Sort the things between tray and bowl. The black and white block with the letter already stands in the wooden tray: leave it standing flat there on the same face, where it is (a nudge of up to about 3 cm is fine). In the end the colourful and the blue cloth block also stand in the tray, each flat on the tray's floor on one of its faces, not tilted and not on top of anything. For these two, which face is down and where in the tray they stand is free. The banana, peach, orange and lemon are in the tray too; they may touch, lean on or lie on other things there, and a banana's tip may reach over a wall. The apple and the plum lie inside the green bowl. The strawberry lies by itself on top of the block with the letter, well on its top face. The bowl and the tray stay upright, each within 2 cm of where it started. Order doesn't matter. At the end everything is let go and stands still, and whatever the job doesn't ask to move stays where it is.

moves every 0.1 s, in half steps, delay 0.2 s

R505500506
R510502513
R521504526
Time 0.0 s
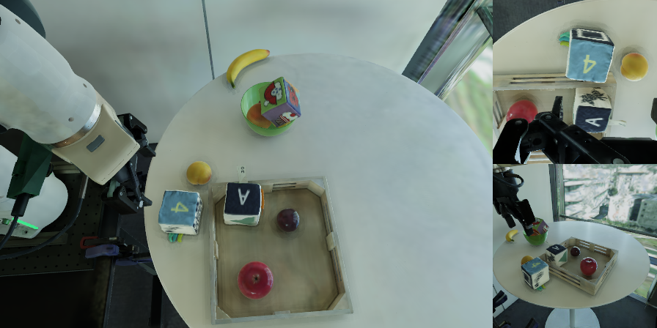C563 R457633306519598504497497600088e331539319

R529508534500500497500
R541512546500502493500
R546514552502502491500
R546516555500502490500
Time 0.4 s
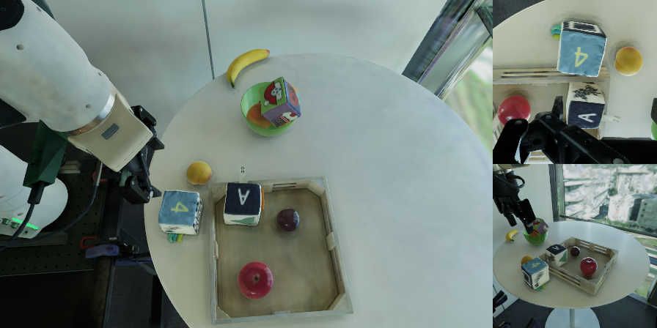C563 R463634313522598504497497600088e335537319

R546516555501502488500
R546514555501502488500
R546516555501502488500
R548516556500504487500
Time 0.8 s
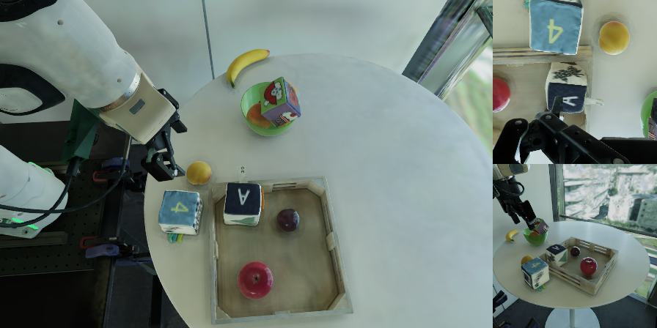C563 R471637323528596504497497600088e342534319

R548516556502504487500
R546516555502502487500
R547514553501502488500
R546514555501502488500
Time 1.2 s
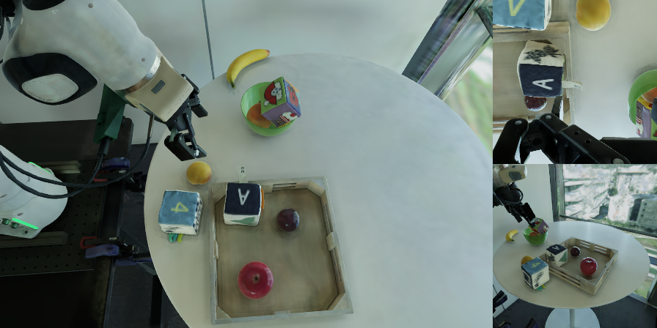C563 R481640335538592504499496600088e352532321

R547514553500502487500
R547516551500504487500
R546516552501504488500
R549514552501502488500
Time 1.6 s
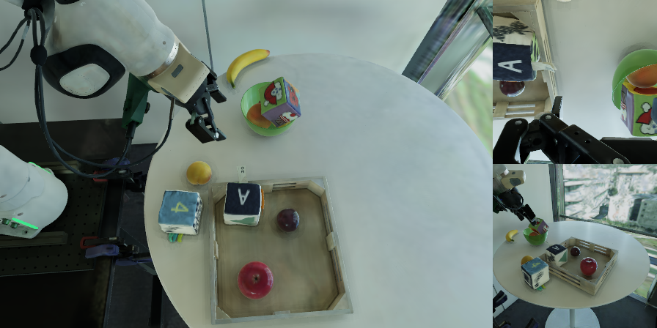C563 R491643347546589504500495600088e364531325

R549514552500502487500
R547518553500502487500
R542516547501502488500
R531510528500502493500
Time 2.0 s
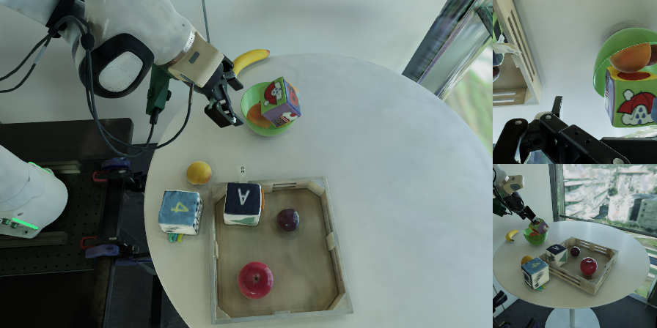C563 R500646358554584504501495600088e375531328

R530508527500502493500
R521506526
R527508528502502494500
R525510524
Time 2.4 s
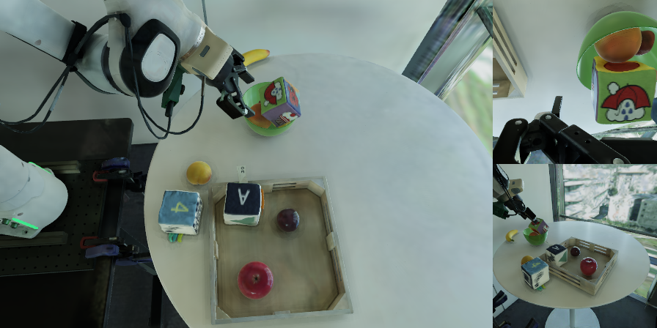C563 R505648363557582504501494600088e384533326

R521510526
R515506516500500497500
R513502512
R511506508
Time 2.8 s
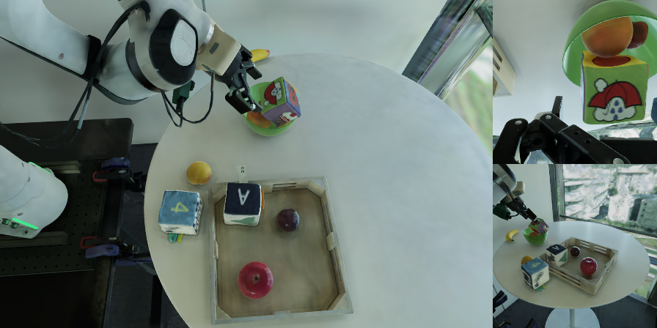C563 R510650368559580504502493600088e392535322

R512506511
R509506512
R511506508
R511510506
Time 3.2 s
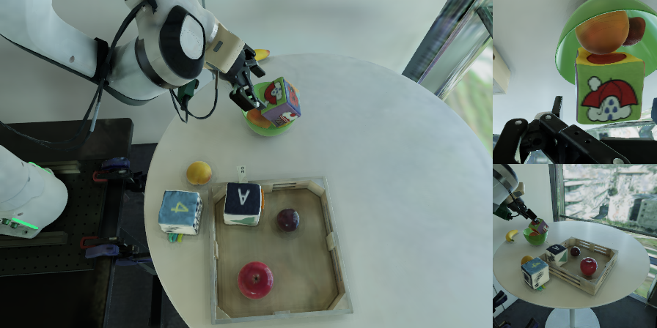C563 R512650370560580504502493600088e395536320

R509508504
R505504504
hold
hold
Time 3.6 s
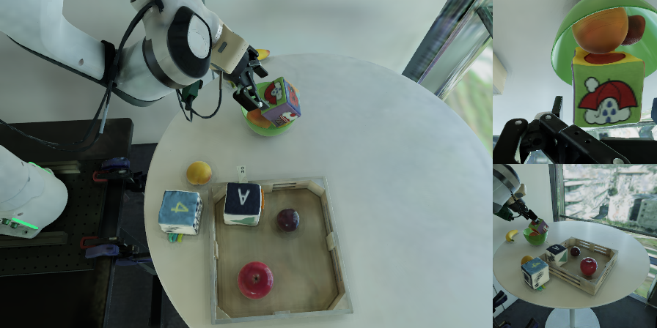C563 R513652371560580504502493600088e398537320

hold
hold
R506506502499498502500
R511510506496494502500
R521524506494490505500
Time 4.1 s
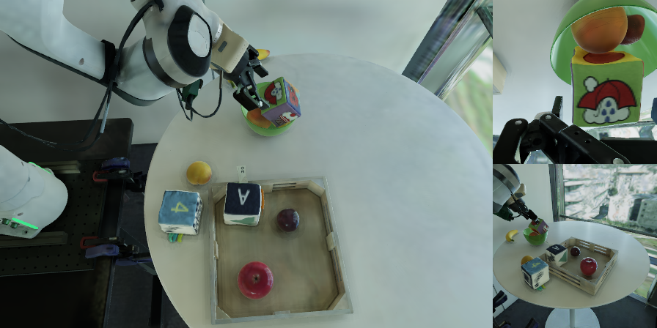C563 R513652371560580504501494600088e399538319

R524528505495492506500
R522526504498494503500
R515518504
R512514501
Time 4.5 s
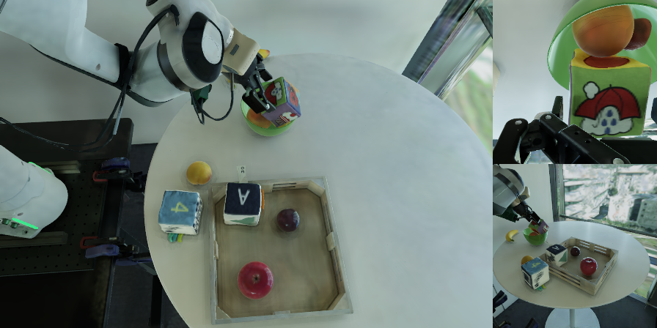C563 R517657372557582505496497600088e404540317

R510514503
R509508502
R506508502
R507508500
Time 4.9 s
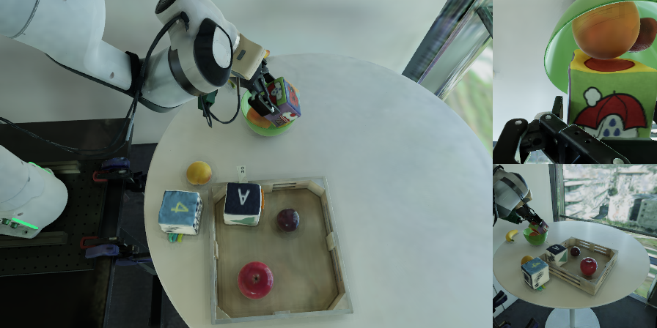C563 R519660372557582505495497600088e409543315

R509510502
R507508500
R504506501
R502502501500500500460
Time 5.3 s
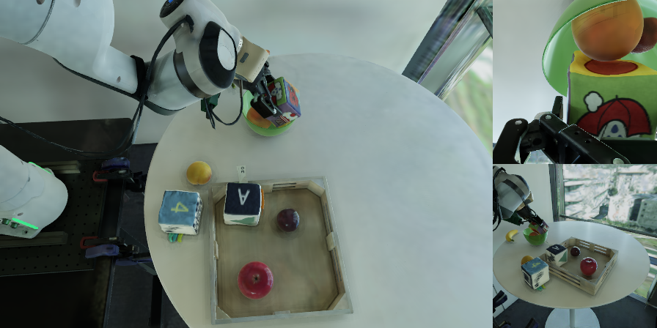C563 R521662372557582505495497600088e411544315

R502500501500500500460
R503498500500500500460
R500500500500500500460
R500500500499500502460
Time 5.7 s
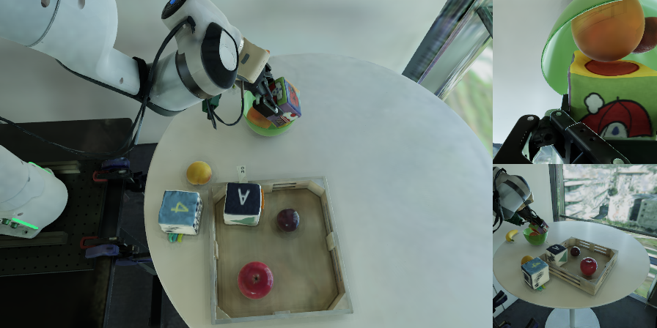C563 R521662372558582505495497600070e411544315

R500500500499500502460
R500500500502500501460
hold
hold
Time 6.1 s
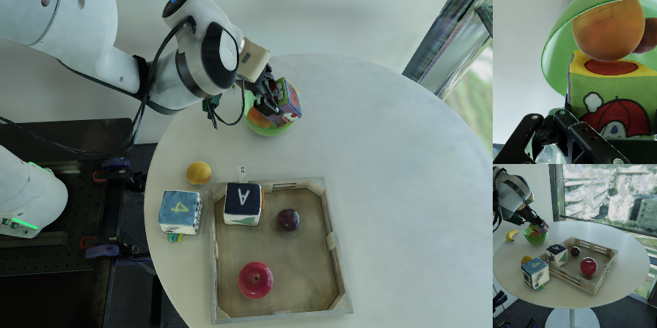C563 R521662372557582505495498600070e411544315

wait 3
R500492500
R500484500
R500466497
R498454493
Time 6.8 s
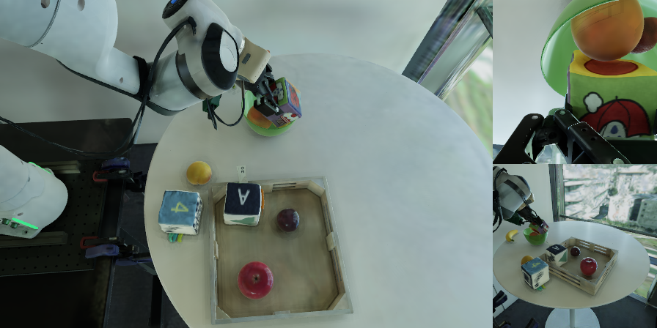C563 R521661372557582506495497600069e410544315

R498446473498498503490
R498448456495498506490
R499462439496496512490
R497474435494494515490
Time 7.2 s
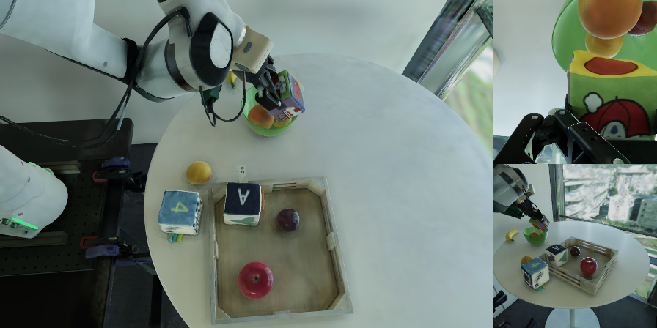C563 R522651367556583504495498600069e404540315

R498482433495492516490
R499484434495492516490
R498492433494492518490
R501496433492492517490
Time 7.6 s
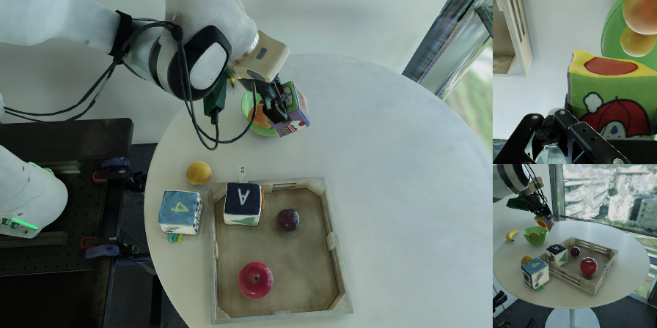C563 R522647353546589503490501599069e398538313

R504496435495492516490
R502502434497492518490
R502502431497492518490
R504502435495492516490
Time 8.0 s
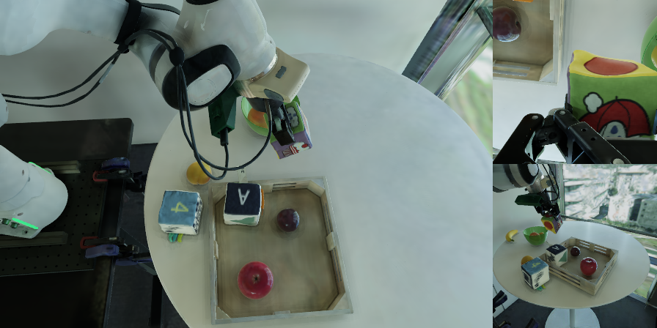C563 R522647338535594501484505599069e398538308

R503502437495490516490
R504502435495490516490
R505502431498492516490
R503502432498492516490
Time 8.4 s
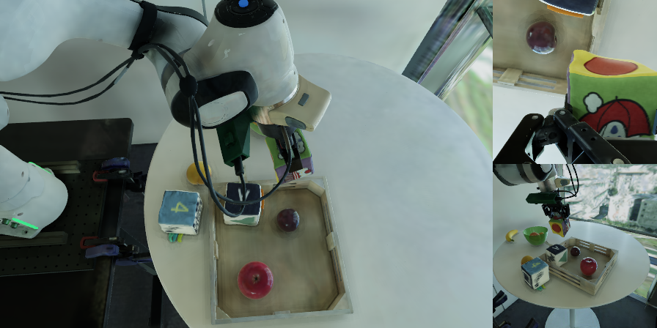C563 R522648325525597499478506597069e399540303

R503502432497492518490
R503506432497492518490
R505510434497490518490
R504512435498490516490
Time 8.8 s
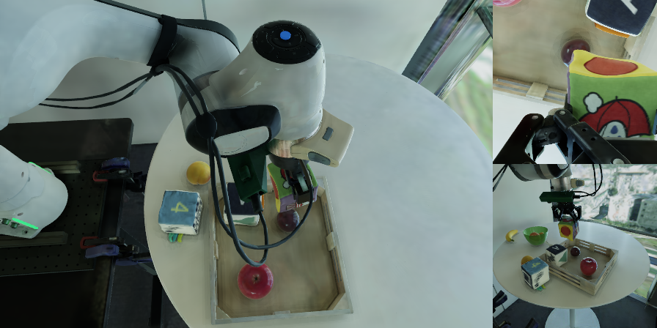C563 R522649308511599498472505596069e403544296

R504518435497492518490
R504524438497492518490
R505528441498492516490
R504536445499492514490
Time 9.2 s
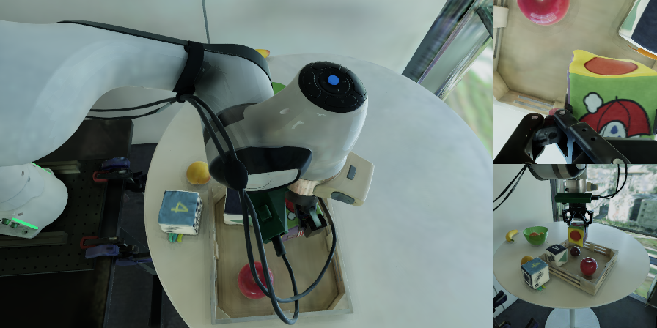C563 R522654294499600496465503594069e409550290

R499542449498492516490
R499554464498494513490
R501552476500496507490
R501534486500496503490
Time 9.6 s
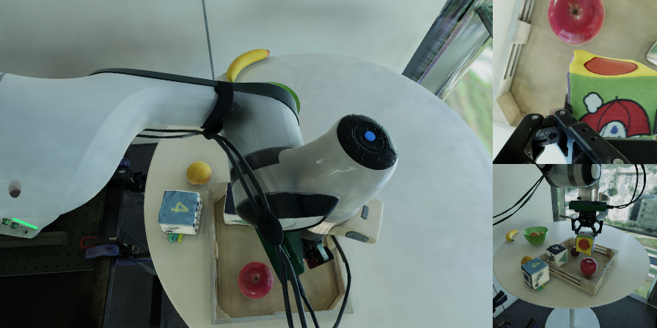C563 R521663284488599495460500592069e415557286

R502526491
R500526497
R501530498
R500520497
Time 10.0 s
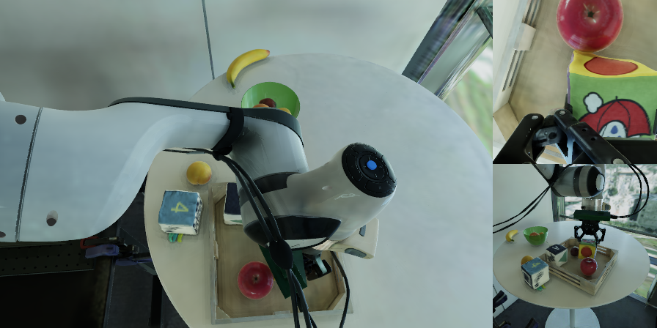C563 R521670282487599495459499591069e418561284

R501512498
R500510503
R500514503
R500514500
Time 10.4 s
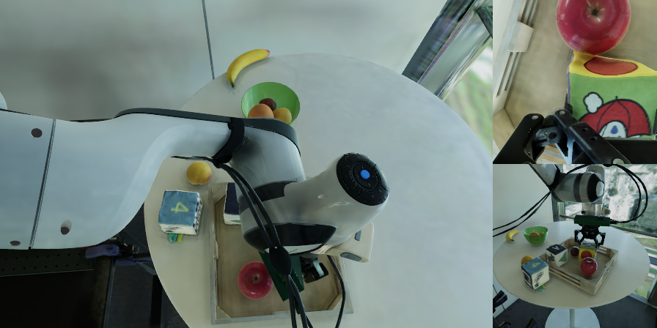C563 R521674281487599495459499591069e419562283

R501512498
R500512500
R502510501
R502504501
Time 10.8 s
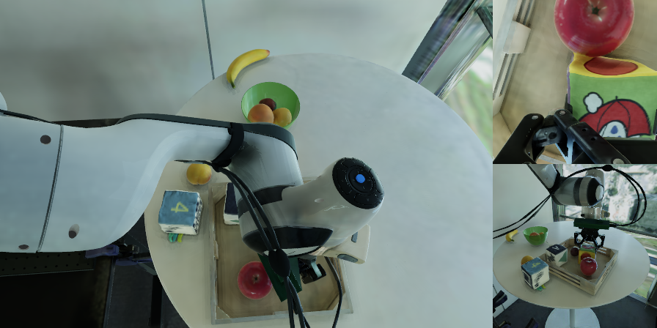C563 R520677281487599495459499591069e419563283

hold
hold
hold
R502502501499500502519
R502500501499500502519
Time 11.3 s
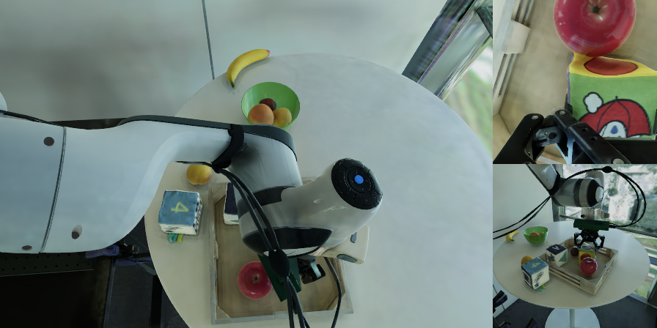C563 R520677281487599495459499591069e420563283

R502498501500500500519
R498496499500500500512
R500486500
R500476503
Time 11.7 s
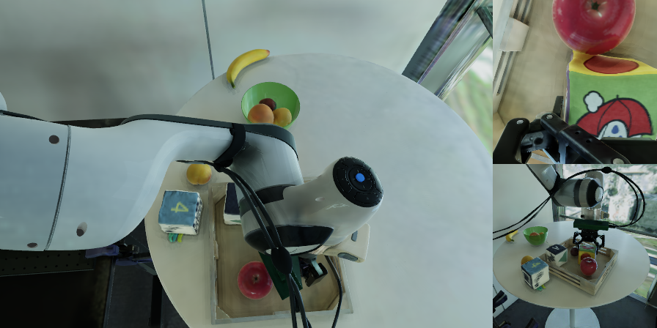C563 R521678281487599494459500591088e420563283

R503452512
R503436520
R500436540
R497448553501500498500
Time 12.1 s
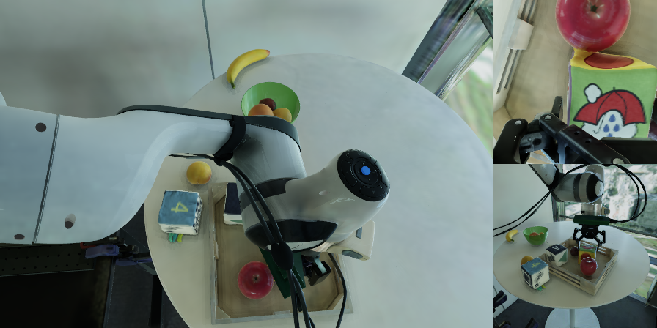C563 R522670283487599494459500591088e419561285

R493468565502500497494
R489478567502500497494
R488482569
R490488570500500497500
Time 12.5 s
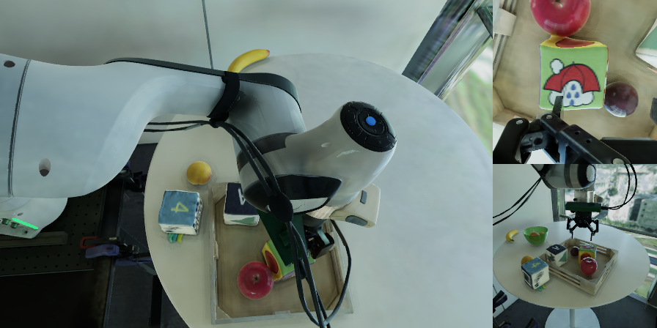C563 R521661295489599495459500591082e416555290

R489492572501500496500
R487496570
R488498569502500497500
R490500570
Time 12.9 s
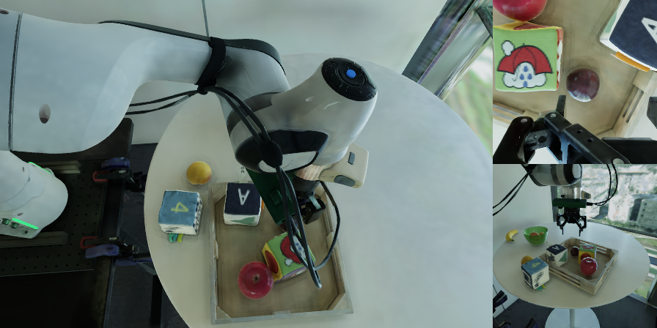C563 R519660310491600496458500591082e415552295

R487504570502500497500
R485502569
R488502569502500497500
R487502570
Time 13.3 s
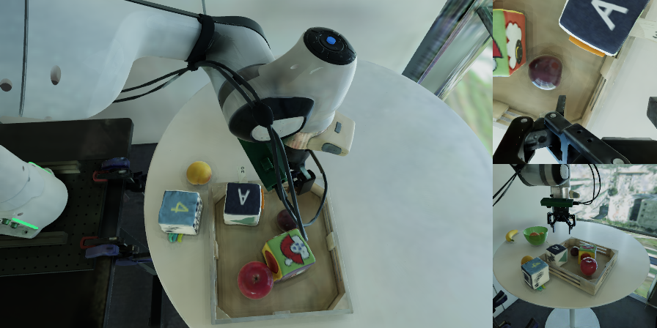C563 R517660324493600497458500591082e414550300

R487504570501498496500
R487502570
R488502569501500496500
R488502569
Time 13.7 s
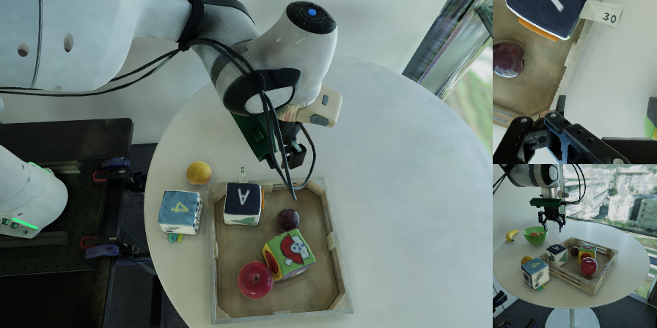C563 R515661339496600498457500590082e414549304

R488504569502500497500
R488504569
R488504569502500497500
R490506560
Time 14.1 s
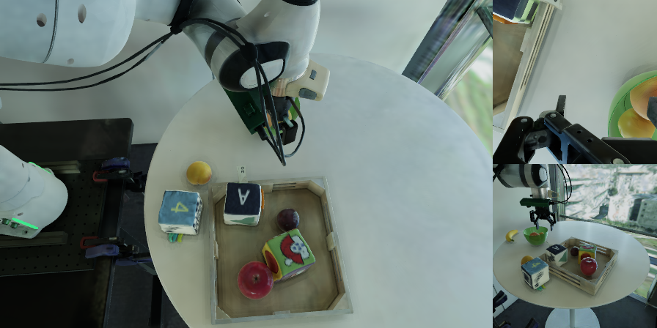C563 R513662354498600499457500590082e415548308

R493506540
R494506531
R498504529
R498504533500500497500
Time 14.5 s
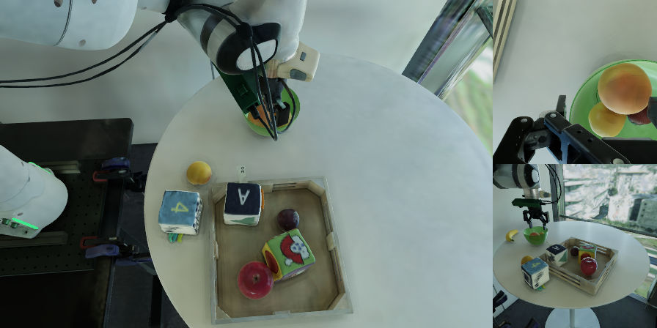C563 R511663363499600500457499590082e416548312

R499504522
R499504514
R499504512
R498504516
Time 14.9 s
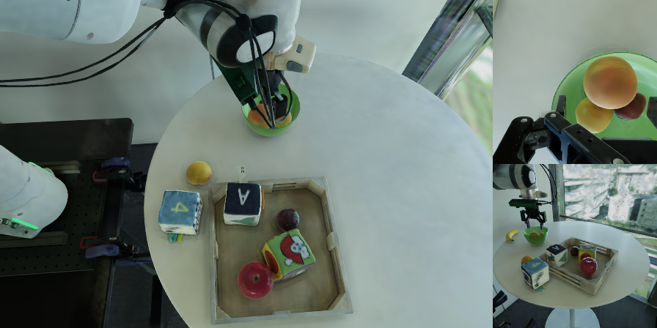C563 R511664368500600500457500590082e417549313

R499504514
R499506512
R500510510
R500508507
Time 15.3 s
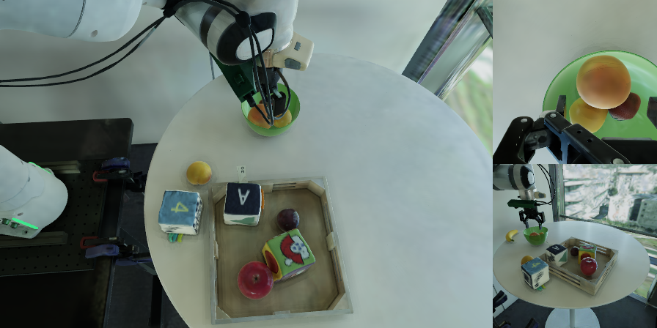C563 R510665371500600500457500590082e418549314

R502504504
hold
hold
hold
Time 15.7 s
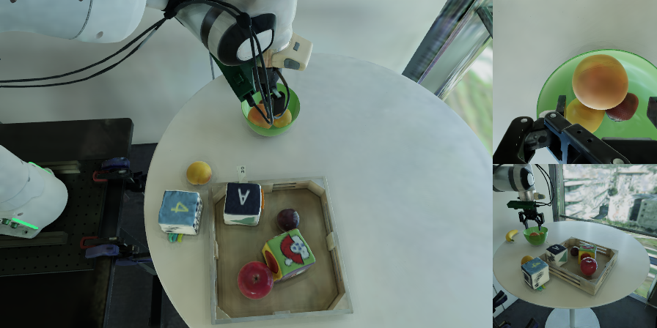C563 R510666372500600500457500590082e419550314

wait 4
R496518499
R494534498
R496548499
R498544499
R500534500
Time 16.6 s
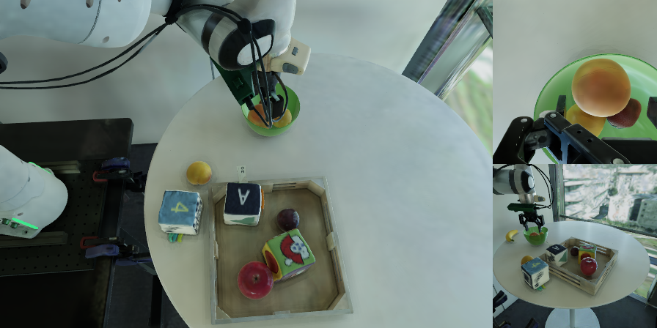C563 R509672372499600500457500590082e420552315

R499526502
R500520500
R500518500
R500510500
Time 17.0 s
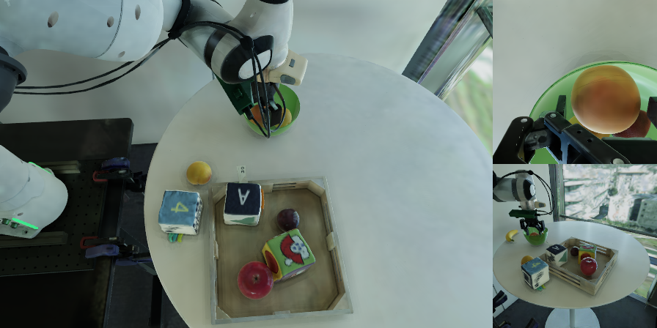C563 R509678372499600500457500590082e423554315

R499510502
R500512500
R500512500
R502510501
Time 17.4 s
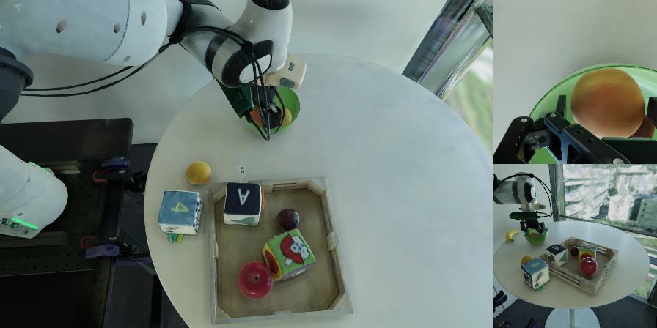C563 R509680372500600500457500590082e424555315

R502506501
R500504500500500500460
R500502500500500500460
R498502499500500500460
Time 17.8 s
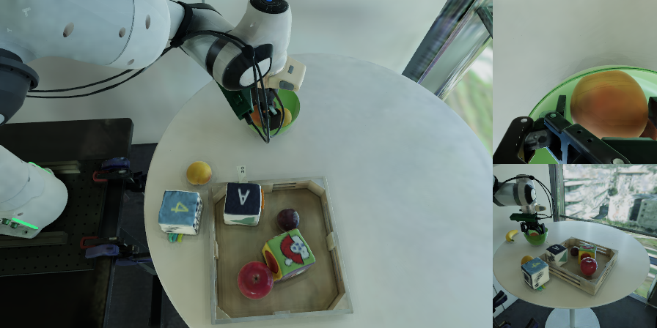C563 R509681372500600500457500590079e425556315

R497506498500500500460
R497506498500500500460
R497506498500500500460
R497506498500500500460
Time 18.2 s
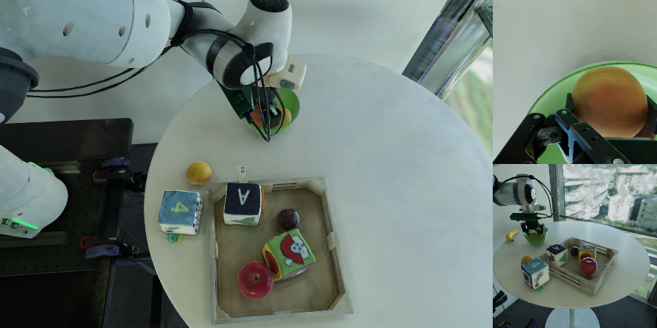C563 R510681372500600500457500590067e425556315

R497506498
R497506498
R497506498
R497502498
R497498498
R497486498
R498476499
R499444494
R502422491502502501490
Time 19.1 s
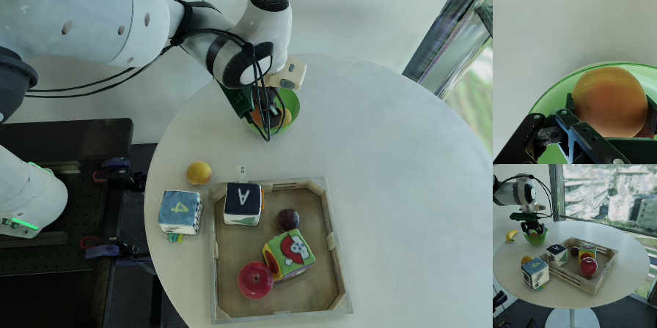C563 R510679372500600499457501590067e423554315

R505416476502508501490
R506430469500510503490
R507450458502516501490
R509454452502520501490
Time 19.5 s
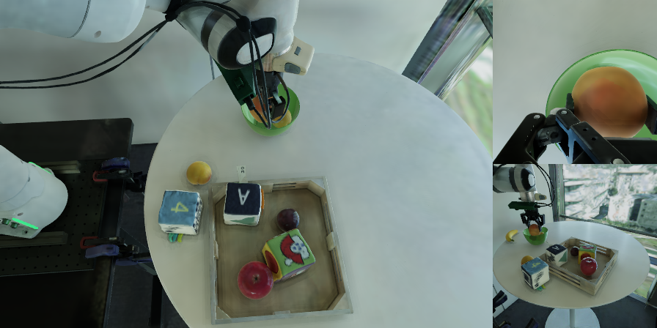C563 R511665369500600499461501592067e418549315

R509462442500524500490
R509470439500524500490
R511476438500524500490
R509482434502526501490
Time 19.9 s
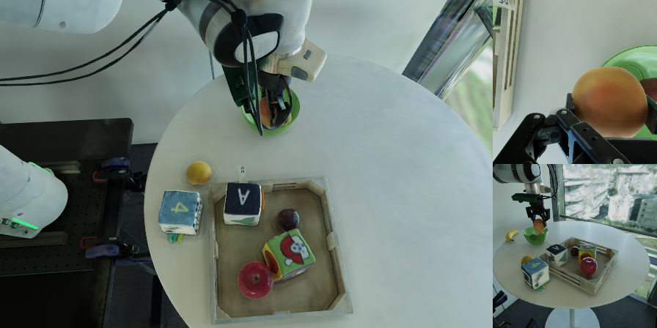C563 R514656358500600499476500597067e413545314

R511486433502526501490
R512490434500524500490
R512492434500524500490
R511494436500526500490
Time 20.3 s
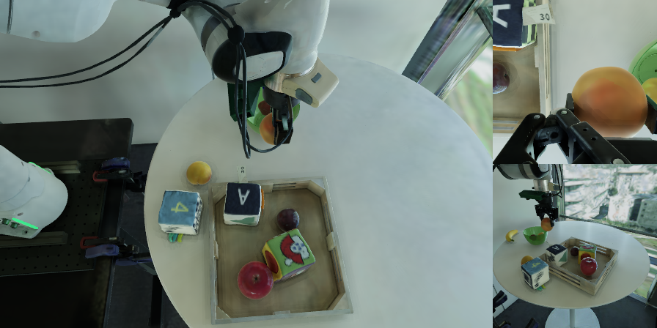C563 R517653341500600500497500600067e410544312

R511494433502526501490
R512494434500526500490
R514494435501526498490
R513496437501524498490
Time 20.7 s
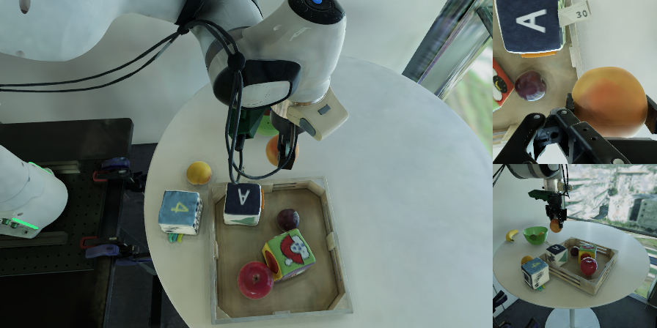C563 R520652327500600500517501599067e410544309

R512498434502524501490
R515496434502526501490
R517496435502526501490
R515494434501526498490
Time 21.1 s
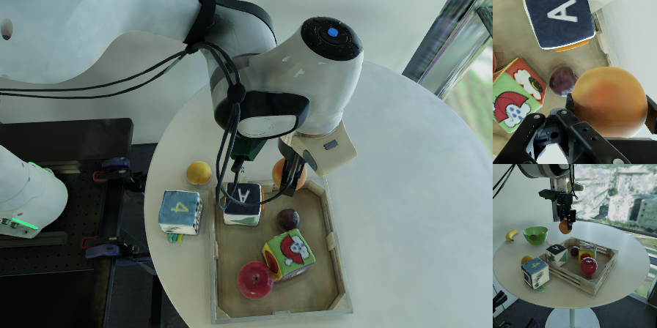C563 R522652315500600500533500594067e410545307

R512496434500526500490
R514496435500524500490
R515498436502524501490
R515500434503526500490
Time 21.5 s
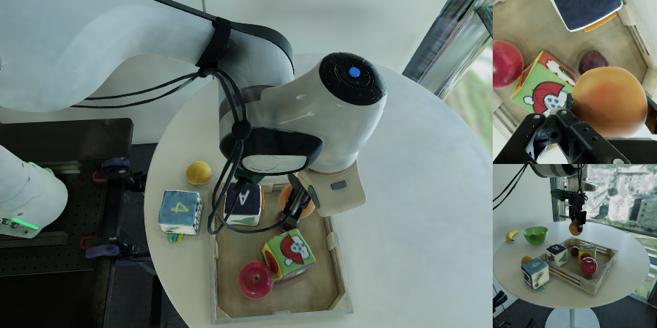C563 R525651300500600499551501586067e412547303

R513500432502526501490
R515508434500526500490
R516514439500526500490
R516520439501524498490
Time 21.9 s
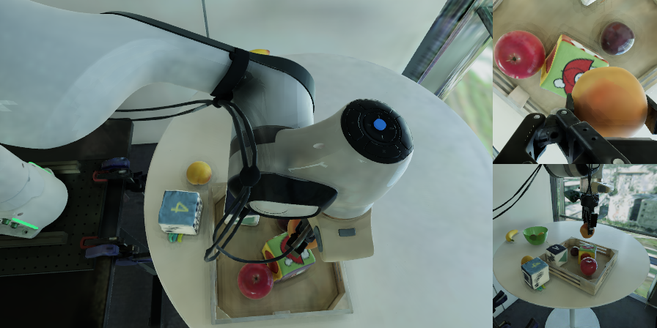C563 R528651286499600500567500575067e415550300

R515526441501524498490
R514534445501524498490
R512548454500522500490
R513556460500518500490
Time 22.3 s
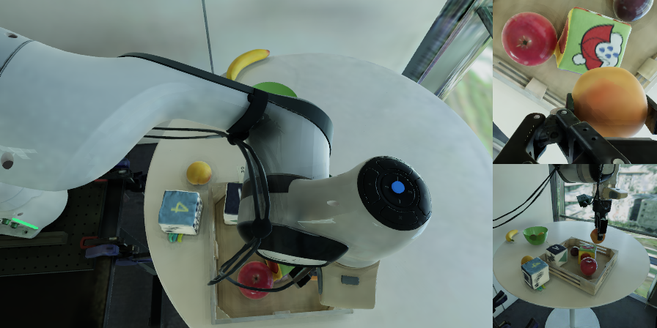C563 R531657271499600500581500559067e419556295

R510560473500512500490
R507554480500508497490
R504536491
R501528496
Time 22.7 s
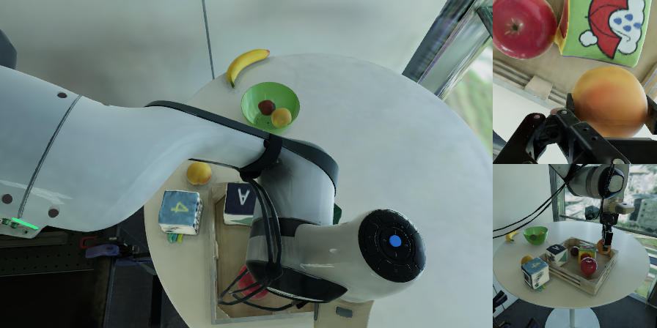C563 R532669265499600500586501551067e423561292

R501526498
R502530497
R502522497
R501512498
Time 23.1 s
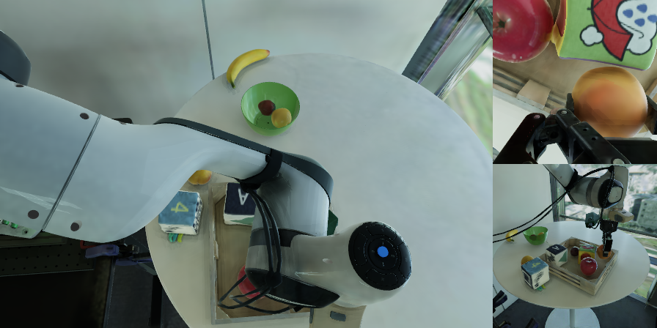C563 R532676265500600500586500550067e425564291

R500510500
R500514500
R501514498
R501510498
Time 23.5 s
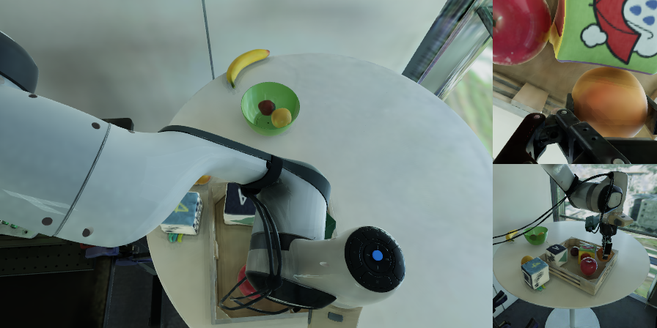C563 R532679265500600500586500550067e426566291

R501510498
R501508498
R500504500
R500504500
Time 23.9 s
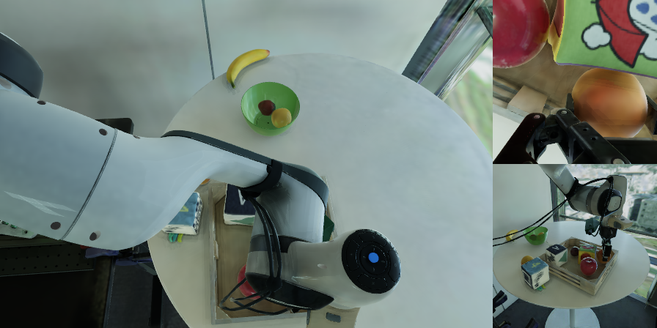C563 R533681264500600500586500550067e427567291

R500504500
R500504500
R500504500
R500504500
R500504500
R500504500
R500504500500500500514
R500504500500500500511
R500498500500500500511
R501490498
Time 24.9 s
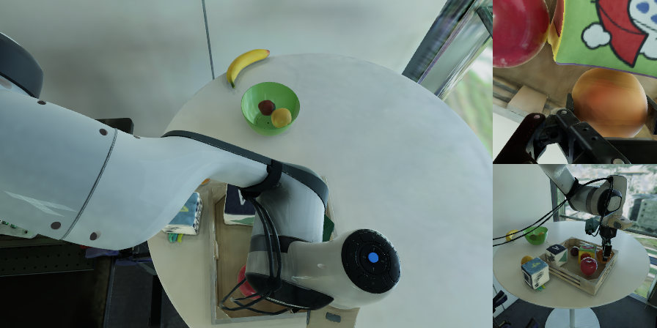C563 R532681264500600500586500550074e427566291

R500474500
R497468500
R496450512
R495436524
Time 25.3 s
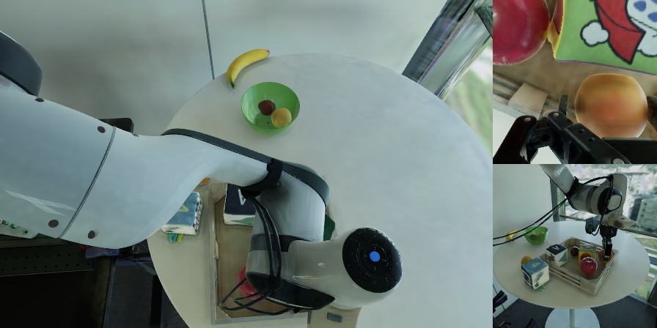C563 R533678264500600499586500550078e426565292

R490436543501494498500
R487448553502492497500
R486468562501490496491
R486474565502488494491
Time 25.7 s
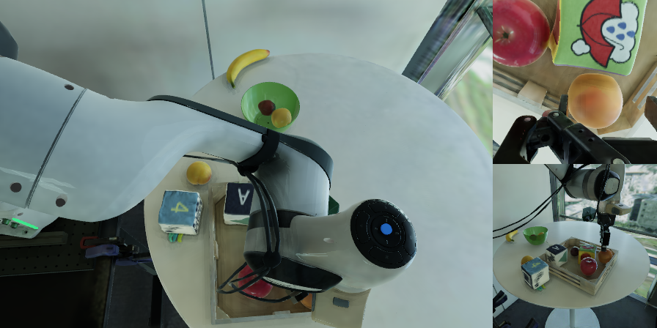C563 R532667271501600500585499553078e422559295

R485476569502486494493
R484480568500486493500
R484486568499486494500
R484490571499486494500
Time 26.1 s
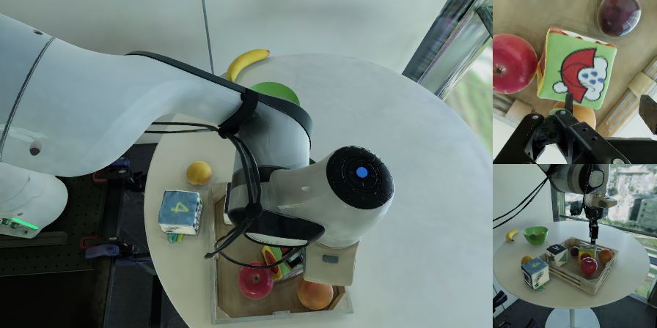C563 R530662285505600500579496561069e417552300

R485492569499486494500
R487494568500486493500
R485496569500486493500
R487496568500488493500
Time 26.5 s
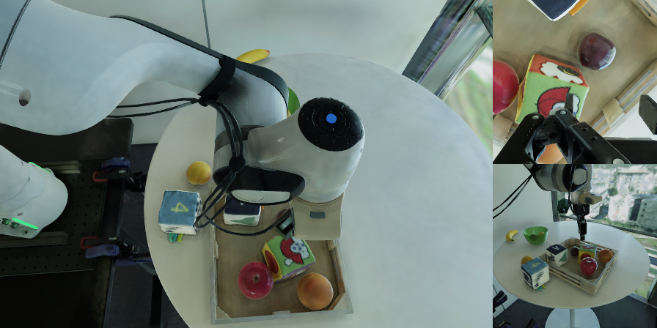C563 R527661300509600500572493569069e413547305

R484494568499488494500
R484494568499486494500
R485496569499486494500
R487496568498486493500
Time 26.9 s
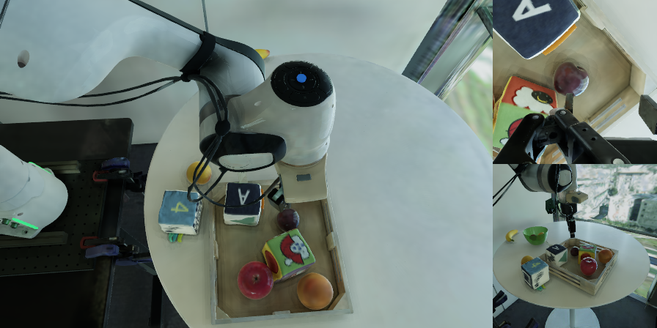C563 R525660313513599501566491575069e410544309

R485496566498486493500
R485494566498488493500
R486494565496488495500
R488496566496488495500
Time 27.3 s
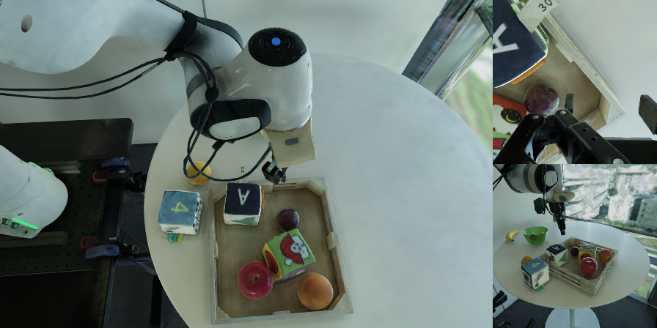C563 R523660329518598501556488582069e407542314

R487498568498488493500
R486496565498488493500
R485496566498486493500
R487496568496486495500
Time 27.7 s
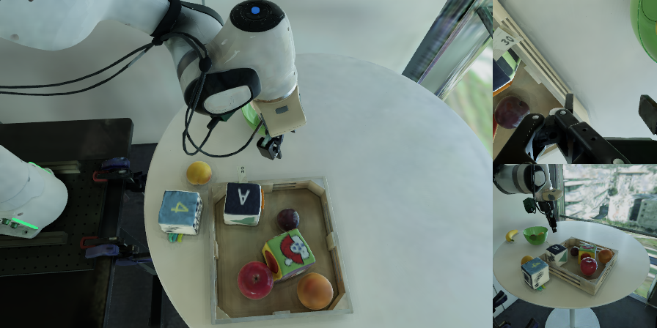C563 R520659343523597501547488587069e406541318

R488500566496488495500
R489500564496488495500
R491504566498490493500
R492506557496492495500
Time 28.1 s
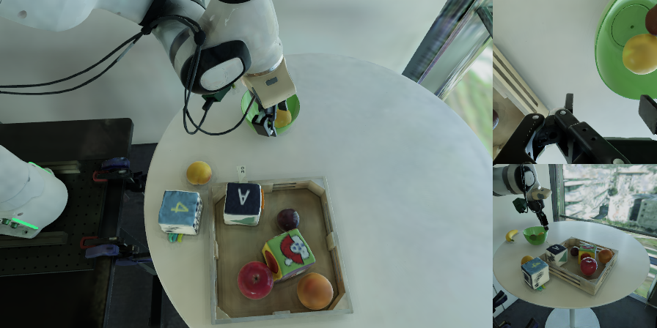C563 R518659358526597502537488592069e405540322

R494506538498494496500
R500506527
R502506524
R500510530498498499500
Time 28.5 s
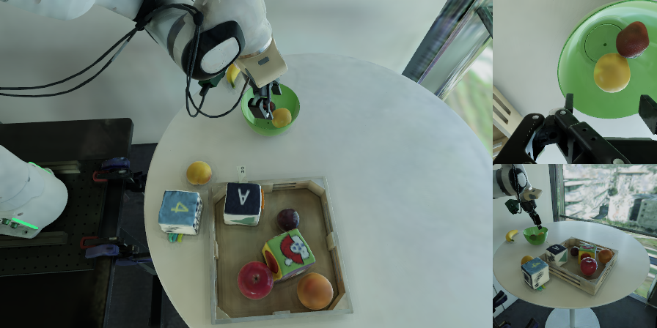C563 R517660367529596502533488594069e406541324

R501504518
R504506508
R504510508
R504512511
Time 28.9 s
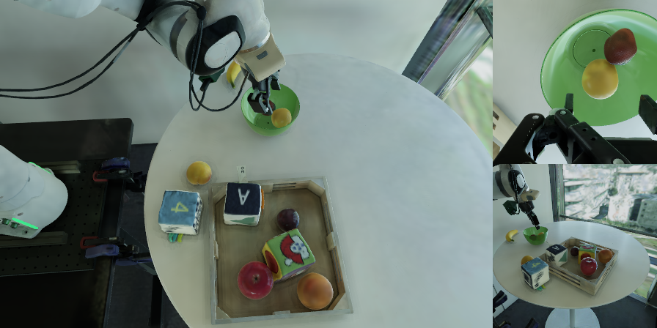C563 R517662372529596502532489594069e408542326

R504508508
R504508501
R504512501
R504508501
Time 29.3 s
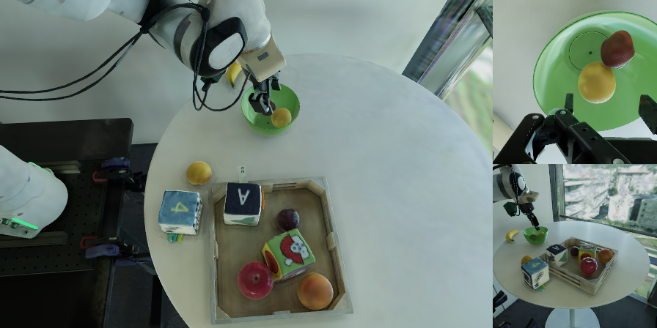C563 R517664374529596502532489594069e410543326

hold
hold
hold
hold
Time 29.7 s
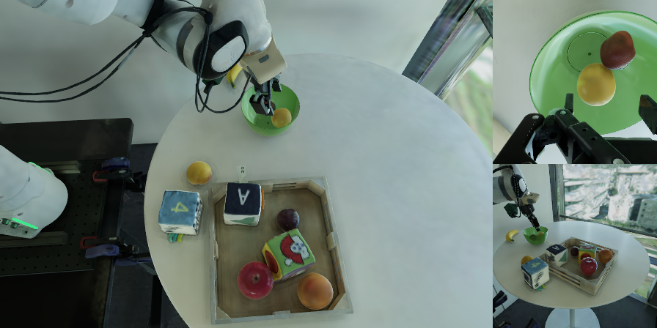C563 R518666374529596502532488594069e411544326

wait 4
R501510498
R504520498
R513538500
R519548502
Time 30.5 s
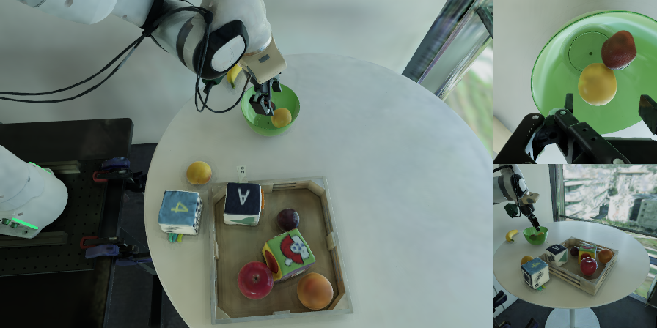C563 R518666374529596501532489594069e411545326

R522552501
R516542502
R513532502
R510524503
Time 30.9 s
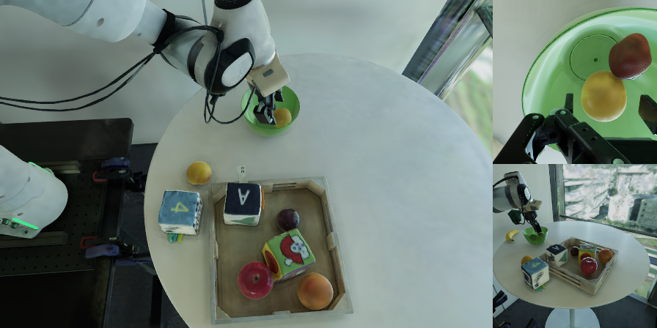C563 R521677373529596501532489594069e418549327

R510522503
R509518502
R507510500
R507510500
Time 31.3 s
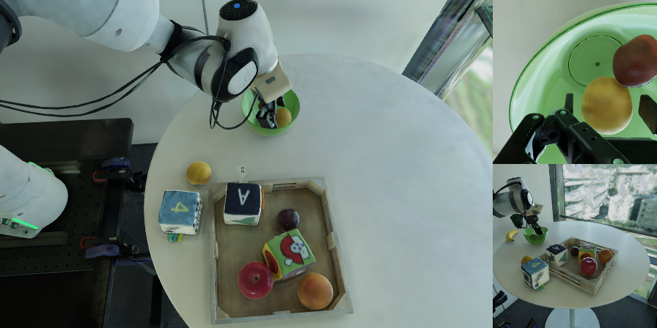C563 R522681374529596501532489594069e421552328

R507512500
R506514502
R506512502
R506508502
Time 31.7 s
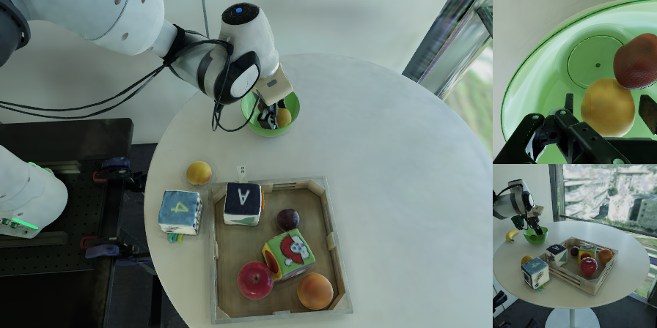C563 R523683374529596501532489594069e422553328

R504506501500498500460
R503502502500498500460
R502500501500500500460
R502500501500500500460
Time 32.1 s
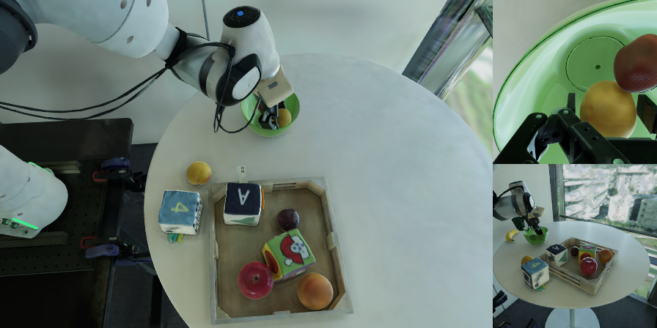C563 R523684374529596501532489594054e423554329

R500502500500500500460
R500502500500500500460
R500502500500500500460
R497490500
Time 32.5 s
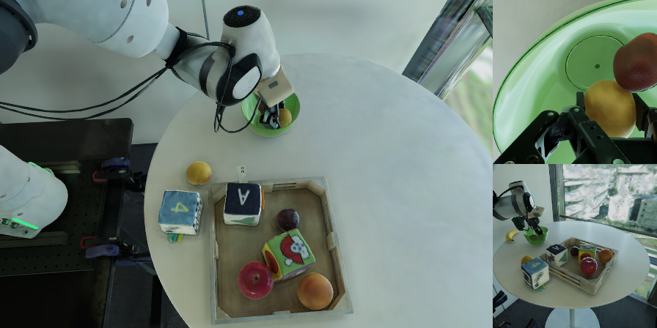C563 R523684374529596501532489594049e423554329

R496480499
R491456498
R487440498
R484430491500498503490
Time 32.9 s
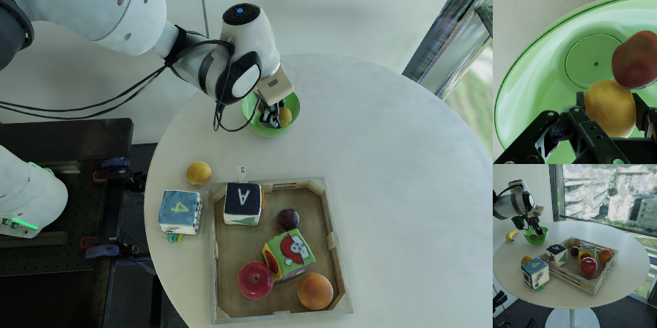C563 R523681374529596501532489594049e421552328

R484432485500496503490
R487436470499492504490
R490440463496490505490
R496450452497488508490
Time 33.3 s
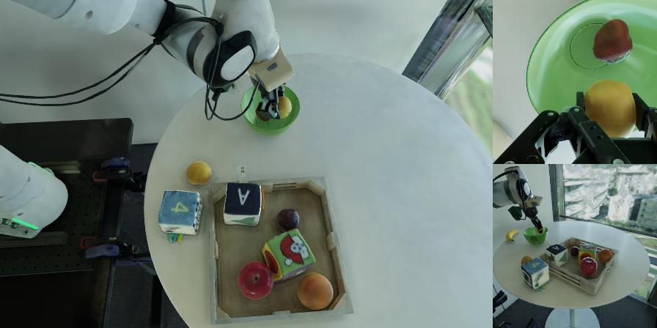C563 R521667371528596501529490595049e413546326

R499458444497486508490
R507474435497486508490
R511484433498486506490
R511490436500484507490
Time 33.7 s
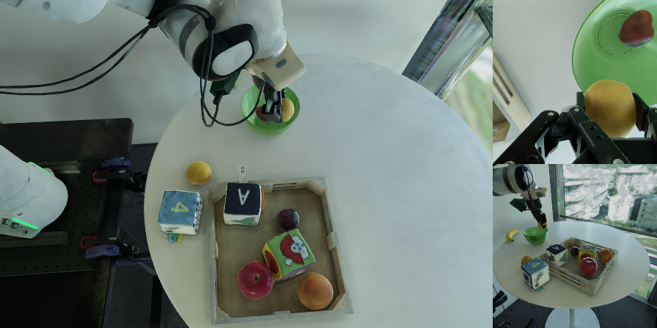C563 R521658359524597500520495598049e408542322

R512496434498484509490
R515500434497486508490
R517506438498486506490
R515508436498486506490
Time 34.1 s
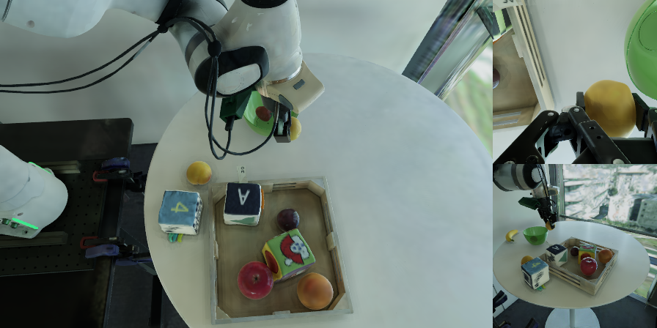C563 R524658344518598500510498600049e409543318

R516508432498486509490
R518508436500486507490
R520510437500486507490
R517510435498486506490
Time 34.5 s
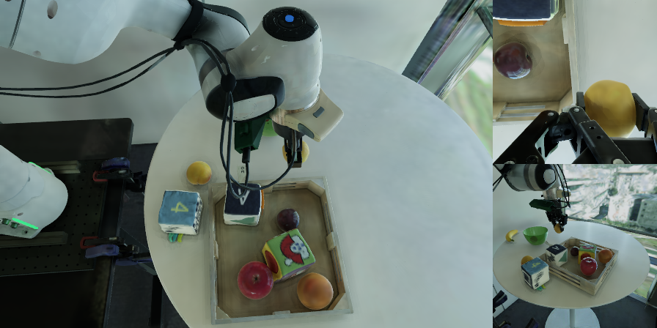C563 R527660330513599500499500600049e412545313

R517508435498486506490
R518510433500484507490
R517514435500484507490
R518516436500486507490
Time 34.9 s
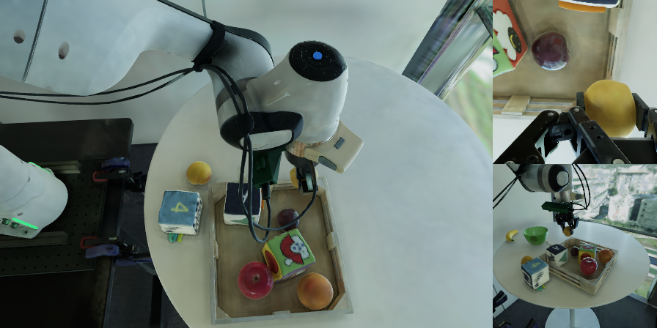C563 R530663316509600500488501599049e416549308

R517520438498486506490
R517524438500486507490
R517526438500486507490
R515532444500488507490
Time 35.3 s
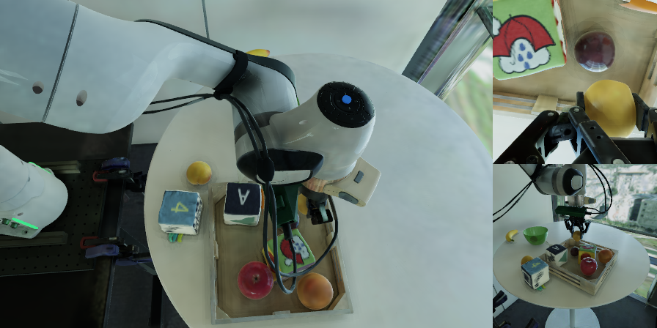C563 R533667304504600500479501598049e420554304

R512532454499492504490
R509524472
R506522479500496500490
R504522485
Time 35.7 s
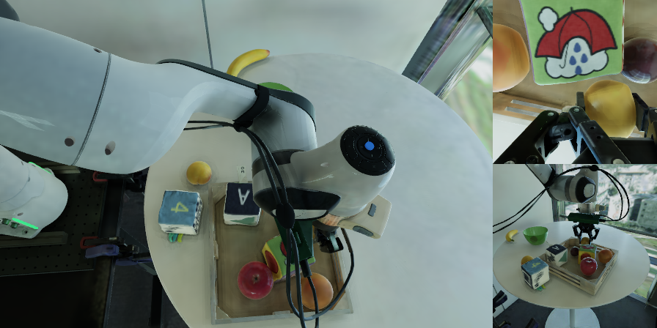C563 R535675293500600500472500596049e426561299

R504526488
R504516491
R504510495
R502508497
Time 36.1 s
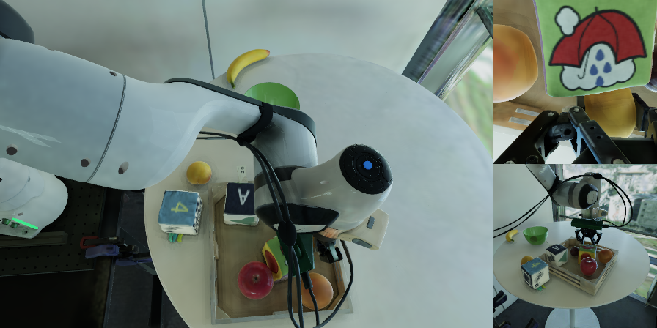C563 R535679291500600500471500596049e427563298

R501514496
R502512497
R502510497
R501510498
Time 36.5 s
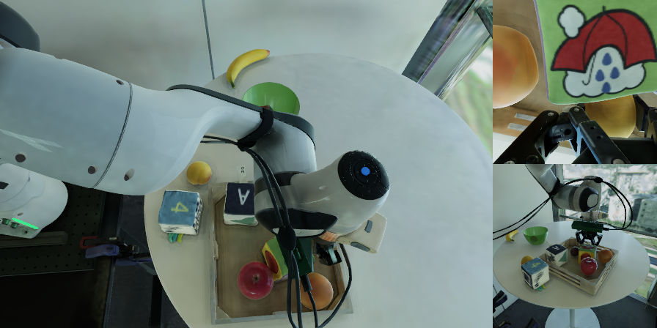C563 R535682290499600500471500596049e428565297

R501508498
hold
hold
hold
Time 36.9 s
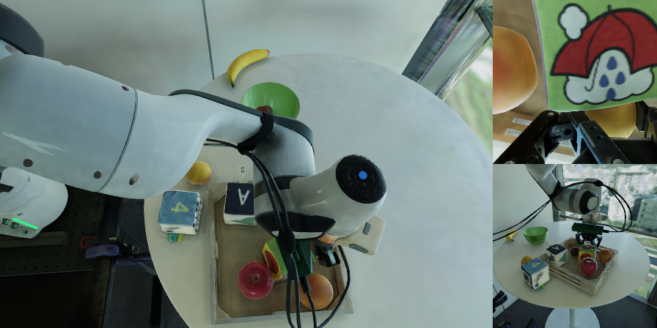C563 R535684290500600500471500596049e429566297

hold
R501498498500500500514
R500498500500500500509
R500492500500500500509
R500488500
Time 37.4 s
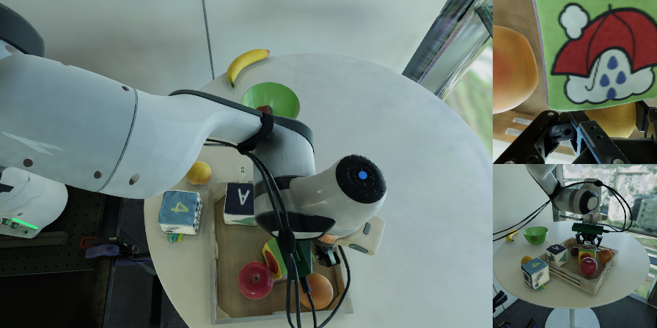C563 R535684290500600500471500596052e429565297

R499480502
R498474503
R494458521502494501500
R489444534502490501500
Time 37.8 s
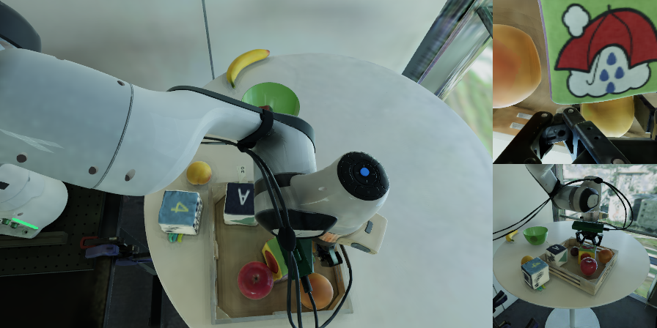C563 R536680290500600500471500596057e427563298

R483448552503484502500
R481460558504476501500
R483476562506470499500
R482478564504468498500
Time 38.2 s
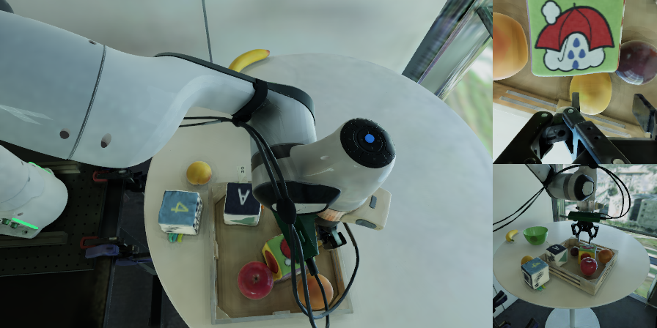C563 R533670299499600501459499591057e424558301

R481480566504468501500
R479484567504466501500
R482488567506466499500
R481488566506468499500
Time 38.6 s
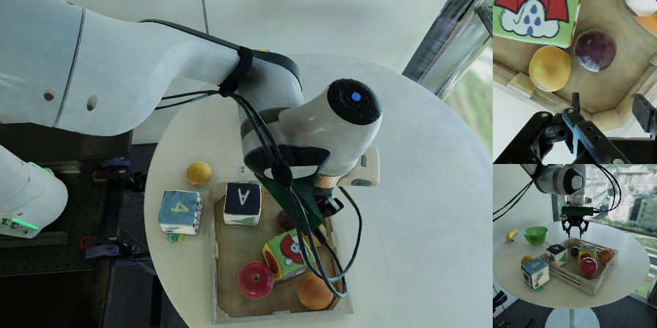C563 R530666313499600503437497578057e421554304

R482488567504468498500
R482490567504468498500
R482492567504466498500
R481492566506466499500
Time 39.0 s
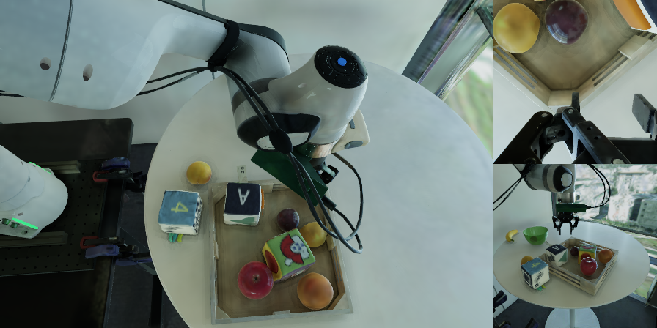C563 R527664327499600506420496560057e419551306

R482490567507468498500
R482490567505468496500
R481490568505468496500
R481492568504468498500
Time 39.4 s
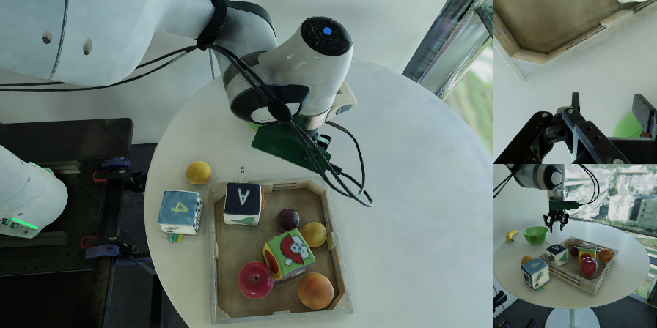C563 R524662339499600508409496540057e418550309

R482492567504466498500
R482492567505466496500
R481494566505468496500
R483496565504468495500
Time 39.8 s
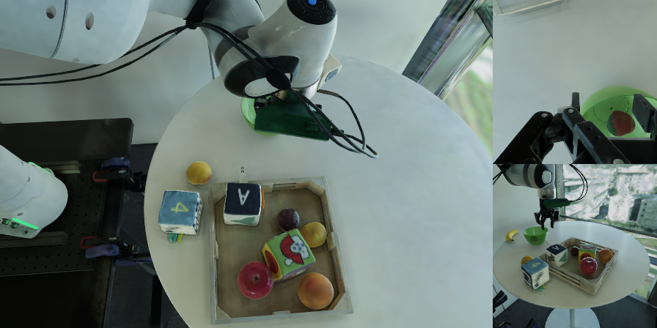C563 R520661356499599511401497513057e417549312

R482500567504470495500
R487500560502474497500
R491502538503482500500
R496506529503490500500
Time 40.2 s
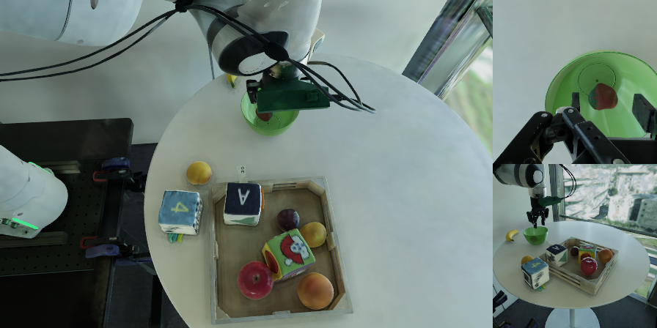C563 R517660368499599513400500493057e417548314

R495508526503492500500
R493508532501492498500
R496504522
R498506513
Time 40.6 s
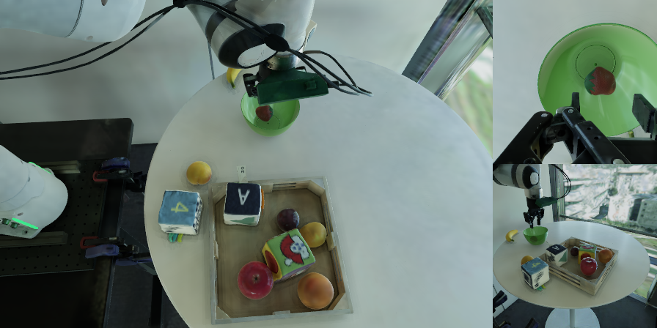C563 R515661375499599514401501484057e418549315

R498510509
R499514512500498500500
R500512510
R501510506
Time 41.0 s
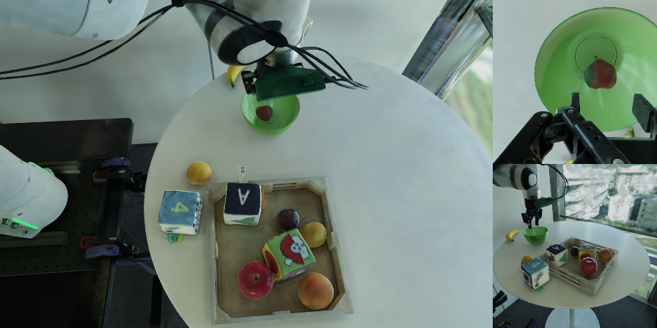C563 R514663378499599514402501483057e419550316

R502512504
R502510504
R502506501
hold
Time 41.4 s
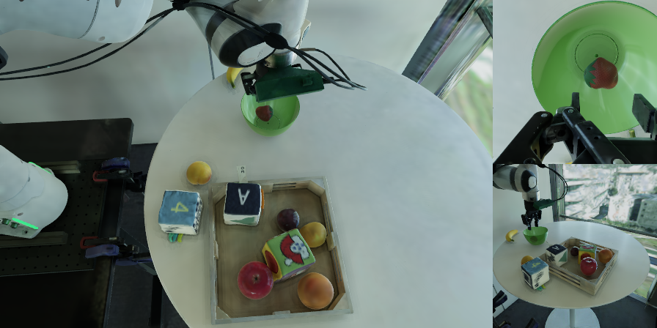C563 R514666379499599514402501482057e420551316

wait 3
R502506494504492508500
R503514490507486518500
R502538491511482528500
R498554499512480531500
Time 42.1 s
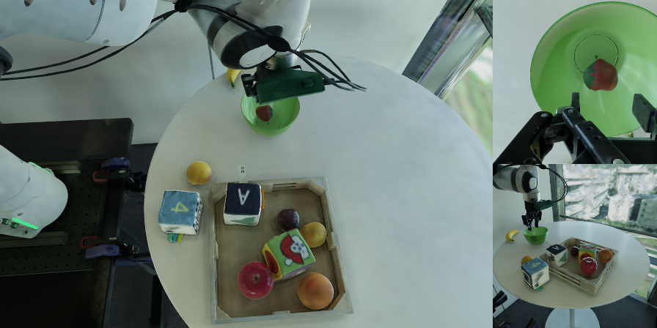C563 R514667378493598516403496477057e423555315

R495540506508486519500
R498528509504496505500
R492522507
R488534509
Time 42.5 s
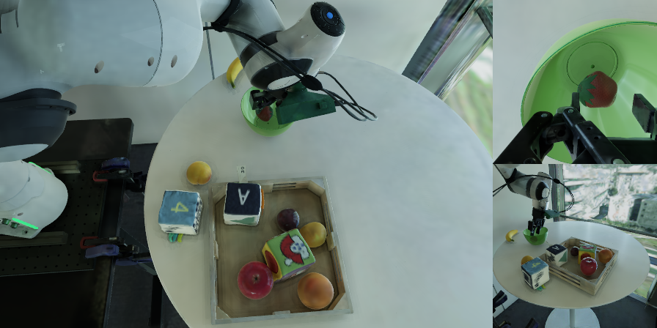C563 R514676377478595520407485468057e432564312

R495532506
R498522503
R498516503
R498512503
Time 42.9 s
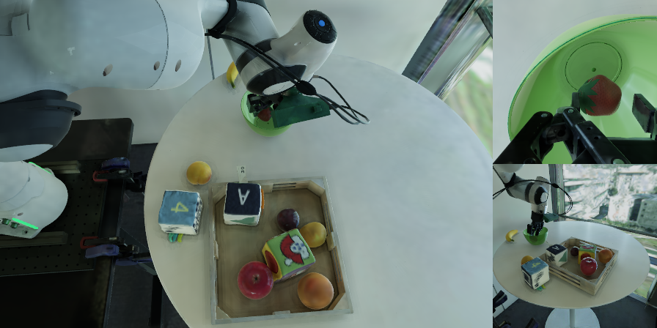C563 R512681379478595520407485468057e432565312

R498512503
R498514503
R498514503
R499512504
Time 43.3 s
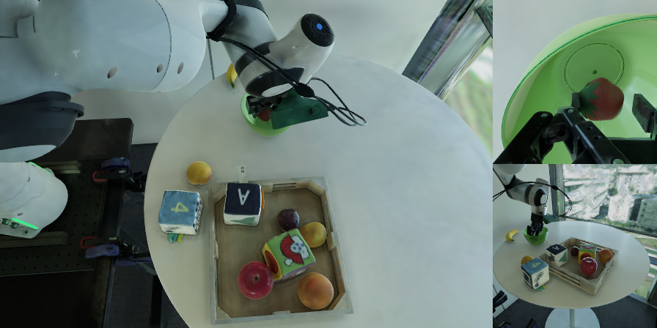C563 R511683379478595520407485468057e433566313

R499508502
R499506502498500499460
R499504502498500499460
R500502503500500500460
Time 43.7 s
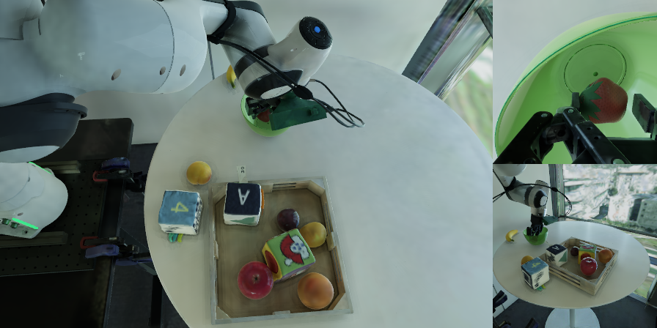C563 R511685379478595520407485468056e433566313

R500502500500500500460
R500502500500500500460
R500500500500500500460
hold
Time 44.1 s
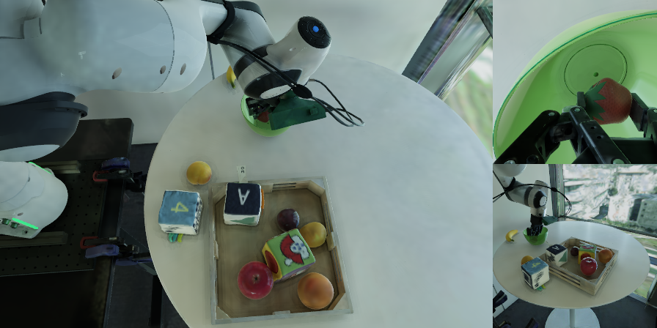C563 R511685380478596519407485468048e433566313

R501492498
R501484498
R504464495
R505450494
R506422479499506502490
R505406466496514502490
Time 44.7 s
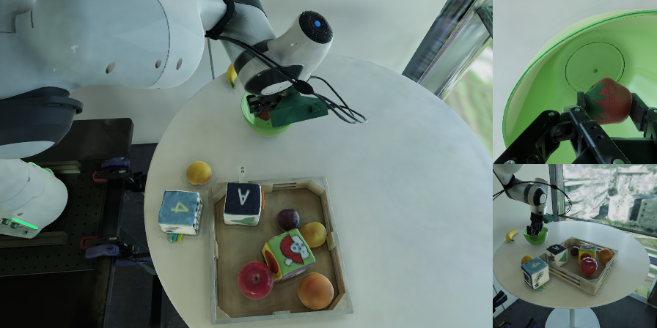C563 R512679379479596519406486468048e431563313

R500412457492522501490
R494434458489526502490
R487458455488528499490
R488462446488530499490
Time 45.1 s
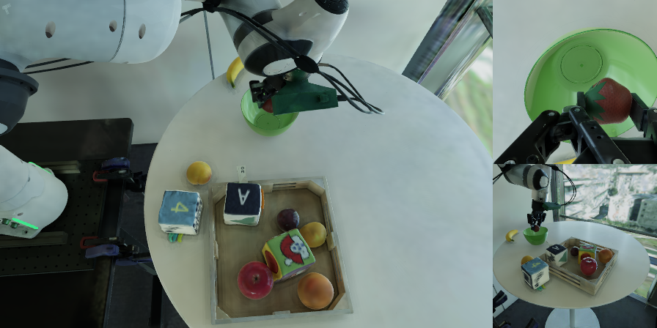C563 R514663372481597517403484480048e424556313

R484464438490530497490
R483470440491530498490
R480482437491530498490
R479484434491530498490
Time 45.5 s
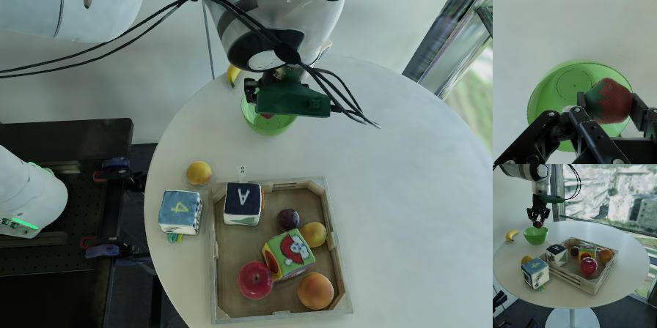C563 R511655359485598513401485506048e415547313

R479490434491530496490
R479494434491530496490
R477498435492528497490
R477500435492528497490
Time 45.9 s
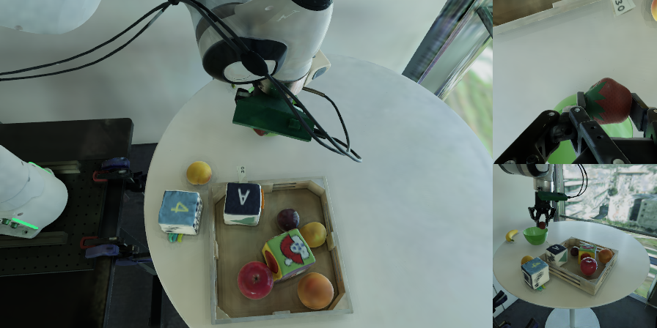C563 R508652346489599509404487527048e407542314

R479500434494530495490
R477502435492530494490
R477506438494530495490
R478508436494530495490
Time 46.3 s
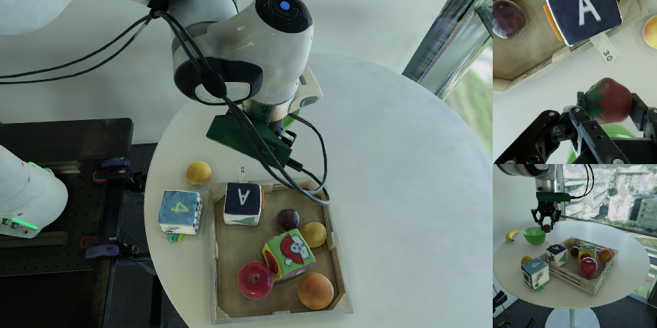C563 R503652330494600505414493550048e399538315

R480514437494528495490
R481518443494522495490
R485514464495514496490
R491516476498508499490
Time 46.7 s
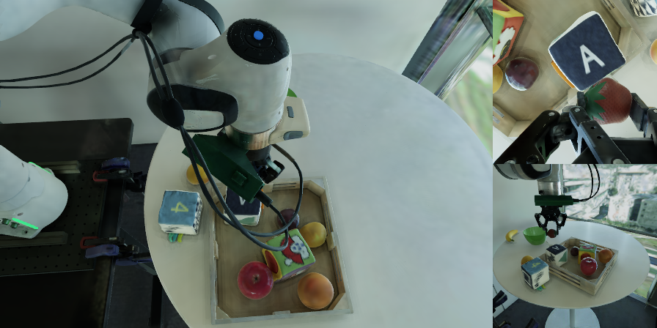C563 R499655317498600501425498566048e394536316

R492518477498506499490
R494522475
R496518485
R498512496500502500490
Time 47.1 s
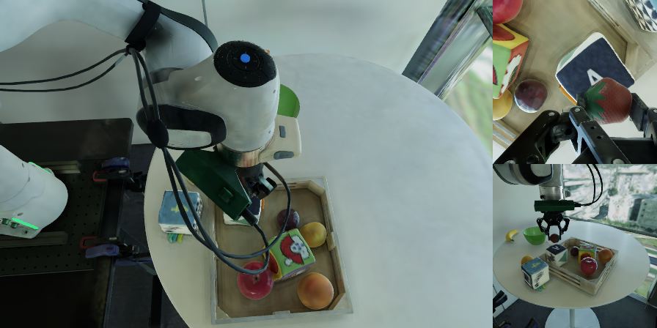C563 R498659312499600500429499570048e393535315

R498512496
R498516496
R499516494
R500514497
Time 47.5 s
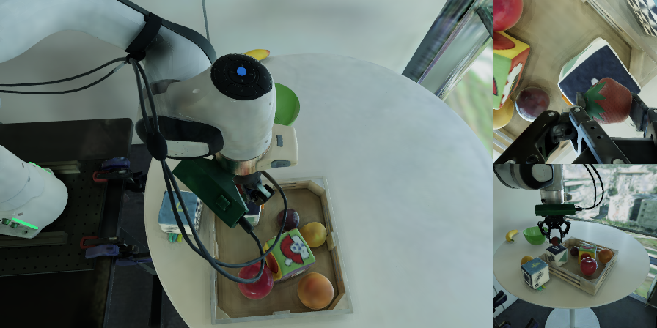C563 R497661311499600500429499571048e394536314

R500514500
R500512500
R500506500
hold
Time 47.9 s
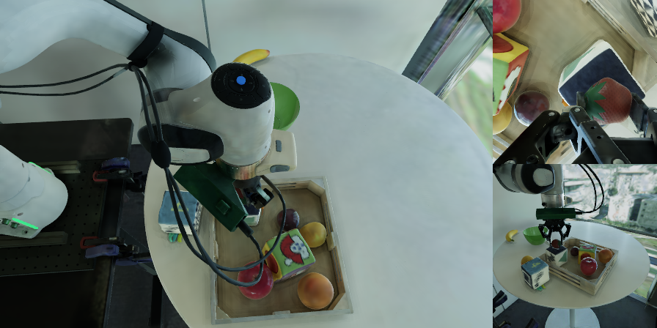C563 R497664311499600500429499571048e396536313

hold
hold
R500500500500500500518
R500500500500500500518
R500498500500500500518
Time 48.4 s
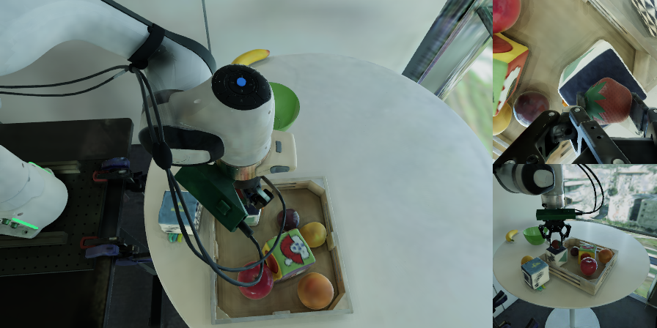C563 R497664311499600500429499571048e396537313

R500498500500500500511
R500490500
R500484500
R503466500500508500500
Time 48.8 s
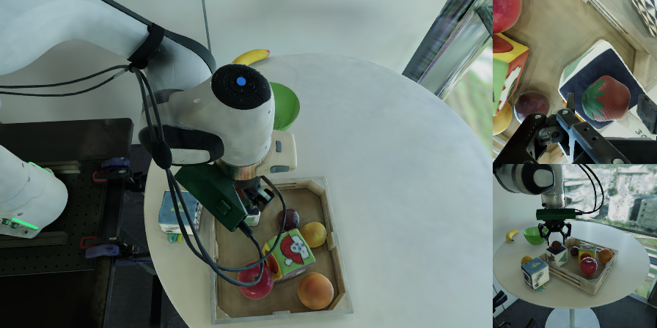C563 R497663311500600500429500571066e395536314

R506454499500516500500
R511460498500528500500
R515476496502536501500
R522494494502538501500
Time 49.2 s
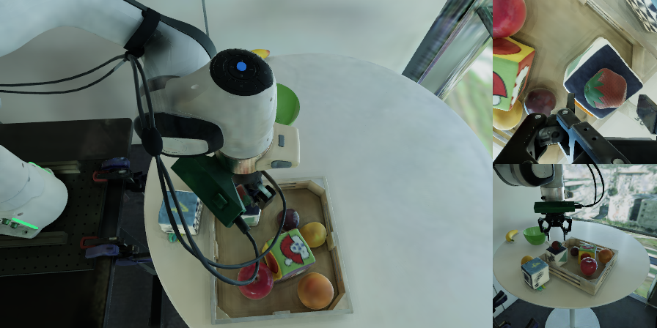C563 R498656310500600500436501577066e393535315

R524500491502538501500
R525504494499538502500
R522506494499538502500
R522510494500538500500
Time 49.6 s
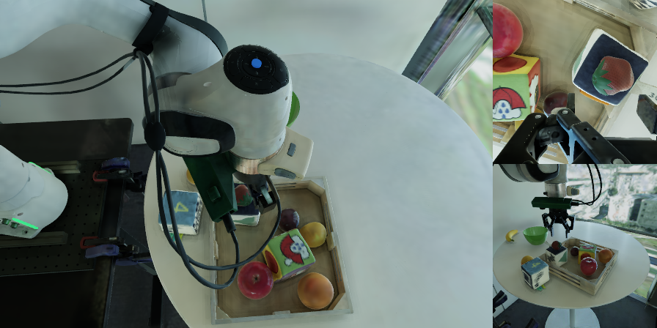C563 R503655309500600500464500593066e396537314

R522512491500536500500
R522514491500538500508
R524514495500538500508
R522514494500538500505
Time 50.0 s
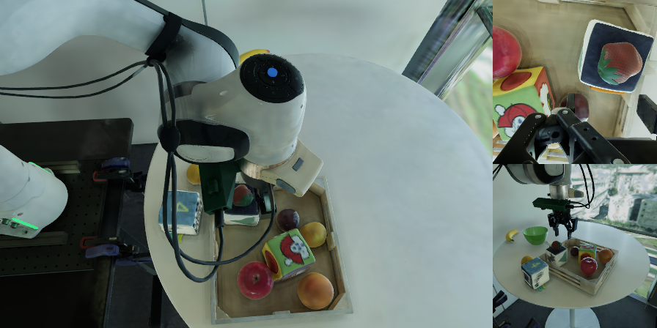C563 R507657307500600500492500600068e400539312

R523514492499538502500
R522514494499536502500
R522514494500536500500
R519516492500538500500
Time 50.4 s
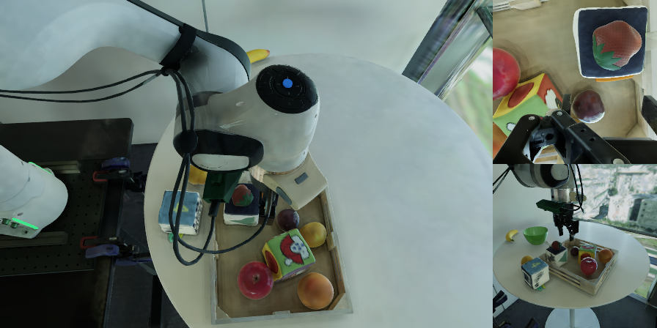C563 R511660306500600500517500598074e404541310

R520516493500538500500
R522516494500538500500
R522516494500538500500
R520516493500538500500
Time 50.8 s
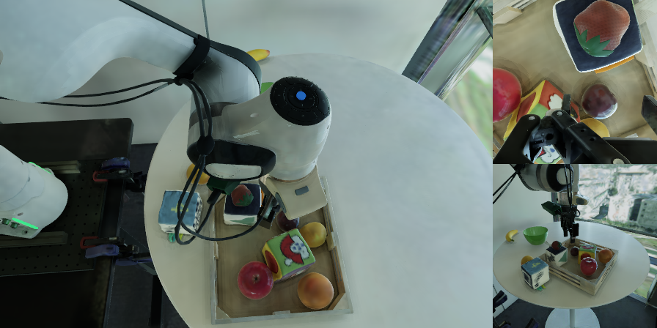C563 R514663305500600500545500589074e408543309

R519518494500538500500
R521516496500538500500
R519516494500536500500
R515510496500520500500
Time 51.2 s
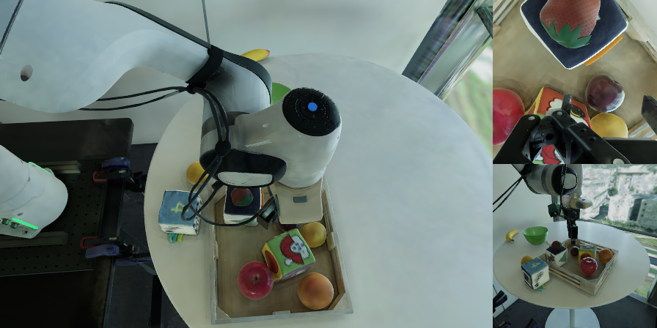C563 R518666304500600500568500573074e412546309

R511510498500514500500
R510510497500514500500
R511512496500514500500
R512514497500512500500
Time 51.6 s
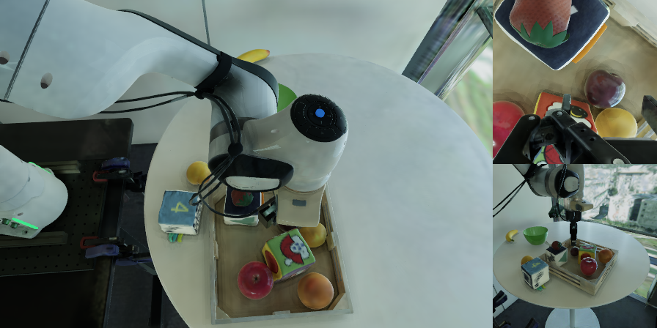C563 R520668303500600500579500561074e415548309

R508512499500506500500
R507514500500504500500
R504510498
R504506498
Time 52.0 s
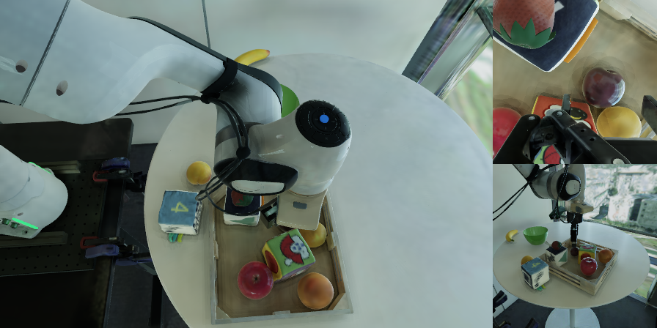C563 R522671303500600500584500555074e417549309

hold
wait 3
R501510498
R503518500
R504534498
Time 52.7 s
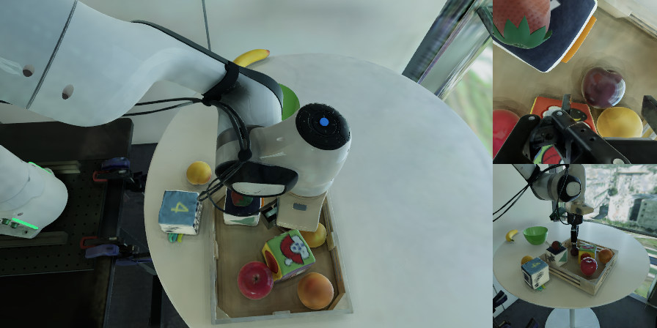C563 R522672302500600500584500554074e418550309

R504538498
R503534500
R503524500
R502516501
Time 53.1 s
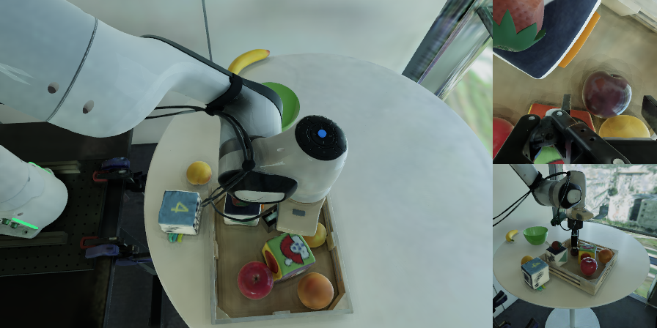C563 R523680302500600500584500554073e421553308

R501516498
R501512498
R501512498
R502512501
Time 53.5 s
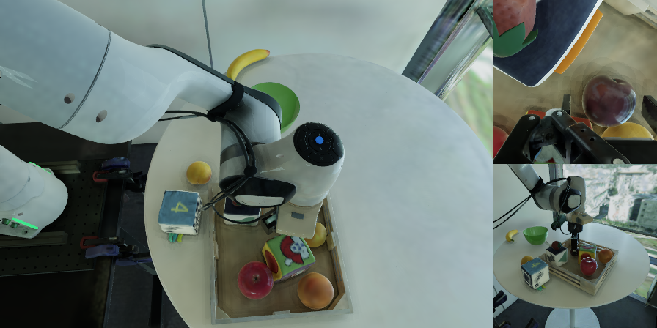C563 R523683302500600500584500554073e422554308

R502512501
R500510500
R501506498
R501504498500500500460
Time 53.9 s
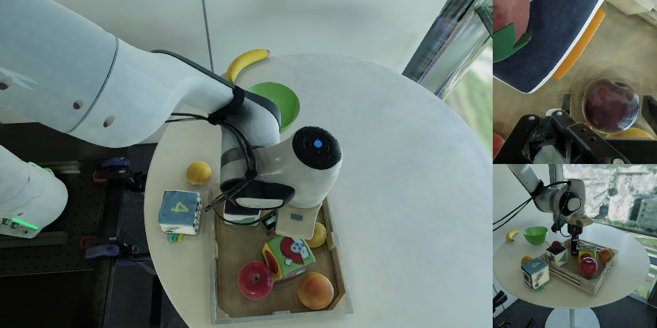C563 R523685302500600500584500554073e423555308

R500502500500500500460
R500498500500500500460
R500498500500500500460
R500498500500500500460
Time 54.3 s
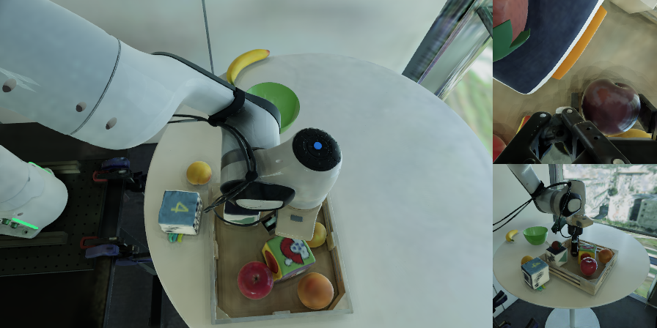C563 R523685302500600500584500554054e424556308

R500500500500500500460
R500494500500500500460
R499490502
R499482502
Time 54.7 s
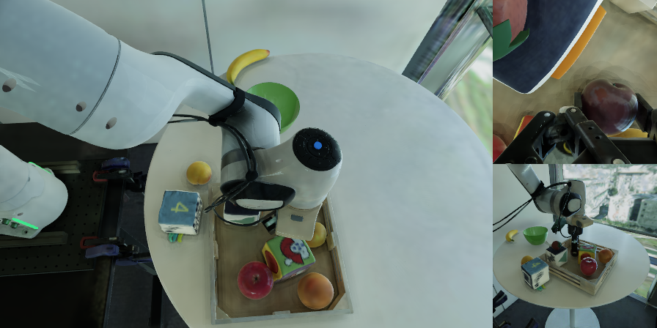C563 R523685302500600500584500554054e423555308

R498478503
R496454509
R492430517
R490422530503498502490
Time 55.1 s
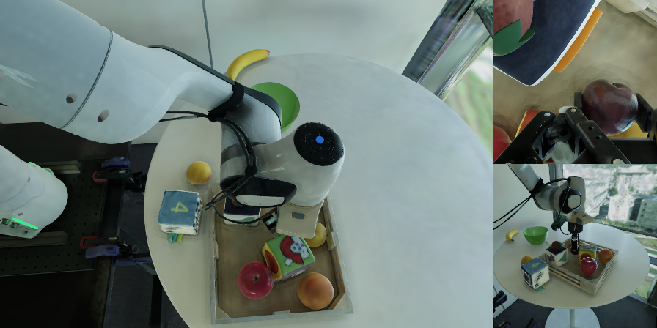C563 R523681302500600499584500554054e422554308

R490434537505496504490
R491454546506494505490
R493456550506494505490
R491460561505494506490
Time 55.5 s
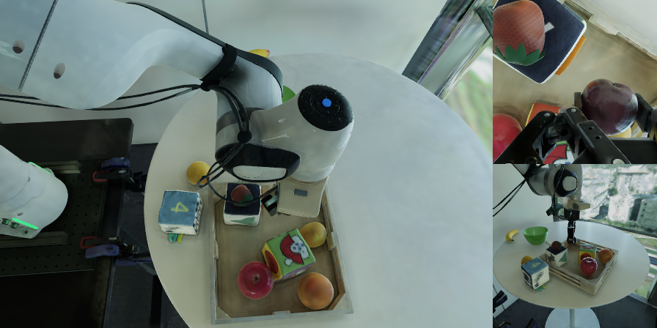C563 R521667308499600501583501556054e416548311

R492464564505494506490
R491476568506494505490
R492480567506494505490
R491484568506494505490
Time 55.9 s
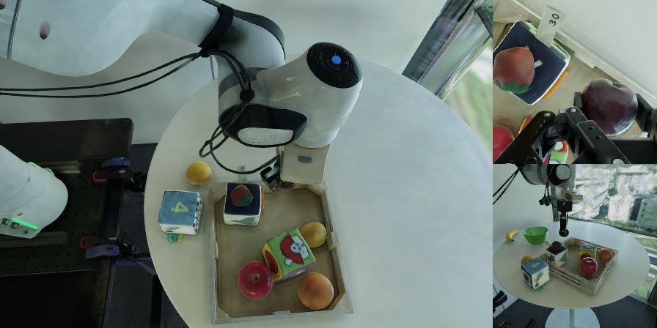C563 R520659321494600504580502560054e414546314

R494488571506494505490
R494492571506494505490
R495496569506494505490
R494498571506494505490
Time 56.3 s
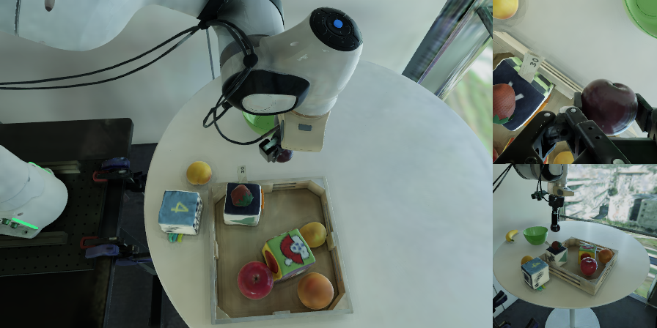C563 R518656337491599508577502564054e414546318

R494500571506494505490
R494502571506494505490
R494508571506494505490
R491516568506494505490
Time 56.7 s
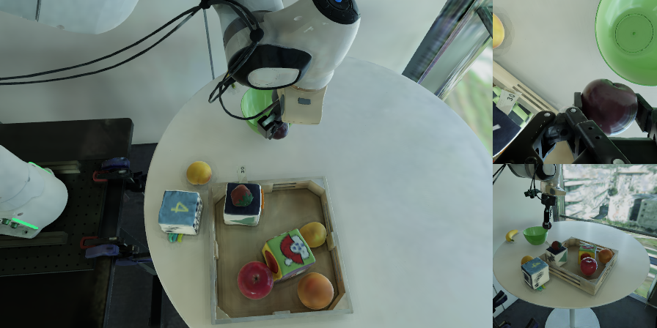C563 R516656352487598512573502568054e416547321

R491520568506494505490
R493528565506494505490
R494534561506496505490
R491546551506496505490
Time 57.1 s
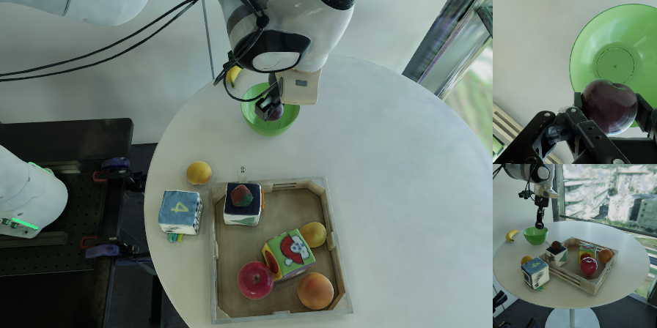C563 R514660366483597515570501572054e419550323

R491552548506494502490
R491558538506496502490
R493556530
R496538515
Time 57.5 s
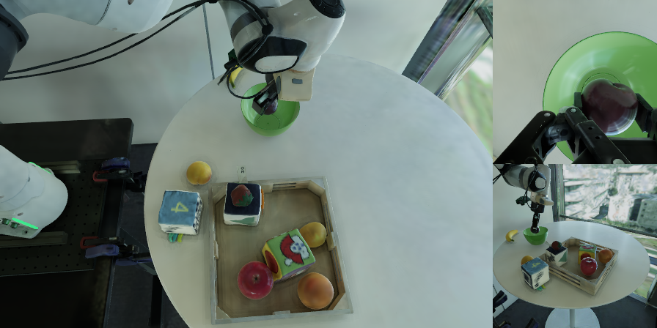C563 R512670376480596517567501574054e424555326

R497528510
R495526506
R495534506
R499526504
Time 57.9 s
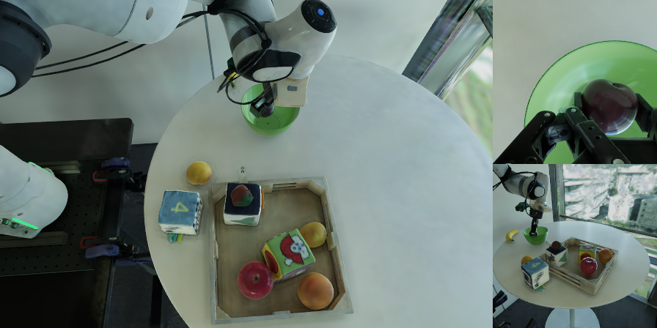C563 R511677378479596518567501574054e426557326

R500516503
R499512502
R499516502
R499516502
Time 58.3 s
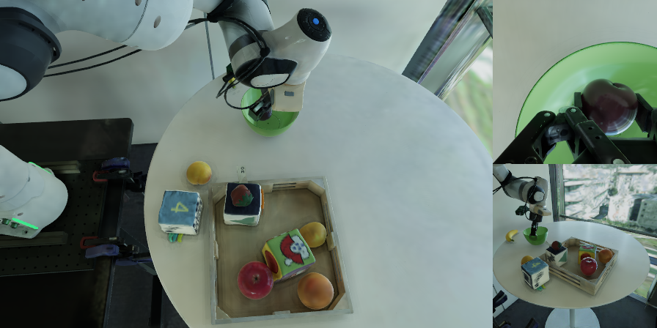C563 R510681379479596518567501574054e428559327

R500514503
R500514503
R500512503
R500506500
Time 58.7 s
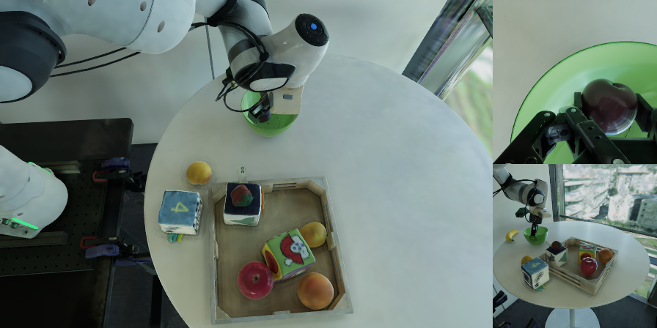C563 R510684379479596518567501574054e429560327

hold
hold
hold
R500500500500498500514
R500500500500498500511
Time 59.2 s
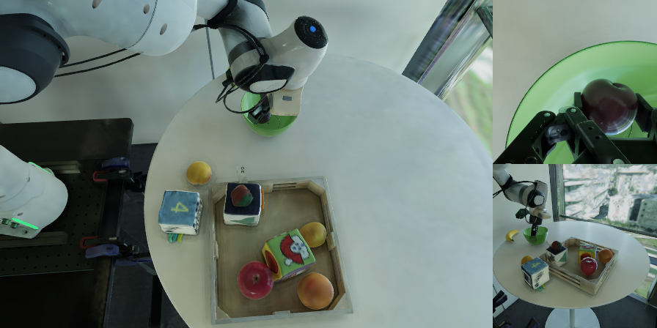C563 R510685379479596518567500574054e429560327

R503488500500500500511
R505476496
R507450490
R509436484
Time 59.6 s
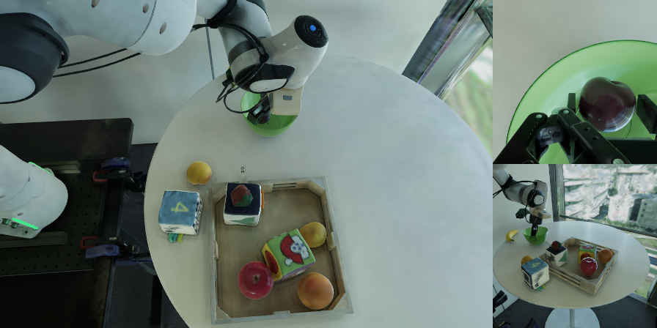C563 R510683379480596518567500574064e428559327

R505432476503496500500
R499436472501492498500
R488446463501488496500
R481448458499486494500
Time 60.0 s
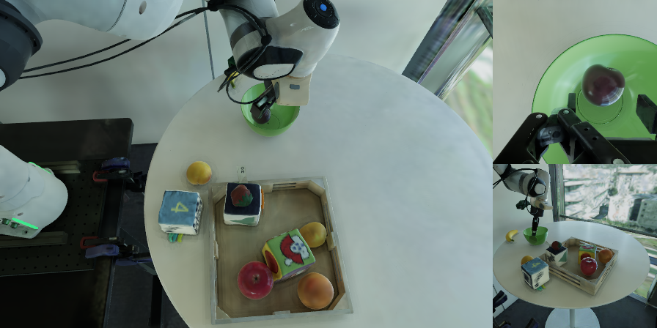C563 R512670374480596518565499576064e423554326

R470460450499486494500
R467470445499486494500
R459482444498484493525
R458488446499484492525
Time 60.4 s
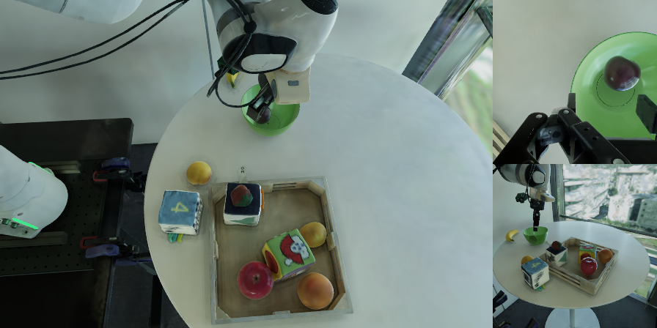C563 R507661364483597515557498582064e414546323

R457490447499484492521
R457496445500486493511
R455500446499486494500
R455506446498484493500
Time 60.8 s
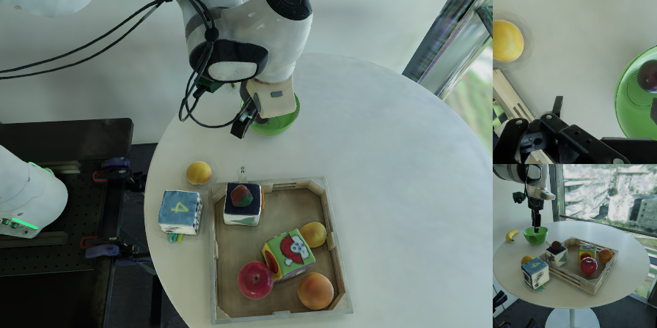C563 R499658352487598511547496588088e403540322

R457504447499484492500
R454504445498484493500
R454506445498484493500
R457506447498484493500
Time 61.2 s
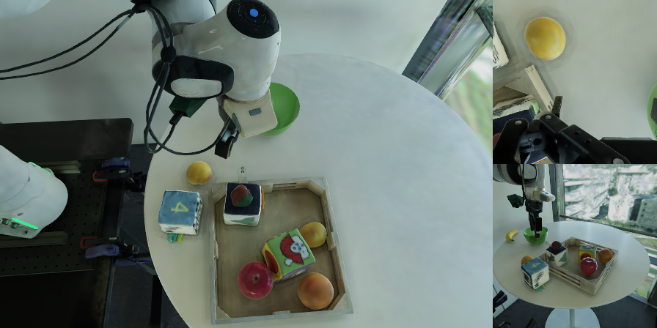C563 R489659340490599508537496593088e393535322

R455506446498484493500
R454506445498486493500
R455506446498486493500
R455506446498484493500
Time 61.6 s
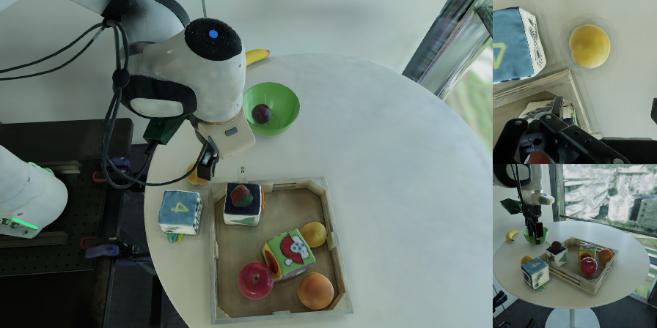C563 R480660329494600505526497597088e383532322

R455506446496484495500
R457506447496484495500
R461508453496486495500
R474506468498492496500
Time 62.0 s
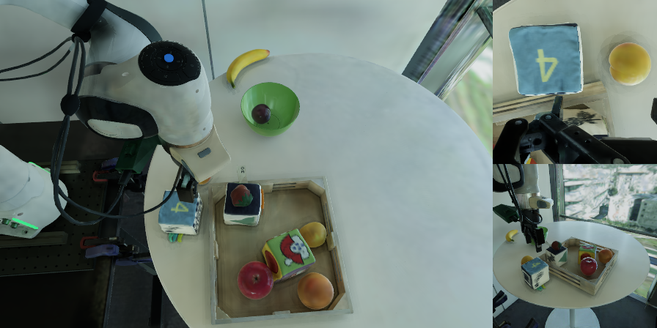C563 R471661318497600502515499599088e374531323

R479504474
R482504477498496499500
R480504473498494499500
R488504483
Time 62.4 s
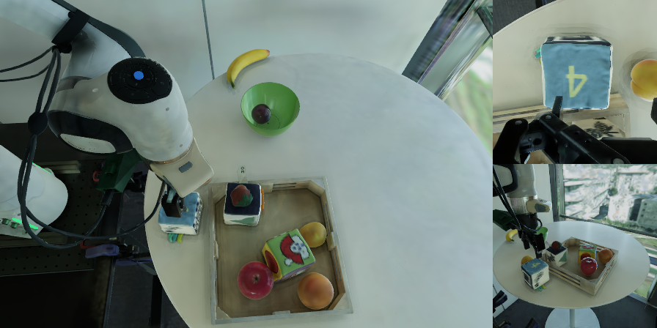C563 R466663311499600500511500599088e370531324

R491504488
R492504487
R491504486
R491502488
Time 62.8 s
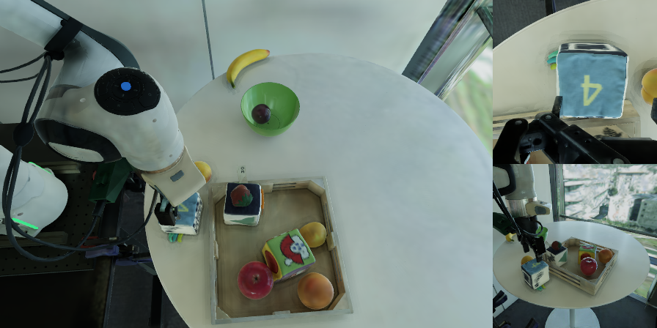C563 R463664308499600500509500600088e368531324

R493506492
R494510491
R498510493
R501506496
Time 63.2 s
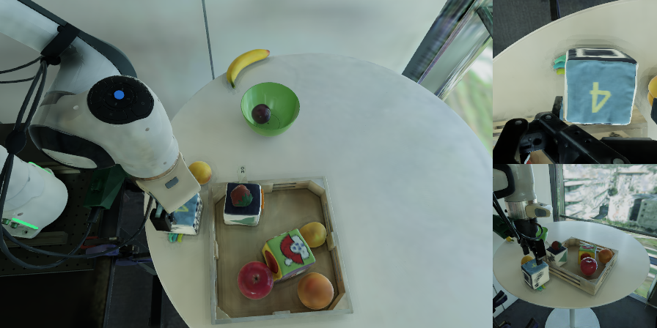C563 R462664307499600500509500600088e367531324

hold
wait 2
R501508498
R501516498
R501530498
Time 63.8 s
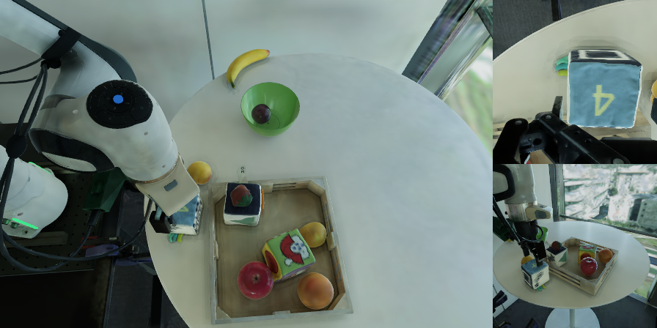C563 R461666306499600500509500600088e369531323

R500536500
R500530500500502500500
R500522500
R500516500
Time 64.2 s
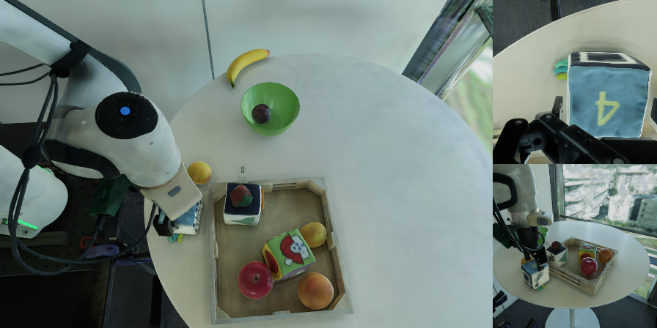C563 R461672306499600500509500600088e373531322

R500518500
R500514500
R500512500
R500512500
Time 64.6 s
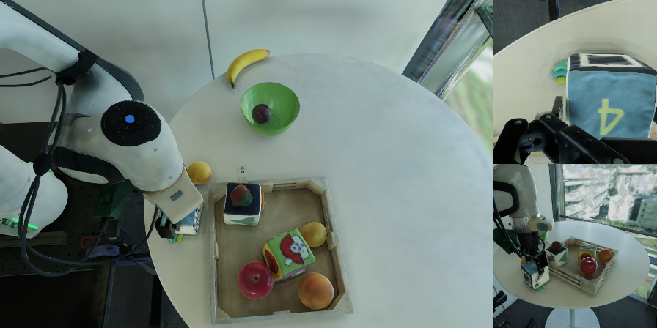C563 R462675306499600500510500600088e377531321

R500512500
R500510500
R499508502
R499506502498500499460
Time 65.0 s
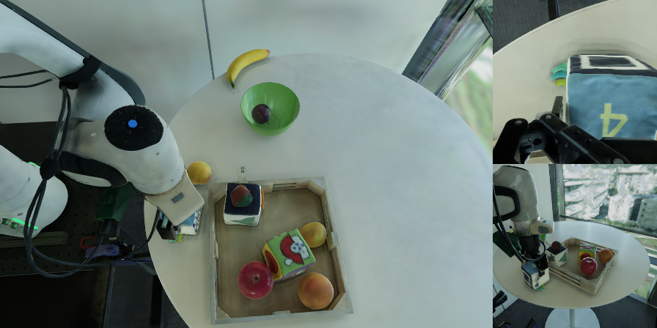C563 R462677306499600500510500600088e379532320

R500502500498500499460
R500500500500500500460
R499498502500502500460
R497500500500500500460
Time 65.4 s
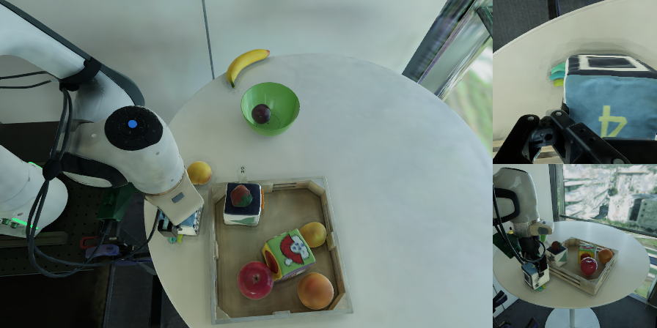C563 R462678306500600500509500600069e379532320

R499500502500500500460
R498500499500500500460
R500500500
hold
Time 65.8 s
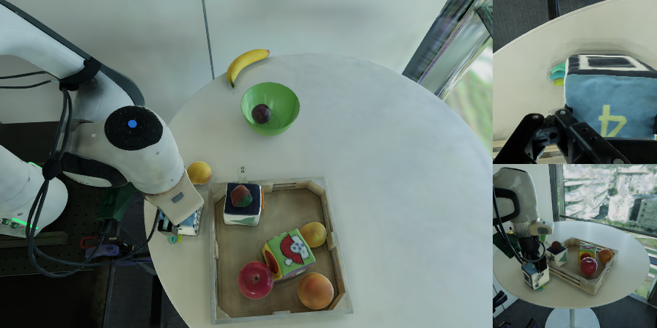C563 R462678306500600500510500600069e378532320

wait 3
R500494500
R500488500
R500476500
R499470502
R502438501
R506410502502502501490
R516390502502512501490
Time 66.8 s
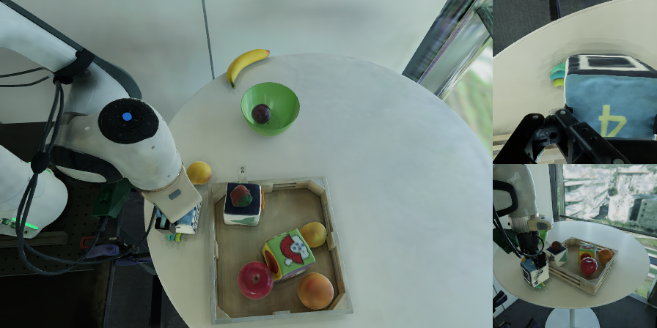C563 R462671306500600499510501599069e372531322

R523394502502520501490
R534420501502524501490
R537436500502524501490
R546450499500524500490
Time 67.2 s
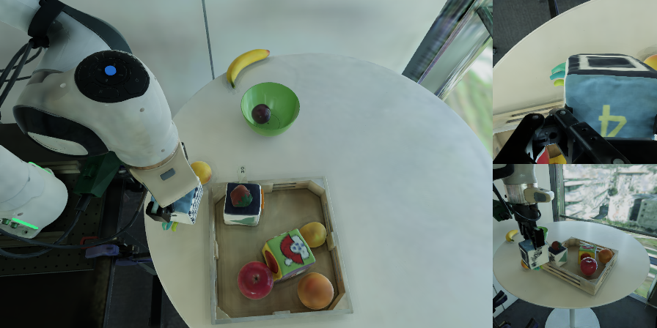C563 R466650306500600500523500597069e362531325

R554454501499524502490
R562464501500524503490
R567470498500524503490
R571482499499524502490
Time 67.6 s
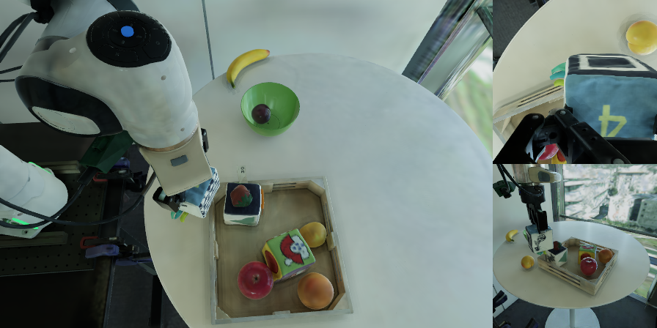C563 R476640307500600501540499591069e367531325

R573488500499526502490
R572492501499524502490
R572498497499524502490
R571502499499524502490
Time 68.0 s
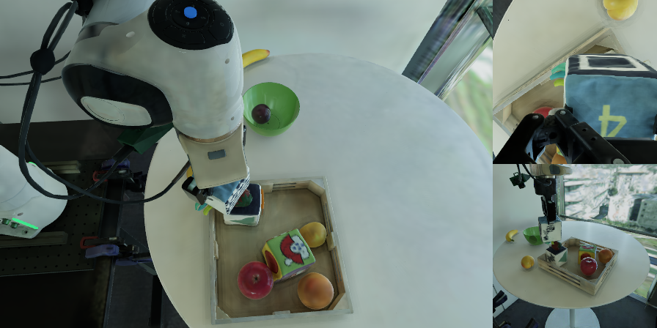C563 R491637307500600501557499582069e379532321

R573506500499524502490
R573512500500524500490
R572516501500524500490
R570522500499524502490
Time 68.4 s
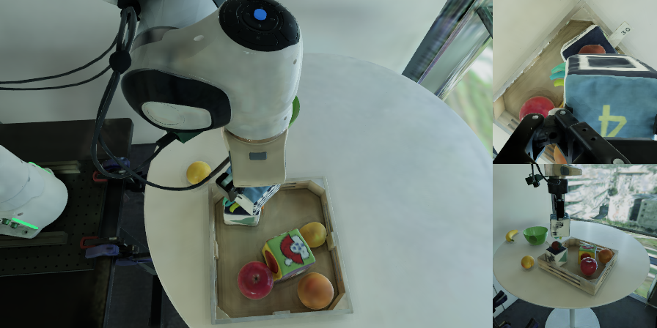C563 R503638308500600501569499572069e390534317

R567530498499524502490
R561538499499524502490
R553550500499524502490
R549554502499524502490
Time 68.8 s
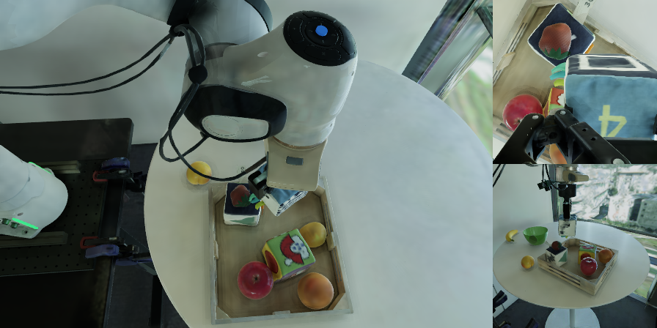C563 R518645308500600502583499556069e405541313

R537562500499522502490
R528564499498520499490
R518568499498514499490
R510562500498508499490
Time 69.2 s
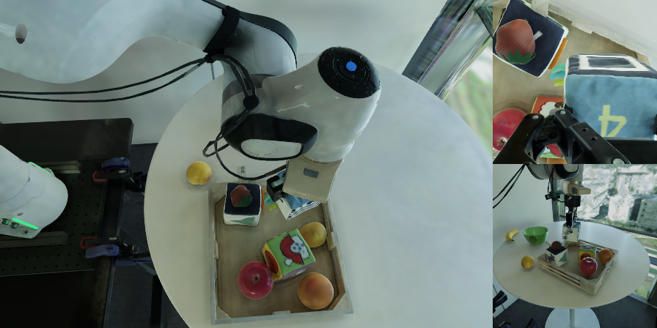C563 R525655309499600502590500543069e414547312

R507544498
R502532497
R500528497
R500532497
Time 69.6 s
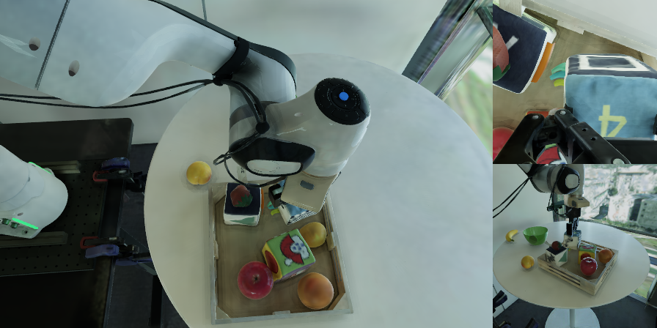C563 R527667310499600502592500538069e419551311

R502524497
R502516497
R501514498
R501518498
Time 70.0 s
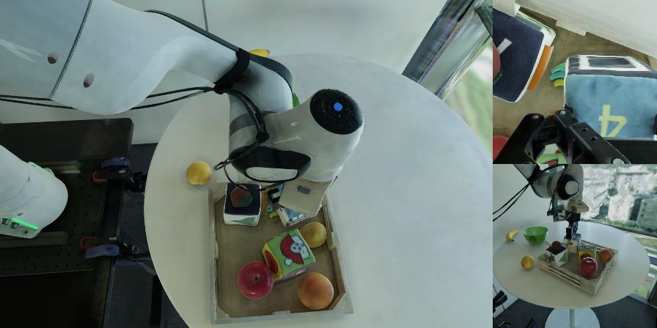C563 R526671310499600502592500538069e420552311

R501518498
R501516496
R500516497
R502512497
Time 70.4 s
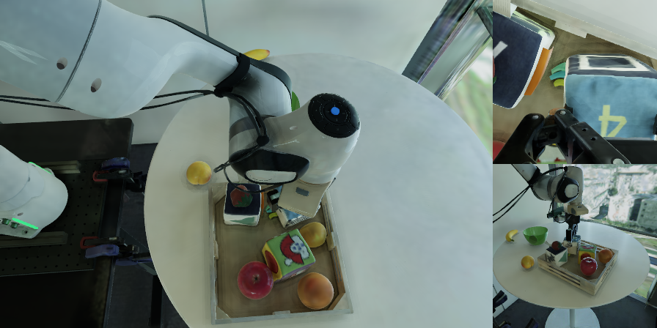C563 R526674310499600502592500538069e421553311

R502506497
R502502497
R501502496
R502502497
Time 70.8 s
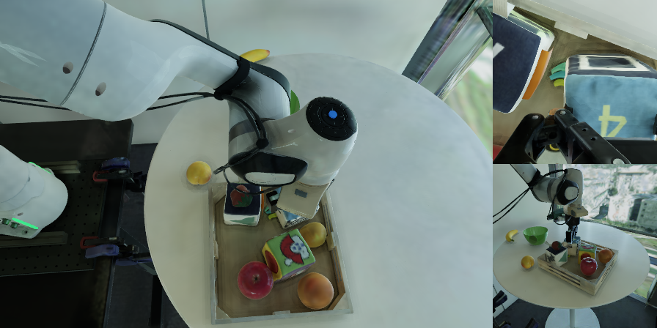C563 R526676310499600502592500538069e422553311

R501502496
hold
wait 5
R500500500500500500520
R500498500500500500520
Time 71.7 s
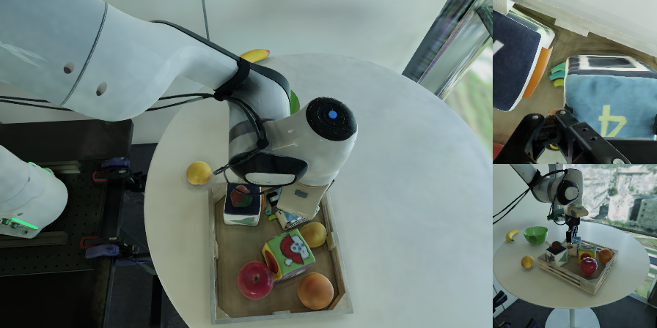C563 R526676310500600501592500538069e422553311

R500498500500500500520
R500498500500500500512
R499490502
R500484500
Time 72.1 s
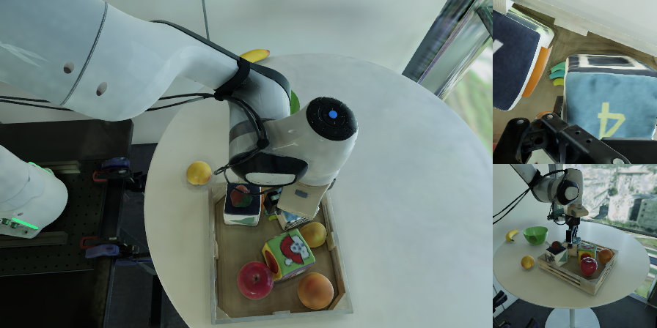C563 R526676310500600501592500538087e422553311

R495466496500498500500
R493456492500496500500
R484452478500480500500
R477456468502466501500
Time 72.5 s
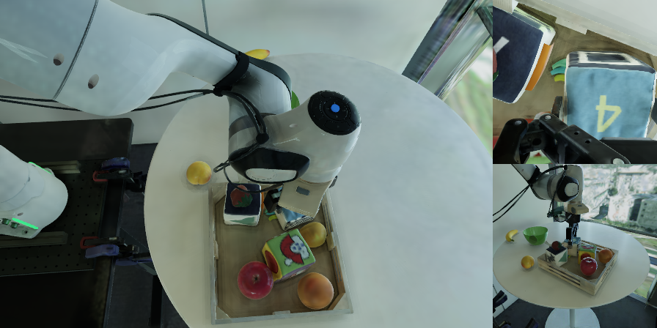C563 R526671309500600501592500539089e420552311

R473472460502460501500
R474482461502460501500
R475492464501462498500
R473494460501462498500
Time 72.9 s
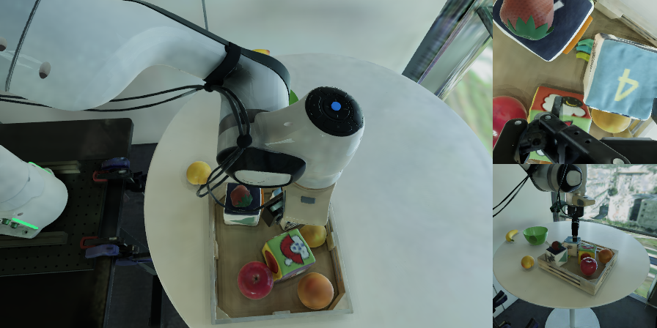C563 R522663301499600500577500563089e414547309

R471496458501462498500
R473498460500462500500
R474502461501460498500
R473502460501460498500
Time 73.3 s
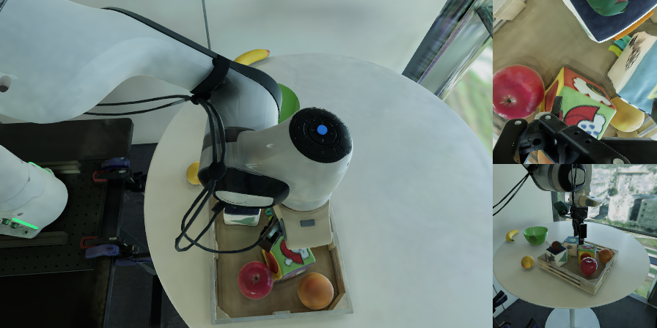C563 R517663292499600500556500583089e411545307

R473504460501462498500
R474502461500462500500
R476504462500460500500
R474504458501462498500
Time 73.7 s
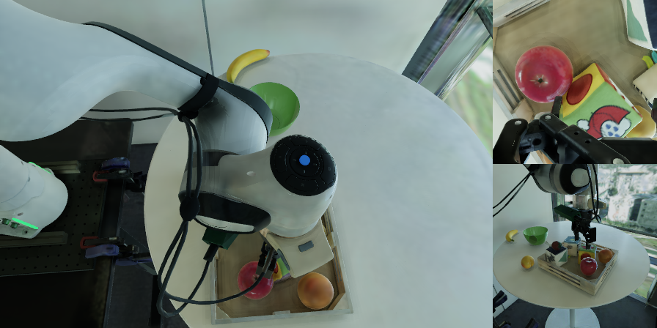C563 R511663283499600500530500595089e408544305

R476506462501466498500
R477506470501472498500
R484504481501478498500
R490502487501486498500
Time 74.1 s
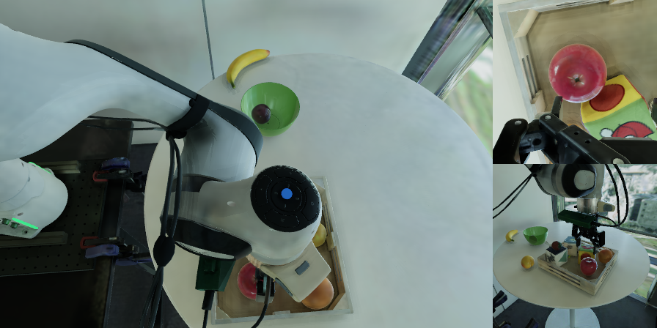C563 R507665275499600500505500600089e406543303

R491502488500492500500
R492504491500494500500
R491506488500494500500
R492504487501494498500
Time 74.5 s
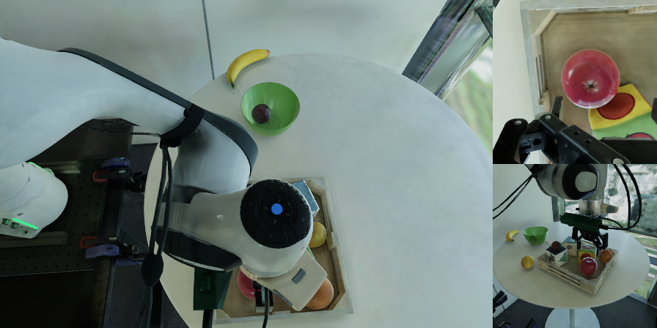C563 R505665272499600500498500600089e405543302

R493508490
R495510494
R497510498
R500504500
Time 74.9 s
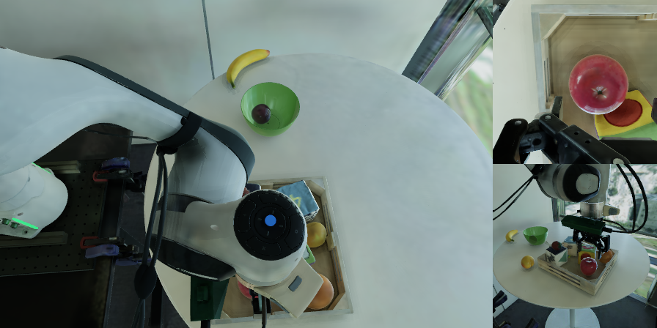C563 R503667270500600500495500600089e405543301

hold
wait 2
R500520500
R498540499
R500554497
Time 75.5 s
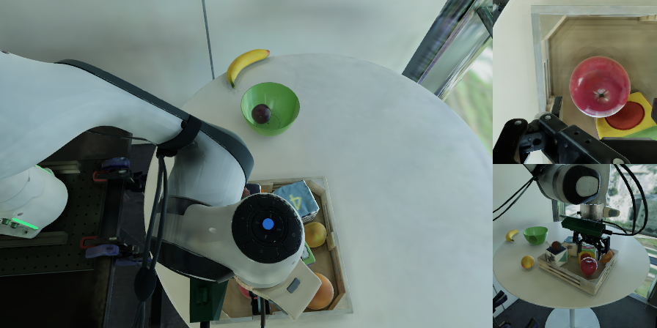C563 R503668270500600500495500600089e405543300

R501548496
R501532498
R501526498
R501522498
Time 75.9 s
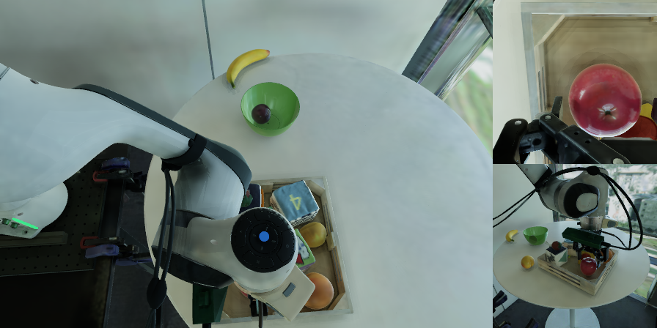C563 R503678270500600501495499600089e409546298

R501520498
R501512498
R501510498
R500512497
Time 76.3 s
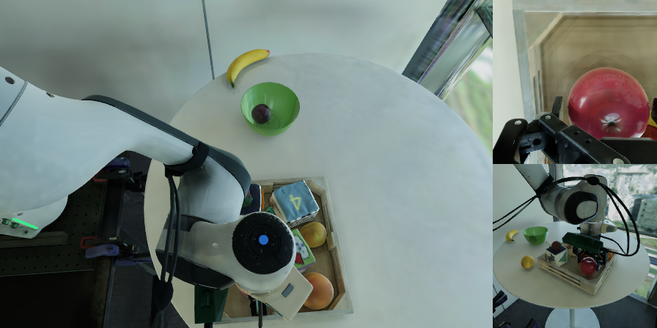C563 R503681270500600501495499600089e411548297

R501512498
R501512498
R501510498
R501506498499500502460
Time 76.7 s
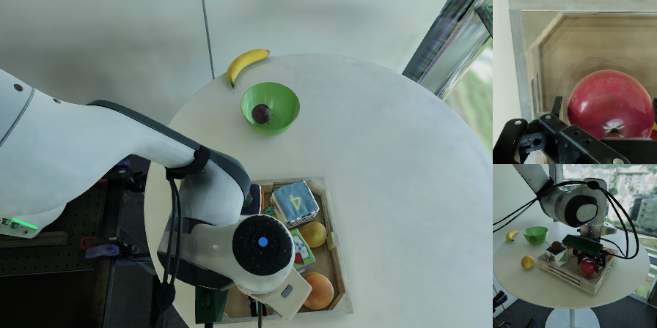C563 R503683269500600501495499600089e411549297

R501502498499500502460
R501498498499500502460
R498500499500500500460
R498502499500500500460
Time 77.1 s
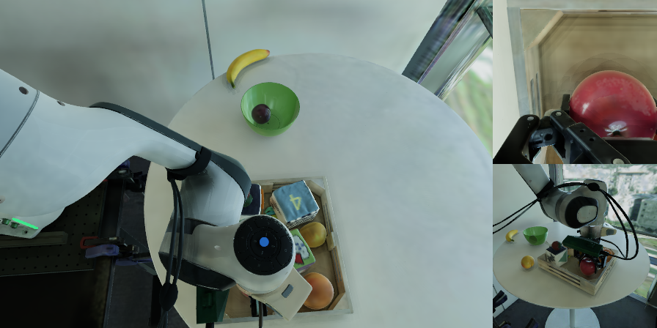C563 R503684269500600500495500600073e412549297

R498502499500500500460
R498494499500500500460
R498486499
R500470500
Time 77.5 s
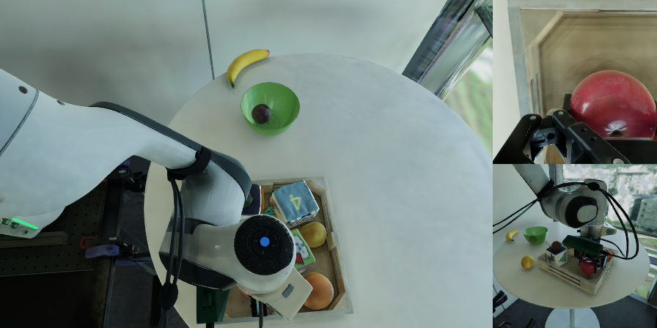C563 R503684269500600500495500600072e411549297

R500456503
R500426513
R503402520502502501490
R503404532502504501490
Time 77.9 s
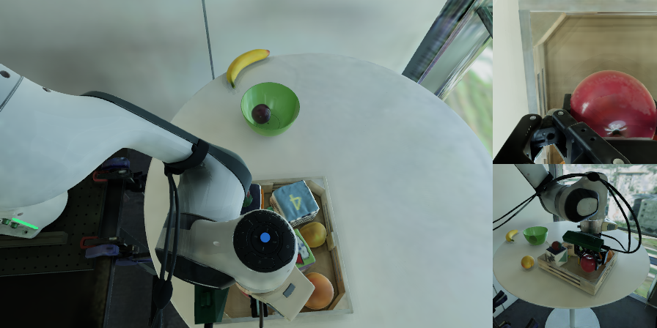C563 R503676269500600500495500600072e408546299

R504426538502506501490
R508454549500508500490
R509456552500510500490
R509458562500510500490
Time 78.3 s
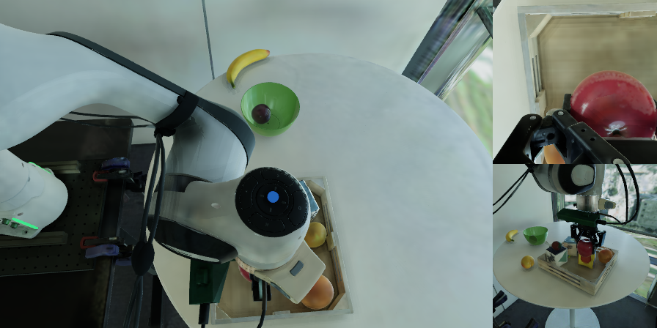C563 R505660277500600500499500600072e402541305

R508464566502508501490
R510478570500508500490
R511484571500510500490
R511486568500510500490
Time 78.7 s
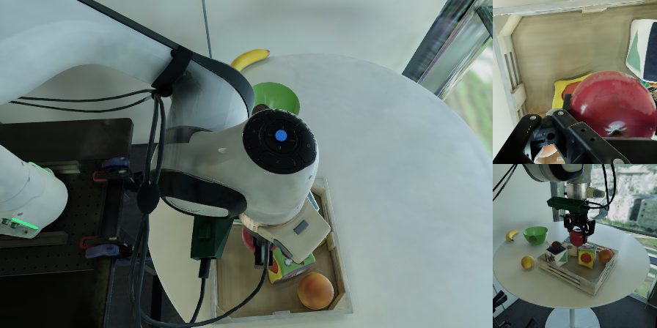C563 R507653290500600500506500600072e400539309

R509492567500510500490
R511494568500510500490
R511496571500510500490
R513496570500510500490
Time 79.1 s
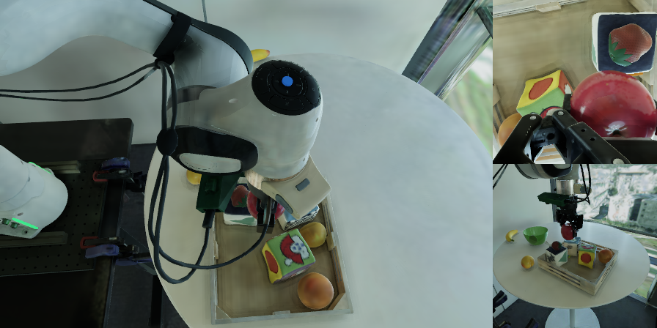C563 R509652304500600500514500599072e400538313

R514496568500510500490
R514498568500508500490
R513498570500508500490
R513498570499510502490
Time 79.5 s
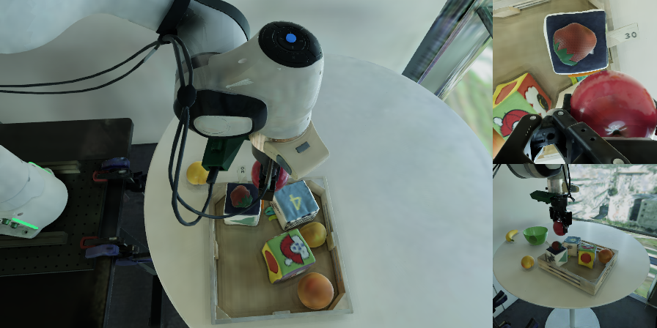C563 R511652319500600500521500598072e402539316

R513496570499510502490
R513496570500510500490
R514496568500510500490
R512498567500508500490
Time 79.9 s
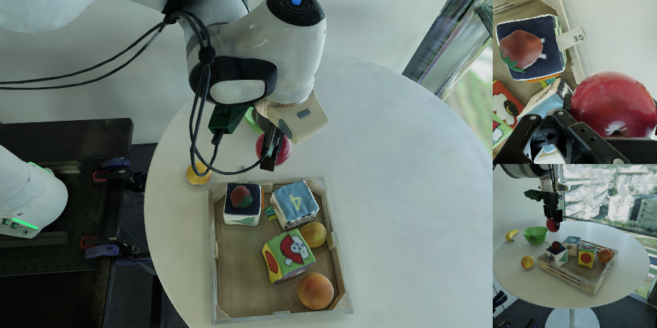C563 R514652334500600500528500596072e405540319

R514502571500508500490
R514504568500510500490
R514504568499510502490
R515512566499510502490
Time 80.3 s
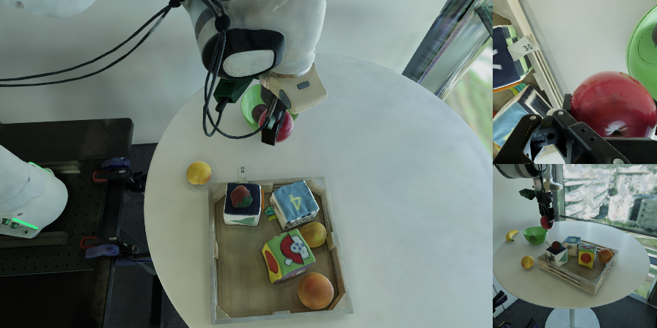C563 R516653348500600500534500594072e408542322

R513520565500510500490
R513524562500508500490
R515532556500508500490
R516538552500508500490
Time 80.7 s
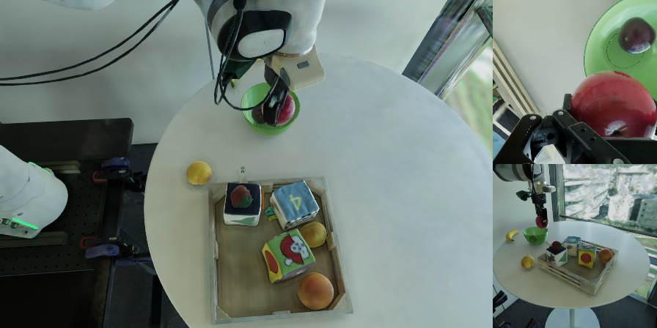C563 R518657362500600500541500591072e414546325

R514552538
R512552527500504497490
R509534514
R507526508
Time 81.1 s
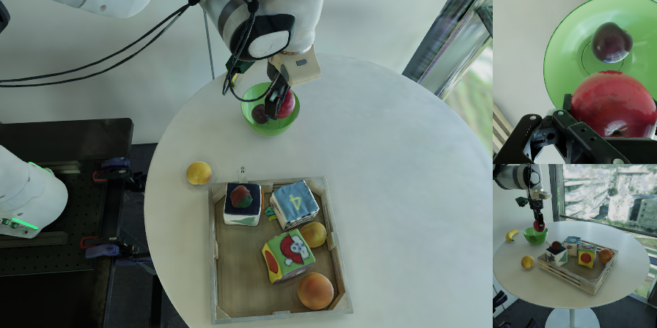C563 R520668370500600500545500589072e420551328

R505522504
R505528504
R506520505
R505510504
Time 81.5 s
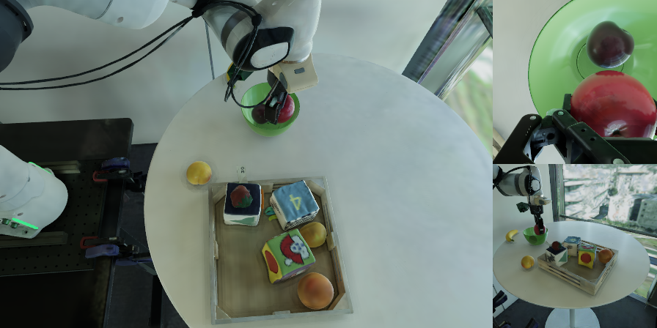C563 R521674371500600500545500589072e423554329

R504508501
R502512501
R503512502
R503510502
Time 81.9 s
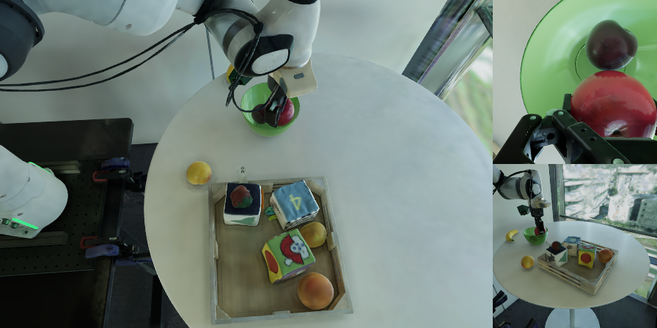C563 R521676371500600500545500589072e424556329

R503510500
R503508500
hold
hold
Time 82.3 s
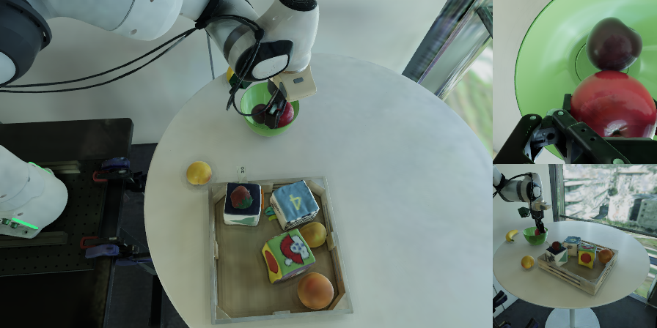C563 R521679371500600500545500589072e425557329

hold
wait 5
R502498501500500500514
R502498501500500500511
R500492500502500501511
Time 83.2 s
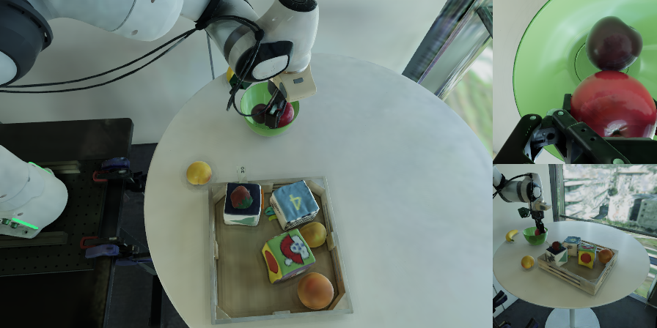C563 R522679371500600500545500589072e426557329

R498486499
R497472500
R495460504
R491446516499492502500
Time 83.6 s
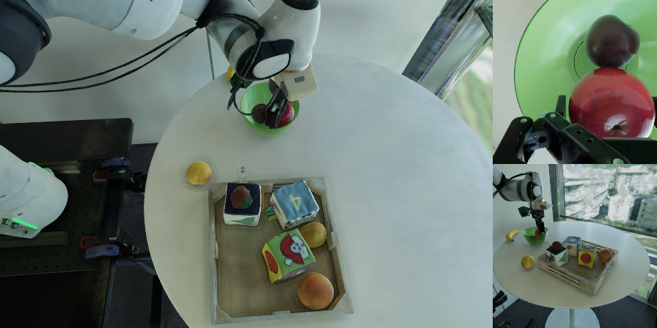C563 R522677371500600500545500589083e424556330

R486438525499484502500
R479446542502472501500
R473460550502464501500
R471478556502462501482
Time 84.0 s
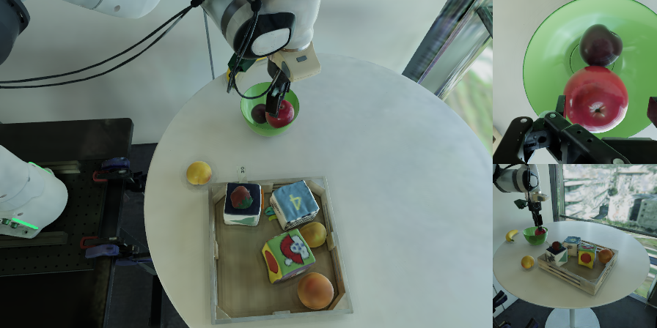C563 R520665377500600500534500594083e421552330

R471484556500462500482
R472488557500462500486
R471492556500462500500
R472496557500462500500
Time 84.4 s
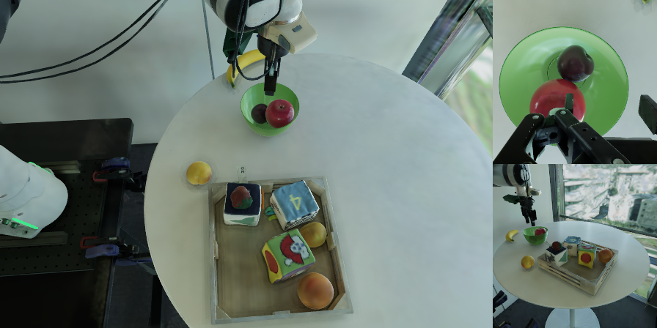C563 R514661389500600500506500600064e418551333

R472500557499460502500
R472504557499460502500
R474504558502462501500
R474506558502462501500
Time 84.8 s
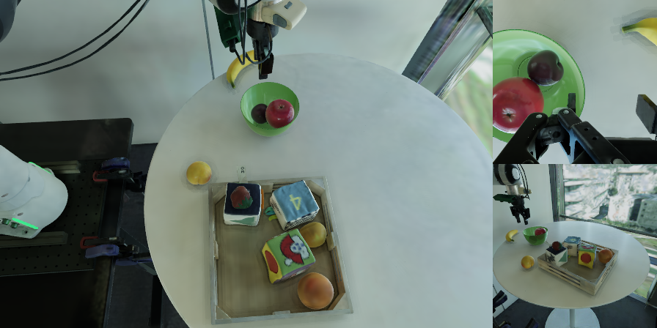C563 R509661399500600500480500598064e418551335

R474508558500462500500
R475512559500462500500
R474514558500462500500
R477518553500462500500
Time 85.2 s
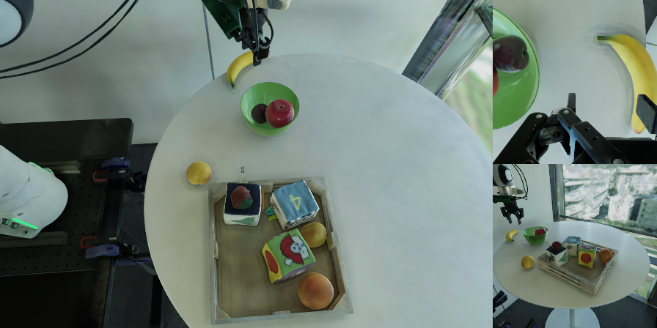C563 R503662412500600500453500588064e419553339

R480522550500464500500
R488516533502478501500
R493518522502486501500
R495520516500486500500
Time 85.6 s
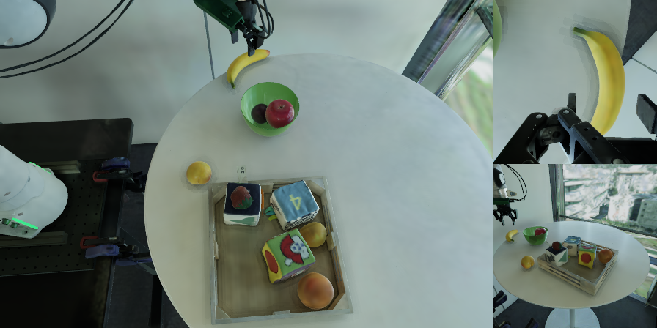C563 R498666423500600500432500574064e421556343

R492524521500488500500
R494516515500494500500
R499510504
R502512501501498498500
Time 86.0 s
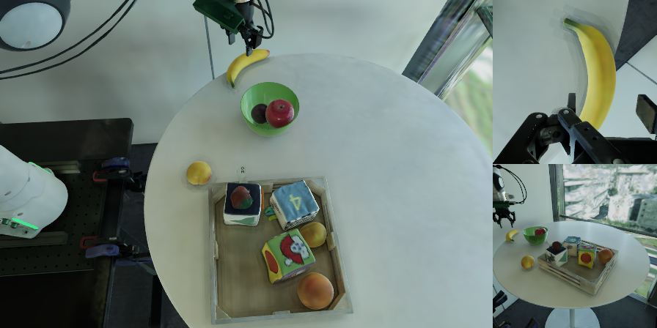C563 R496671427499600500426500567064e423559345

R499516504
R499516504500496500500
R499514502
R502514501
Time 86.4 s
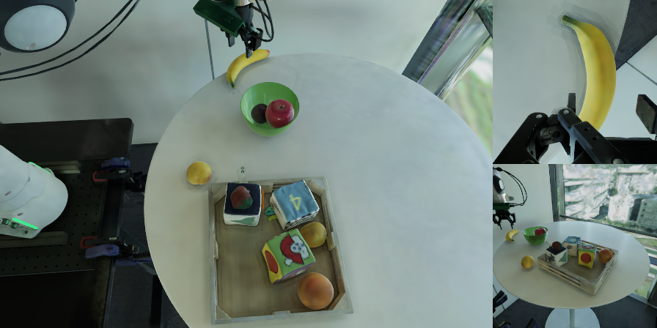C563 R496674427500600500425500566064e424560345

R500510500
hold
hold
hold
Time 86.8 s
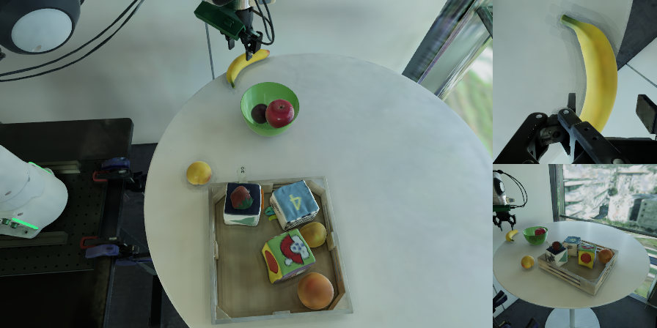C563 R496676427499600500425500566064e425561346

hold
R503506502
R505512506
R506528509
R504536508500502500500
R504530505
R503520502
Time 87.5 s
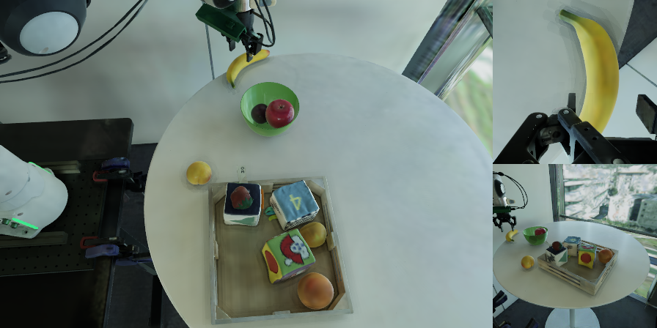C563 R496679428499600500425500566064e426563347

R502516501
R500518500
R500514503
R502510501
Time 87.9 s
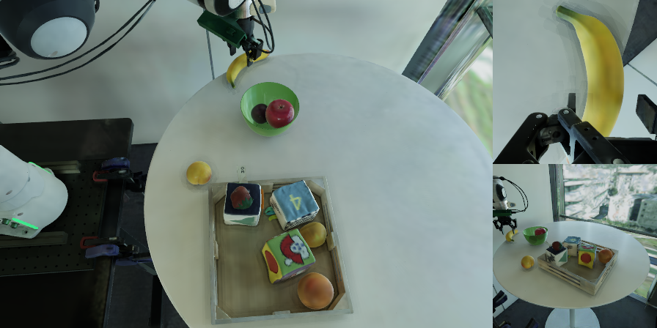C563 R497684428500600499425500566064e427565348

R500512500
R500514500
R502512501
R502508501
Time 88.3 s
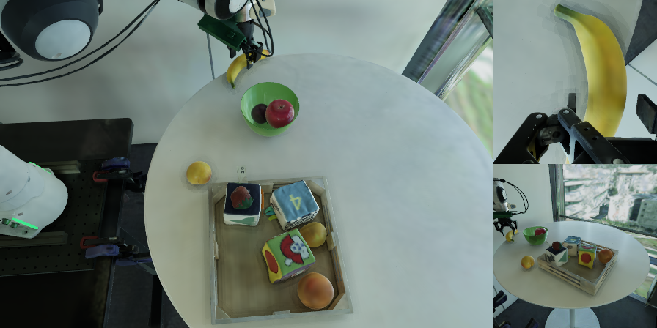C563 R497686428500600499425500566064e428566348

R502506501500500500460
R500504503500500500460
R500500503500500500460
R500500500500502500460
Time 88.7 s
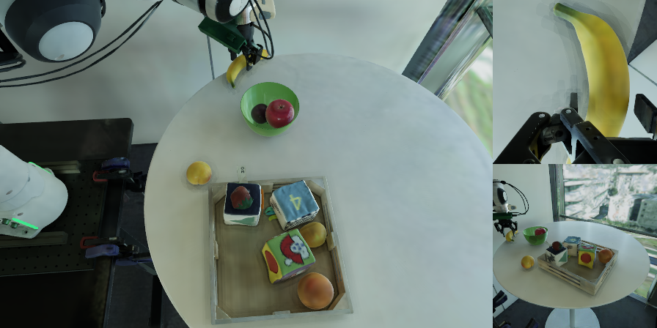C563 R497687429500600499425500566050e428567349

R500500500500502500461
R498502499500500500466
R500502497500500500466
R500502497500500500466
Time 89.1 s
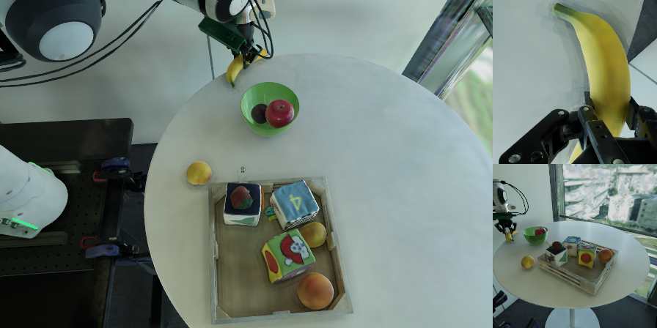C563 R497687429500600500426500567034e428567349

R498496499
R498490499
R498478499
R500468500
R498438489
R498416476
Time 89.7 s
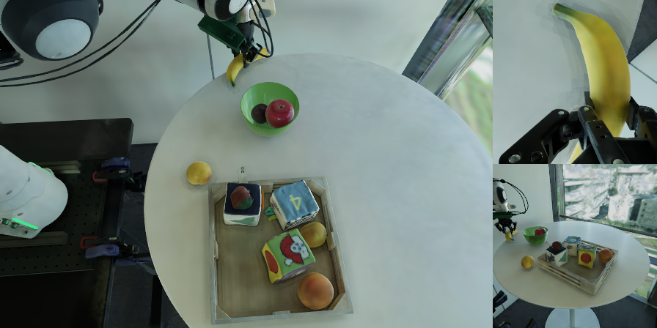C563 R497685428500600499426501567034e427565348

R495408446
R493422427
R495452424
R498466433
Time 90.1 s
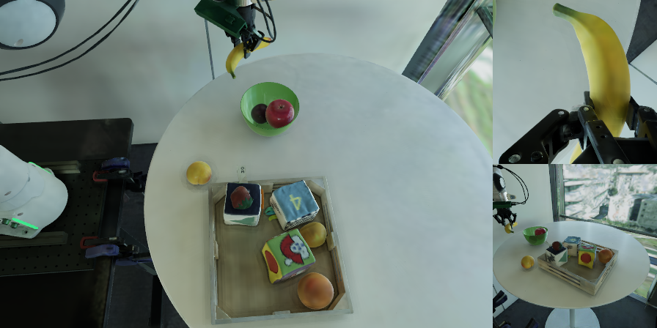C563 R497669421500600499426501567034e421557343

R495474444
R495478441
R497480435
R497482435
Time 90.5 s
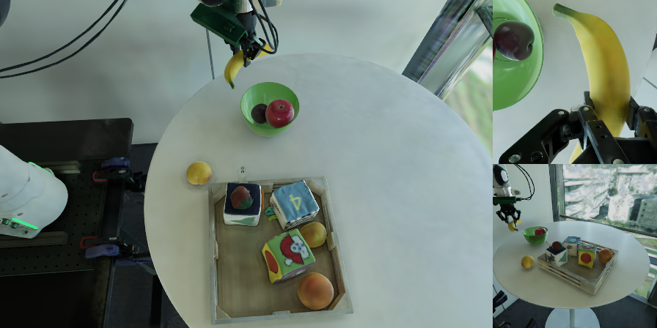C563 R497662404500600499426501567034e414548335

R495484436
R495484436
R497486438
R498488436503500500490
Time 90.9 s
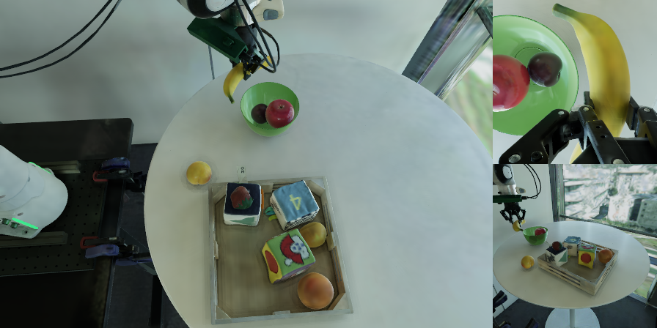C563 R497659390500600499426500567034e408543330

R498488436
R498486433
R498486436
R498486436501500498490
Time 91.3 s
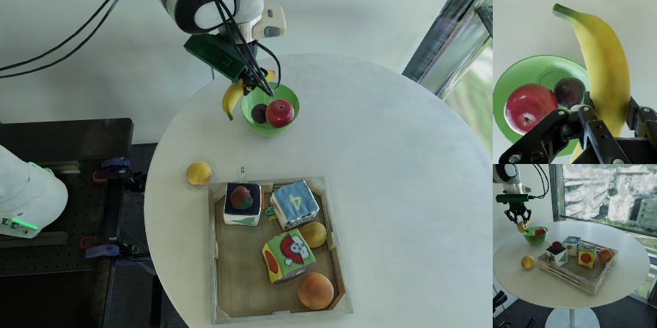C563 R497657375500600500426500567034e401539327

R498488436
R498486433
R498486436
R498486436
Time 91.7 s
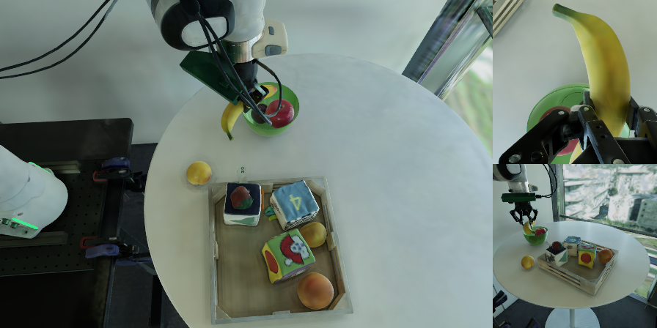C563 R497655361500600500426500567034e396536325

R498488436
R497488435501502498490
R498486436
R498486436
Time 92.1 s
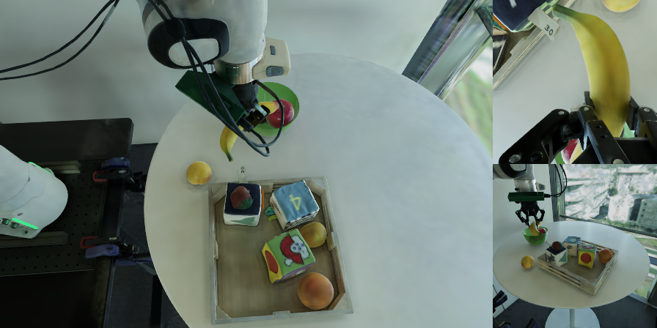C563 R497652346501600500427501568034e392535323

R501486436
R499488434
R498486436
R498486436
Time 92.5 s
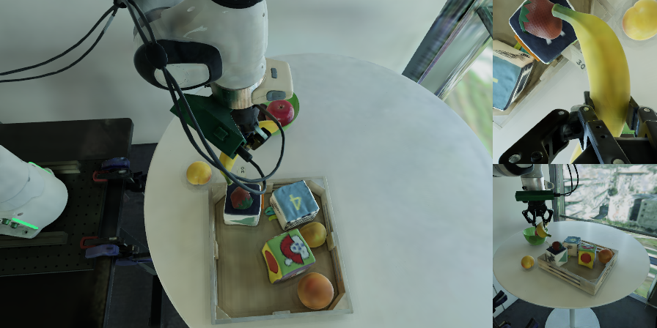C563 R497650334501600500427501568034e389534322

R498486436
R499490434
R499492434
R499492434
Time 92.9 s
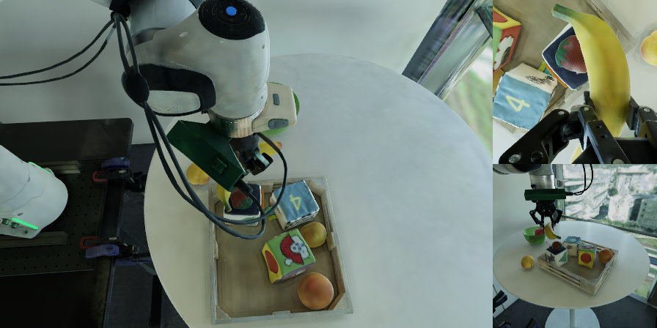C563 R496648318501600500427501568034e387533320

R501500436
R501510438
R503516437
R505530441
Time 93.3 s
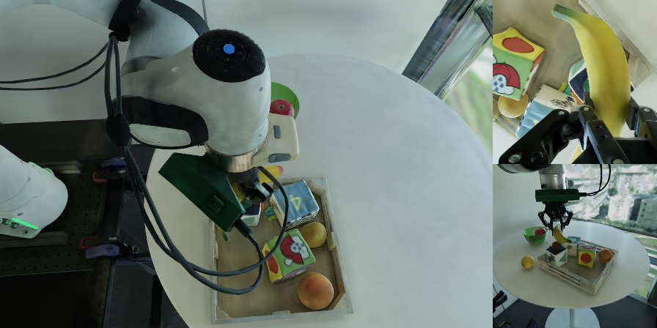C563 R496648305501600500427501568034e387533318

R504542448
R505550454
R505556464
R503558472501502498490
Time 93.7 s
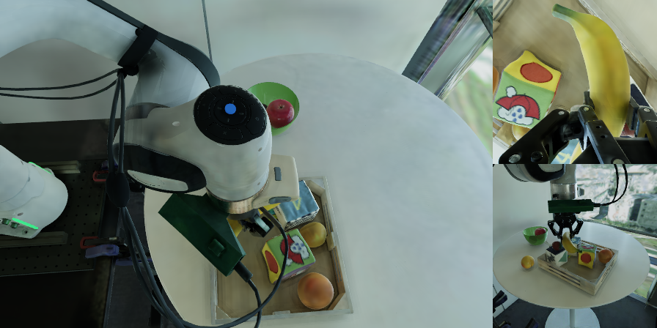C563 R496657292501600501427500568034e392535313

R504566481
R504566485
R504558491
R504536498
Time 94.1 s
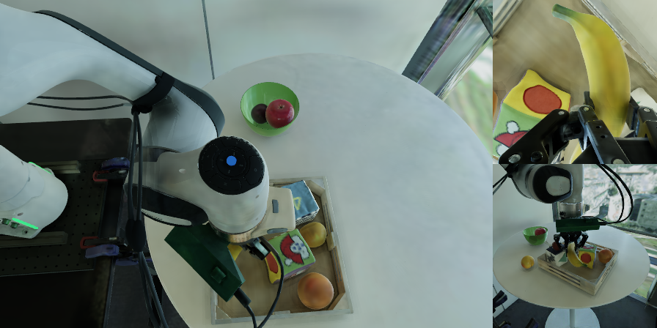C563 R496669287501600501428500569034e398538310

R504528498
R503526500
R503530502
R504520501
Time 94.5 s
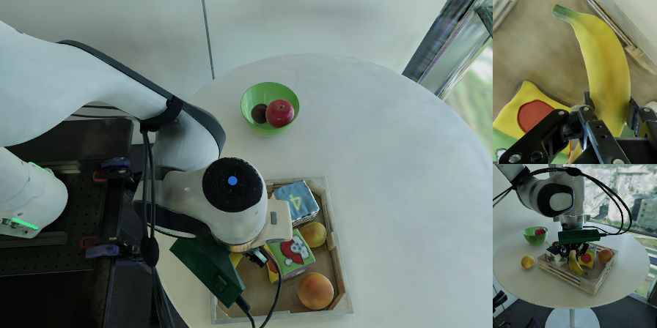C563 R496678286501600501427500569034e404541307

R504512501
R504510501
R503516502
R504512501
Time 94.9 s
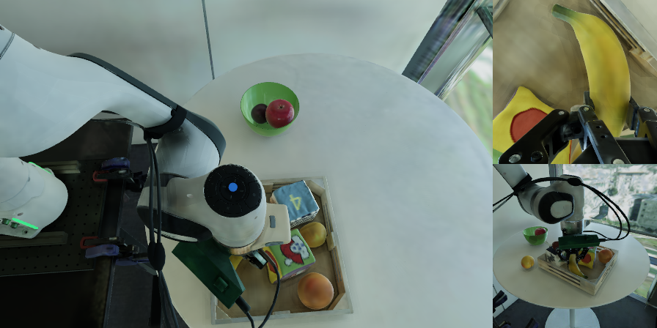C563 R496682286501600501427500569034e406542306

R504510501
R504510501
R504510501
R504504501
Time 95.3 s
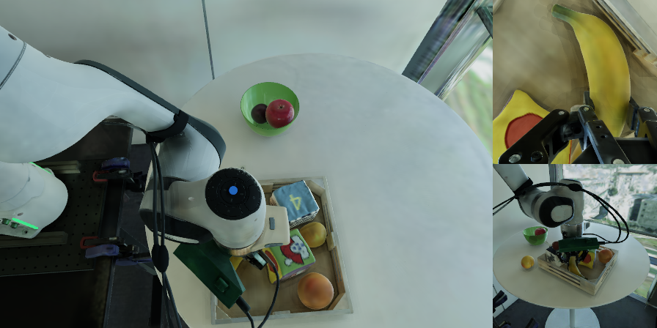C563 R496685286501600501427500569034e407543305

R504498501
R504498501
hold
hold
hold
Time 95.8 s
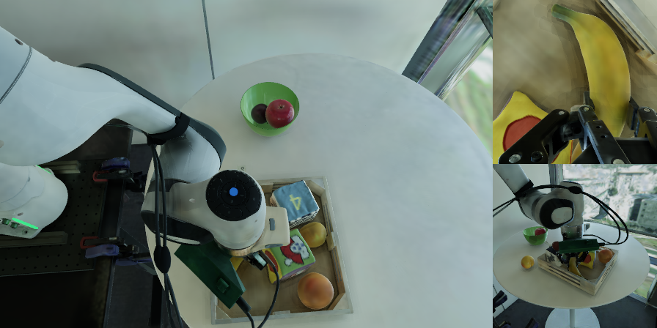C563 R496685286502600501428500569034e408544305

hold
hold
R500500500500500500514
R500498500500500500511
R500486500500500500511
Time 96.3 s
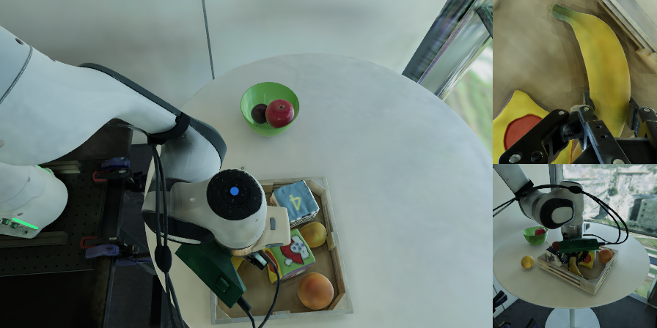C563 R496685286502600501428500569034e408544305

R499474502
R495448504
R493432510500502500500
R486428519500508500500
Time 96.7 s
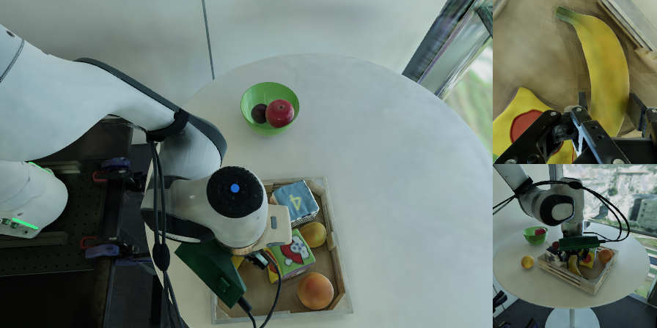C563 R497680286502600500428501569045e405542307

R478434529502514501500
R473448542502518501500
R469454547500520500500
R465466556500522500534
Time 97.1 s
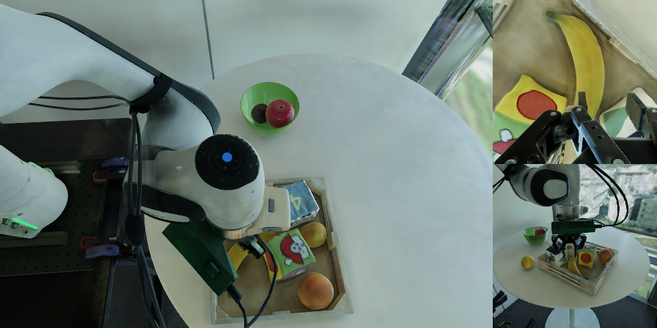C563 R493666291501600501434500575045e395537312

R463476560500522500534
R464480561502520501531
R464488561500520500521
R461494561500522500511
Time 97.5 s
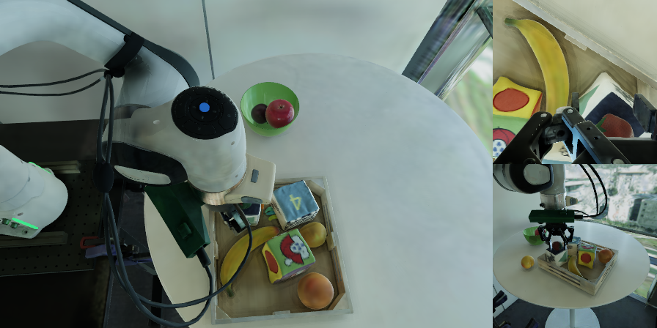C563 R487660303501600500447500585068e386533318

R460498563500522500500
R462502564501520498500
R463504562501520498500
R463508562500520500500
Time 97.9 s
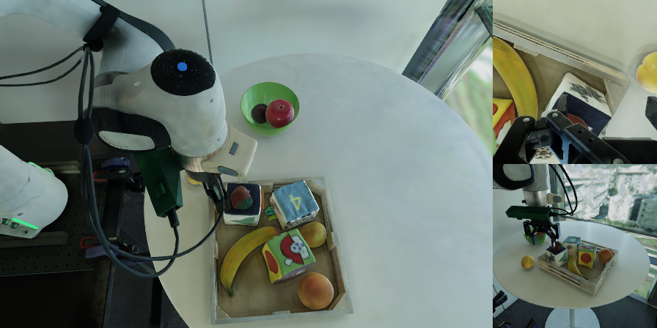C563 R479659315500600500461500592080e379532322

R465512559500520500500
R470516553500518500500
R479516532500512500500
R486520522501508498500
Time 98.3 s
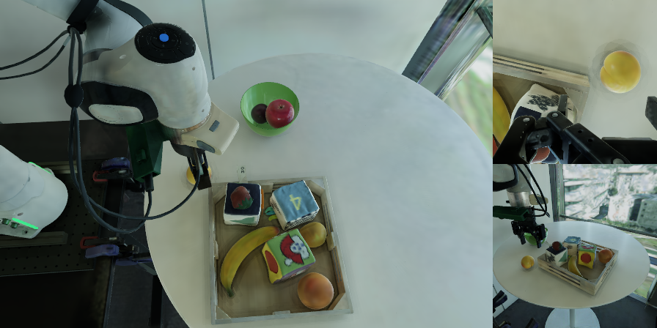C563 R473661326499600500473500596080e374531325

R490522517501508498500
R487526520500506500500
R492518514
R499514504
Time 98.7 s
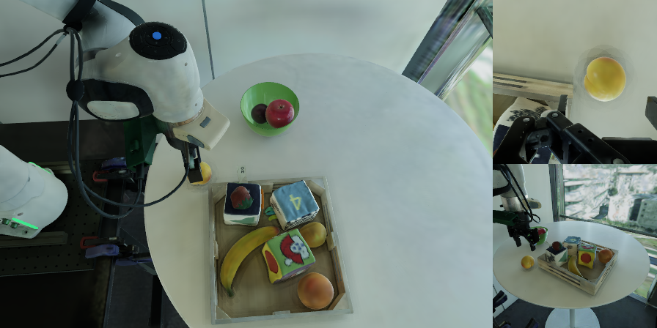C563 R469666332499600500480500598080e374531326

R499516502501502498500
R499518502
R499516502
R499514502
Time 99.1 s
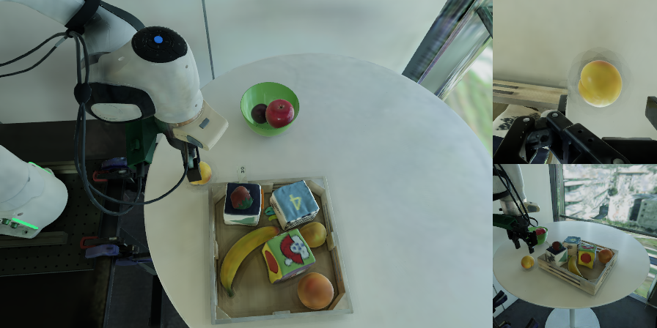C563 R469668333499600500481500598080e376531326

R499516502
R500512500
R500506500
hold
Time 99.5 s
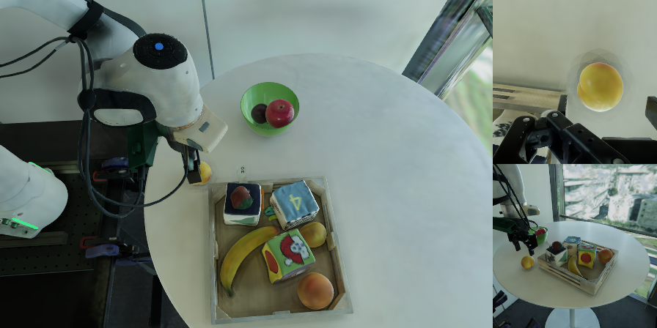C563 R469671333500600501481499598080e378532325

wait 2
R500512500
R500524500
R500540500
R503542500
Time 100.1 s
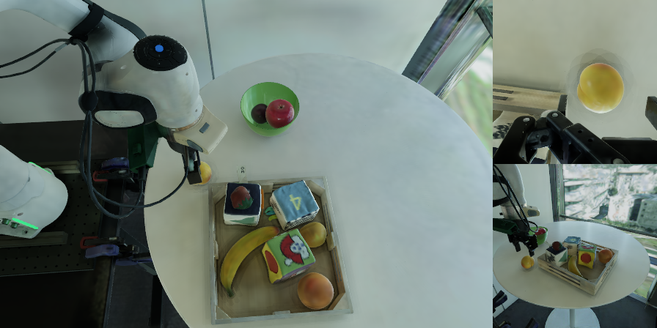C563 R469673333500600500481500598080e381532325

R503536500
R502528501
R500522500
R501518498
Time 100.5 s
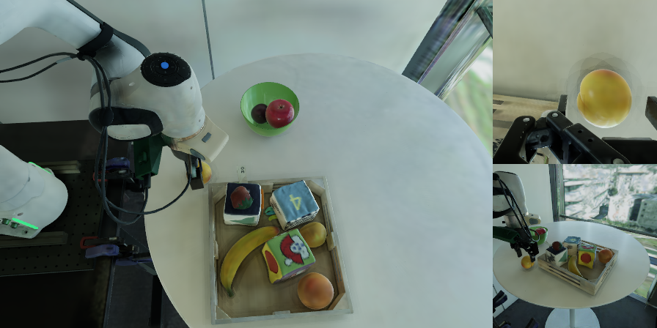C563 R469681333500600501481499598080e387533323

R500512497
R501510498
R500512500
R500514500
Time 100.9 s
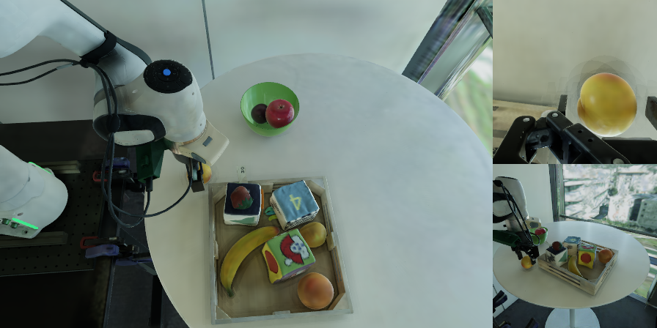C563 R469683333500600500481499598080e390534322

R501512498
R501508498
R501504498500500500460
R500502500500500500460
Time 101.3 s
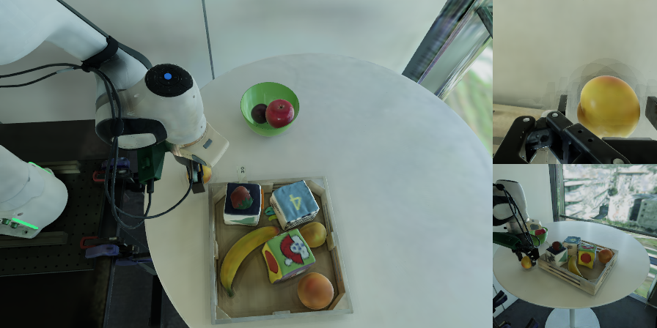C563 R469685333500600500481500598080e392535321

R501500498500500500460
R500500500500500500460
R500500500500500500460
R498502499499500502460
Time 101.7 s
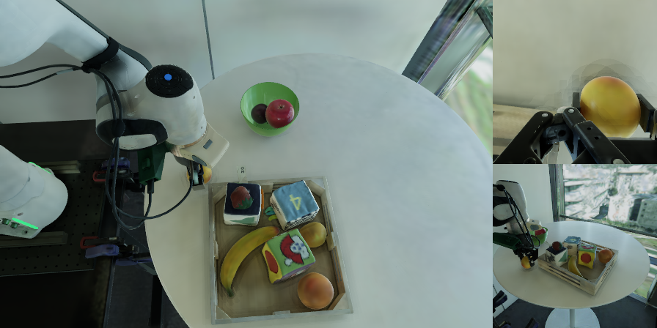C563 R469686333500600500481500598056e393535321

R498502499499500502460
R500494500500500500460
R500486500
R500468500
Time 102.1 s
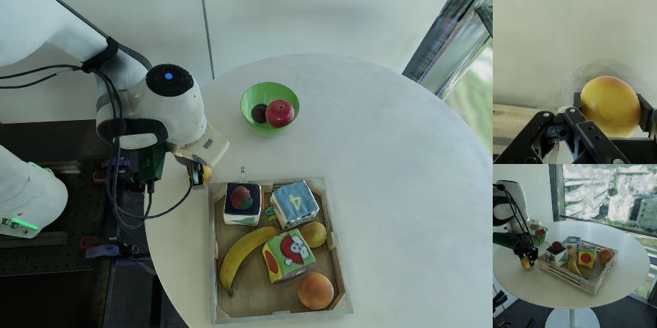C563 R469685333500600500481500598055e392535321

R497456500
R500424497
R503402492
R508402483
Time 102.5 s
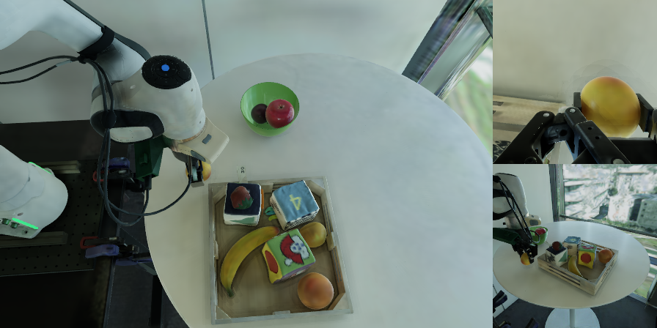C563 R469679333500600500481500598055e386533323

R511424478
R517448468
R522448461
R523452452
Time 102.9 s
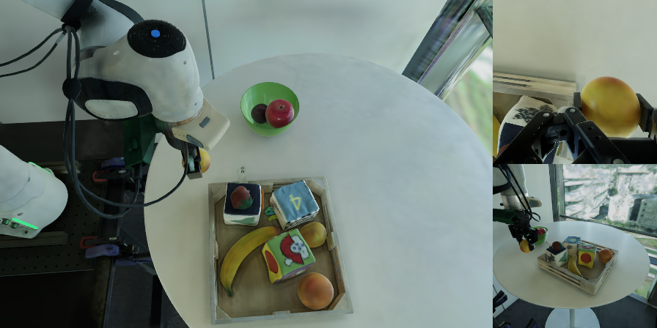C563 R472661328500600500482500598055e372531326

R527462448
R532476441
R535484441
R534492438
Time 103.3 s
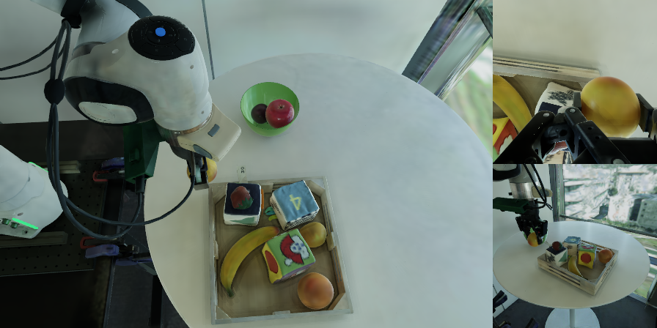C563 R477653317500600500482500598055e373531324

R535498436
R534500438
R536502439
R534504438
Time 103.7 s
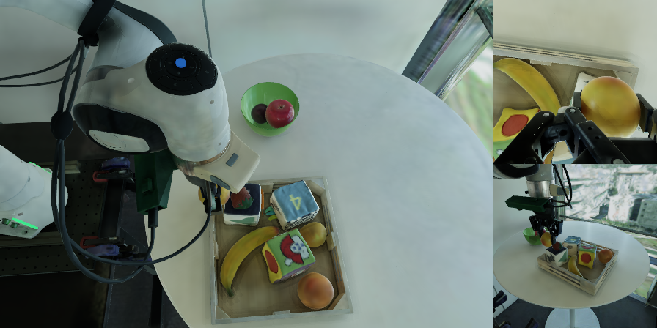C563 R484652304500600500482500598055e380532320

R534506438
R533510440
R535512441
R535514441
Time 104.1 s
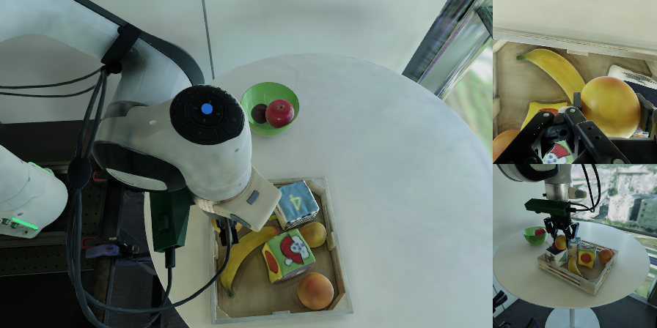C563 R491654291500600500482500598055e388534315

R535520441
R532528444
R533532447
R529540452
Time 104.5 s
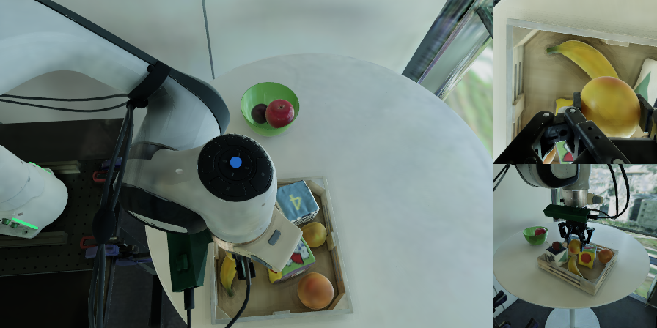C563 R496658280500600501482499598055e396537310

R527544458
R521554468
R517552478
R511534486
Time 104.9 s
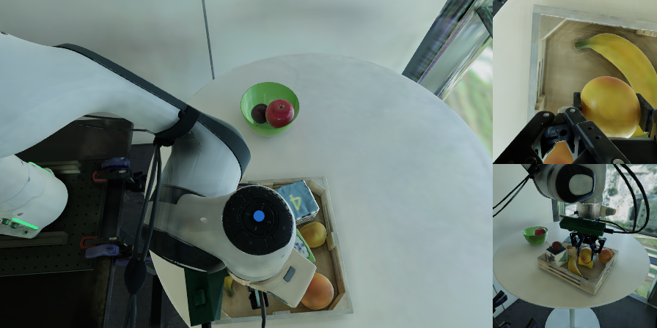C563 R502670270500600501482499598055e405542304

R506524492
R504522495
R505528496
R505520496
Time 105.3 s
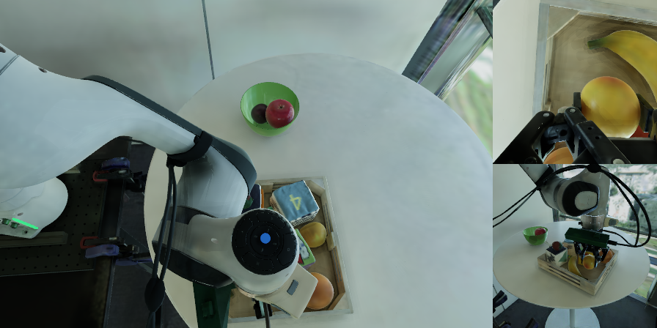C563 R503677268499600501482499598055e410546302

R504510498
R503506500
R503512500
R504512498
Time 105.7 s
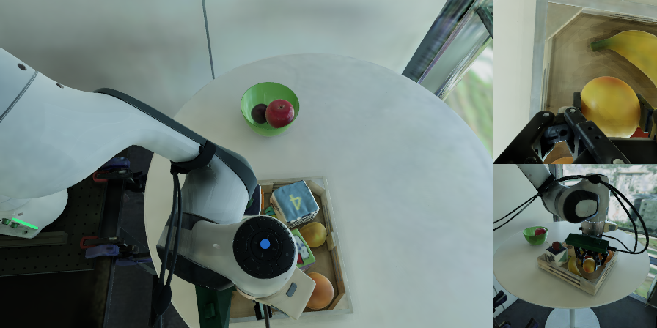C563 R503681268500600501481499598055e412548301

R504510498
R503510500
R503506500
hold
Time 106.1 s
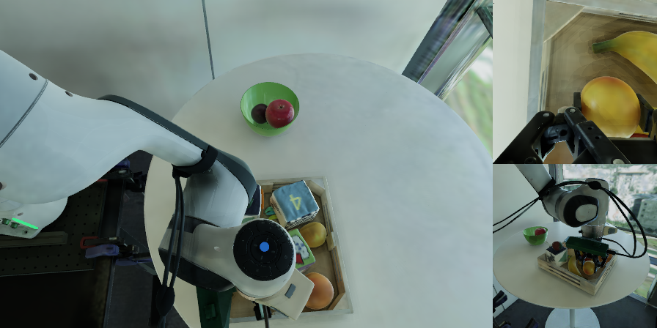C563 R503684268500600501481499598055e413549300

hold
hold
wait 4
R500498500500500500514
R500498500500502500511
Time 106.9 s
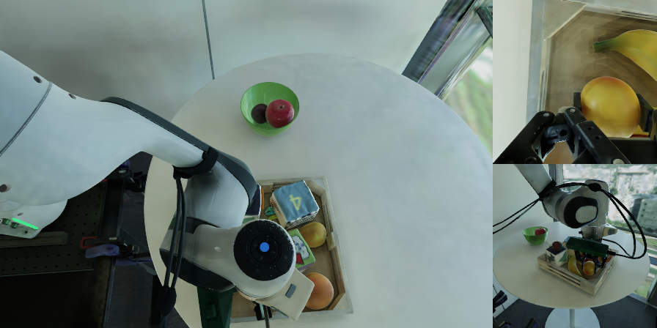C563 R503684268500600500481500598055e414549300

R500488500500502500511
R500478500
R499456502
R499442502
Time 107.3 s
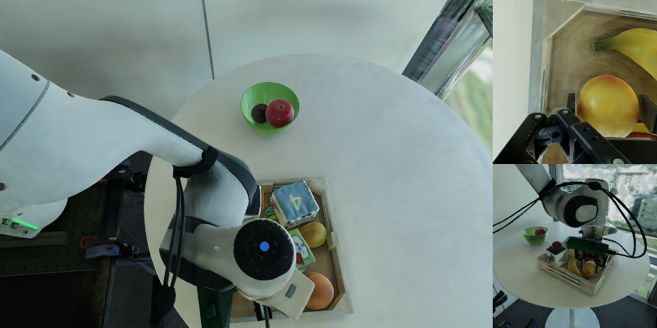C563 R503682268500600500482500598066e412548301

R496416502
R493400502
R483396502502498501523
R479404502502498501523
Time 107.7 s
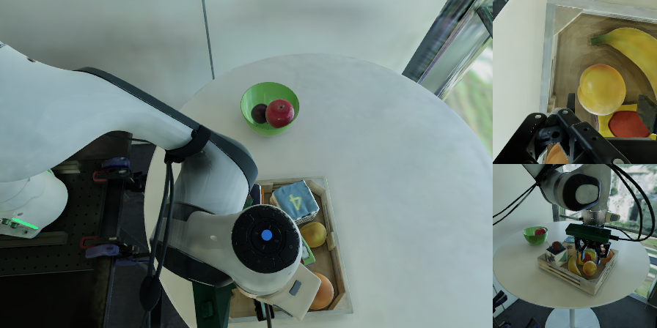C563 R503666268500600500482500598066e405543304

R476430499502500501519
R476448499502500501510
R479466502
R483474502
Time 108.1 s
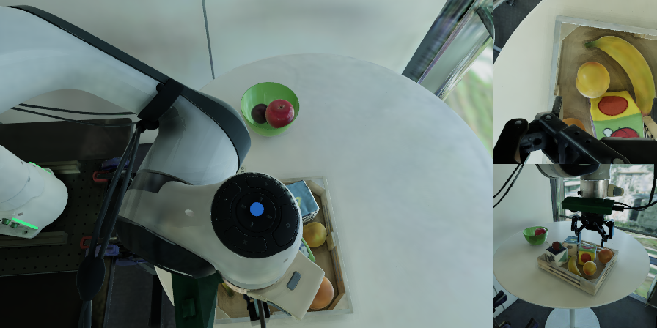C563 R499650267500600500482500598088e397538308

R489482502
R492486501
R494494501
R496498502
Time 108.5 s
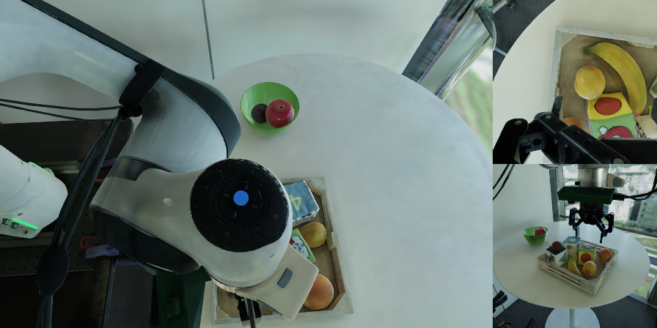C563 R496644267499600500482500598089e393536309

hold
hold
hold
hold
hold
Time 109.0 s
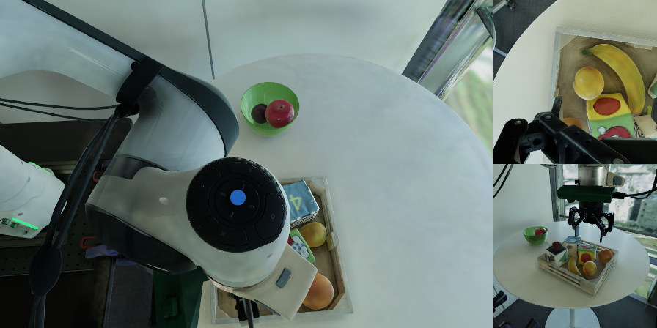C563 R496644267499600500481500598089e392536309

hold
hold
hold
hold
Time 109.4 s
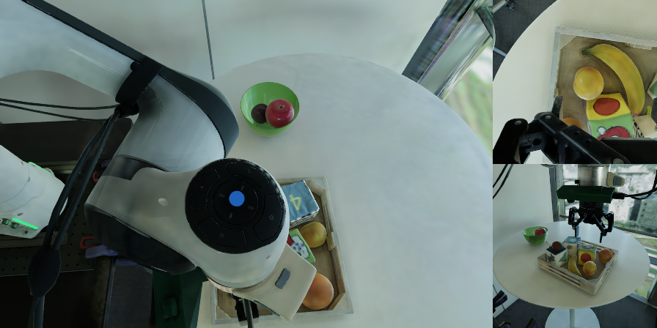C563 R496644268499600500481500598089e392536309

hold
hold
hold
hold
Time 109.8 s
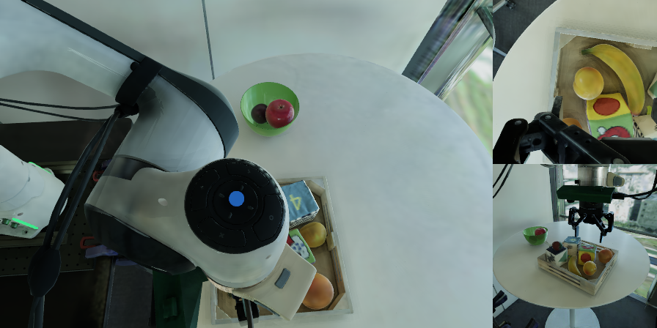C563 R496644268499600500481500598089e392536309

hold
hold
hold
hold
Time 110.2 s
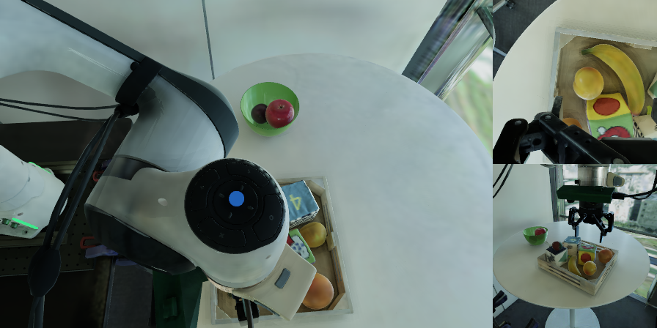C563 R496644268499600500481500598089e392536309

done
